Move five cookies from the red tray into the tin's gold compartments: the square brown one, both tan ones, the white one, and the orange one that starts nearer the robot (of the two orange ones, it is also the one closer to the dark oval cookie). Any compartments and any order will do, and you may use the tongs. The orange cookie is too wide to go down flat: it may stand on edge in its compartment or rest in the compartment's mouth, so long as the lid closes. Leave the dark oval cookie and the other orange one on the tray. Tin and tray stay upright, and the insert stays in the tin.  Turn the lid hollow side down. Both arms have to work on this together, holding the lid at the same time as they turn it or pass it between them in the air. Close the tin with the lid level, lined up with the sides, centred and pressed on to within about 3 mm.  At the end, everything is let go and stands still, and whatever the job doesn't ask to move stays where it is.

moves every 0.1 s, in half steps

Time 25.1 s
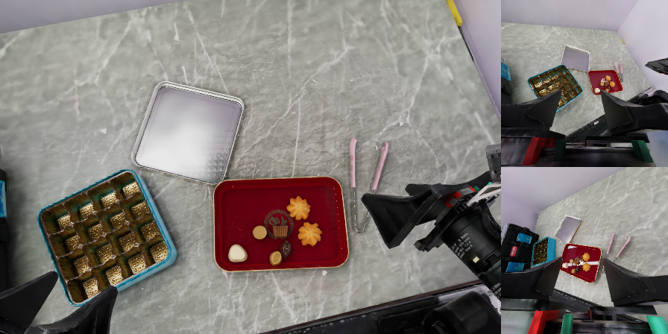C573 R548634282455537581585547526090 L448624253528528592593468481090

R521500511500512500500 L523502507486502500460
R541500521500522500500 L544504515471506499460
R555500527500530500500 L565504521457508499461
R557498528500530500500 L563490527452502499488
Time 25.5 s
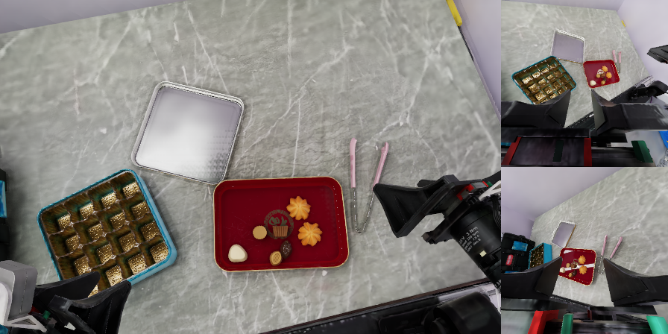C573 R554635285464537586587547516090 L457628255535545582592466479044

R534498517500518500500 L559484527456496497492
R517498508500508500500 L561486523456498497500
R504498502 L567500517458498500500
L571508515461498505500
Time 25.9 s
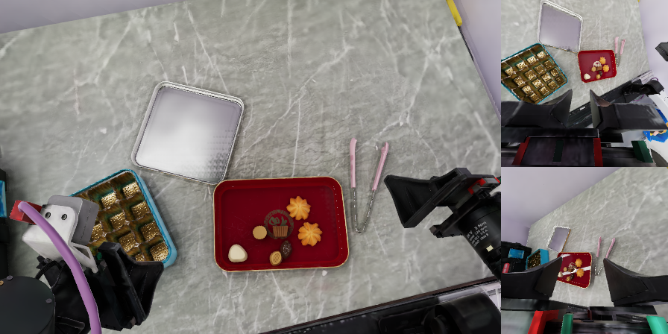C573 R557635287470538588588547510090 L468630260535565567592464487040

L559506508471498506500
L556510510472496508500
L555506513473494510500
L554504516476494508500
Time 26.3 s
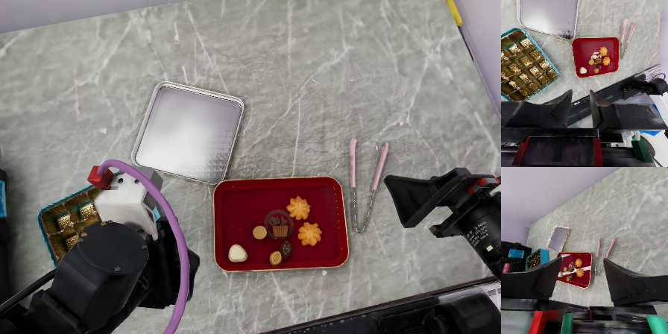C573 R557635287470538588588547510090 L478636261531579553594468492040

L561518512474498511500
L558526506472498512500
L554520507475498513500
L554526504478498514500
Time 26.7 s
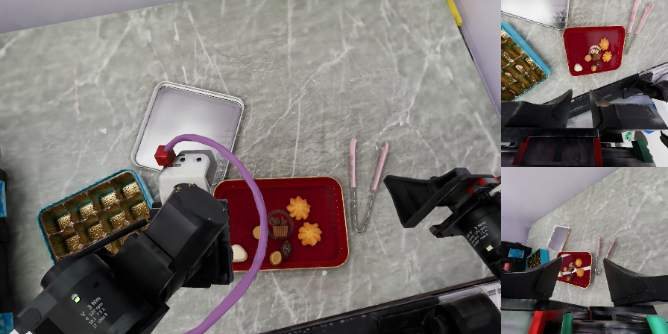C573 R557635287469538587588547510090 L488643263525588540597475495040

L551534499482498516500
L556540496484498519500
L542528500489498516500
L540530501487496517500
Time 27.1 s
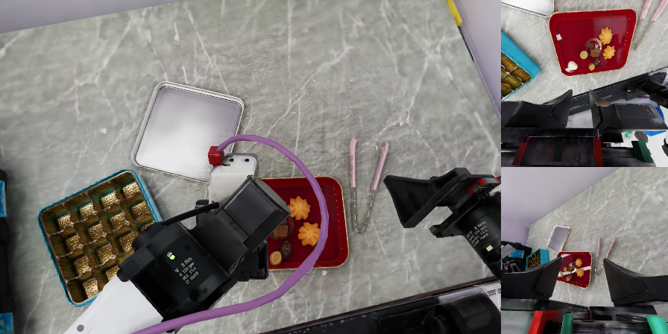C573 R557635287469538587588547510090 L497651262518594530598483495040

L540532504488496519500
L550540502485498521500
L539534499488500519500
L527540495489498516500
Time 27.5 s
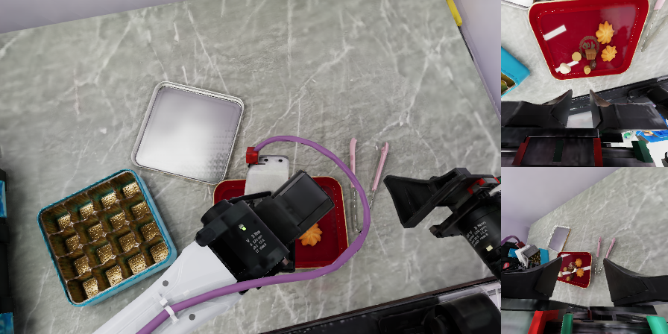C573 R557635287469538587588547511090 L505661263508597521600492496040

L517536497492498514500
L519534500496498512500
L520534502496498512500
L517526501498498508500
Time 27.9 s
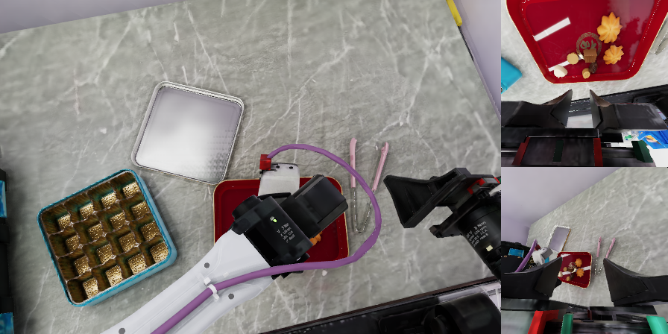C573 R557635287469538587588547511090 L507670262502599516600499496040

L512516504
L509508506
L507504507
L506510506
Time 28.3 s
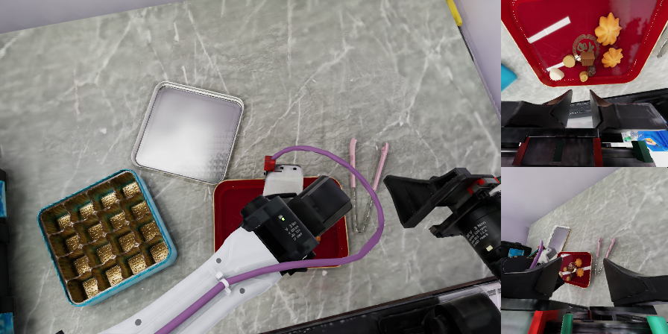C573 R557635287469538587588547511090 L509672262502599516600498497040

L501516502
L497520499
L494524499
L494518499
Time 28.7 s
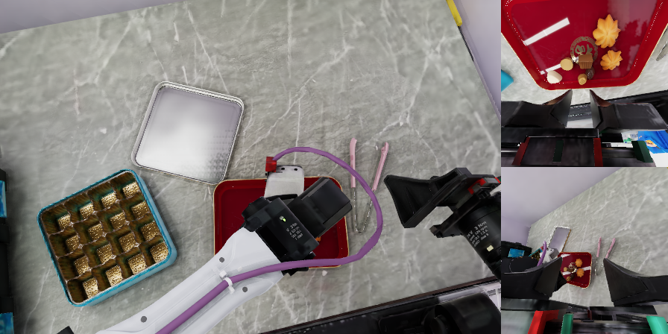C573 R557634287469537588588547511090 L510674263503599516600498497040

L494510499
L494506499
L493504497
L493502497
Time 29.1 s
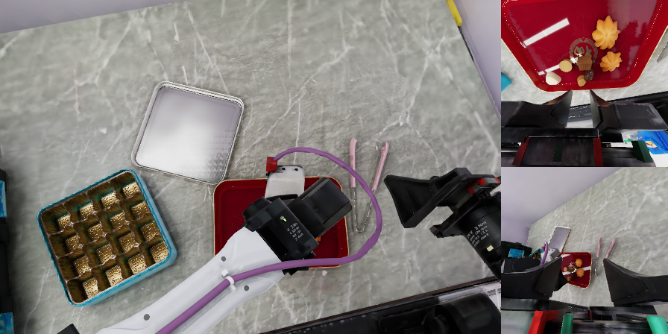C573 R557634287469537588588547511090 L510675263503599517600497497040

L491504496500500507500
L491502496
L492502495
L493500497
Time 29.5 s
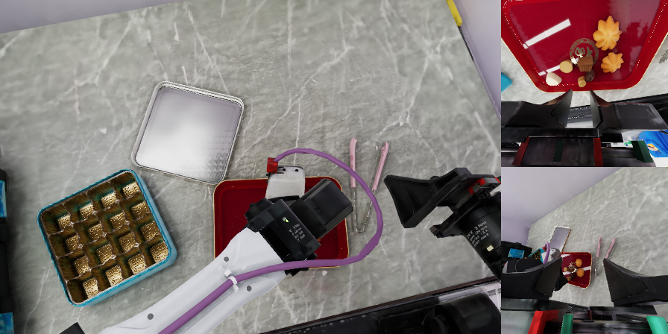C573 R557634287469537588588547511090 L510676263502598518600499497040

L496496498
L497496499
L500496500
L503496501
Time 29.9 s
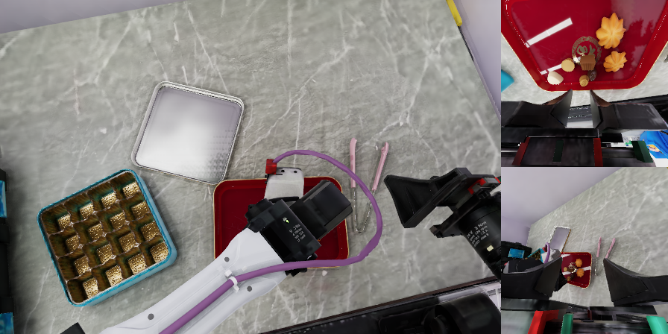C573 R557634287469537588588547511090 L509676262500599517600501497040

L504496502
L505496504
L505496504
L509506506514500496500
L511514510526500496500
L507528507531500497500
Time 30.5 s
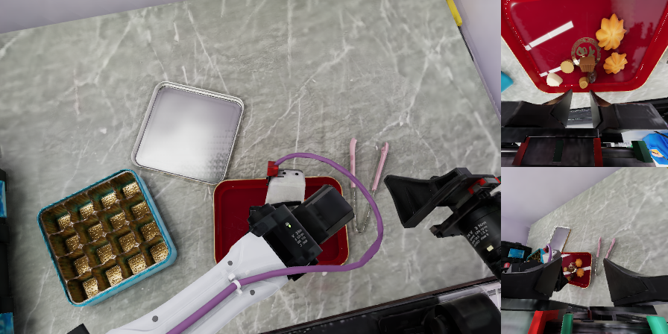C573 R557634287469537588588547511090 L509679262498598520600503496040

L504532507535500495500
L508520514530498491500
L512514516521498489500
L512510516514498489500
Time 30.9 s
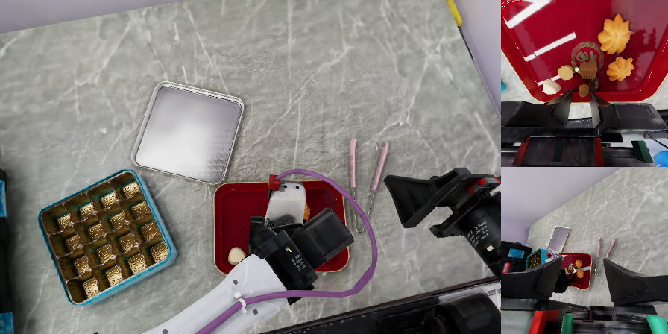C573 R557634287469537588588547511090 L509684262497595530600504495040

L508514514511498491500
L505514511507498493500
L504512510507498493500
L504512510506498494494
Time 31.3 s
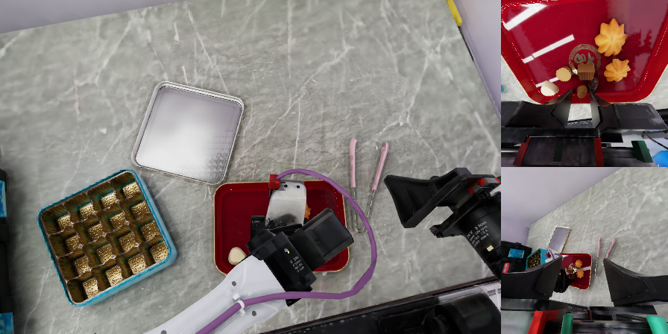C573 R557634287469537588588547511090 L510684262500595532600502496039

L500512507505498497494
L499512506505498497488
L495512503503498498488
L492512503502498499488
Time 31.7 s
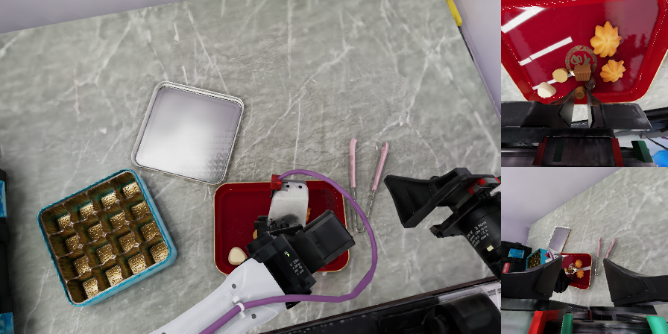C573 R557634287469537588588547511090 L511684263502594534600499496025

L491512501501500502488
L494512499499500503488
L494512499499500503488
L494512499498500501494
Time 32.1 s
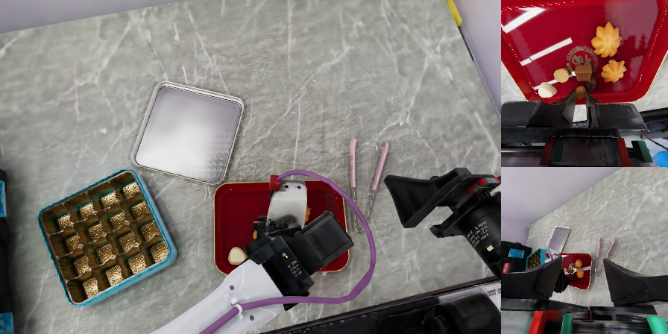C573 R557634287469537588588547511090 L511684263502594534600499496021

L494512499498500501494
L494486499497498502494
L493460497497496502504
L492416498494490501500
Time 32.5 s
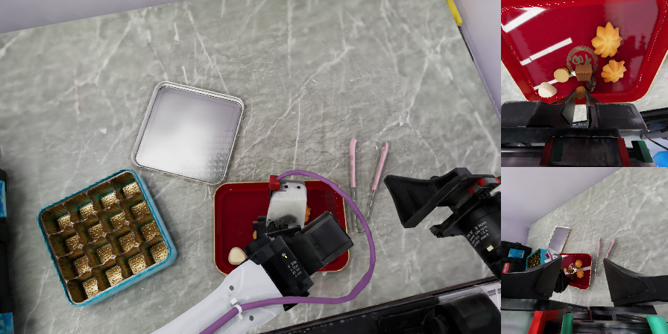C573 R557634287469537588588547511090 L510683262501594534600500496021

L492374498494488501500
L468352506495482496500
L433352506494480494500
L398390502492478498500
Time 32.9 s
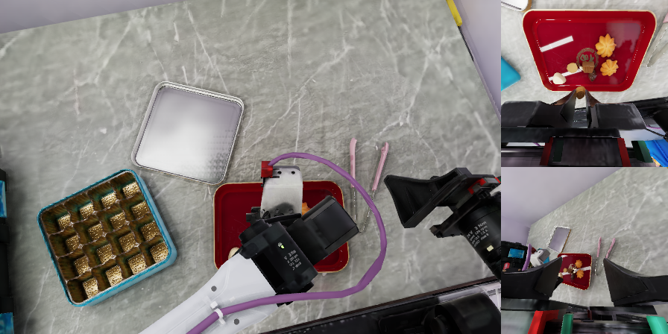C573 R557634287469537588588547511090 L506668265499594533600500505021

L390424500489478497500
L395460494487482498500
L396484484483484499500
L400488487485486498500
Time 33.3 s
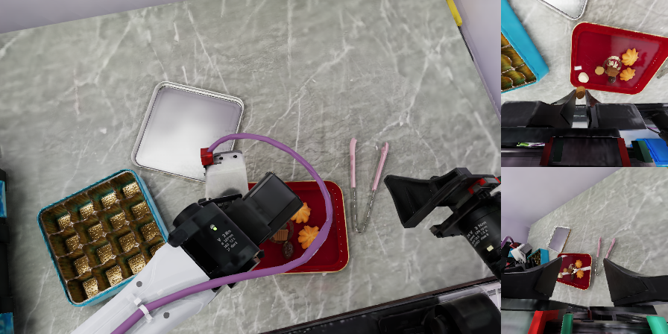C573 R557634287469537588588547511090 L490664267493595529598501518021

L408482491487488494500
L409478493490490492500
L412478495490490492500
L412482495490492492500
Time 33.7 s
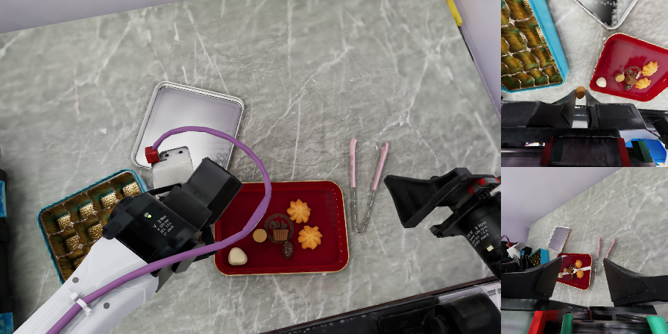C573 R557634287469537588588547511090 L474663268491597525596502529021

L416484498492492491500
L415486496490492492500
L416484498492492491500
L423484501494492490500
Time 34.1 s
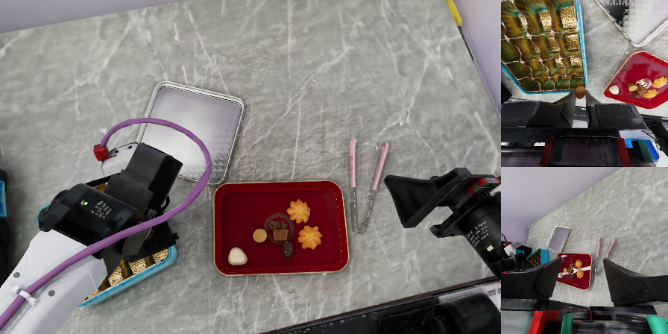C573 R557634287469537588588547511090 L459664269489597520592502538021

L432488497495496491500
L445490494495498491500
L459488495496500490500
L470488497496502490500
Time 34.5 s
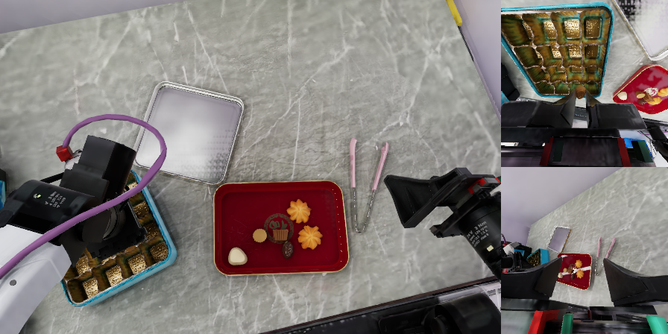C573 R557634287469537588588547511090 L448665269488598516590504544021

L485484498499504491500
L493490497499504491500
L497496495499504491500
L497500495499502491500
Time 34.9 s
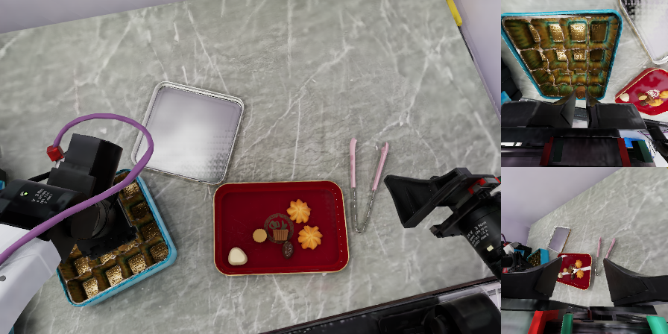C573 R557634287469537588588547511090 L446666270489598515589504545021

L496502498500502493500
L497502499502502492500
L498502501502502492500
L498500501502502492500
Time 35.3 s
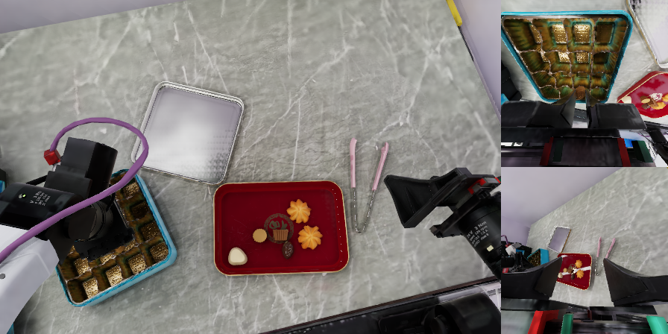C573 R557634287469537588588547511090 L444668269488598514589504546021

L503494501502502492500
L506490501502504492500
L506488499500504493500
L508488497499504491500
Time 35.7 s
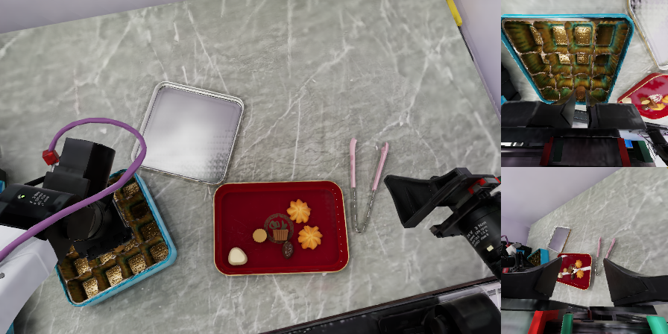C573 R557634287469537588588547511090 L443669270489598515589503546021

L508488497499504491500
L506488499500504493500
L504488500
L503488498
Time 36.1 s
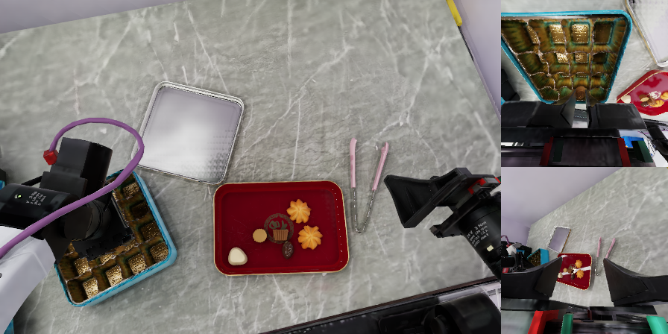C573 R557634287469537588588547511090 L444668269492599515589501545021

L502490499
L500492500
L498496501
L499496503
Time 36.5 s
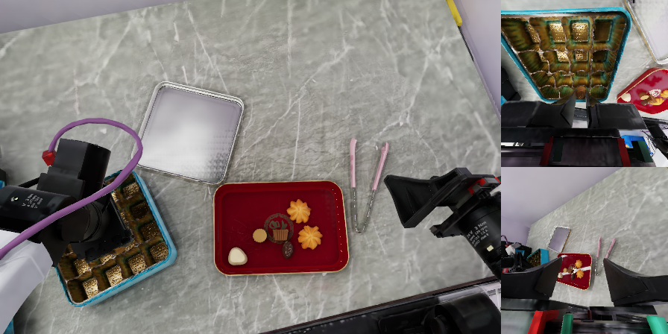C573 R557634287469537588588547511090 L444668269492599515590500545021

L500496504
L500496504
L501498506
L500498504
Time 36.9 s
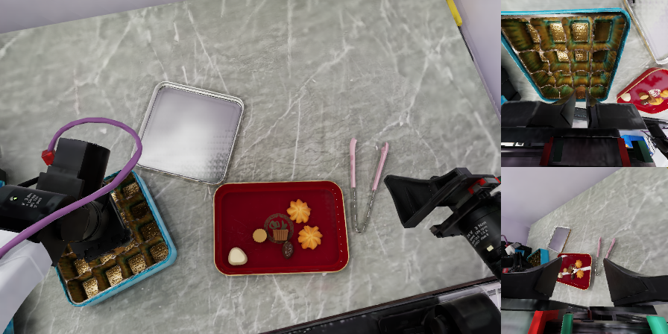C573 R557634287469537588588547511090 L444667269492599515590500545021

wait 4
L494516506500496500500
L490530511500494500500
L490546511
L493562507
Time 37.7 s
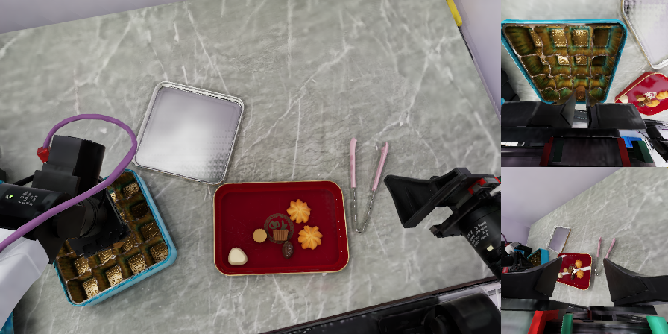C573 R557634287469537588588547511090 L443668271493598517589499546021

L497570495
L496570486494498501500
L497554488
L498540489
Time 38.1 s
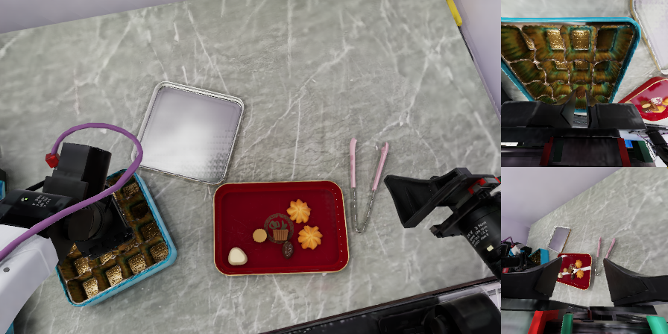C573 R557634287469537588588547511090 L443674271492598516589499546021

L497532492496500500514
L498530489496500500506
L496530486494498501500
L497530483494498501500
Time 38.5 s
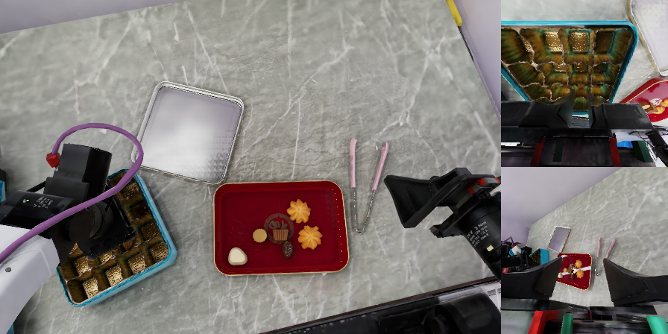C573 R557634287469537588588547511090 L443675272493598518589498546028

L498524485494498501500
L497514492
L499504498
L499474498498506501500
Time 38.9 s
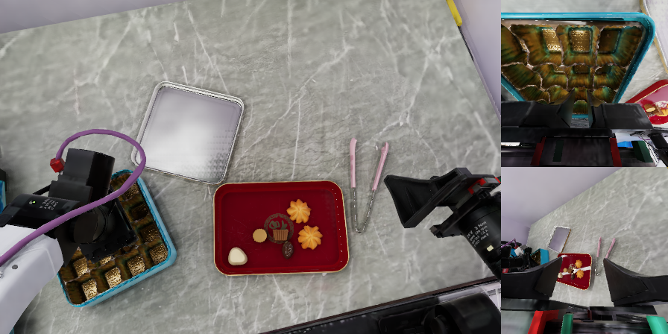C573 R557634287469537588588547511090 L443678270492599515589500547028

L499444498498512501500
L512406497498522501500
L529370501500530500500
L557388497502540499500
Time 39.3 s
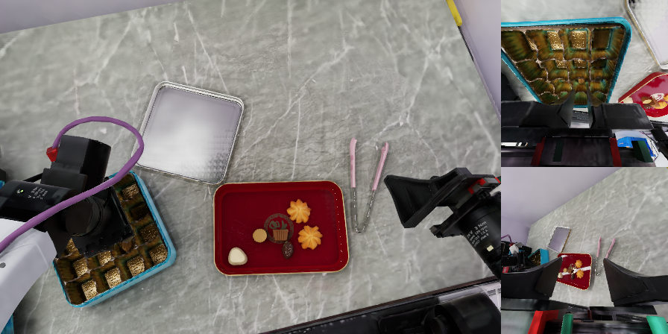C573 R557634287469537588588547511090 L444668272493599515591501541027

L580418486500546500500
L579456472496542500500
L580474474494542501519
L583480486496540500519
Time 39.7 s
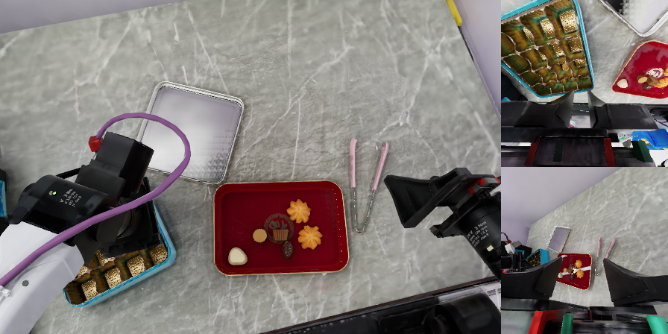C573 R557634287469537588588547511090 L457662269496599515598501521039

L581484494497538499514
L587484496499540498500
L588484495499540498500
L583482498501538497500
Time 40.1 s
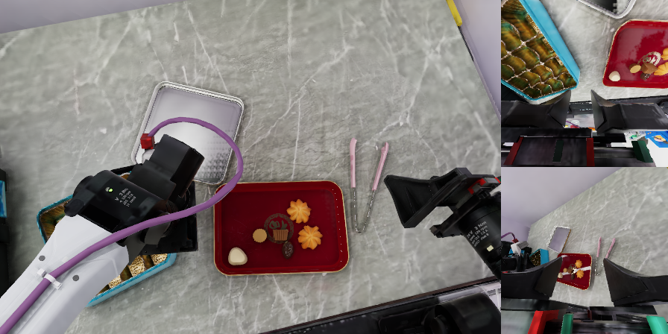C573 R557634287469537588588547511090 L469663268498599514600502503046

L588488497501540497500
L589492496501542497500
L585494497501538497500
L578506497501538497500
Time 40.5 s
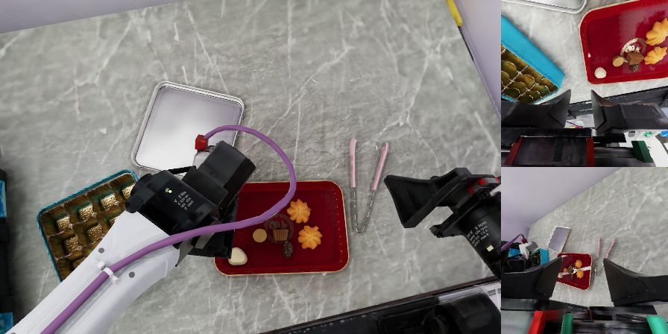C573 R557634287469537588588547511090 L480665267500599514599502487046

L564514498501534497500
L556518503502532496500
L552516508504530495500
L548506513506524494500
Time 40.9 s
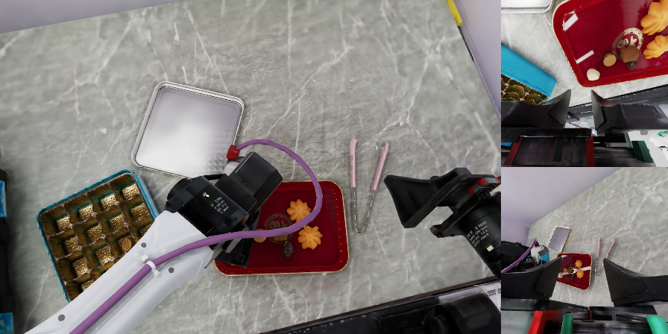C573 R557634287469537588588547511090 L487671265500599510596503473046

L541502512506522491500
L533500512506518491500
L528500511506516491500
L523504507504516495500
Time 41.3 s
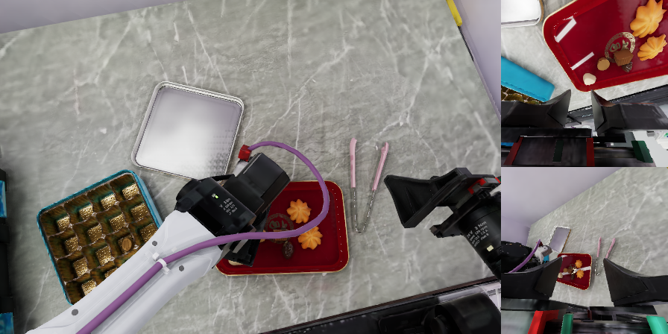C573 R557634287469537588588547511090 L489672267502599512595502468046

L520510502502516496500
L518514498501516497500
L517514497501516497500
L513508494499512498500
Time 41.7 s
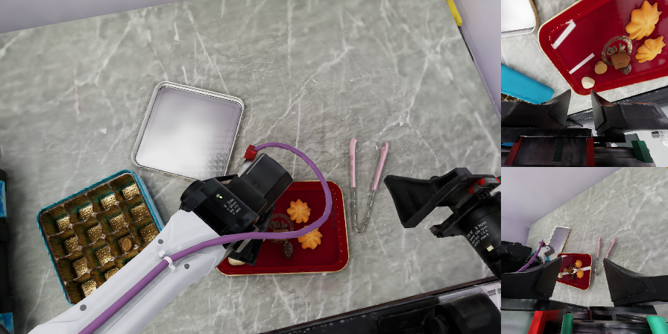C573 R557634287469537588588547511090 L491674268504599513593501464046

L510504494499510498500
L510502494499508498500
L510500494499508498500
L509500492499508498500
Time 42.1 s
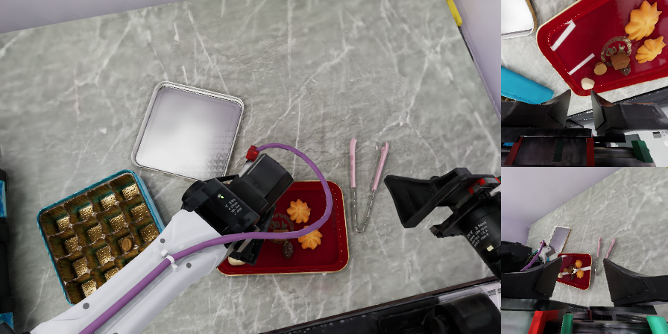C573 R557634287469537588588547511090 L491675268504599513593501463046

L509500492499508498500
L507498493499506498500
L504500495
hold
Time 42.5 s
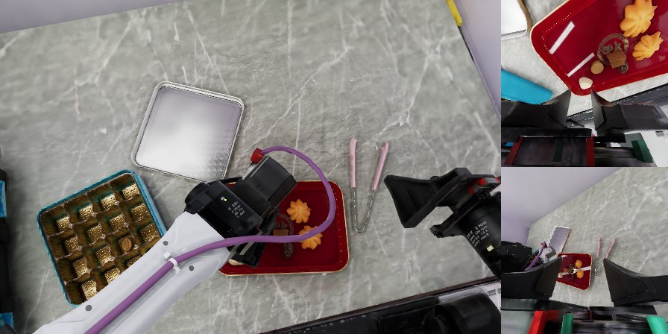C573 R557634287469537588588547511090 L492675267505599512592500460046

hold
hold
L509516495500510500500
L518532491500520500500
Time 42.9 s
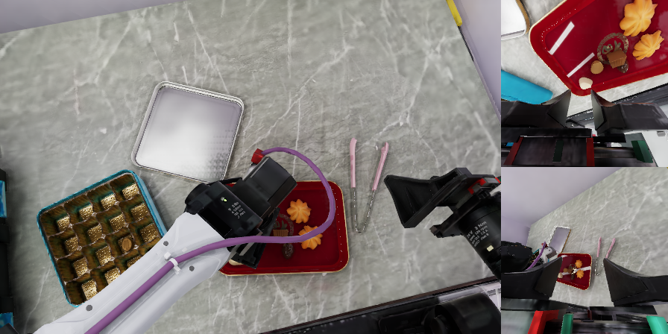C573 R557634287469537588588547511090 L492675267505599512591500460046

L516546492500518500500
L511552495500512500500
L505544504
L505536509
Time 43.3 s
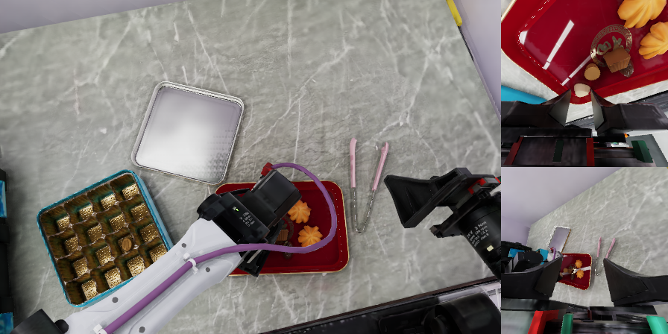C573 R557634287469537588588547511090 L494683264505599510588501452046

L506524510
L505520509
L503518508
L503518508
L503518508
L503518508
L503518508503498498494
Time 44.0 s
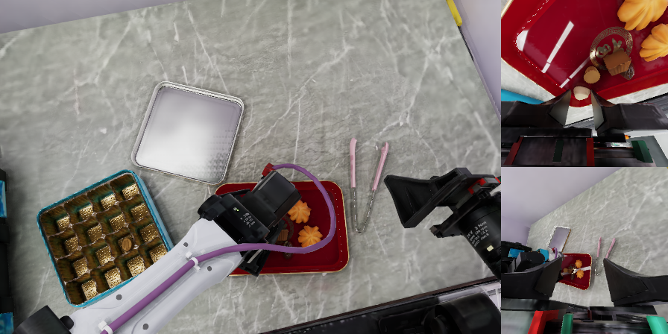C573 R557634287469537588588547511090 L494684265506599510587500452045

L503518508503498498494
L503518508503498498488
L501518509503498501488
L500518507503498501488
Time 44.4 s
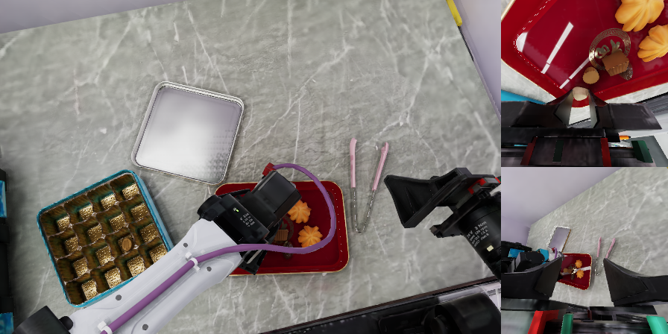C573 R557634287469537588588547511090 L494684265506599511587500451034

L500518507503498501488
L500518507503498501494
L500518507503498501494
L500490504503492501494
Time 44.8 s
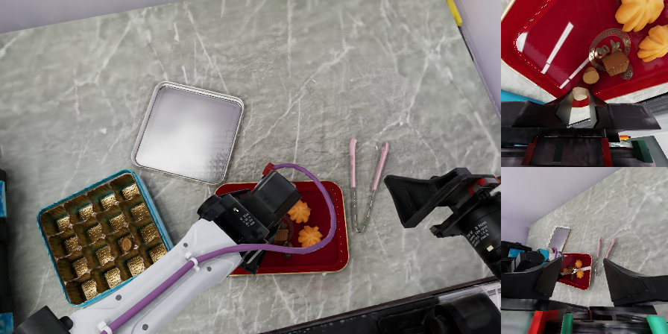C573 R557634287469537588588547511090 L494684265507599511587500451034

L500464504503488501504
L499418506502480499500
L496372505503472501500
L471346513504464500500
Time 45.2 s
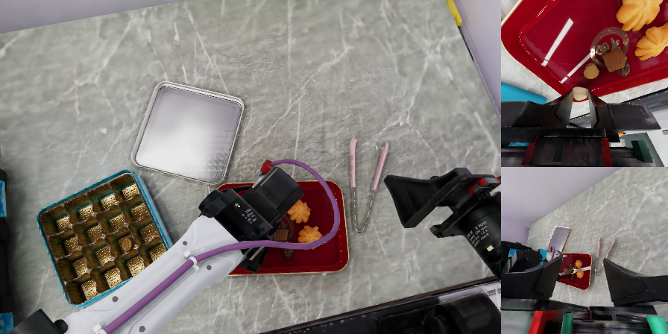C573 R557634287469537588588547511090 L494681264505599509589500455034

L440336516508458497500
L436374507506466499500
L414414509504464502500
L412448510503464505500
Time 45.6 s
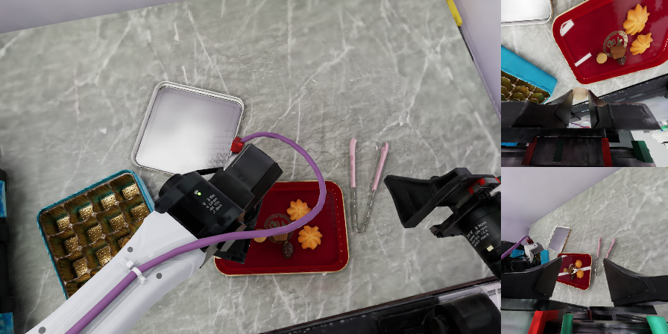C573 R557634287469537588588547511090 L489665267506599513595498469034

L402466513502462503500
L417470507503468505500
L417472507505468504500
L418472508507468503500
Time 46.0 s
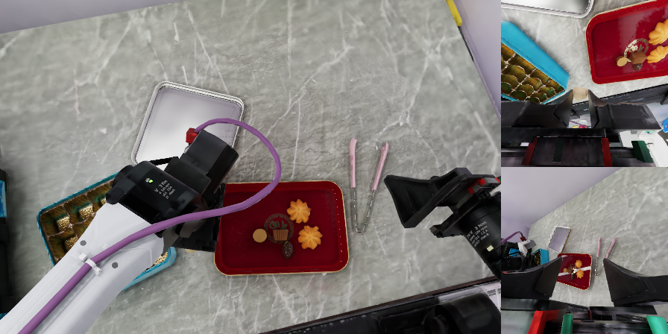C573 R557634287469537588588547511090 L476664269502599512599500485034

L405476510506464501500
L421474513507470500500
L423474517510470501500
L425476516510470501500
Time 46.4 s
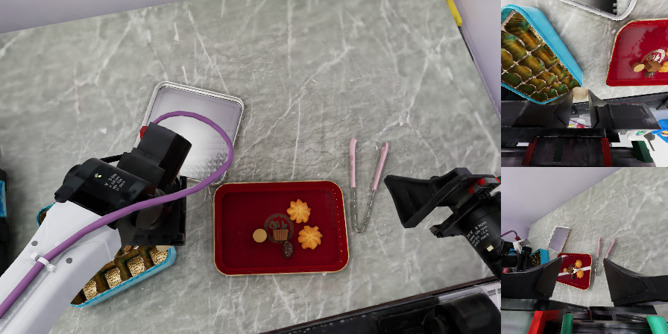C573 R557634287469537588588547511090 L464664270500599512600500499034

L409478516508464502500
L425476516508470502500
L423476517508470502500
L424478514508470502500
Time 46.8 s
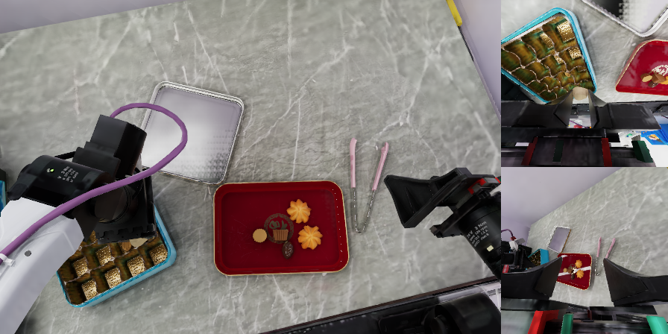C573 R557634287469537588588547511090 L453664272498599512599500514034

L410480514508466502500
L425478511508472502500
L429480511508474502500
L436480511509478504500
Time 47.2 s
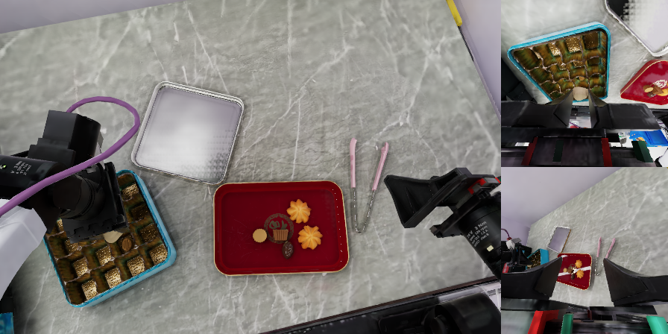C573 R557634287469537588588547511090 L443664274496599512596500528034

L434482511509476504500
L433482509509476504500
L443482507509482504500
L463480504508488505500
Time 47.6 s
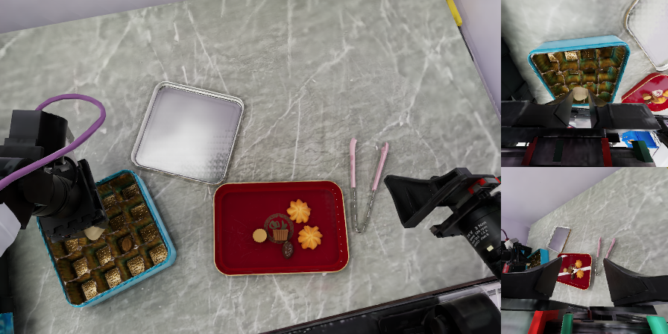C573 R557634287469537588588547511090 L434665276495599512592500539034

L472484503507490503500
L477488505507492503500
L476492503507490503500
L476496503505490504500
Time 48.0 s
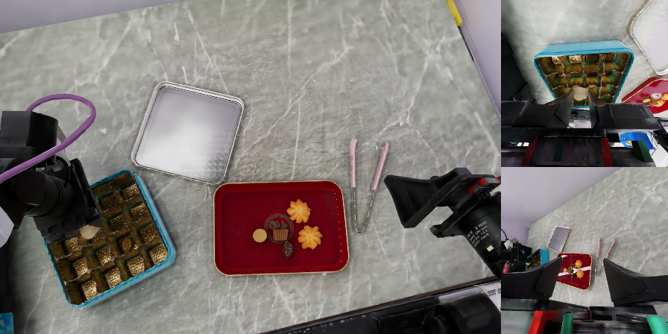C573 R557634287469537588588547511090 L432666276495599513591499541034

L478498502505490504500
L477498505505490504500
L476500503505488504500
L480496503505490504500
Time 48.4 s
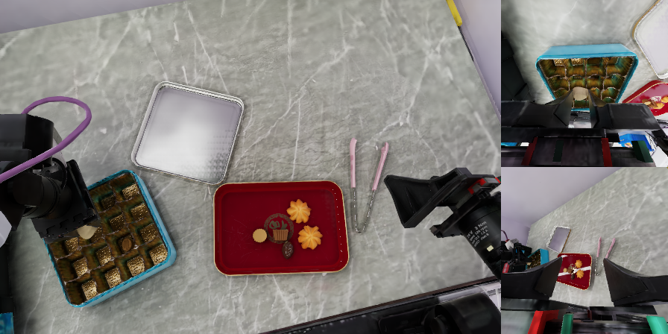C573 R557634287469537588588547511090 L430668276495599514590499543034

L484492501505492504500
L487488501503492505500
L487486501503492505500
L487486501503492505500
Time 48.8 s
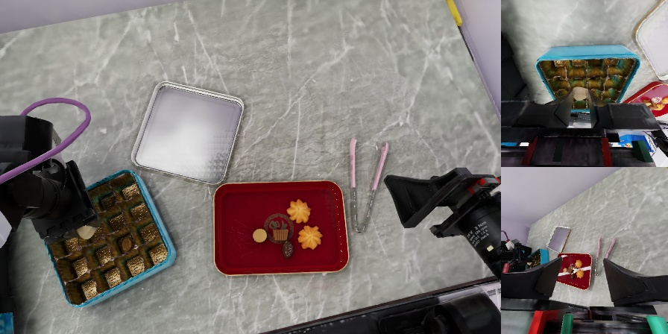C573 R557634287469537588588547511090 L430668276495599514590499543034

L487486501502494503500
L488486500502494503500
L491486501
L496486500
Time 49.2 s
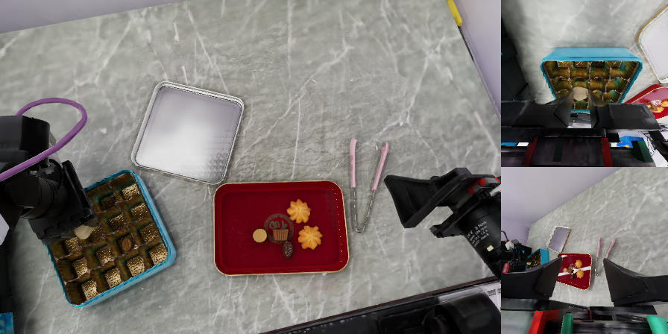C573 R557634287469537588588547511090 L429668276493599513589500546034

L498486501
L499488503
L500490504
L501494506
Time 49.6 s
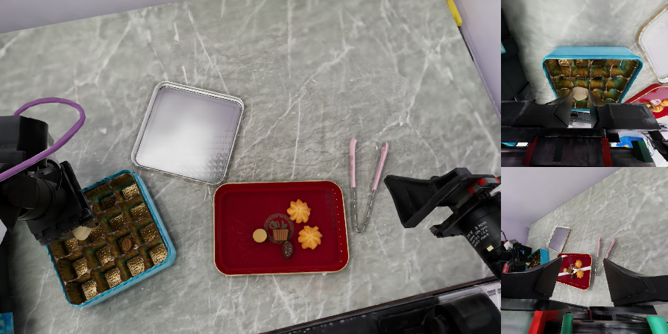C573 R557634287469537588588547511090 L428667276492599514589501546034

L500496504
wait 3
L498514504
L493530504502498499500
L493546504
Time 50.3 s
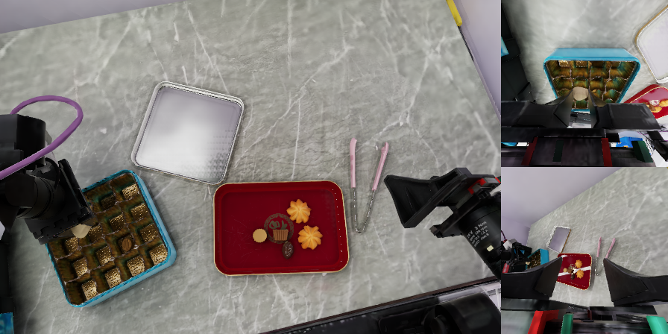C573 R557634287469537588588547511090 L428667277492599515588500547034

L497560502
L500568493
L503568489
L502558492
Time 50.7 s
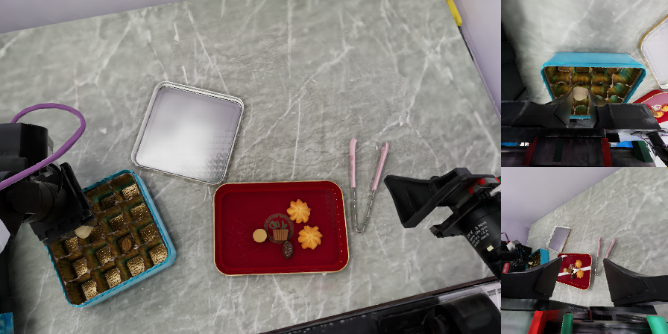C573 R557634287469537588588547511090 L427671277492598517588499548034

L502548492494502499500
L503540493494502499514
L503536489493502500507
L503536486492502498505
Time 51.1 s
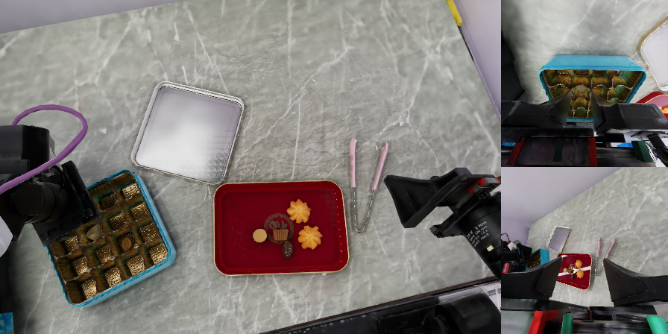C573 R557634287469537588588547511090 L427673278492598519588498548043

L502536485490502499500
L502536485490502499500
L502534485490502499500
L503524489493502500500
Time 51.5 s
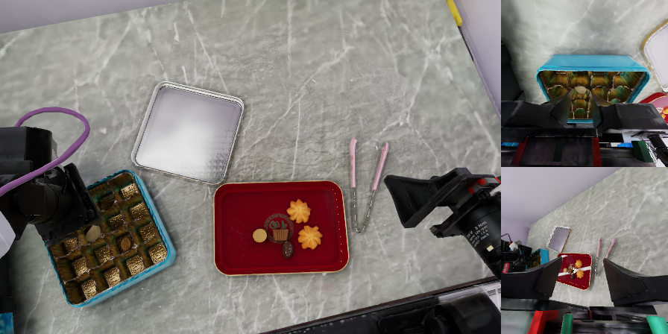C573 R557634287469537588588547511090 L427674277492598518588499548041

L502494487493498500500
L502462487493494500500
L522424486493488500500
L543388490496482500500
L568400496500478500500
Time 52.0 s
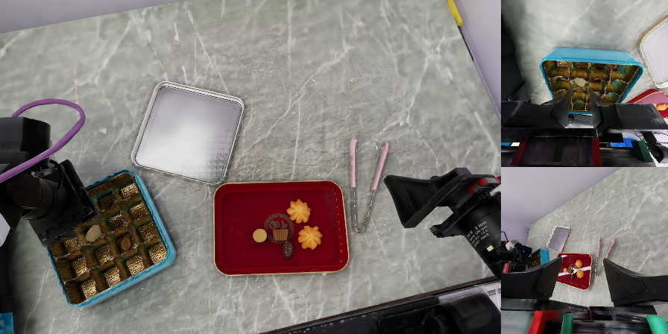C573 R557634287469537588588547511090 L428669277492599513586500551041

L588428490502478499500
L595458479499474498500
L570472480498476501500
L569472493501474502500
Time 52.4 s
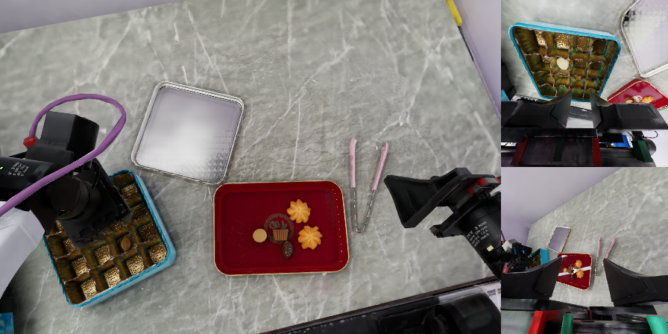C573 R557634287469537588588547511090 L444663275491599512582500557041

L571474501504474502500
L585476504506472501500
L571484501503476501500
L572486498501476502500
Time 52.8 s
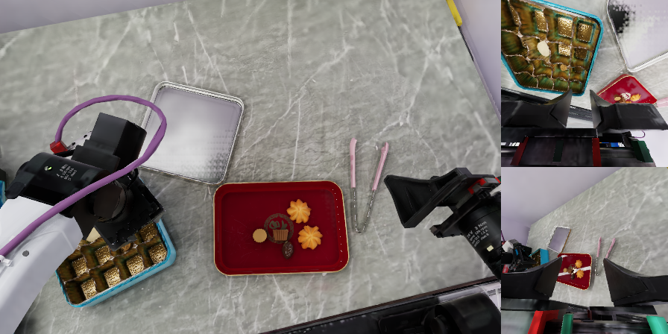C573 R557634287469537588588547511090 L456663275490599513577499564041

L571484501501474502500
L584482502502472503500
L572484498501478502500
L571484496501476502500
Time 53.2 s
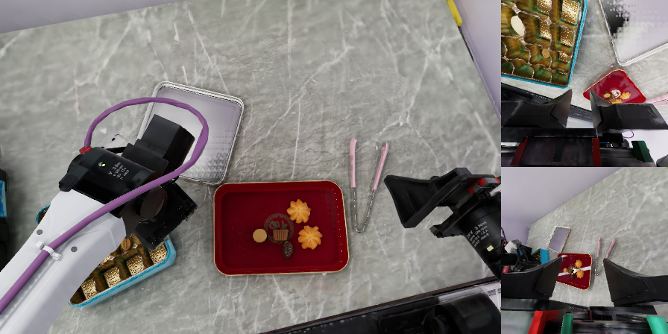C573 R557634287469537588588547511090 L468663275490599512571499570041

L570484495501474502500
L581484497501472502500
L571484496502478503500
L571488494499478503500
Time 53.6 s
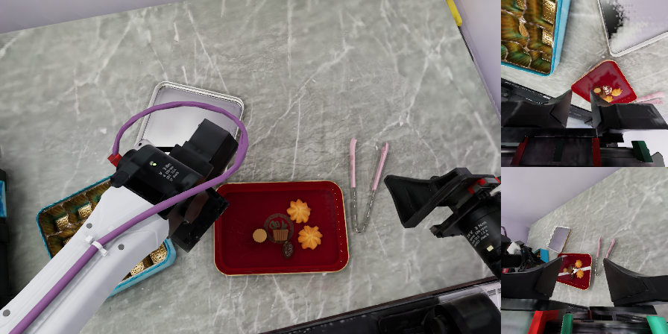C573 R557634287469537588588547511090 L481663275489599511564499576041

L569488493500474504500
L581490494500474504500
L564490493500478504500
L557506490499478503500
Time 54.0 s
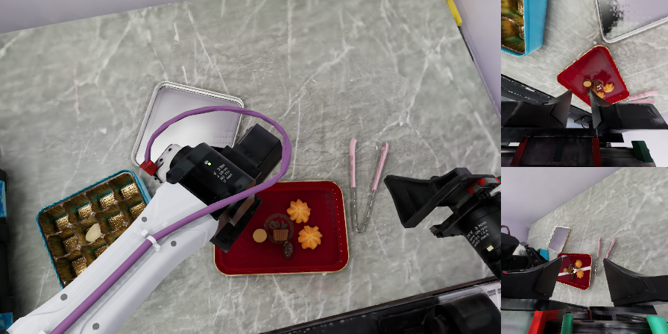C573 R557634287469537588588547511090 L493664275488599510557498582041

L543516490499478503500
L542522493499478503500
L545520496499480503500
L544510499503486501500
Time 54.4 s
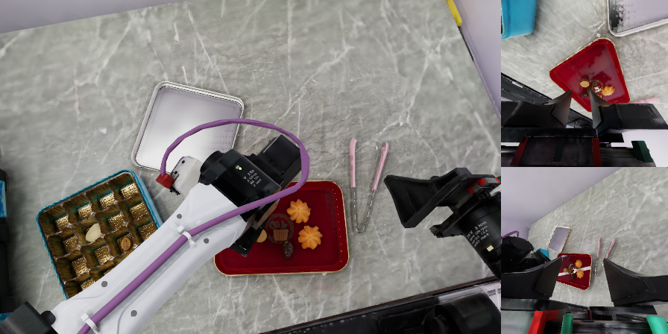C573 R557634287469537588588547511090 L497670273485599507550501587041

L533506501504488500500
L520504502504490500500
L514504503504490500500
L511508503503492501500
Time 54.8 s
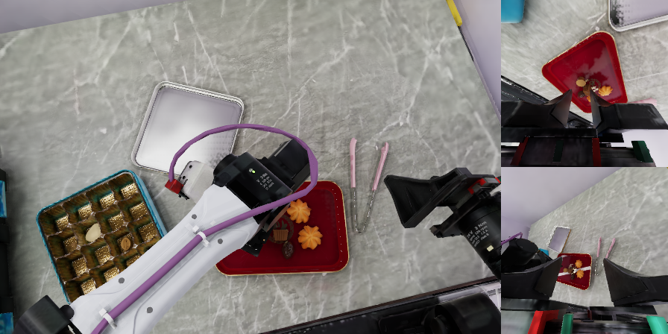C573 R557634287469537588588547511090 L501672274485599507546500589041

L509512499
L507516496
L507518493499496503500
L504514491
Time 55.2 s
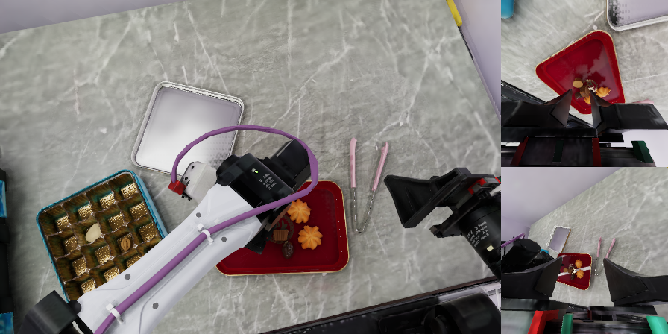C573 R557634287469537588588547511090 L502674275486599508543498590041

L500510488
L499504487
L499502487
L497500488
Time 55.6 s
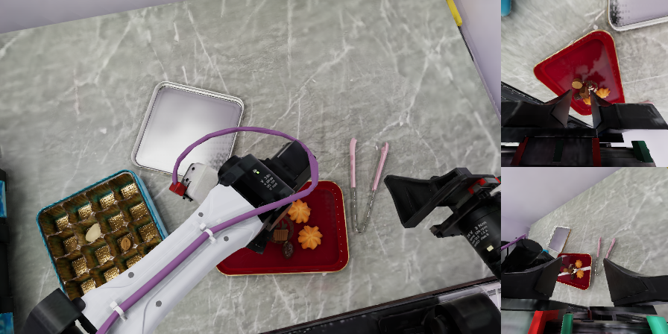C573 R557634287469537588588547511090 L502675275486599508542498591041

L499500487
L497500488
L495500491
L493502493
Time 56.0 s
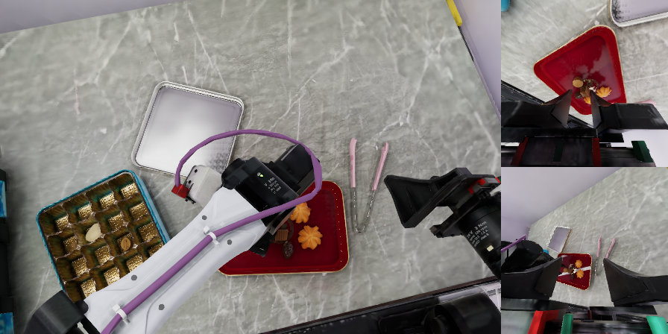C573 R557634287469537588588547511090 L503675274486599508543498590041

L492500495
L493500497
L494500499
hold
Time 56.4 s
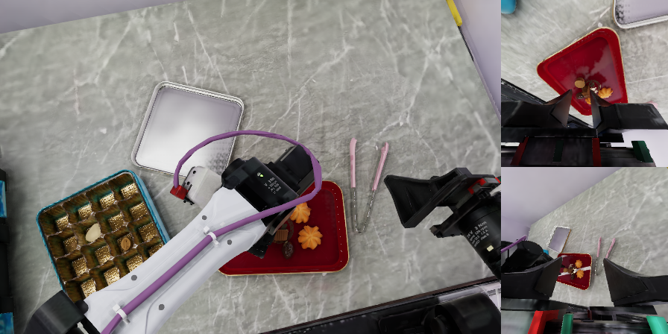C573 R557634287469537588588547511090 L502675273485599507542500591041

hold
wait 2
L500516496502494499500
L501532490500486500500
L502544492501486497500
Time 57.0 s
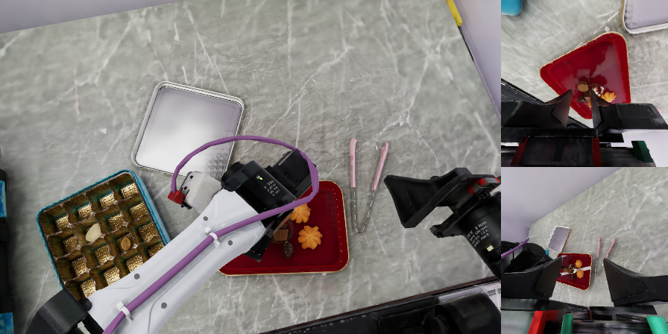C573 R557634287469537588588547511090 L500678272482598505540503592041

L512542500504490495500
L517542508505496492500
L517542508505498492500
L511542503
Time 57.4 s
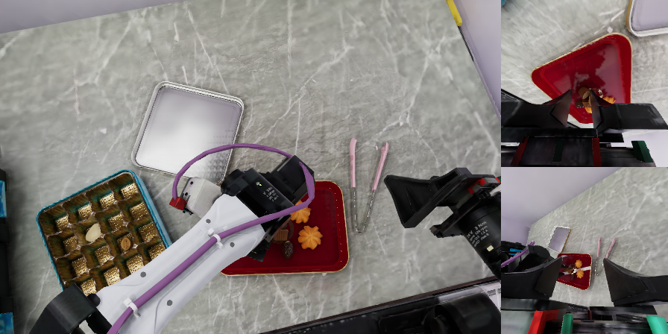C573 R557634287469537588588547511090 L501683272483598507537500593041

L505536497
L511518503
L513516502
L513516502501500497494
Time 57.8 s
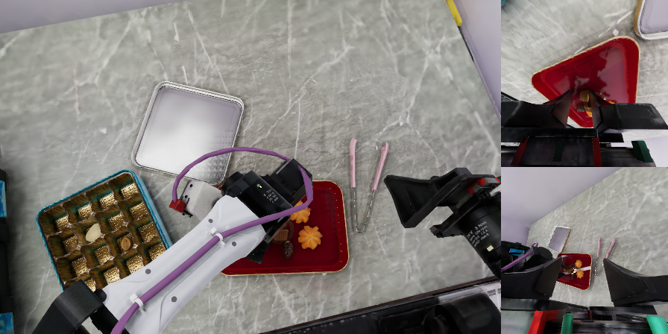C573 R557634287469537588588547511090 L501684272483598506537501593041

L513516502501500497494
L510516501500500496488
L511516498498500497488
L510514496498500497488
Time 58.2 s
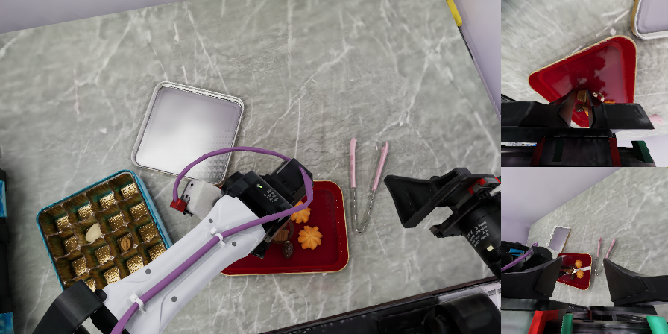C573 R557634287469537588588547511090 L501684273483598507536499593026

L507514496498500497488
L507514496499500498488
L507514496499500498489
L504514495497502499491
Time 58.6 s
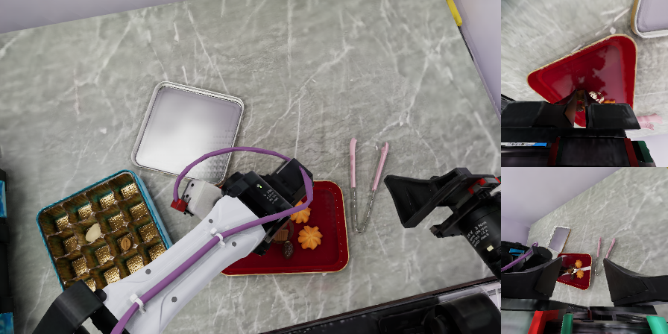C573 R557634287469537588588547511090 L501684273484598507536499593016

L503514493497500499494
L503514493497502499495
L503488493497504499504
L503462493497508499500
L501418494497514499500
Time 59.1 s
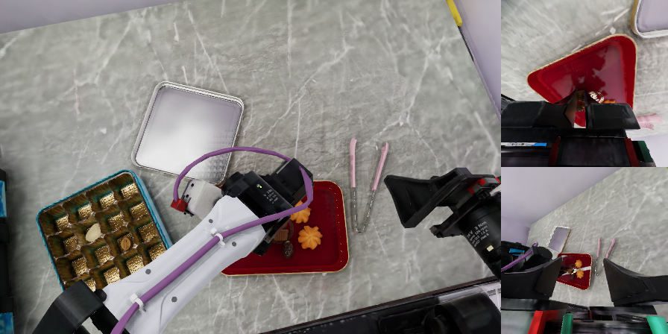C573 R557634287469537588588547511090 L501684272484598507537499593016

L501376494497520499500
L476350503499526498500
L447342505501530497500
L411376501500532500500
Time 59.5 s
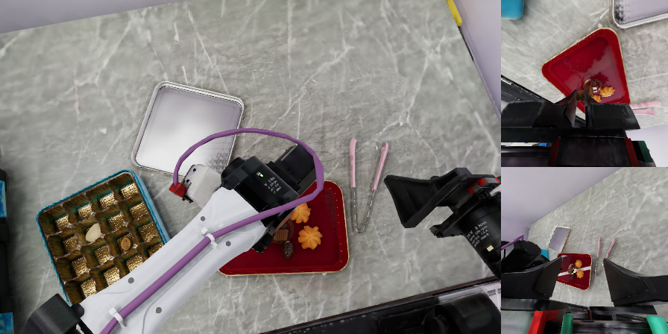C573 R557634287469537588588547511090 L500671273483598507547502588016

L397400508502532496500
L394426514504532495500
L392452508503534498500
L402464513505536497500
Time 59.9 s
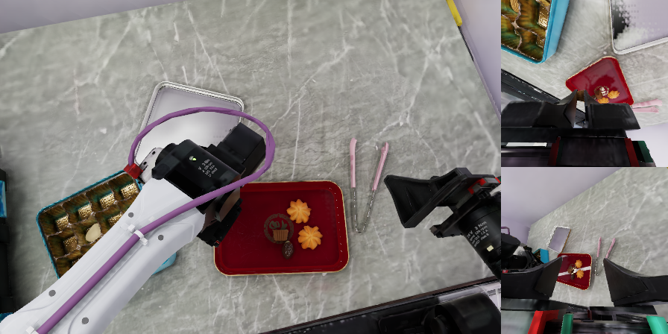C573 R557634287469537588588547511090 L483665273483598505556505582016

L408466519509536495500
L410462525512536493500
L411460527514536492500
L409460528514538492500
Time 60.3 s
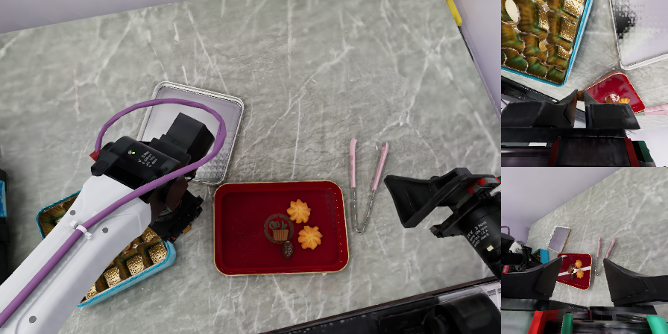C573 R557634287469537588588547511090 L470666275484599505565506576016

L411462527514538492500
L413466526512538493500
L413468526512538493500
L417468525513538494500
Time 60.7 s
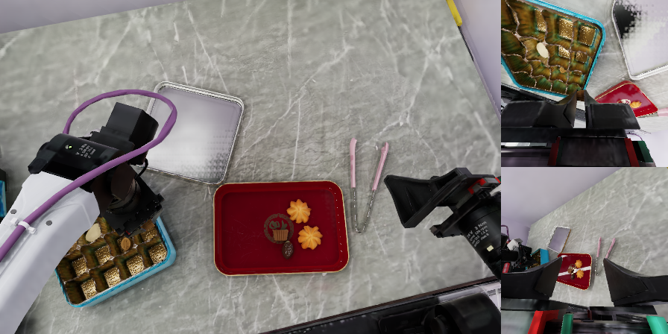C573 R557634287469537588588547511090 L453666277486599506576507565016

L426470525515536493500
L438470522515532493500
L450468522515528493500
L460468520515524493500
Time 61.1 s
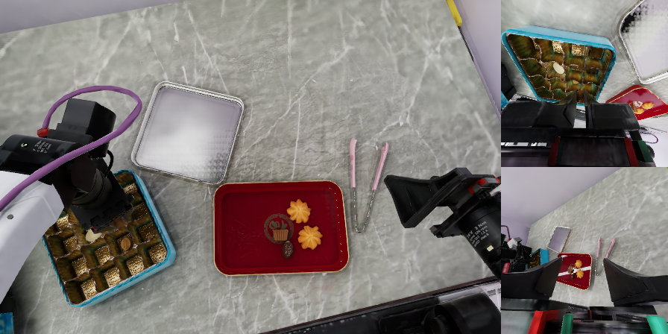C573 R557634287469537588588547511090 L443667278488599507583506556016

L476466517516520495500
L484474517516516495500
L489476516516514495500
L487480517516510495500
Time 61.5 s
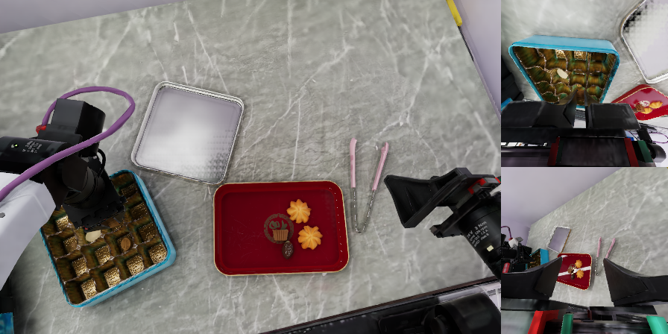C573 R557634287469537588588547511090 L441668279489599507586506550016

L486480518516508495500
L486480518516508495500
L488482519516508495500
L490480518516508495500
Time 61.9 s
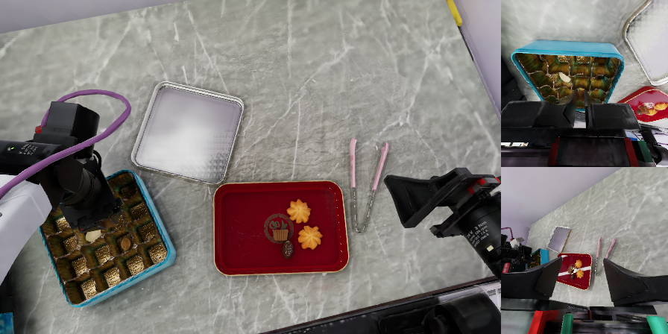C573 R557634287469537588588547511090 L439670279489599508588506548016

L493476519516506495500
L495472519516504495500
L497468518516502495500
L499468517516502495500
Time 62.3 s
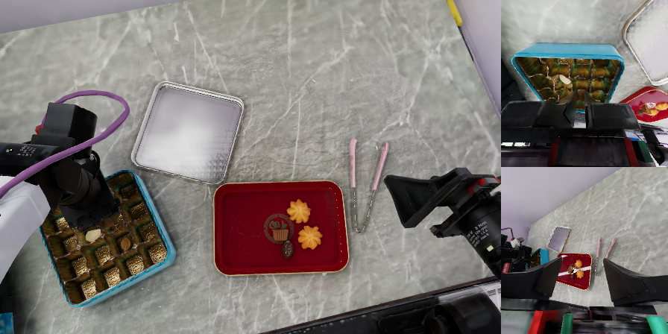C573 R557634287469537588588547511090 L438670279490599509588504547016

L498470515514502496500
L500476512510502496500
L500488507
L500498504
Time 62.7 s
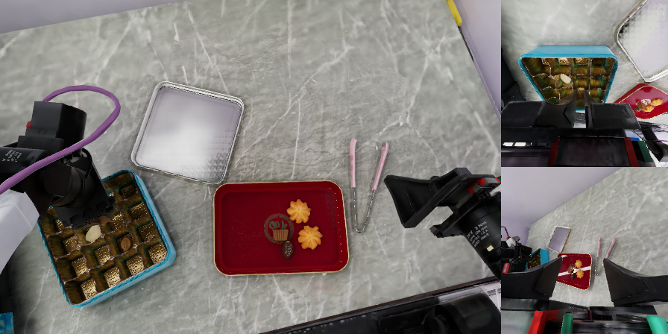C573 R557634287469537588588547511090 L438667280492599514589501546016

L500498504
L500498504
L500498504
L500500504
L500498504
L500500504
hold
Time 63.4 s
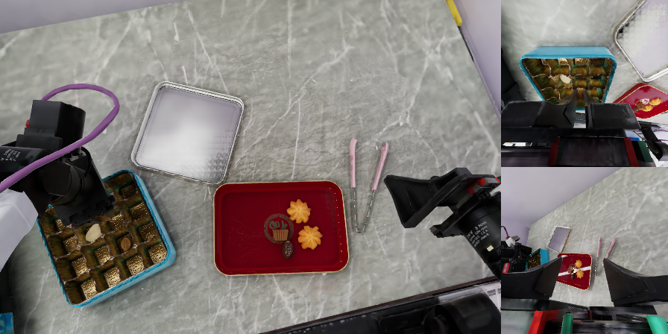C573 R557634287469537588588547511090 L438666281492599515589500546016

hold
L499504498
L499504498
L496520498
L493534497498496501500
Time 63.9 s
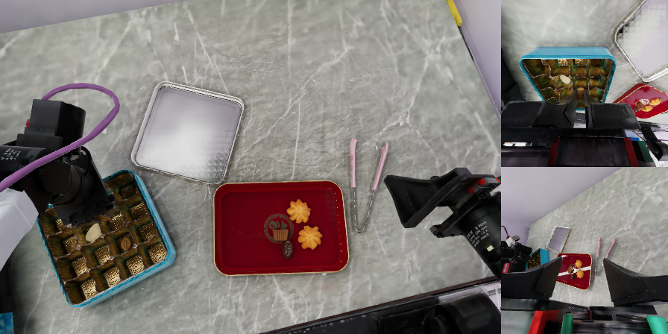C573 R557634287469537588588547511090 L438667281492599515589500546016

L493548497
L496560493
L499564487
L498560485
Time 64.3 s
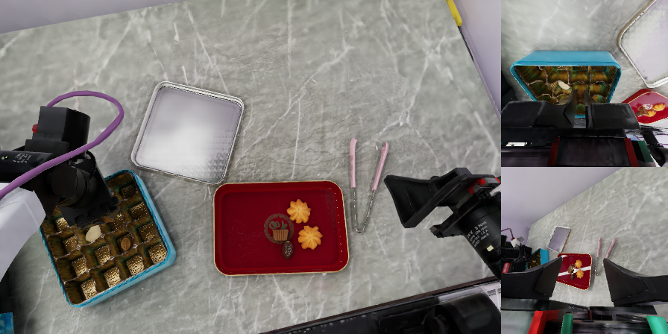C573 R557634287469537588588547511090 L437673281492599515589500546016

L497544488
L498530489
L499520491500500500514
L498518489498500501506
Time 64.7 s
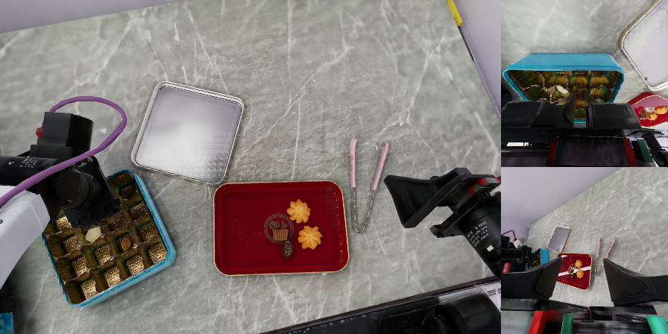C573 R557634287469537588588547511090 L437675282492598516589499546022

L499518487
L499514487
L499508491
L500504496
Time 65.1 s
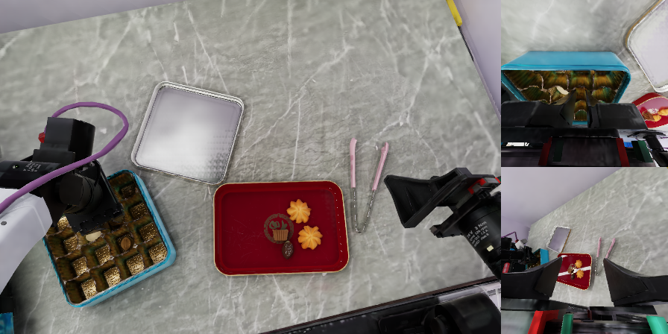C573 R557634287469537588588547511090 L437677280492599515589500547022

hold
L500470500500502500500
L500440500500506500500
L521400499500510500500
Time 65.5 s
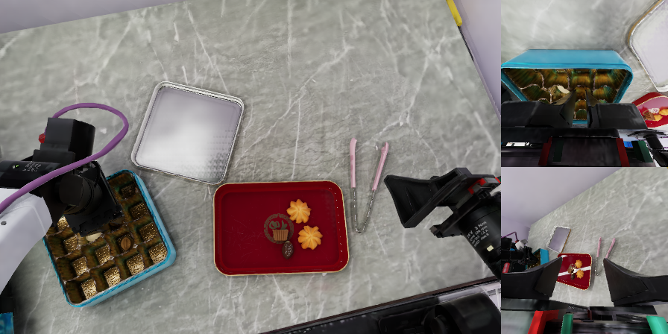C573 R557634287469537588588547511090 L437676279492599513589501546022

L540364504504516500500
L567384498504520500500
L587418484502522499500
L594458473497520499500
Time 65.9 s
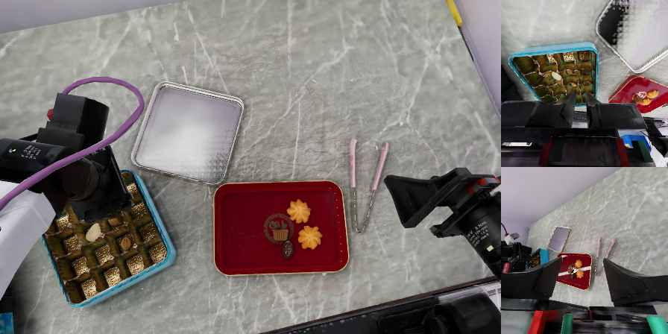C573 R557634287469537588588547511090 L447663281494598517593499537022

L569476474496510500500
L567478487500508500520
L573478497503508501520
L589482499503512501515
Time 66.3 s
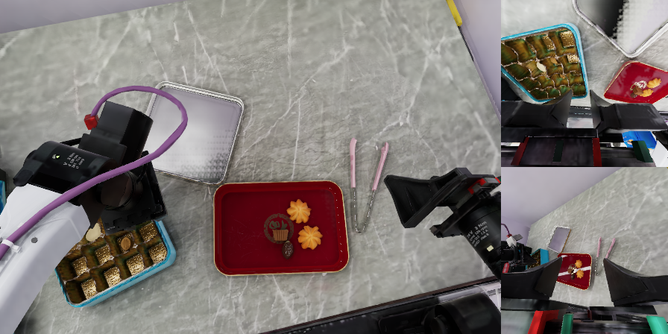C573 R557634287469537588588547511090 L458662278496599516595500530041

L574486499501510502500
L573488497501508502500
L572486498501508502500
L583484501503510501500
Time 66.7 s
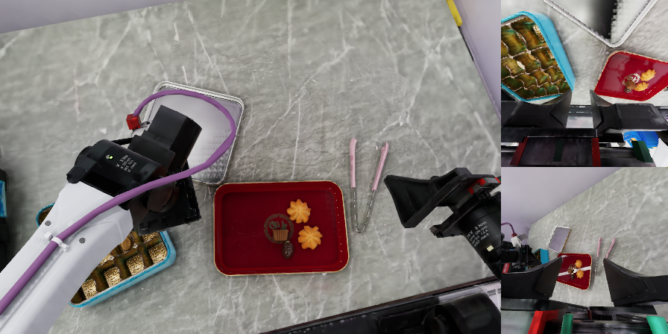C573 R557634287469537588588547511090 L470662277497599515597499523042

L571484501503510501500
L573486497501510502500
L573484497501508502500
L586484498501510502500
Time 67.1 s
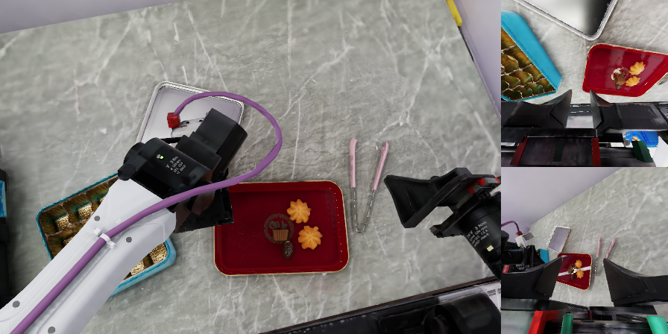C573 R557634287469537588588547511090 L483662277498599516599499516042

L570486495502510503500
L572490491502510503500
L570492492502510503500
L584492495502512503500
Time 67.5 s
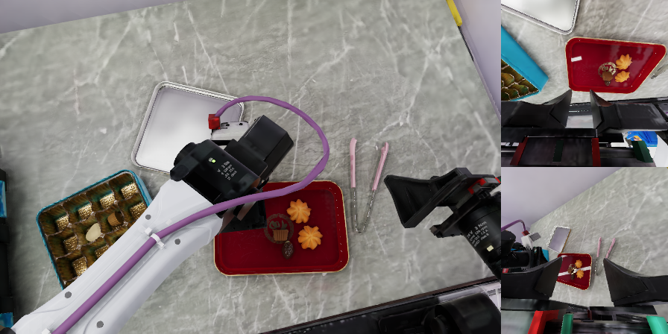C573 R557634287469537588588547511090 L495663276500599516600499509042

L566492497504510502500
L561506493502510503500
L548516494502510503500
L549522500504510502500
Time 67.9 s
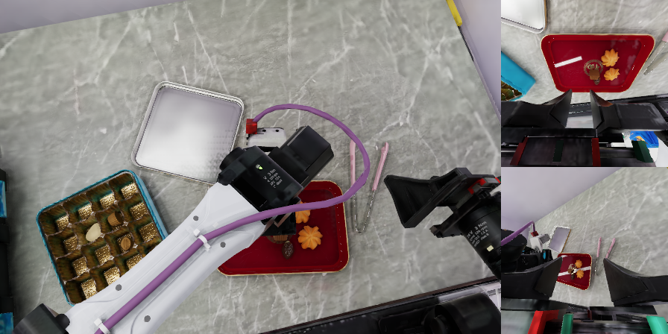C573 R557634287469537588588547511090 L504665274500599516600499502042

L543524501503508501500
L543516504504508500500
L536508508508508497500
L528504511509506495500
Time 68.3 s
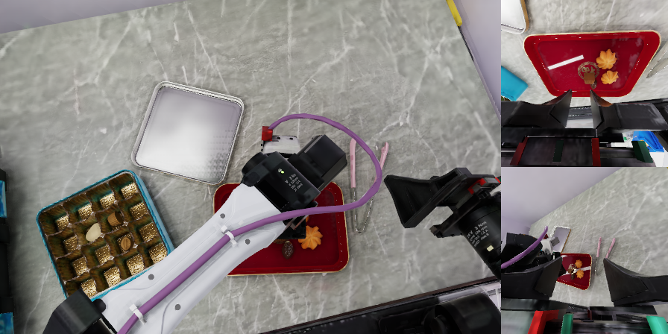C573 R557634287469537588588547511090 L508672274499599514600501499042

L521504511507506496500
L514508508506506499500
L511514503503506501500
L509520499503508501500
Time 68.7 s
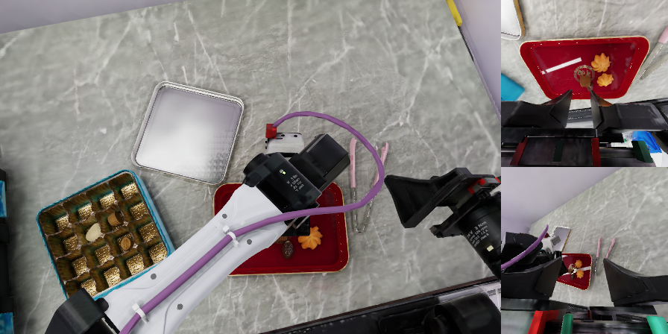C573 R557634287469537588588547511090 L510672275502599516600499499042

L505524497502508503500
L504518495502508503500
L505510497502506503500
L505504497501506502500
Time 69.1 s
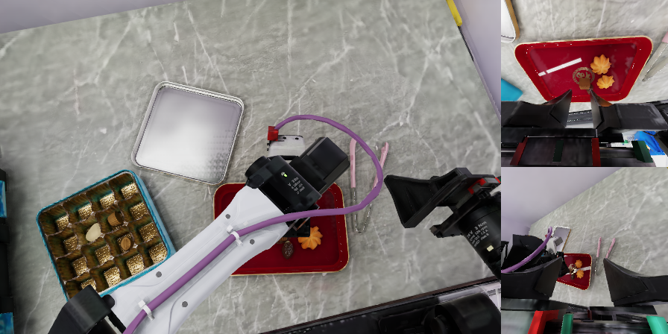C573 R557634287469537588588547511090 L511675275502599517600499497042

L502504496
L501504494
L501504494
L501504494
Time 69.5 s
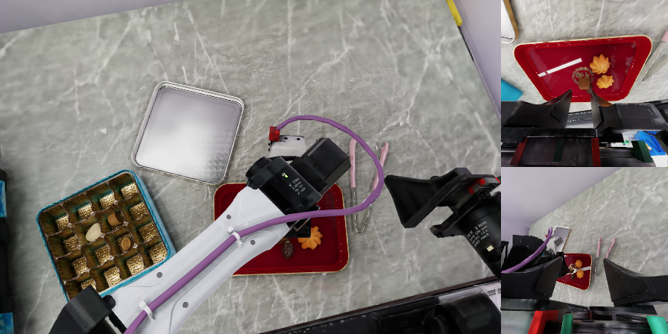C573 R557634287469537588588547511090 L511675275502599517600499496042

L501502497
hold
hold
hold
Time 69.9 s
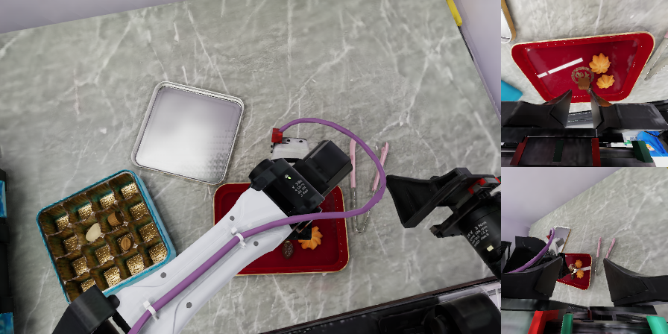C573 R557634287469537588588547511090 L511675274501599516600499495042

L497496502
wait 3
L506512501
L511528503
L511542503
L511552503
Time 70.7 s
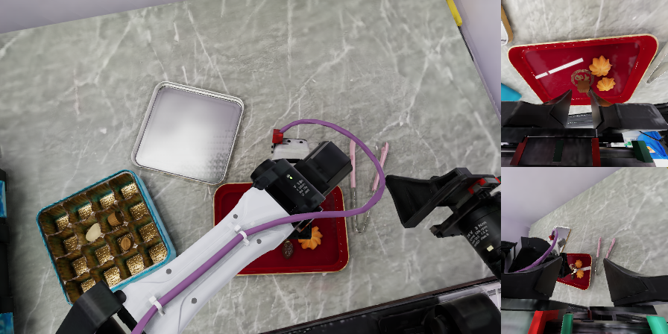C573 R557634287469537588588547511090 L511678275501599516600500495042

L508544502
L508532502
L509520504
L508516502
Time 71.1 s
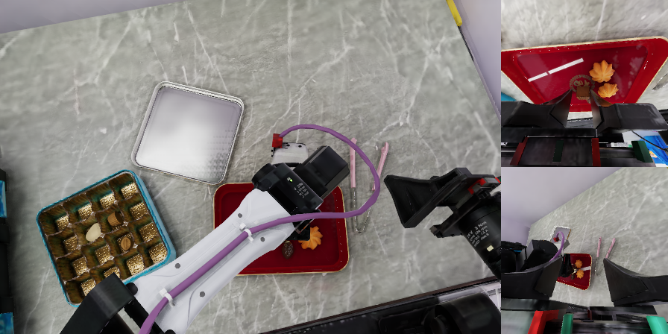C573 R557634287469537588588547511090 L512683275501599516600500495042

L507514500
L506512499
L506510499502500499494
L504510500500500500494
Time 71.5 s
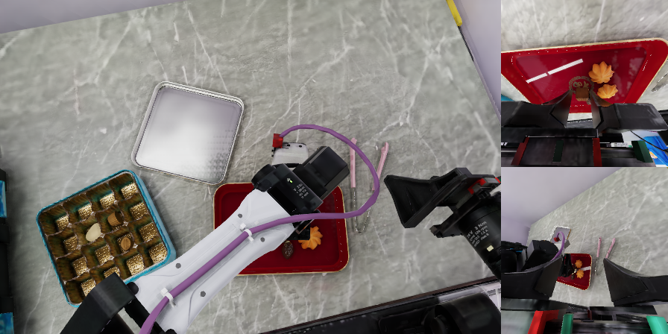C573 R557634287469537588588547511090 L512683275501599517600500494039

L503510498500500500488
L503508498500500500488
L502504499500500500488
L502502499500500500488
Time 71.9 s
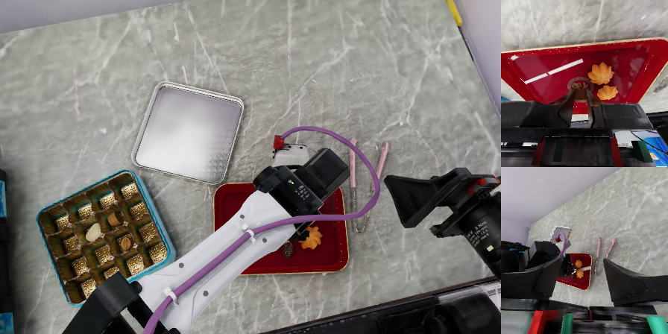C573 R557634287469537588588547511090 L512684275501599517600500494027

L502500499500500500488
L502500499500500500494
L502500499500500500494
L500474500500496500494
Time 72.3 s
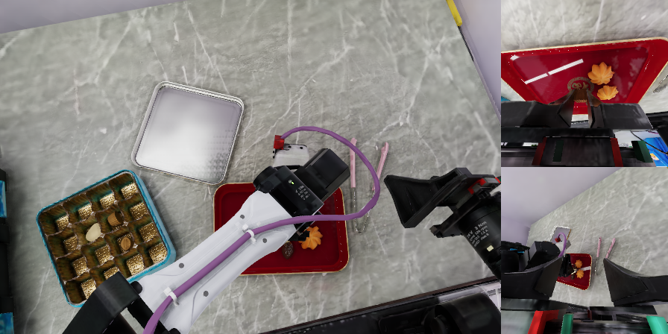C573 R557634287469537588588547511090 L512684275501599517600500494027

L502446499500494500504
L497402499500490500500
L498360501501488497500
L461352498501482497500
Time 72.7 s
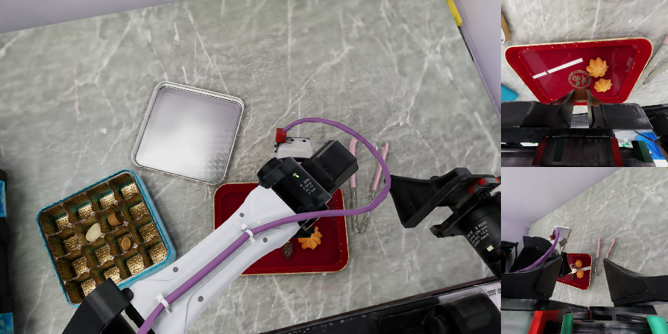C573 R557634287469537588588547511090 L514675276501599517600500497027

L423358489500478500500
L389396480498478501500
L376424482500476500500
L377454487500478500500
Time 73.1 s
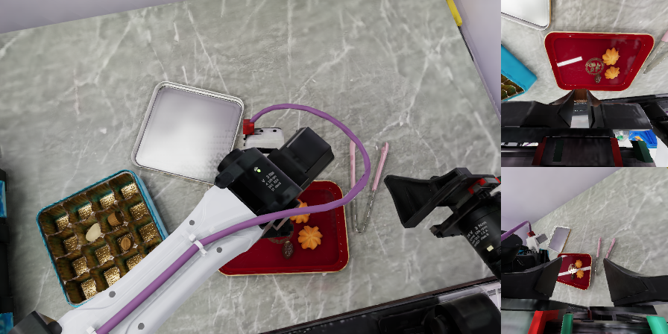C573 R557634287469537588588547511090 L500663273498599516600501506027

L419470494502484499500
L430476497503486498500
L430476501507486496500
L412476498507484496500
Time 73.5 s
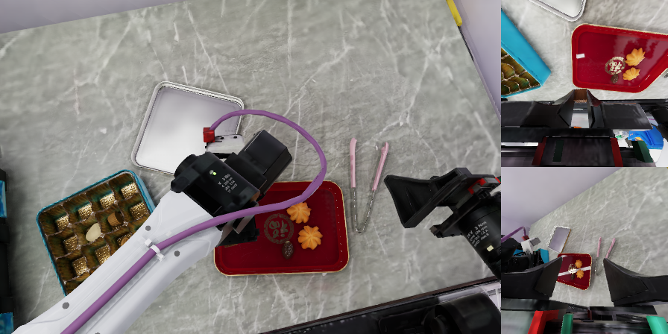C573 R557634287469537588588547511090 L488664270494599512599504513027

L430468505509486495500
L431466507510488494500
L429472504510490494500
L411480496507488496500
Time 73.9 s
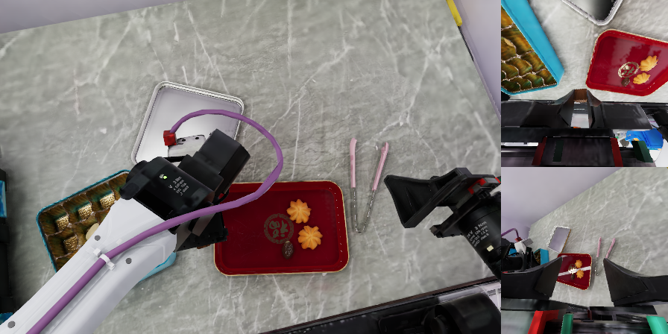C573 R557634287469537588588547511090 L477664270494599513598503521027

L427476500507488496500
L432476504509490495500
L430478501509490495500
L412484495507488496500
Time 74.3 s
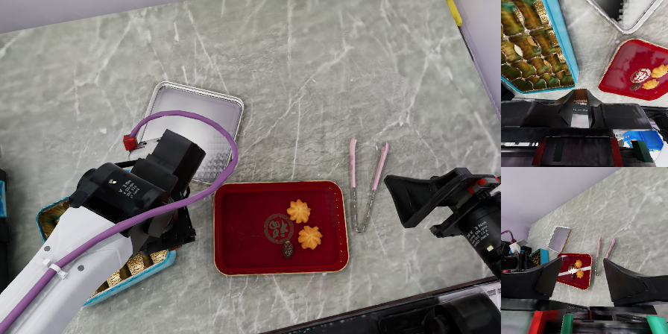C573 R557634287469537588588547511090 L468663269493599513596503527027

L429480499507490496500
L432478500509492495500
L432480497507494496500
L415486492504490495500
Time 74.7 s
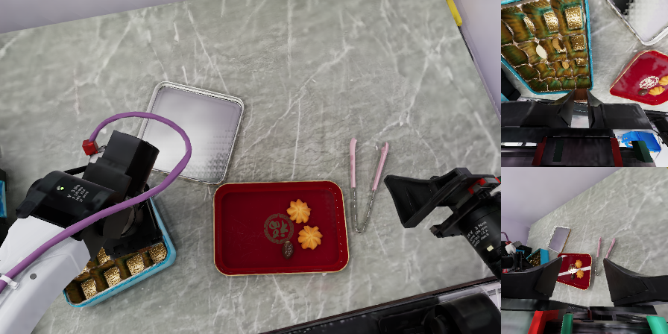C573 R557634287469537588588547511090 L454663269492599513594503535027

L431482495504492495500
L439486496506494494500
L447488495506496494500
L445492491506496494500
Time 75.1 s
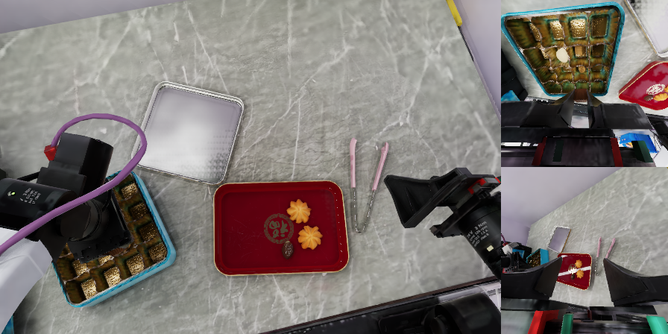C573 R557634287469537588588547511090 L443664268491599512591504541027

L445488494506494494500
L457486499507496496500
L477486500507500496500
L486492500507500496500
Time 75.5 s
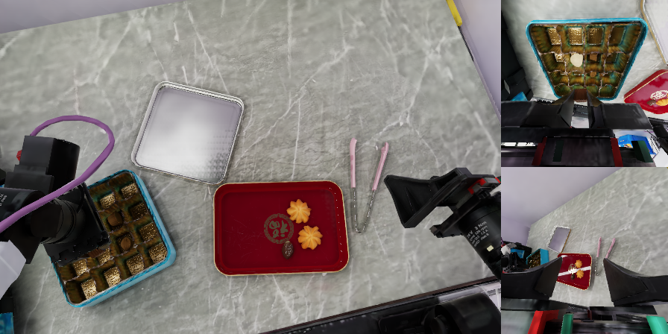C573 R557634287469537588588547511090 L436664267490599512589504545027

L490498499506500494500
L487500498506498494500
L488500500507498493500
L489500502507498493500
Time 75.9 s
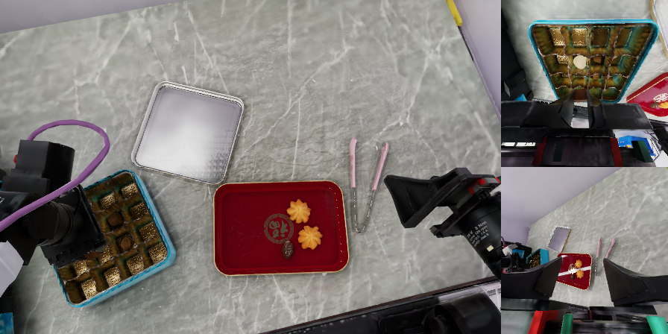C573 R557634287469537588588547511090 L434666267489599511589504545027

L490500504509498495500
L491496505509498495500
L496492505509500495500
L499488506509500495500
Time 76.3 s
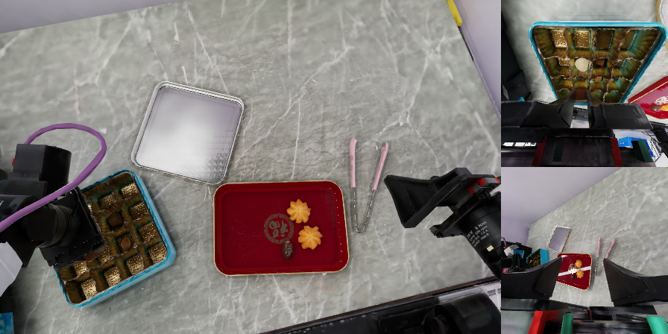C573 R557634287469537588588547511090 L433669266489599512588504546027

L500484504509500495500
L499484503506500494500
L500484500506500494500
L500484500506500494500
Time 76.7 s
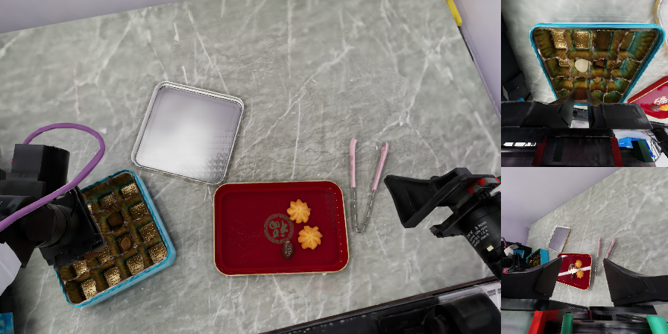C573 R557634287469537588588547511090 L433668267490599513588503547027

L501486502505502497500
L502490499
hold
hold
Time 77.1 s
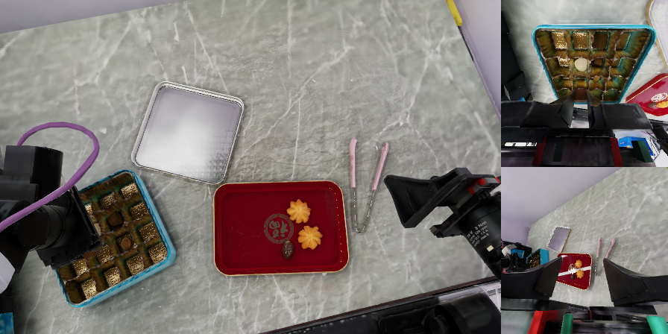C573 R557634287469537588588547511090 L433667267491598515589501546027

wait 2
L494516499499496498500
L490532499
L491548501
L496556505
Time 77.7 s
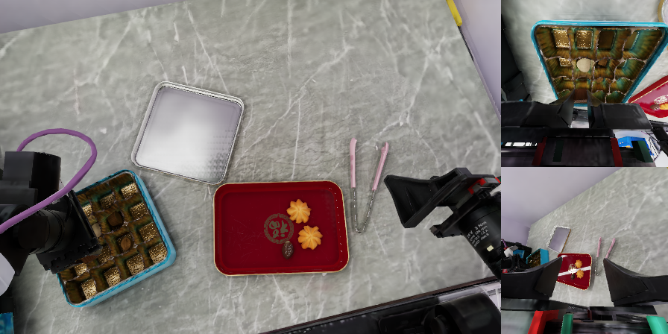C573 R557634287469537588588547511090 L432670265492599514588501547027

L499550510
L501546509
L499534510
L499524510
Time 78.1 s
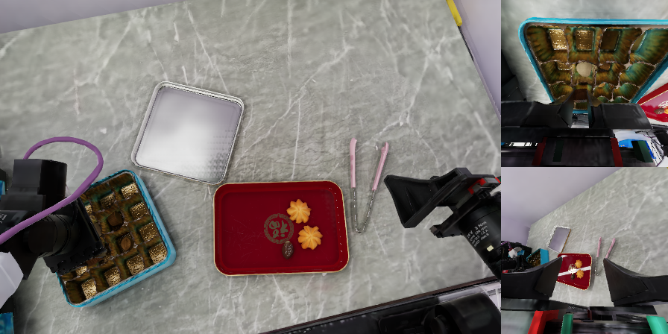C573 R557634287469537588588547511090 L432675265492599514588500547027

L499520510501498502514
L499520510501498502506
L499520510
L496520505
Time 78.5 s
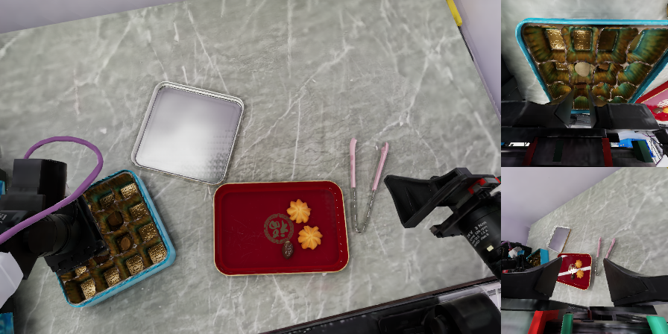C573 R557634287469537588588547511090 L432675265493599514588499547033

L497520507
L497520507
L497520507
L497492507501500502500
L497462507501504502500
R518500506500510500500 L511436507501506502500
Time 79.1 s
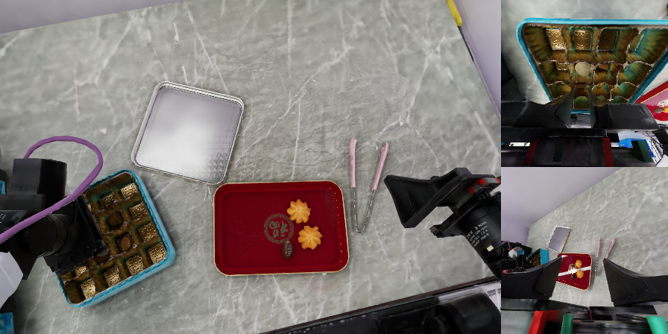C573 R557634287469537588588547511090 L432674265493599514588499547033

R534500509500518500500 L524412509501510502500
R546500514500524500500 L532398511503512501500
R548500513501524502500 L557422505503514501500
R542500511501522502500 L573450497500512500500
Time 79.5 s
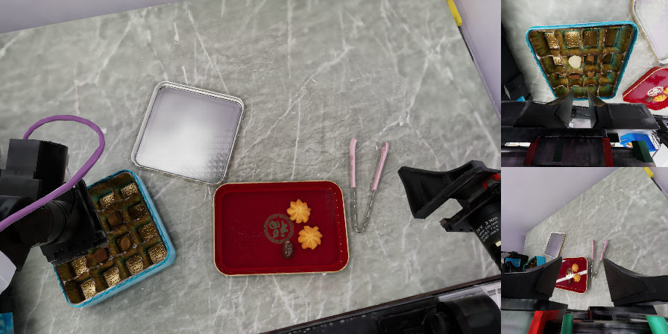C573 R563634289480537590588547501090 L438663268494598517591498540033

R540500511500520500500 L588472495498512501500
R528500506500514500500 L564480498
R517500504500508500500 L563482510501502502527
R507500503 L567488513501502502527
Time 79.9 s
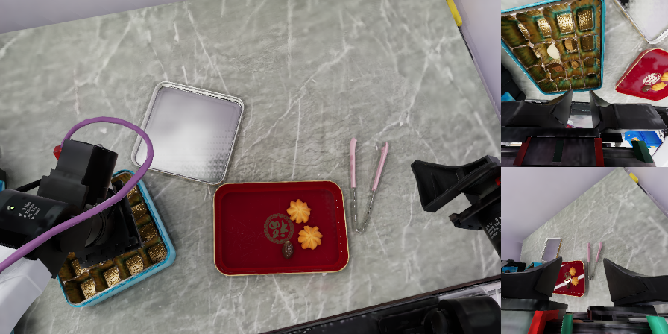C573 R567634290486537592588547495090 L450661267497599516594498533049

L582490515501506502520
L568490512
L568490515504504502500
L569490516504504502500
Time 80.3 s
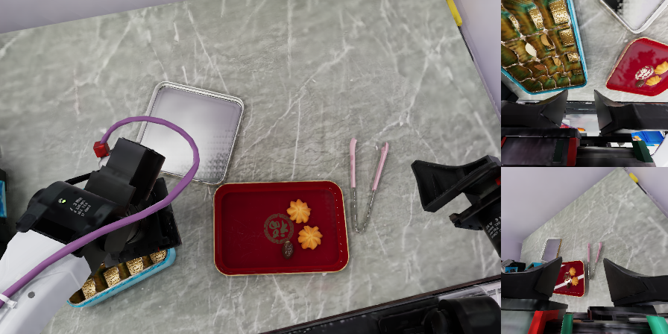C573 R567634290486537592588547495090 L461661268498599516596497527059

L584490518506506501500
L569490516504504502500
L568490515504504502500
L570488518506504501500
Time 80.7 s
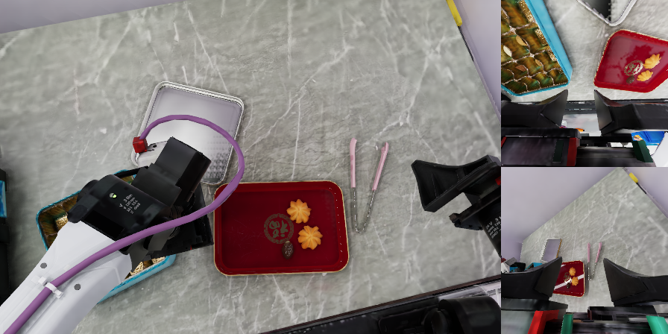C573 R567634290486537592588547494090 L473662269500599517598497521059

L584490518506506501500
L568492512504506502500
L568492512504506502500
L569490513504506502500
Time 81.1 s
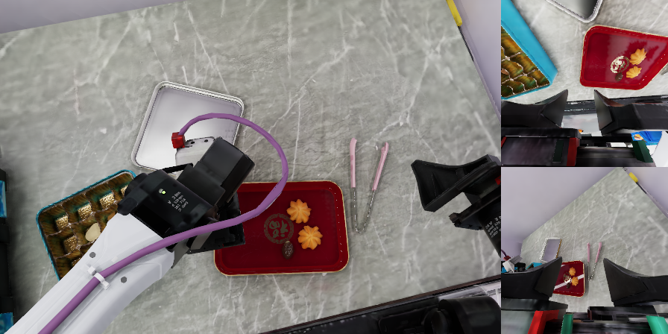C573 R567634290486538592588547494090 L483662269502598518599496515059

L586490517506508501500
L568492512504506502500
L570494506504506502500
L569492509502506503500
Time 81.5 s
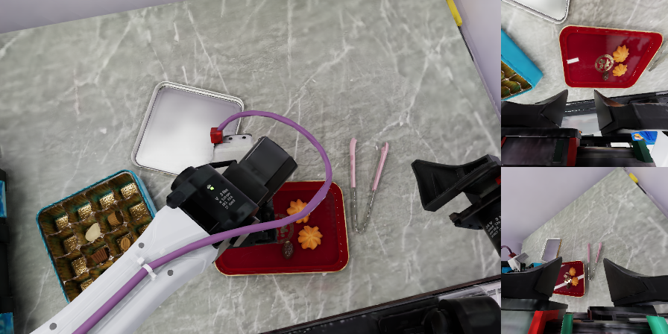C573 R567634290486537592588547495090 L496662271504598519599495509059

L584490514504508502500
L567492513504506502500
L566498504502506503500
L566500504502506503500
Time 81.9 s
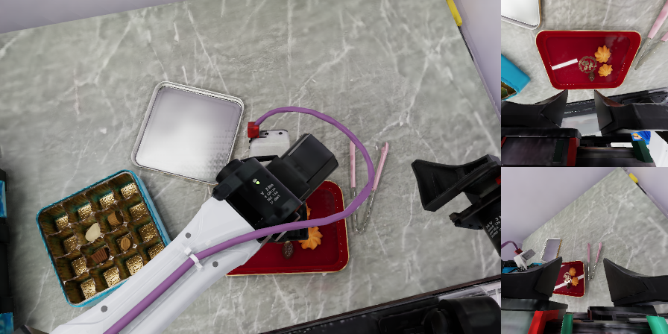C573 R567634290486537592588547495090 L508662273506598519600494503059

L583500509504508502500
L565502507504506502500
L554518500501508506500
L539528499499506510500
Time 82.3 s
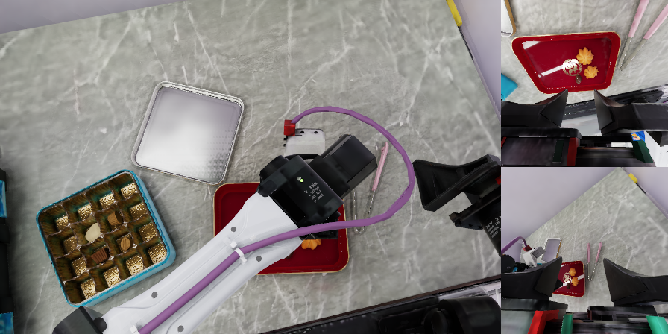C573 R567634290486537592588547494090 L519664274507598520600493497059

L541532505501508509500
L537534507501506509500
L529526501500508507500
L521518499500508507500
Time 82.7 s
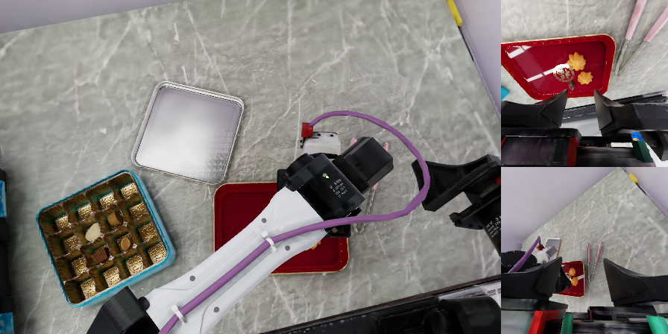C573 R567634290486537592588547494090 L524670275505598518600496495059

L512514500501506506500
L504514500501506506500
L504514500500506507500
L504516500500506507500
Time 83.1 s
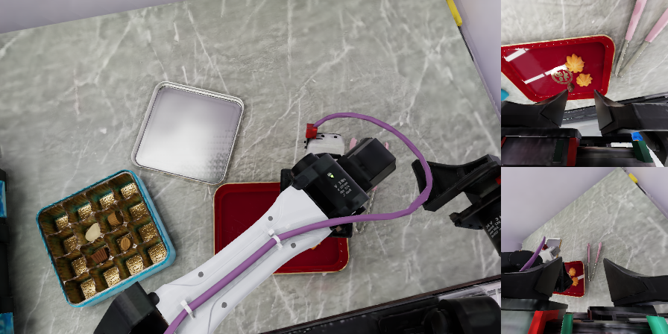C573 R567634290486537592588547494090 L525672275505598517600497493059

L506520499500506507500
L505518497501506506500
L505508497503504505500
L506502499502504503500
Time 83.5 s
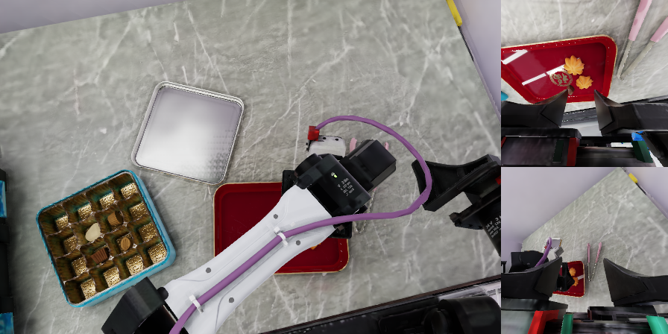C573 R567634290486537592588547494090 L525675275503599516600498492059

L504502500
L503502501
L504502500
L506500501
L504500502
hold
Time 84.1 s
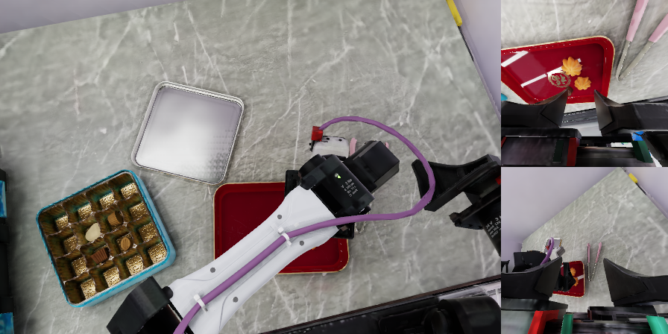C573 R567634290486537592588547494090 L526675275503599516600498491059

hold
L497498499
hold
hold
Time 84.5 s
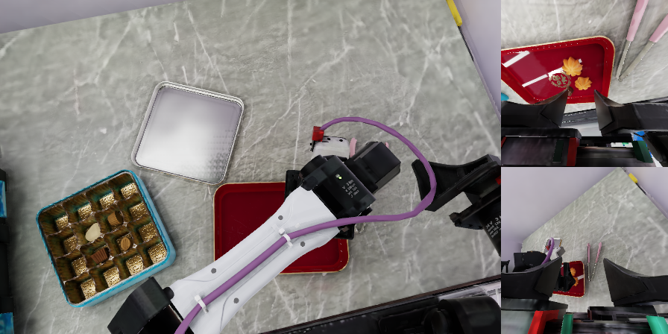C573 R567634290486537592588547494090 L526675275502599517600499490059

hold
L501514494
L503530489500502500500
L503544489
L501552490
L504544500
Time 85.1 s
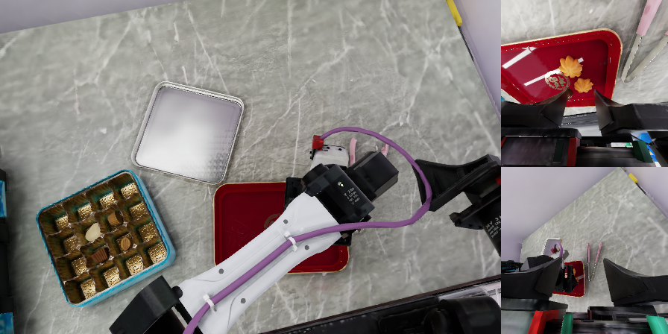C573 R567634290486537592588547494090 L525680273500599516599501489059

L503542505
L503538505
L503536505
L500530504
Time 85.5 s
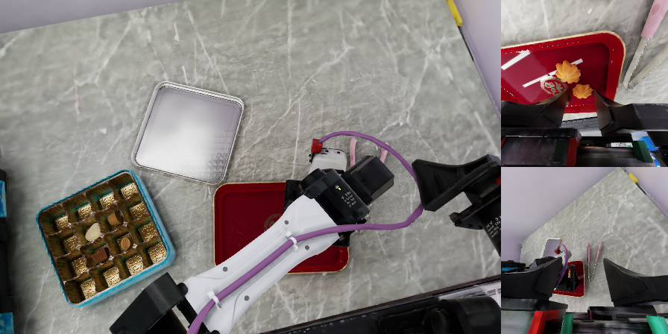C573 R567634290486537592588547494090 L526684273501599516599501489059

L499526503
L499526503
L499526503
L499526503502498499494
L499526503502498499494
L498526501502498499488
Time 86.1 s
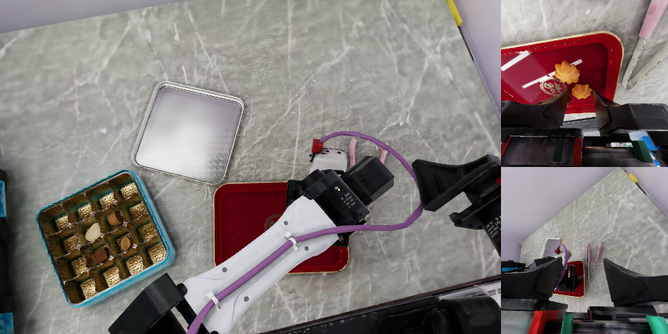C573 R567634290486537592588547494090 L526684273502599517599500489054

L497526502500498500488
L497526502500498500488
L497526499498498501488
L497524499498498501488
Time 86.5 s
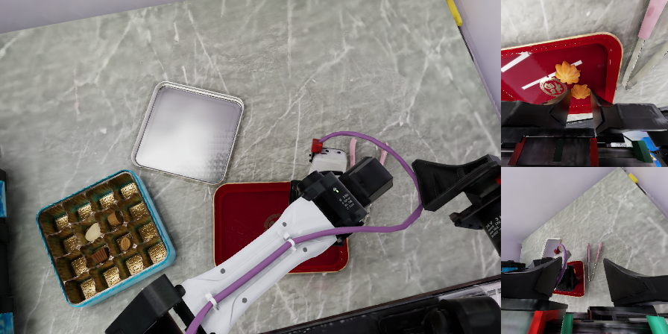C573 R567634290486537592588547494090 L526684274503598518599499489043

L499524498497498502488
L499524498497498502494
L499524498497498502494
L499496498499496498494
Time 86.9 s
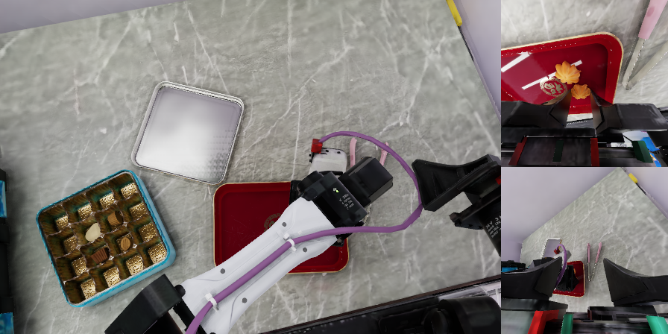C573 R567634290486537592588547494090 L526684274503598518599499489042

L499468498501492497504
L498422497503488493500
L496376498506484487500
L474342495508480486500
L478346499509484485500
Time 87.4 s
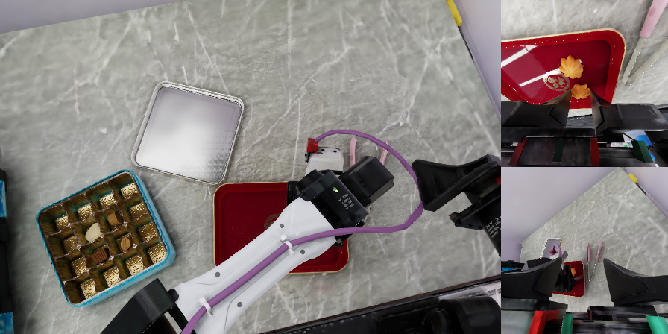C573 R567634290486537592588547494090 L525678273502598518600499493042

L462328495510484482500
L436370492507482489500
L408410489501478494500
L389442484497476499500
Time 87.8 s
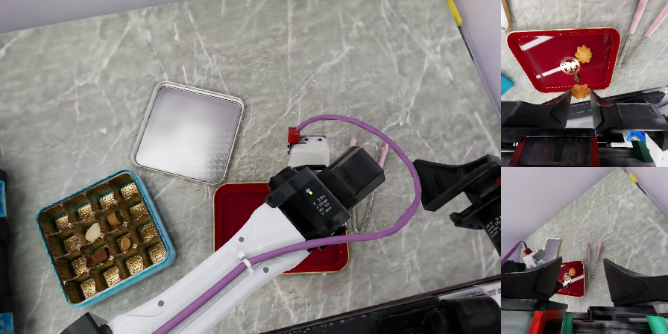C573 R567634290486537592588547494090 L517664271505598521600495500042

L418456489499480498500
L429460495501482494500
L432460497505482492500
L415464492503480493500
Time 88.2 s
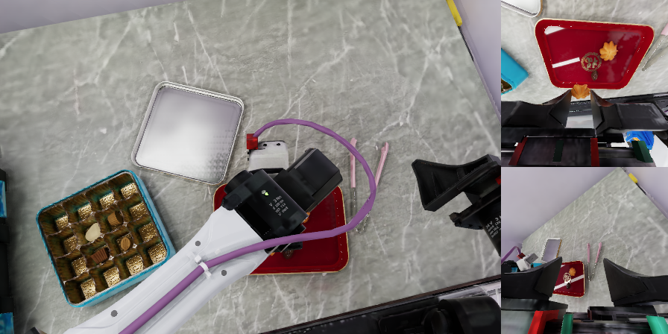C573 R567634290486537592588547494090 L506665269501598519600498507042

L431458498505482492500
L434456501506482491500
L432462497505484492500
L417470491502482496500
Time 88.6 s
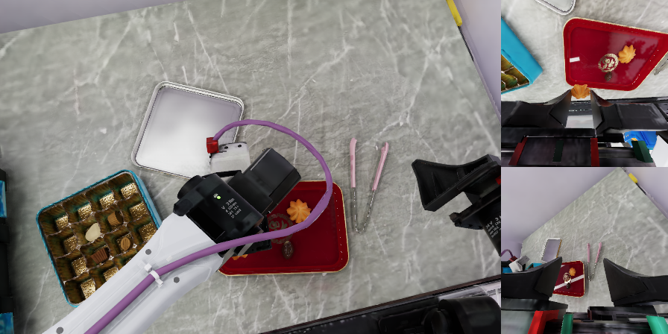C573 R567634290486537592588547494090 L492664268498598518599499516042

L430468494502484496500
L431466495504484495500
L429470492504486495500
L412474486502484496500
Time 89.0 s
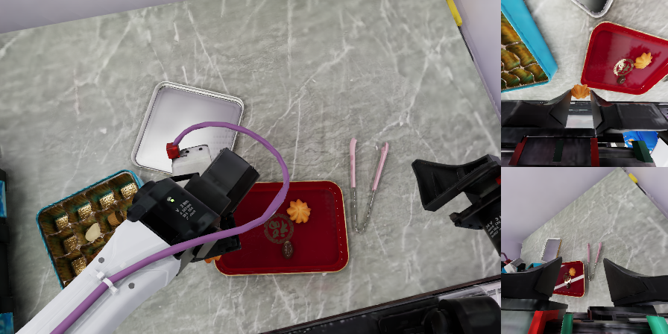C573 R567634290486537592588547494090 L481664267496598517597499525042

L428472490502488496500
L431470491502488496500
L430474489502488496500
L413480485501486497500
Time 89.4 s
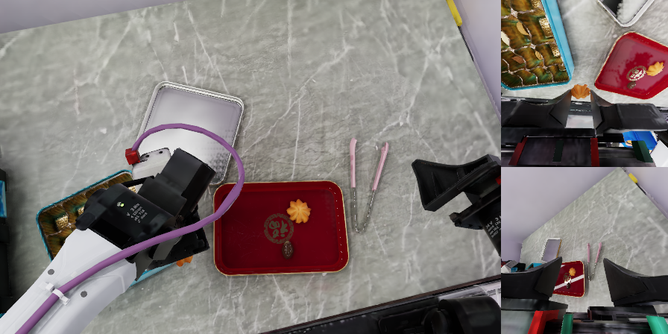C573 R567634290486537592588547494090 L469664266494599516594500533042

L429478488501490497500
L434478489501492497500
L440482487501494497500
L437486482499492498500
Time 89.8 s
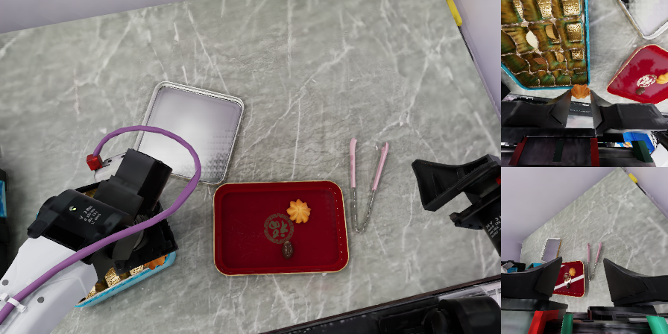C573 R567634290486537592588547494090 L459664265492599515592501539042

L441484485501492497500
L455482488502494496500
L475480490
L483488492
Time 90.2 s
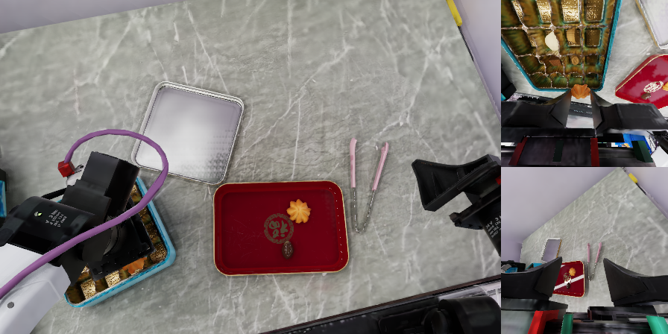C573 R567634290486537592588547494090 L451665263491599514590502544042

L490494495502500496500
L489498493
L488496496504496495500
L489494497504496495500
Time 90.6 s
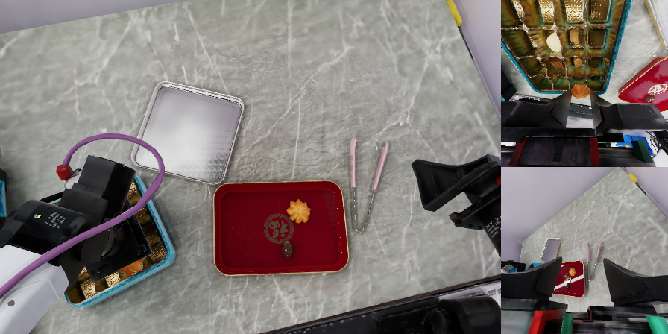C573 R567634290486537592588547494090 L449668263490599513589503545042

L489494497504496495500
L492492498504496495500
L494488499504498495500
L497484499504500495500
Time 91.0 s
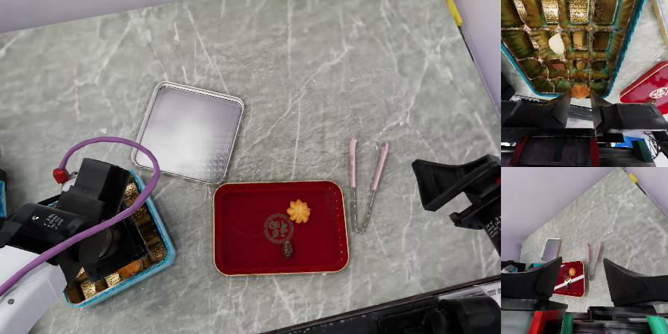C573 R567634290486537592588547494090 L448669262490599513589503546042

L500480500504500495500
L501480497504500495500
L500480496
L500480496
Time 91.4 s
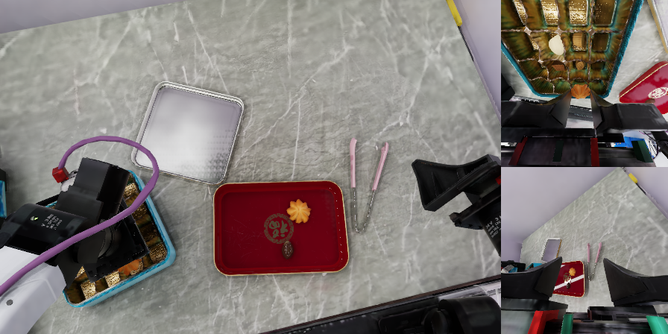C573 R567634290486537592588547494090 L448669263490599514589502546042

L500482496
L500488493
L502496492
L503498493
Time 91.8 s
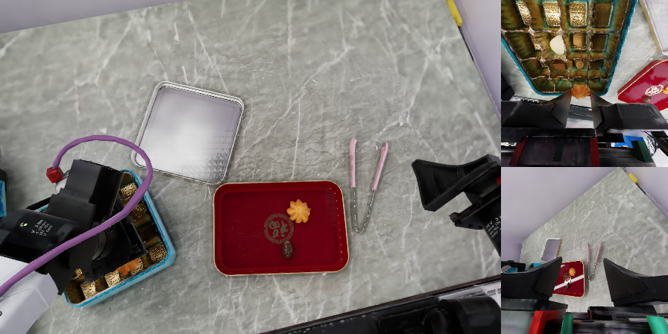C573 R567634290486537592588547494090 L447667263492598516589500546042

L502498496
hold
hold
L500498504
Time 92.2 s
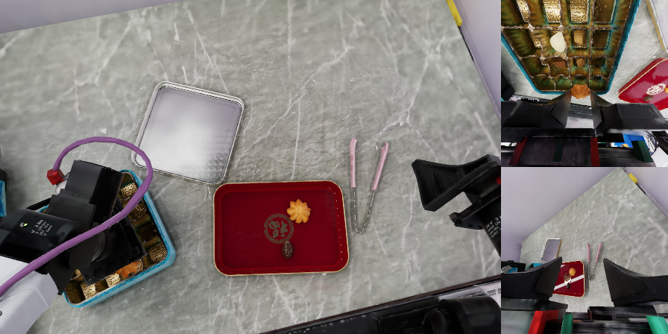C573 R567634290486537592588547494090 L447667262492599514589500546042

L501498506
L501498506
L500498504
L500498504
L500498504
L500498504
L495504508
L490512511500502500500
L491528508
L494542509
L499550503
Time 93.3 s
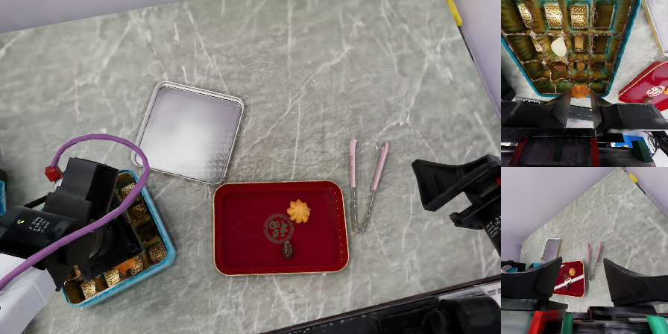C573 R567634290486537592588547494090 L446669264492598516589500546042

L499556494
L498546489
L499534494
L500524496500500500514
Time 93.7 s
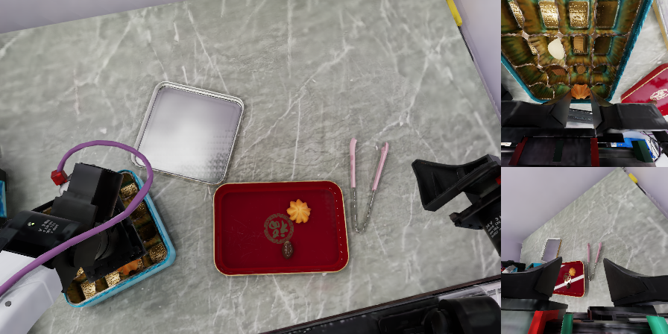C573 R567634290486537592588547494090 L446672263492598516589500546043

L499522494498500501508
L497522492497500499506
L498522489
L498518489
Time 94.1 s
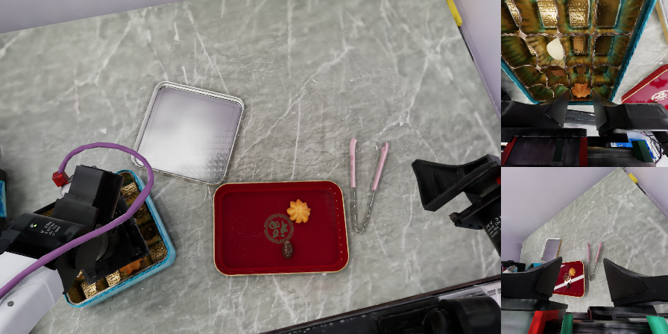C573 R567634290486537592588547494090 L446674263492599515589500546051

L500512496
L500506500
L499474503
L498444501
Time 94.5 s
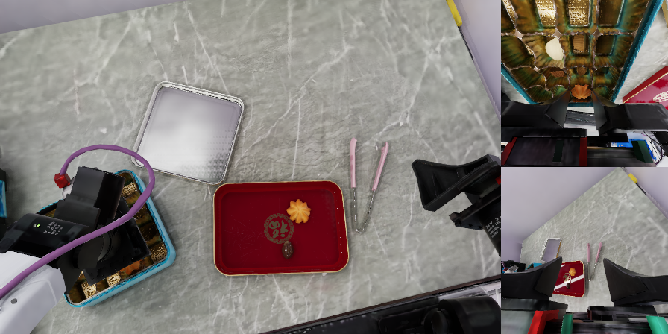C573 R567634290486537592588547494090 L446675263493599515589500546051

L501398506
L507358515
L521368534504510500500
L533398538504520502500
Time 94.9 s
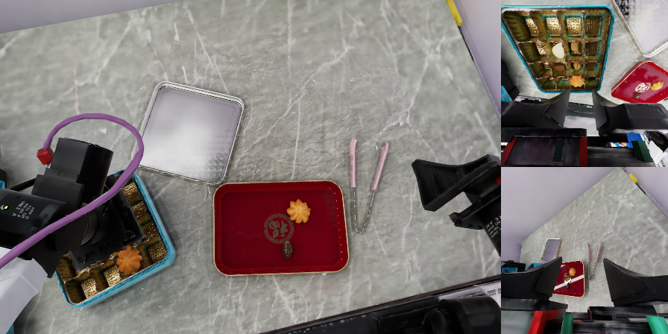C573 R567634290486537592588547494090 L447660268493598518589498546051

L540434539499528503500
L549464545496532505494
L553472555500532504494
L556472564504532502488
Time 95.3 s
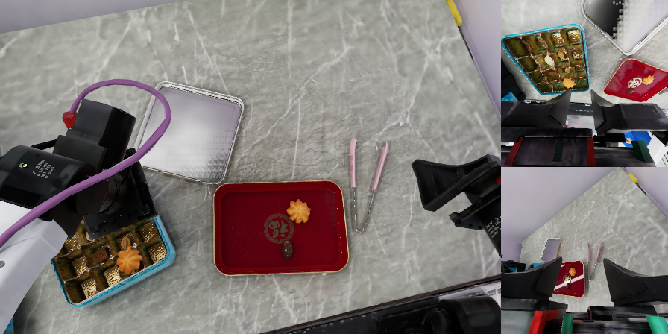C573 R567634290486537592588547494090 L454654277495598519594498534046

L543474546506526501488
L544478548506526501488
L549480549506526501493
L563480567510530501500
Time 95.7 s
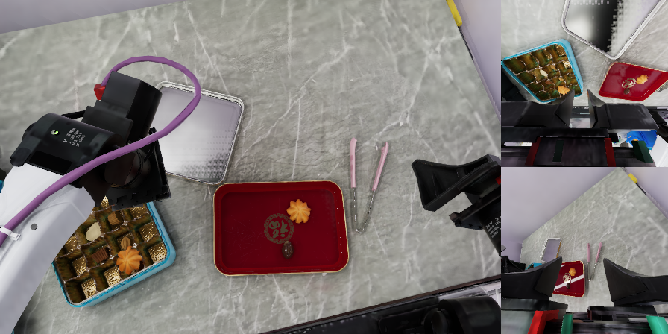C573 R567634290486537592588547494090 L460653285496598521597499522032

L550482551507526500500
L550488547507526500500
L553488552509528499500
L564488566512530500500
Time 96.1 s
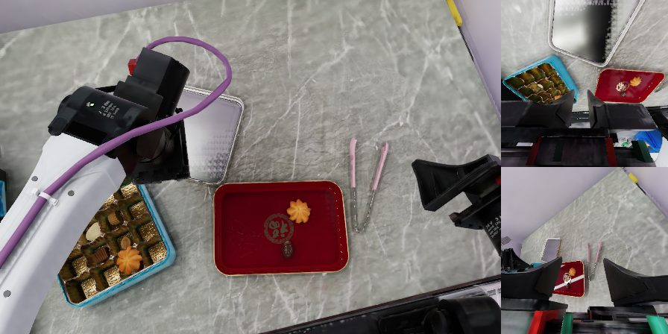C573 R567634290486537592588547494090 L467654294499597524599499511031

L557490550509526499500
L557494547509526499500
L558496549510528501500
L569496563512532500500
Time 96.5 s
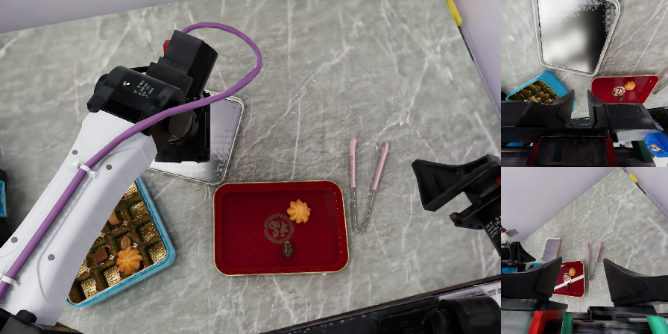C573 R567634290486537592588547494090 L475656303501596527600499498031

L557496547509526499500
L550508535507524500500
L542512526507522500500
L546510533509522499500
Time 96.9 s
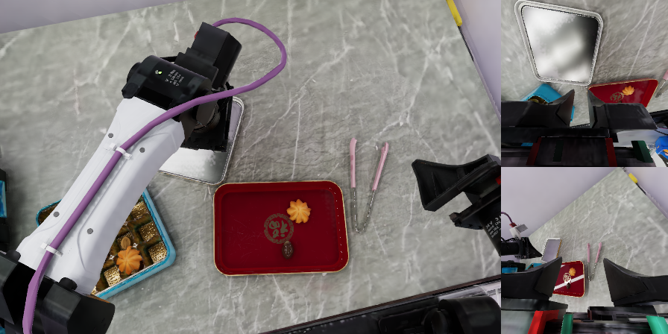C573 R567634290486537592588547494090 L482661310504596529599500486031

L550510535511522498500
L546502533512518497500
L536500525511514495500
L529496520511508495500
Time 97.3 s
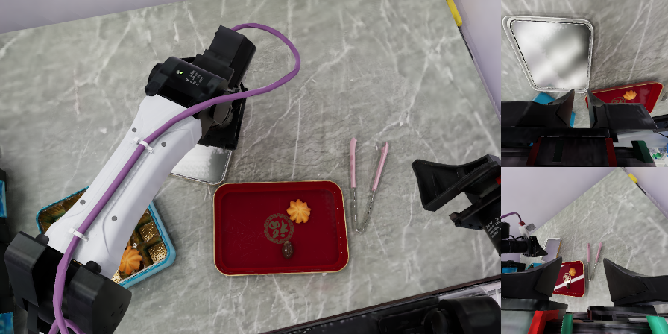C573 R567634290486537592588547494090 L485666312505596529598502479031

L525494517510506494500
L522500512509504495500
L520508509505504497500
L518514503
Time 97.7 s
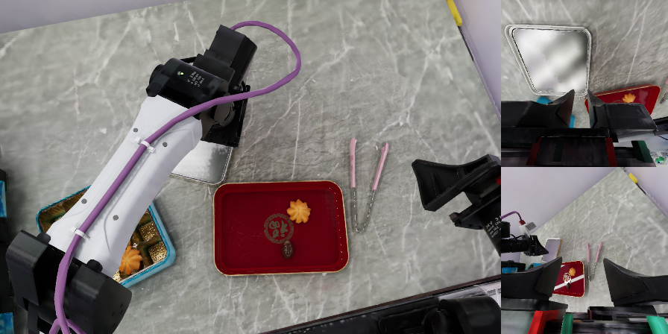C573 R567634290486537592588547494090 L487667315506595532597501478031

L518514503
L517510501
L516506499
L516502499
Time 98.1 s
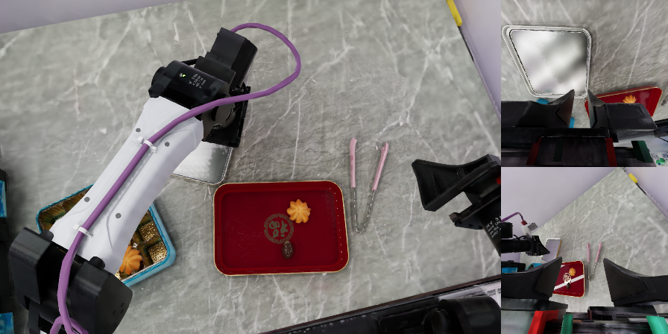C573 R567634290486537592588547494090 L487668315507594532597501478031

L516500499
L515498498
L515498498
L513498499
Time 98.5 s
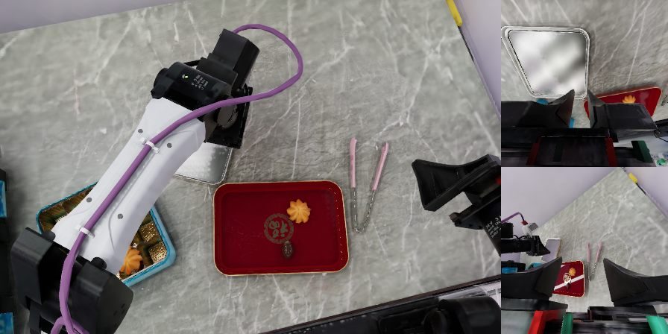C573 R567634290486537592588547494090 L488668315507594533597501477031

L509498499
hold
hold
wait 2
L507518500
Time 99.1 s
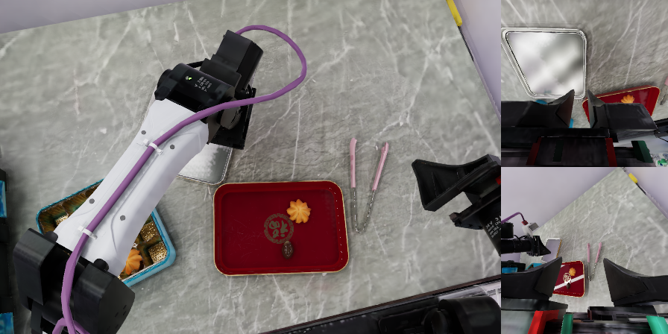C573 R567634290486537592588547494090 L489668315508594533597500476031

L514536500500504500500
L513538499
L513544499
L510540501
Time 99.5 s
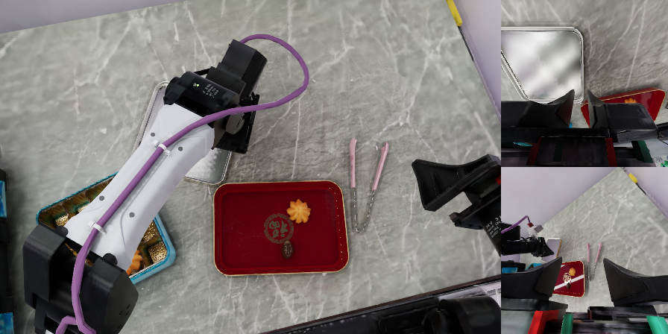C573 R567634290486537592588547494090 L490674314508594532597500475031

L507536503
L507532503
L507528503
L505524504
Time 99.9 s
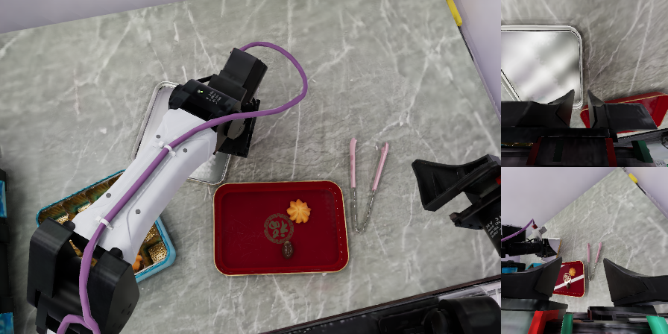C573 R567634290486537592588547494090 L491678315508594532597500475031

L504524502
L503524501
L502524499
L502520499
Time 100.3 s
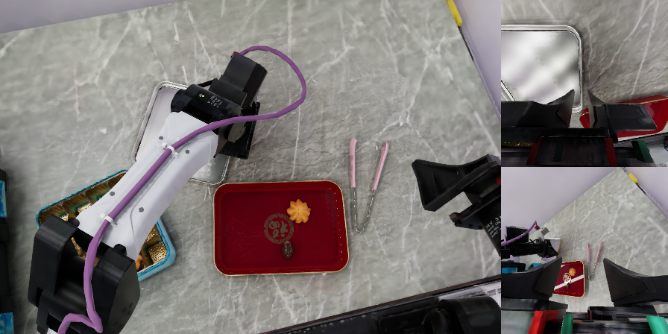C573 R567634290486537592588547494090 L491681315508594533597500475031

L502514499
L503508501
L502506499
L502506499
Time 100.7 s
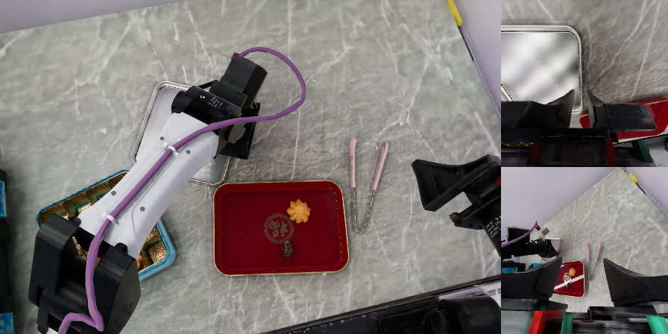C573 R567634290486537592588547494090 L491682315509594533597500475031

L501506497
L501506497
L501504497
hold
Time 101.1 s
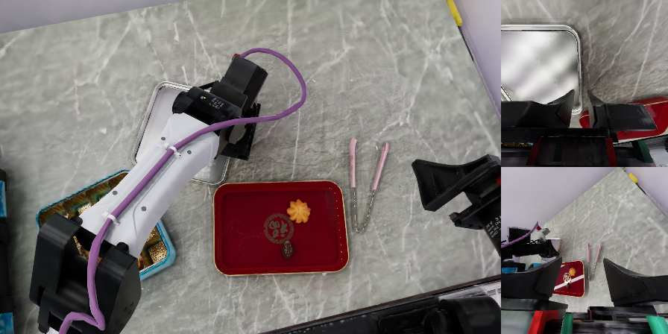C573 R567634290486537592588547494090 L491682315509594533597500474031

hold
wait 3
L500498500500500500470
L500498500500500500470
L500498500500500500481
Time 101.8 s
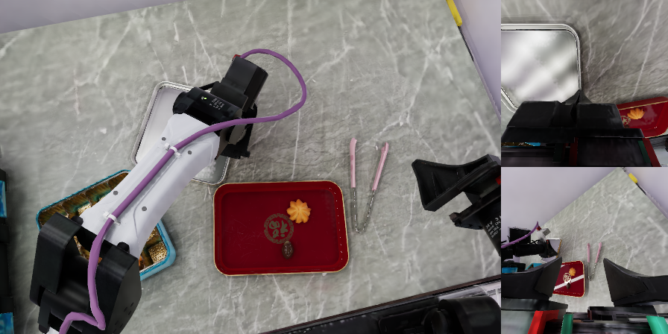C573 R567634290486537592588547494090 L491682315508594533597500474002

hold
hold
hold
R482480502503490501460 L500472500
R464458506503480501460 L500446500
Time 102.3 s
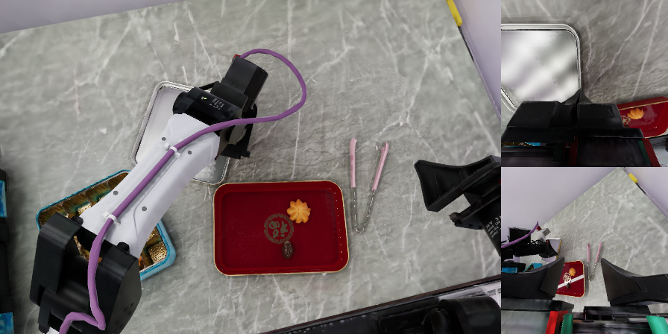C573 R567634290486537592588547494079 L491682315508594533597500474002

R445434510504470500467 L497436499506504501499
R432414512507462500494 L496430500512508504499
R428414509509460499500 L494434499518512506499
R429416506511458498500 L492426495523518507499
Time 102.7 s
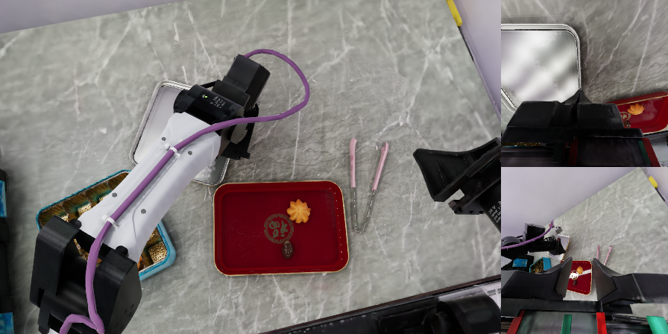C573 R559624293473536589588548507046 L491681312508595531596502471002

R428418505511456498500 L488416500533522508499
R428420505511458498500 L487408510540522508499
R425420504511456498500 L488404519545524508499
R421420502512454500500 L489406523547524508499
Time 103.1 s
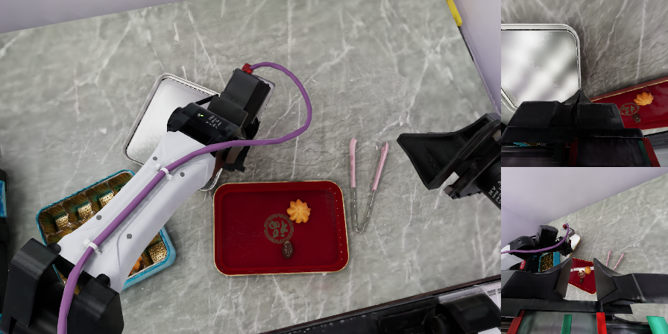C573 R550613295457534584585547524046 L489676309508592538591509460002

R427424500513456499500 L489414523546522509499
R426426499513456499500 L487414520547522511499
R422424496514454500500 L486410518550522512499
R425424497514456500500 L486408518547520511499
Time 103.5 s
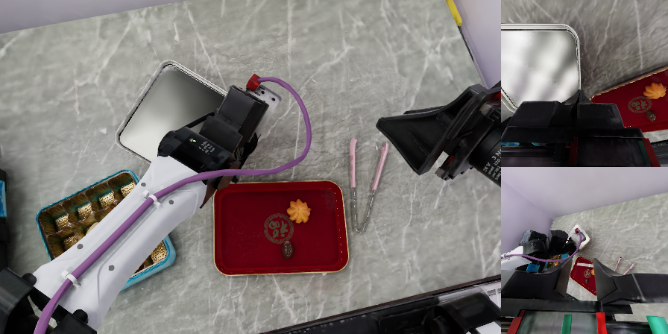C573 R540604298443532576579547540046 L487672307508587548584520450002

R422424496515454502500 L486402518550520512499
R420428496517452501500 L487398520552520512499
R429434492517456501500 L484408517549516510499
R426430491518454503500 L482406513550516512499
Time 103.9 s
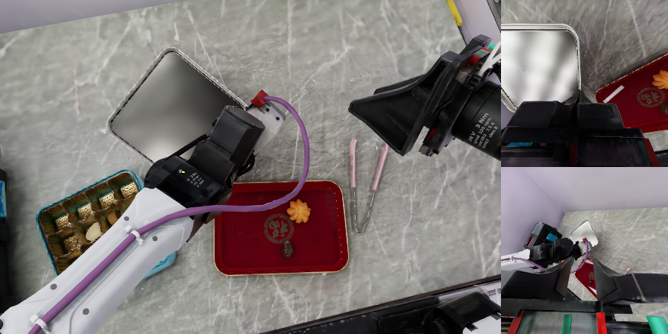C573 R530597300430530565570546555046 L485666305509580559577533444002

R422428492518454503500 L482402513552516512499
R426434491518456503500 L481408512548514513499
R420438488519454505500 L479402508552514515499
R419440487519450505500 L479396508556514515499
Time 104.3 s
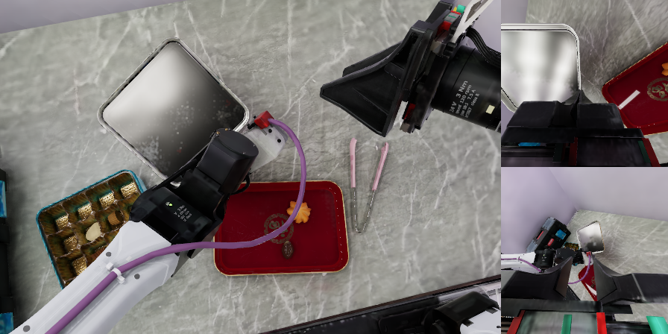C573 R520590302419526552558544568046 L482661302509572569567546442002

R432446485519458505500 L479408508550510512499
R426444487520454506500 L477402505551510513499
R422448485520452506500 L474398504553508514499
R433448483519458507500 L475408501548506513499
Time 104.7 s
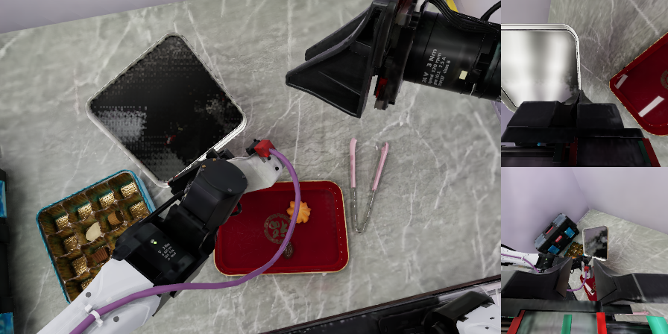C573 R509585303410522538544542580046 L479656299510562578557561445002

R424454484521454508500 L470404493552504515499
R421458478520450509500 L467398492556504515499
R432458478520458509500 L470412493549502510499
R425462478520454509500 L460408485551500513499
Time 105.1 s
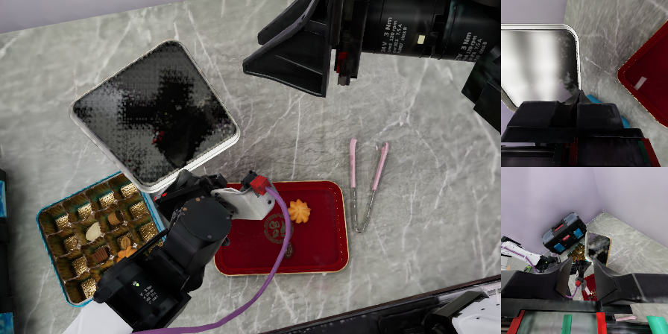C573 R499581304404518522527539588046 L474651295510550586547574451002

R423470475520452509500 L455402481554500516499
R437464473520458509500 L462414484547498511499
R431476472520454509500 L456414475551496513499
R432484469518454510500 L456412478553494514499
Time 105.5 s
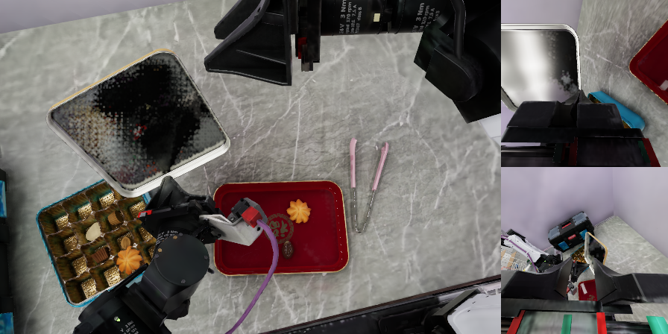C573 R490580305401515508513535593046 L470646291509539592538584461002

R443478472518460510500 L459426476547492511499
R443486469515460509500 L461428479543490509499
R451488469515462509500 L468424489540490504499
R453484470515462509500 L468432487537490503499
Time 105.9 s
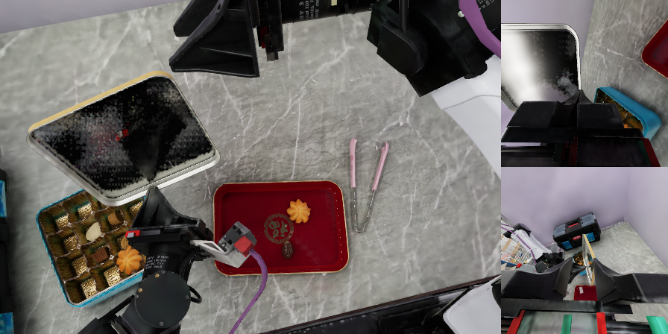C573 R480579304401511491494530595046 L465643286506525597527593474002

R458488470515466509500 L470438486533492501499
R465492470511470507500 L479442492527492495499
R475494471509474506500 L485448498521492492499
R478490471509476506500 L489452502518492491499
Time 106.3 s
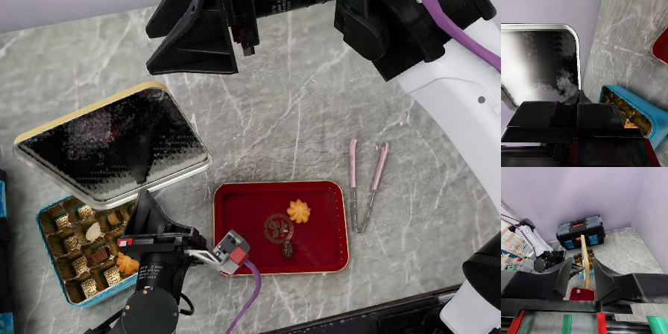C573 R475579304402509482484527595046 L462641284505519598524595480002

R479490473509478506500 L491456501515494491499
R477492474508478505500 L491458501514494489499
R476494473508480505500 L493462500514494489499
R481496474507482503500 L493466500513494490499
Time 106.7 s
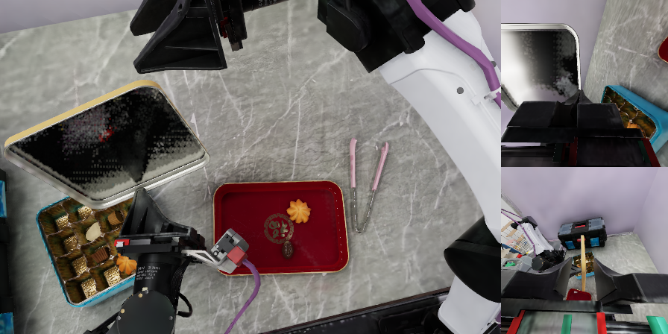C573 R472578303403507476478523595046 L462639284504516599525595483002

R489500474503486501500 L496476500509496492499
R494496475503488501500 L498488501
R497498476500490500500
R498498478500490500500
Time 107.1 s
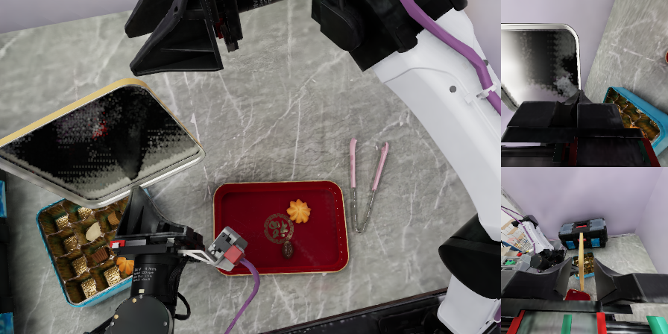C573 R471578303404506473475521594046 L461635284502512599529595488002

R496500479500492500500
R496500482499492498500
R497500488
R500500493
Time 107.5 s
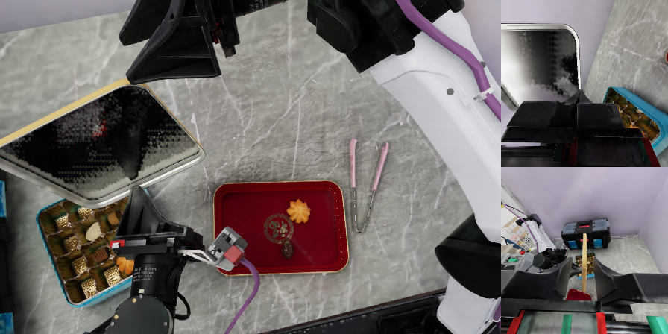C573 R471578300405506470471521593046 L461635284502512599529595488002

R502504499
R501504502
R499504503
hold
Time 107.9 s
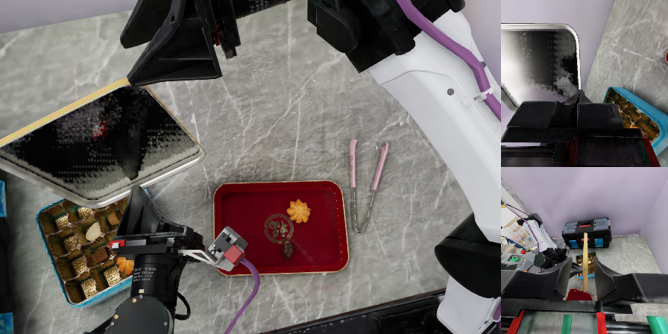C573 R471578300405507469471522593046 L461635284502512599529595488002

hold
hold
R490516499
R481530495502500499500
R475544490
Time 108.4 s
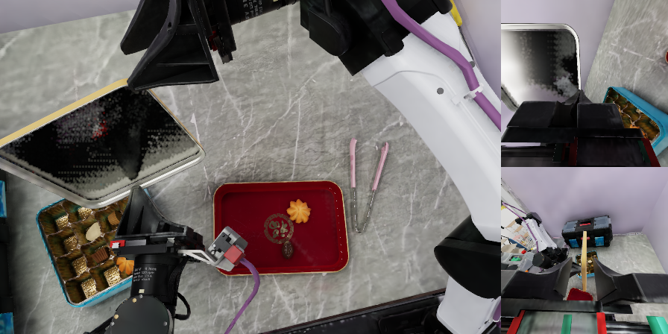C573 R470581300405508468471524593046 L461635284502512599529595488002

R475540483506500501500
R481522484510502505500
R491498485514504510500
R500470486517504513500
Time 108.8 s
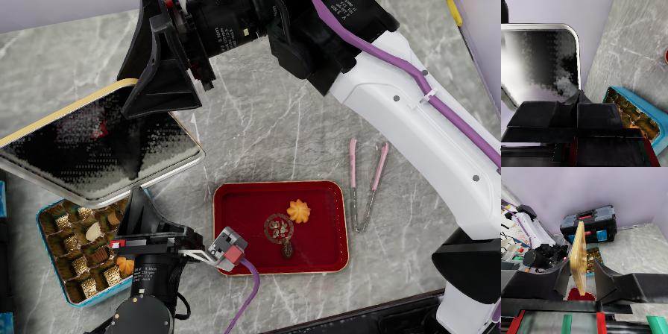C573 R465594299407511466471530591046 L461636284502512599529595488002

R505458485518504514500
R508452486516504514500
R509458488514504510500
R509460488511504510460
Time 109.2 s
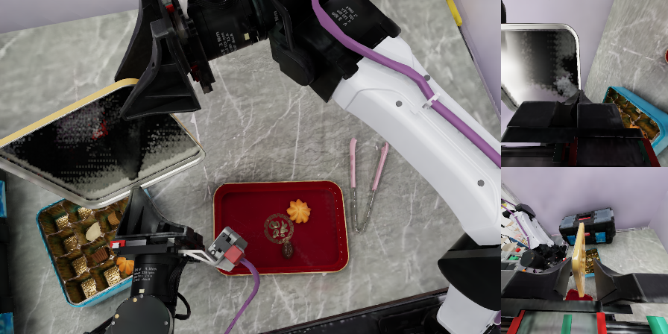C573 R464594298406510467471526592040 L461636284502512599529595488002

R508462490510504508460
R507462489510502508466
R510464489510502508487
R510464489507502507487
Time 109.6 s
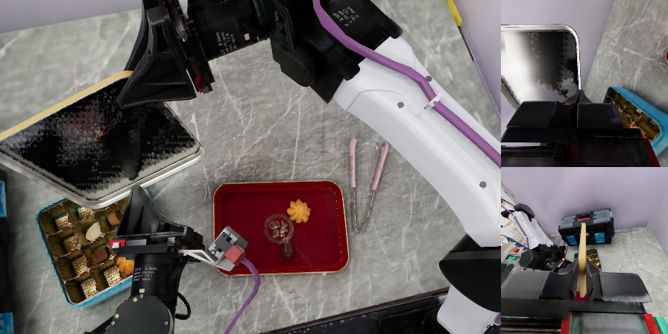C573 R465593298406510468471525593013 L461635284502512599528595488002

R508468490507502507487
R506472491506500506490 L499504498
R503480493503498505490 L498510497
R501484494 L496514498
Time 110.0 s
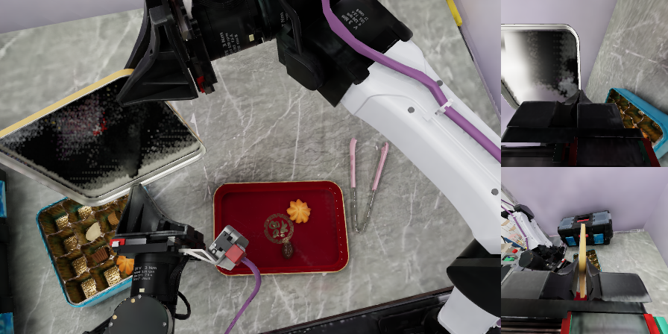C573 R465591298405509470472523593013 L462634285503510599529595489002

R501484494 L496514498
R501486494 L498514497496500500521
R502486496 L498514497496500500521
R502486496 L498514497496500500518
L496510498
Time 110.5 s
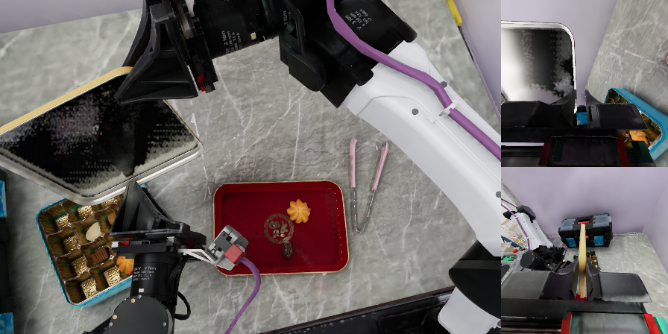C573 R465589297405508469471521593013 L462634284502511599530595489022

L499512498
L499510498
L499510498
L499508484
L501506471
L503506451
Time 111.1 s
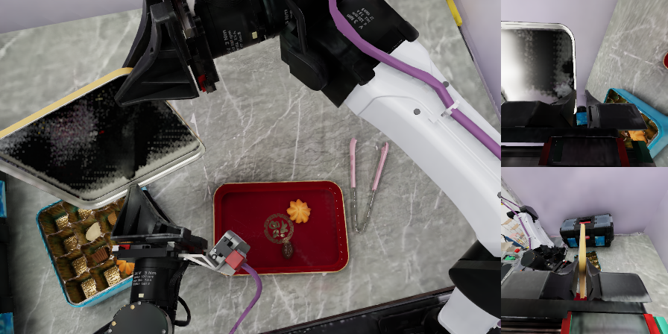C573 R466588296406507467469522593013 L463633282505510599531594489022

R499506506 L500506439496498505500
R493520507514502503490 L494488433495496508500
R488532507527502509490 L487468433495492508500
R486540508532500511490 L480454442495490508500
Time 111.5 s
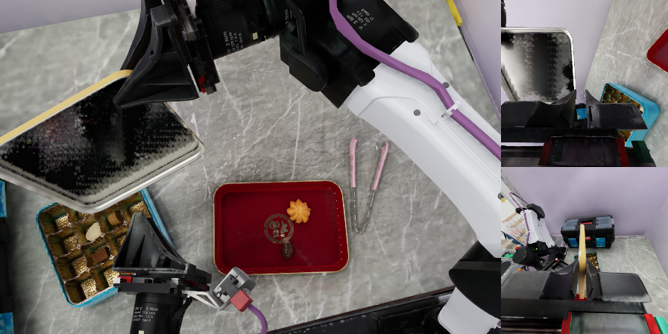C573 R466587295406506465467518593013 L465632273508512599529595486022

R486560497538496512490 L480434444500488504500
R484570489543494513490 L485418448503488501500
R482584478547490515490 L490426457496496509540
R480586475552488520490 L490442469487502520540
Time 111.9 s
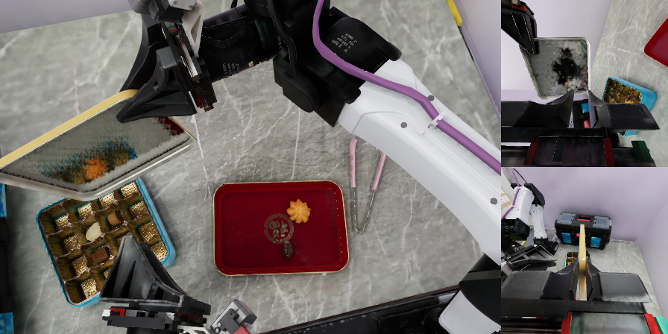C573 R464596294407507463463497593013 L465624264509515598526595483046

R480588472556488522490 L492468484478508530540
R483588468557488524490 L497490492474512537524
R485588465557488524490 L504506495469518538520
R489582462556486526490 L510512496464522537509
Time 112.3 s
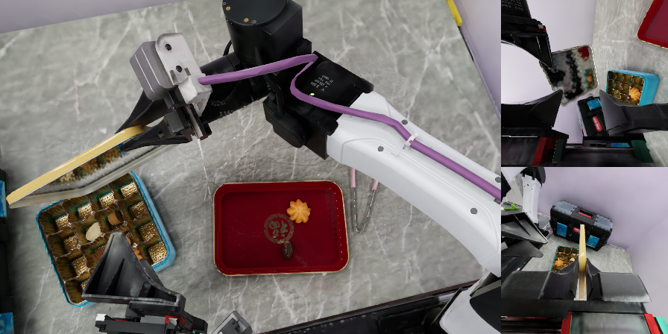C573 R461607289409507458458471586013 L464624262511529595509595470083

R491580463557486528490 L510508496461522531500
R493580462557486528490 L509506495460522530500
R495582458557486528490 L508508490457522526500
R498582454556486529490 L506508487457522522500
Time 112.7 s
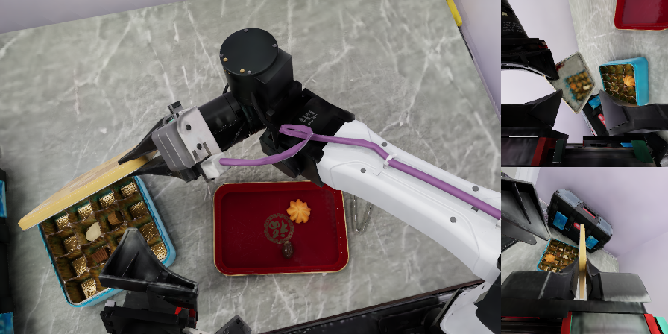C573 R460618284411506454458446573013 L465628261513551585490586450084

R502582450557486531490 L504508483455520518500
R506582449555486532490 L503506482453520520500
R510580447555486532490 L502506480451520516500
R510580444555486532490 L501506476450520514500
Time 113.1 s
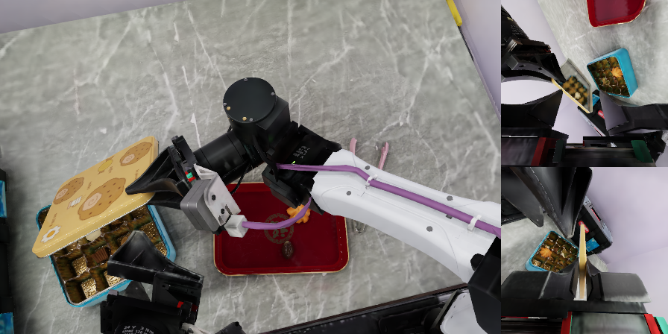C573 R460628277414506450462426555013 L464631259512571569480570431084

R514580442554484535490 L499508472449520513500
R516584438554484535490 L502506468451520512500
R519586439552484534490 L501508467449518508500
R520592441551486532490 L500508462447518505500
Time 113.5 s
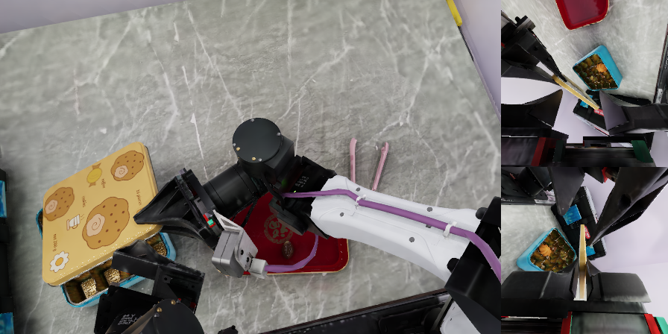C573 R462635268417504444474409532013 L463634254509587548474548417084

R519598443548486532490 L500506462449516501500
R519602451542488526490 L503504463452514499500
R517594459533490519490 L506500468461514498500
R516584469525494513490 L506496472467512497500
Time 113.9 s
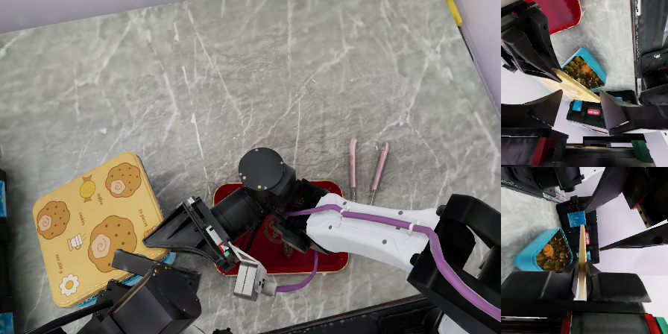C573 R464643263420504441487402512013 L461637249508596526472527408084

R515576474516496507490 L508494479471512495500
R514576477510498501490 L508490483474510492500
R513578480505498497490 L509490488479510492500
R513576480503498493490 L511488491483510492500
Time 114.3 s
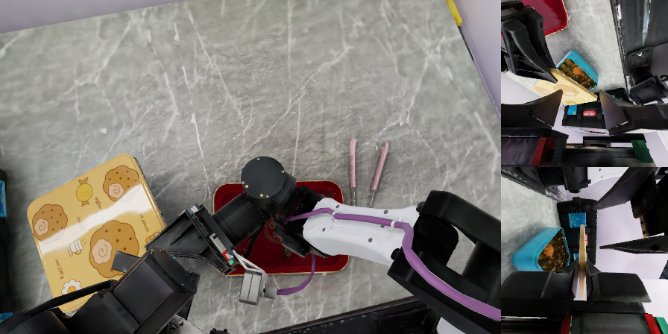C573 R464646261420503440493400504013 L461639246508599513472515405084

R513570483499498491490 L510490489480508491500
R514566484498500489490 L512490488478508490500
R514562484495500489490 L510492486473508491500
R516562483494500487490 L512492488476508491500
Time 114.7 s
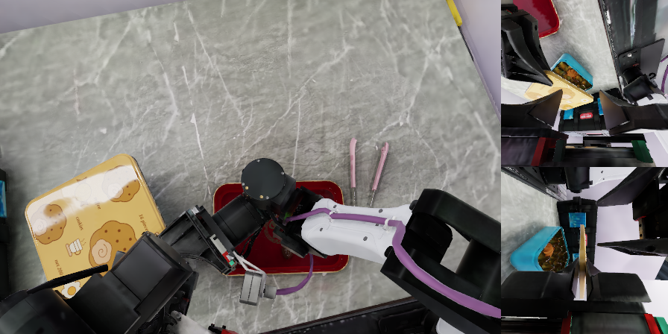C573 R464646261420502440496400502013 L460640244509600502474504404084

R514564484493500485490 L512488493485510491500
R514566484492500484490 L511486495492510491500
R510558486493500485490 L512484500497510492500
R507538493496500490490 L511482503500510493500
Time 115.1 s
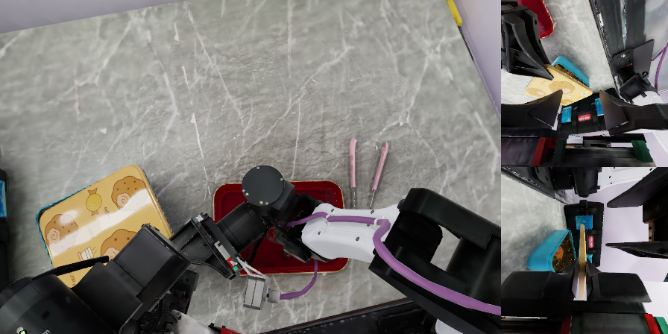C573 R465652259421505439491400504013 L460640243510599496474499404084

R502514499 L512482504500508493500
R499502503 L513482506502508492500
L510486505500508493500
L507494503500506496500
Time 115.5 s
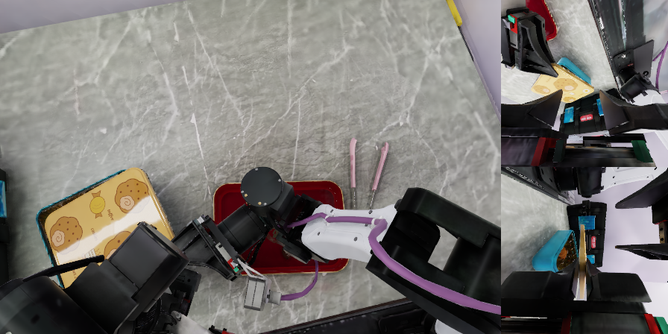C573 R466655259421506439489401504013 L462638243513599496471500404084

hold
R499496503
R501496502
R501494502
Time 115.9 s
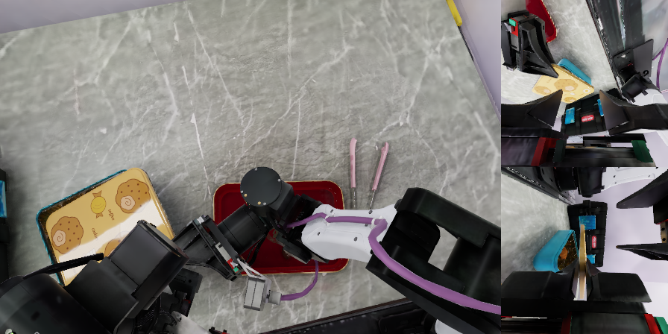C573 R466655259421506439489401504013 L462638243513599495469500405084

R499494503
R499494503
R501496502
R493508504500500504490
R487520506501502506490
R485526507503502508490
R485528507501502506490
R484516505503500508490
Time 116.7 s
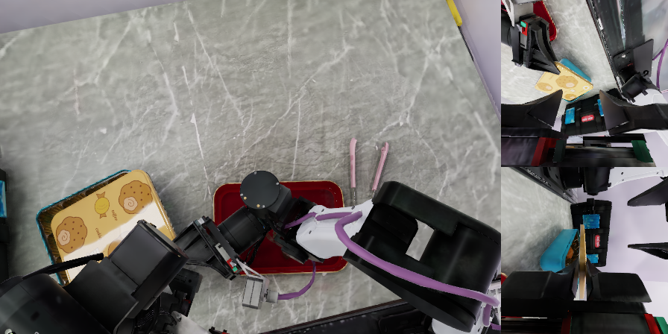C573 R465661259421506440489401505013 L462638243513599495469500405084

R486506504504500510490
R486500504503500508490
R489504502501500506490
R489506502
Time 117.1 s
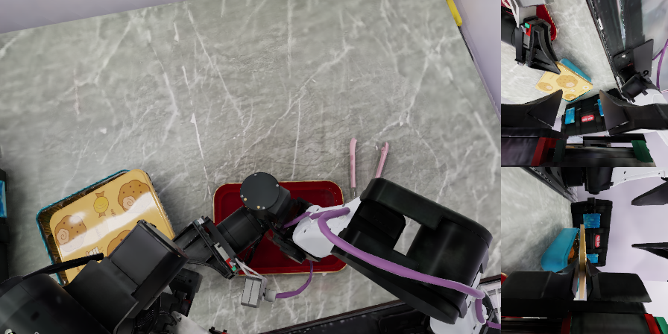C573 R464662260420505440491400504013 L462638243513599495469500405084

R489512502
R491512501
R491504501
R493500500
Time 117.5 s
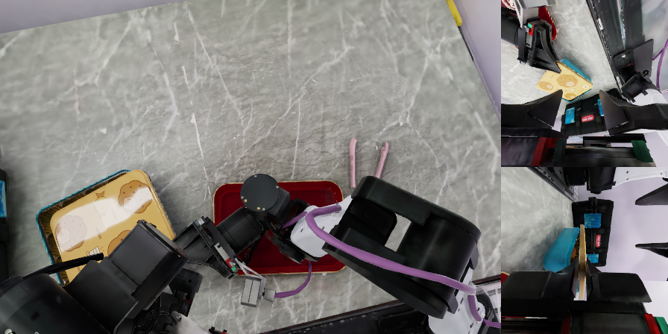C573 R464664260420505440492400503013 L462638243513599495469500405084

R493500500
R493500500
R493500500
R493500500
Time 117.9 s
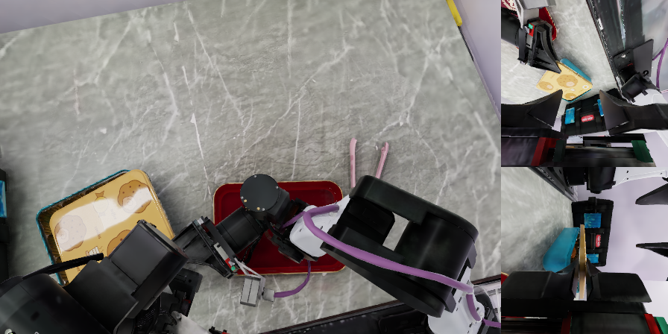C573 R464664260420504440493400503013 L462638243513599495469500405084

R494498499
R496498498
hold
hold
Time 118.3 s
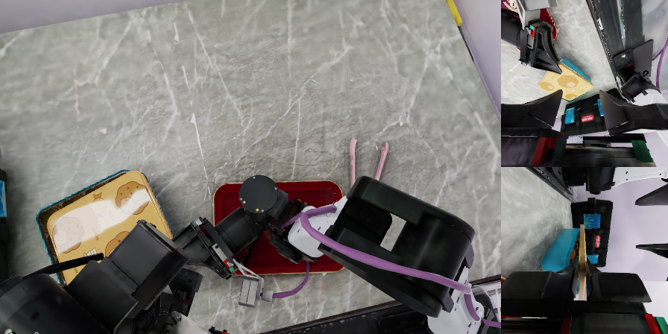C573 R463663259421504439493400503013 L462638243513599495469500405084

hold
hold
R500500500500500500518
R500500500500500500518
R500500500500500500516
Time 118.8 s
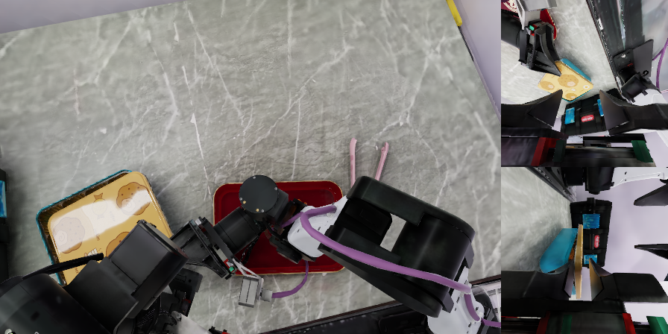C573 R463663260421503439494400503028 L462638243513599495469500405084

R503506501
R502506499
R503506501
R502506499
R516508495498500497524
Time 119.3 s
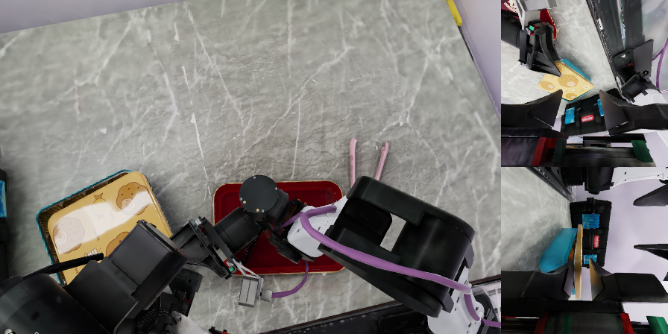C573 R463663260421503439494400502033 L462638243513599495469500405084

R528508492498500497524
R545508486498500497518
R559512482496500493500
R572512484495500491500 L508516516504500514500
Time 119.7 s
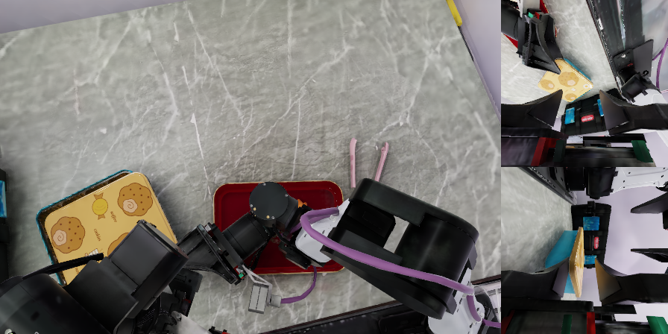C573 R468665257421504439493400503053 L462638243513599496470500405084

R577502488497500495500 L517532532509498525500
R578474520501512502500 L524544546510498536500
R577456541505522509500 L527550551514498538500
R571452555508528509500 L521542553518498536500
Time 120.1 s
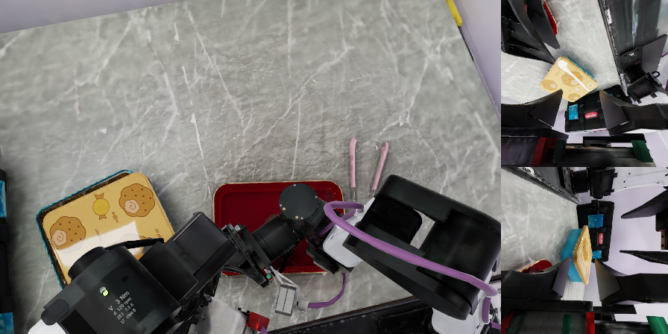C573 R479665259417505445490401506054 L466645248497600497470496405084

R568454564507532507500 L518536552521498534500
R565458568506534506500 L517534551521498534500
R566460569505536504500 L518534552519498535500
R568464571503538505500 L515544547517498532500
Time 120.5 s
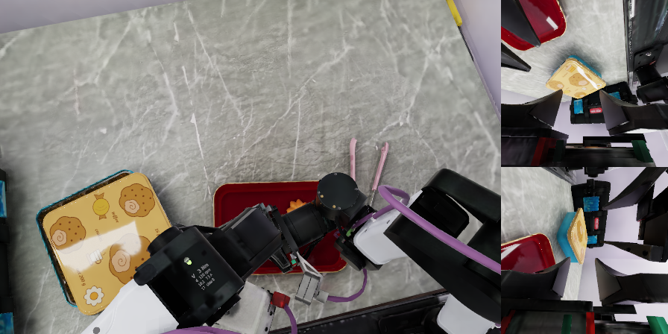C573 R489660269409505459492400506054 L469651255480598503470497405084

R569466570502538503500 L512550542516500530500
R566470569501538502500 L508552535514500527500
R555472555501532502500 L502562527512500519500
R541478540501524502500 L497566518508500514500
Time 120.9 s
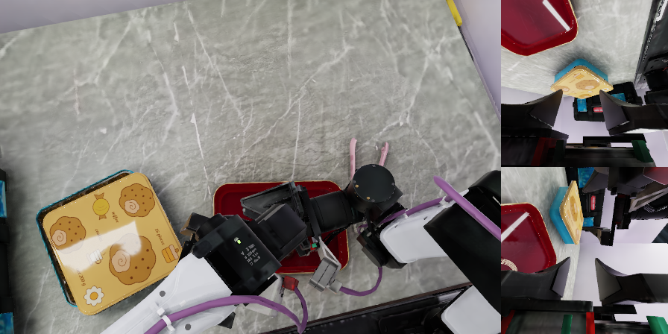C573 R497656279403503476495400504054 L472660260470595508471499404084

R532490525497516499500 L492566510507502507500
R526496519496512498500 L488562503503502508500
R524494516496512498500 L489558502501502506500
R520494509496510498500 L491542501501502506500
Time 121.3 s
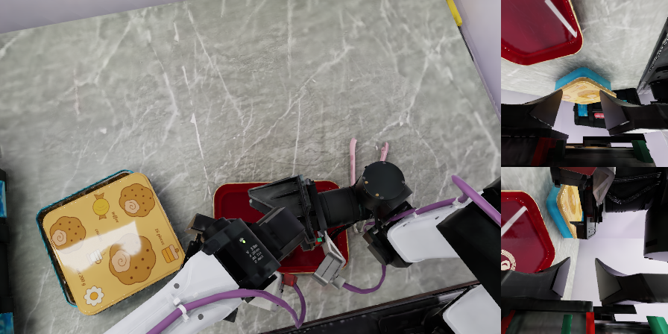C573 R500655282402503480496400504054 L472667262471595510471501404084

R515498505496508498500 L487538498500502507500
R514502503494506499500 L485532495501502509500
R512502504494504499500 L482534494499502510500
R514502503496504498500 L480534491497504511500
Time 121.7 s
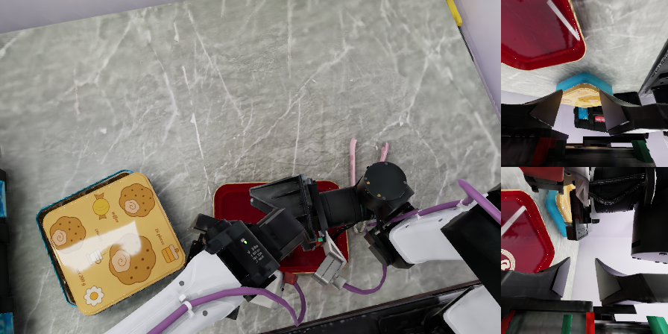C573 R500655282402503482496400505054 L473670262471595511471502404084

R514502503 L480534491497502511500
R510500501 L480532491497504511500
R504498500 L480530491499504510500
L480524491498504508500
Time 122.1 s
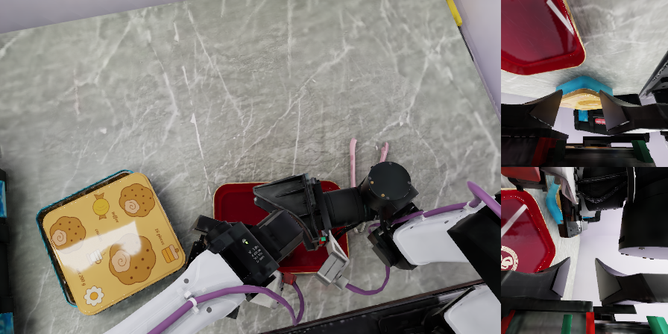C573 R502655282402504483495400506054 L472673262471595511471502404084

L482518490498502508500
L483512492496502509500
L482512490496502509500
L482510490496504509500
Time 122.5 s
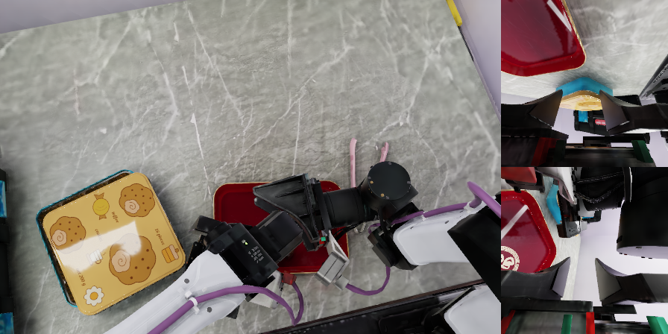C573 R502655282402504483494400507054 L473674262471595511471503404084

L482510490496504509500
L482510490496502509500
L487506494498502508500
L491504496499502506500
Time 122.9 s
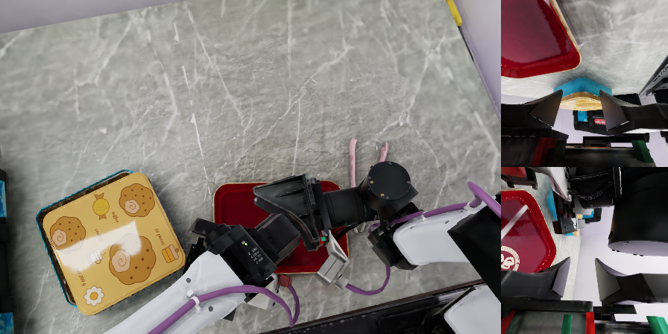C573 R502655282402504483494400507054 L471675261468594510471501404084

L494500499
L496498498
hold
hold
L491498501
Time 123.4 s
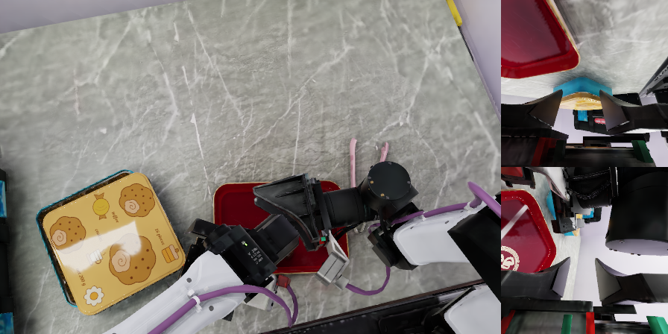C573 R502655282402504483495400507054 L470675261467594510471500404084

L483498503
L475496506
L473494510
L473490514504500495500
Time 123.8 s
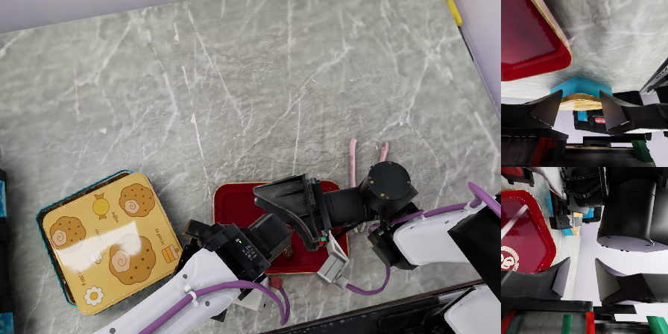C573 R502655282402504483495400506054 L467677261465593508470497405084

L477486516506502494500
L480482517507502493500
L482482520509502492500
L481482519509500492500
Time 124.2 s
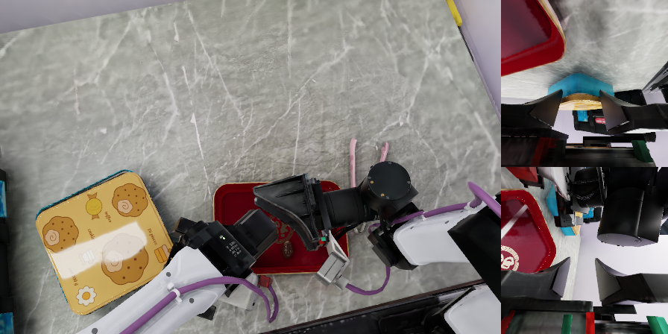C573 R502655282402504483495400506054 L463676262465593508469496405084

L483478518507500493500
L487472517507500493500
L492468517507500493500
L491464515507500493500
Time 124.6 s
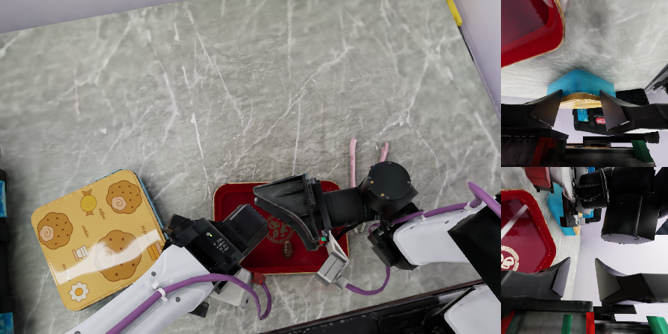C573 R502655282402504483495400506054 L460675263466594509469498405084

L488462512507500496500
L492466510505500497500
L494472506
L497476507
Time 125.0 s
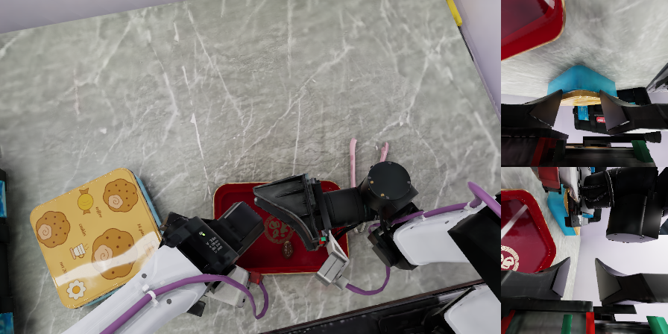C573 R502655282402504483495400506054 L459673264467594510468498405084

L497478507
L497478507505498497500
L497478507505498497500
L498478508505498497500
L500482507
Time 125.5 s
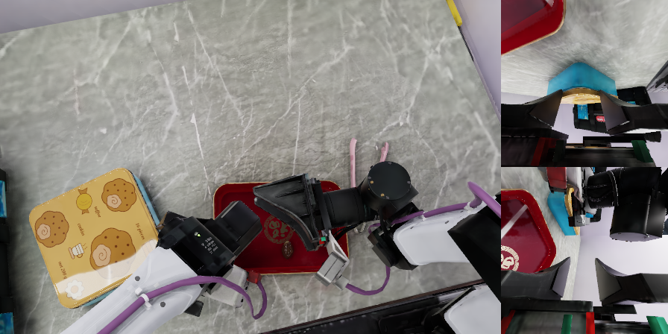C573 R502655282402504483495400506054 L459671264467594510469500405084

L501490506
L505496504
L507502503
L507502503
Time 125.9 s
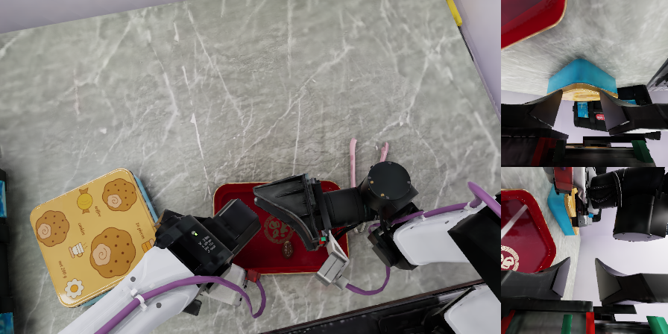C573 R502655282402504483495400506054 L458670264467594511469500405084

L507504503
L507504503
L507504503
L507504503
L506504501
L506504501
L504502500
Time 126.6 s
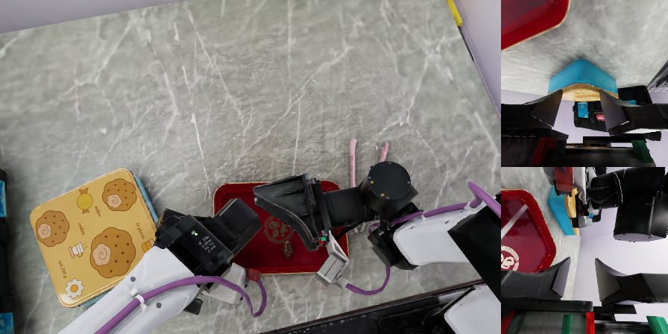C573 R502655282402504483495400506054 L459670265467594511469501405084

L504502500
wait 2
L507480496495500489500
L512458493492500476500
L498440497489502467500
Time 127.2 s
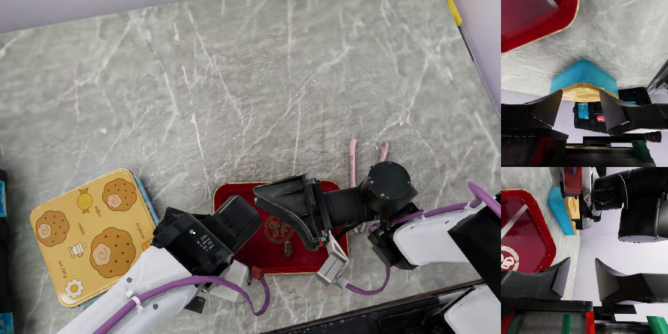C573 R502655282402504483495400506054 L461668265473596512470503405084

L473430498485504465500
L440452502483506468500
L422480503480508475500
L422504503480512479500
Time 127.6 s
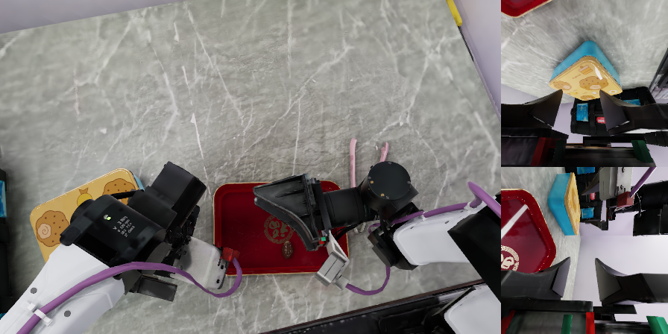C573 R502655282402504483495400506054 L454659269488599510474507404084

L421520502481514481500
L423528501481516481500
L446526496485516483500
L469534496490516487500
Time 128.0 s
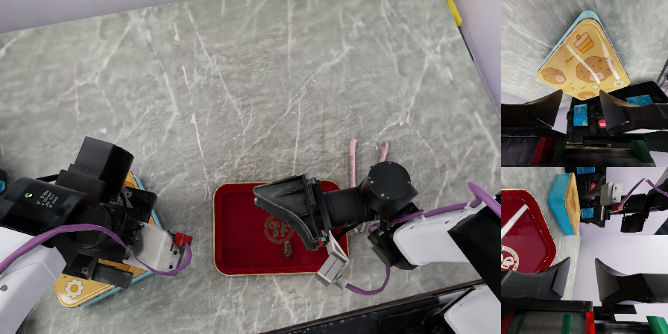C573 R502655282402504483495400506054 L439660272496600504475503403084

L489546490492516491500
L499550487491514494500
L503546489494510494500
L502540492495506496500
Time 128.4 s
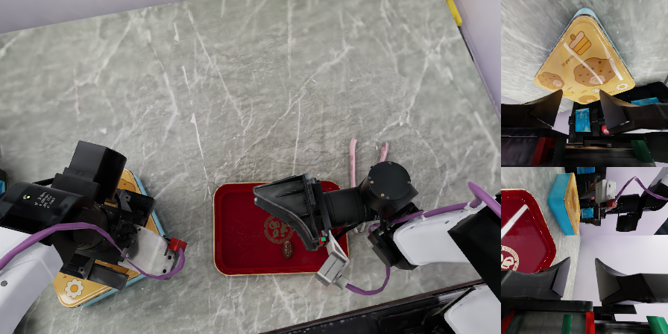C573 R502655282402504483495400506054 L438664273498600504470503405084

L503540489493504497500
L500536486493504497500
L500530486491504496500
L499506484491504496500
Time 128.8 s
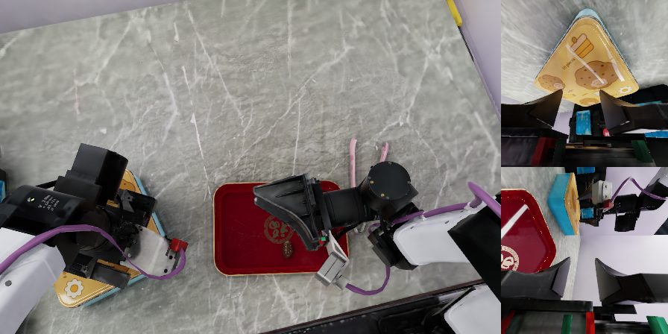C573 R502655282402504483495400506054 L438666273499600505470505405084

L500482481491504496500
L511446479491502496500
L523414476492502498500
L548406468493502497500
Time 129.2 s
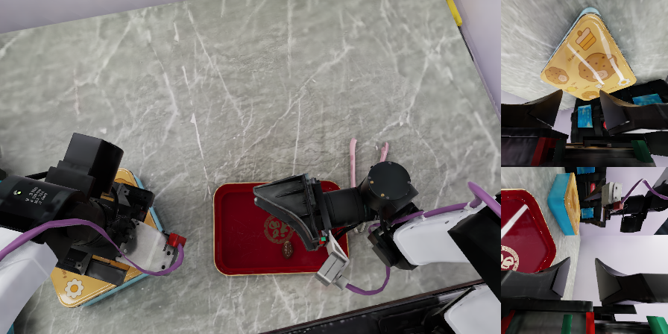C573 R502655282402504483495400506054 L439660274499600505470505405084

L567416449489502497500
L562442440486500500500
L547460443486496500500
L520480457486494500500
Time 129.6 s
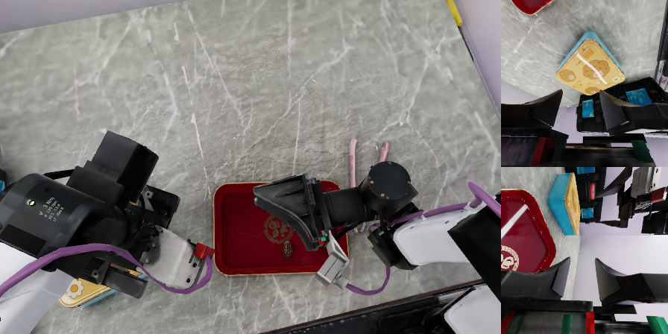C573 R502655282402504483495400506054 L450647271500600506466506406084

L505494466487494501500
L499500475488496500500
L499504479490498499500
L499504484493498500500
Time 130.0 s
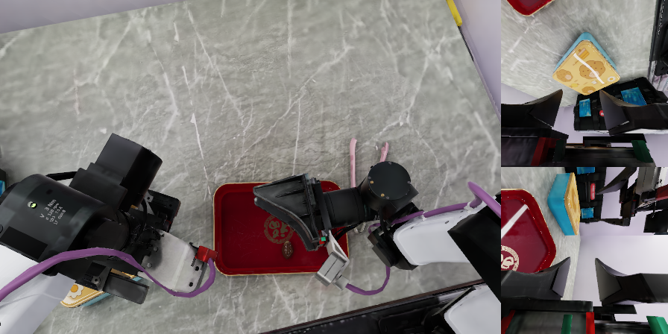C573 R502655282402504483495400506054 L450646269499600504468503405084

L500504486493498500500
L502504487494500499500
L501504490
L501502494
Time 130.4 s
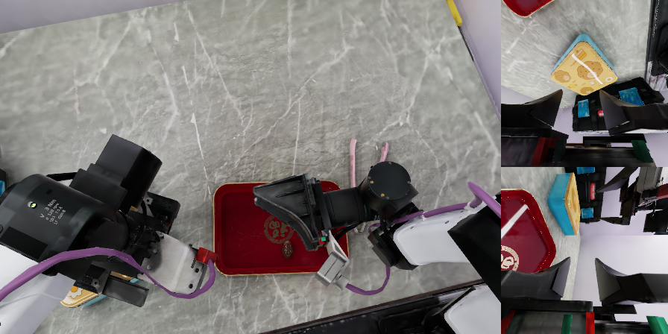C573 R502655282402504483495400506054 L450646267500600502469502405084

L501502497
hold
hold
hold
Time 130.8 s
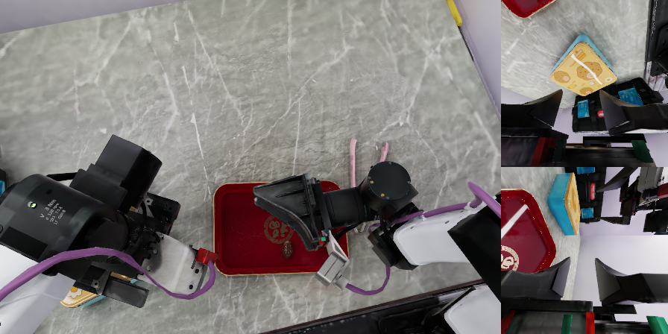C573 R502655282402504483495400506054 L451647267500600501469501405084

hold
hold
hold
hold
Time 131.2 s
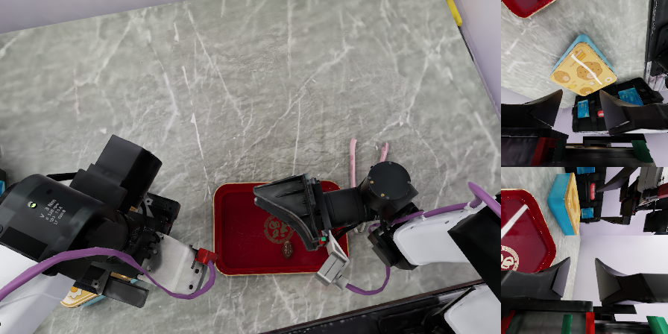C573 R502655282402504483495400506054 L451647267500600501469501405084

hold
hold
hold
hold
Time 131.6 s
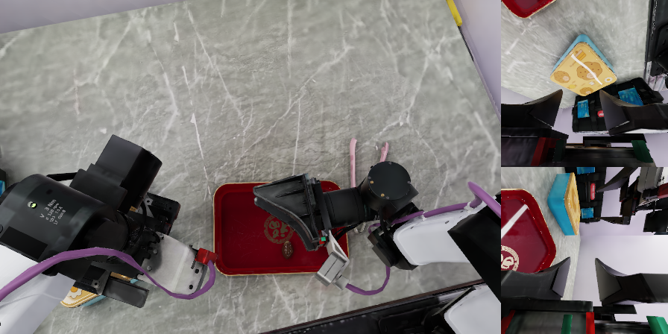C573 R502655282402504483495400506054 L451647267500600501469501405084

hold
hold
hold
hold
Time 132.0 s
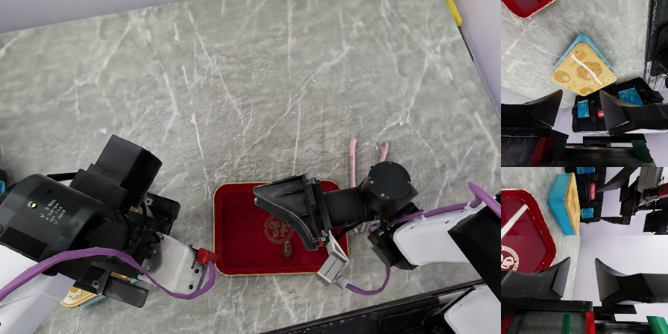C573 R502655282402504483495400506054 L451647267500600501469501405084

done
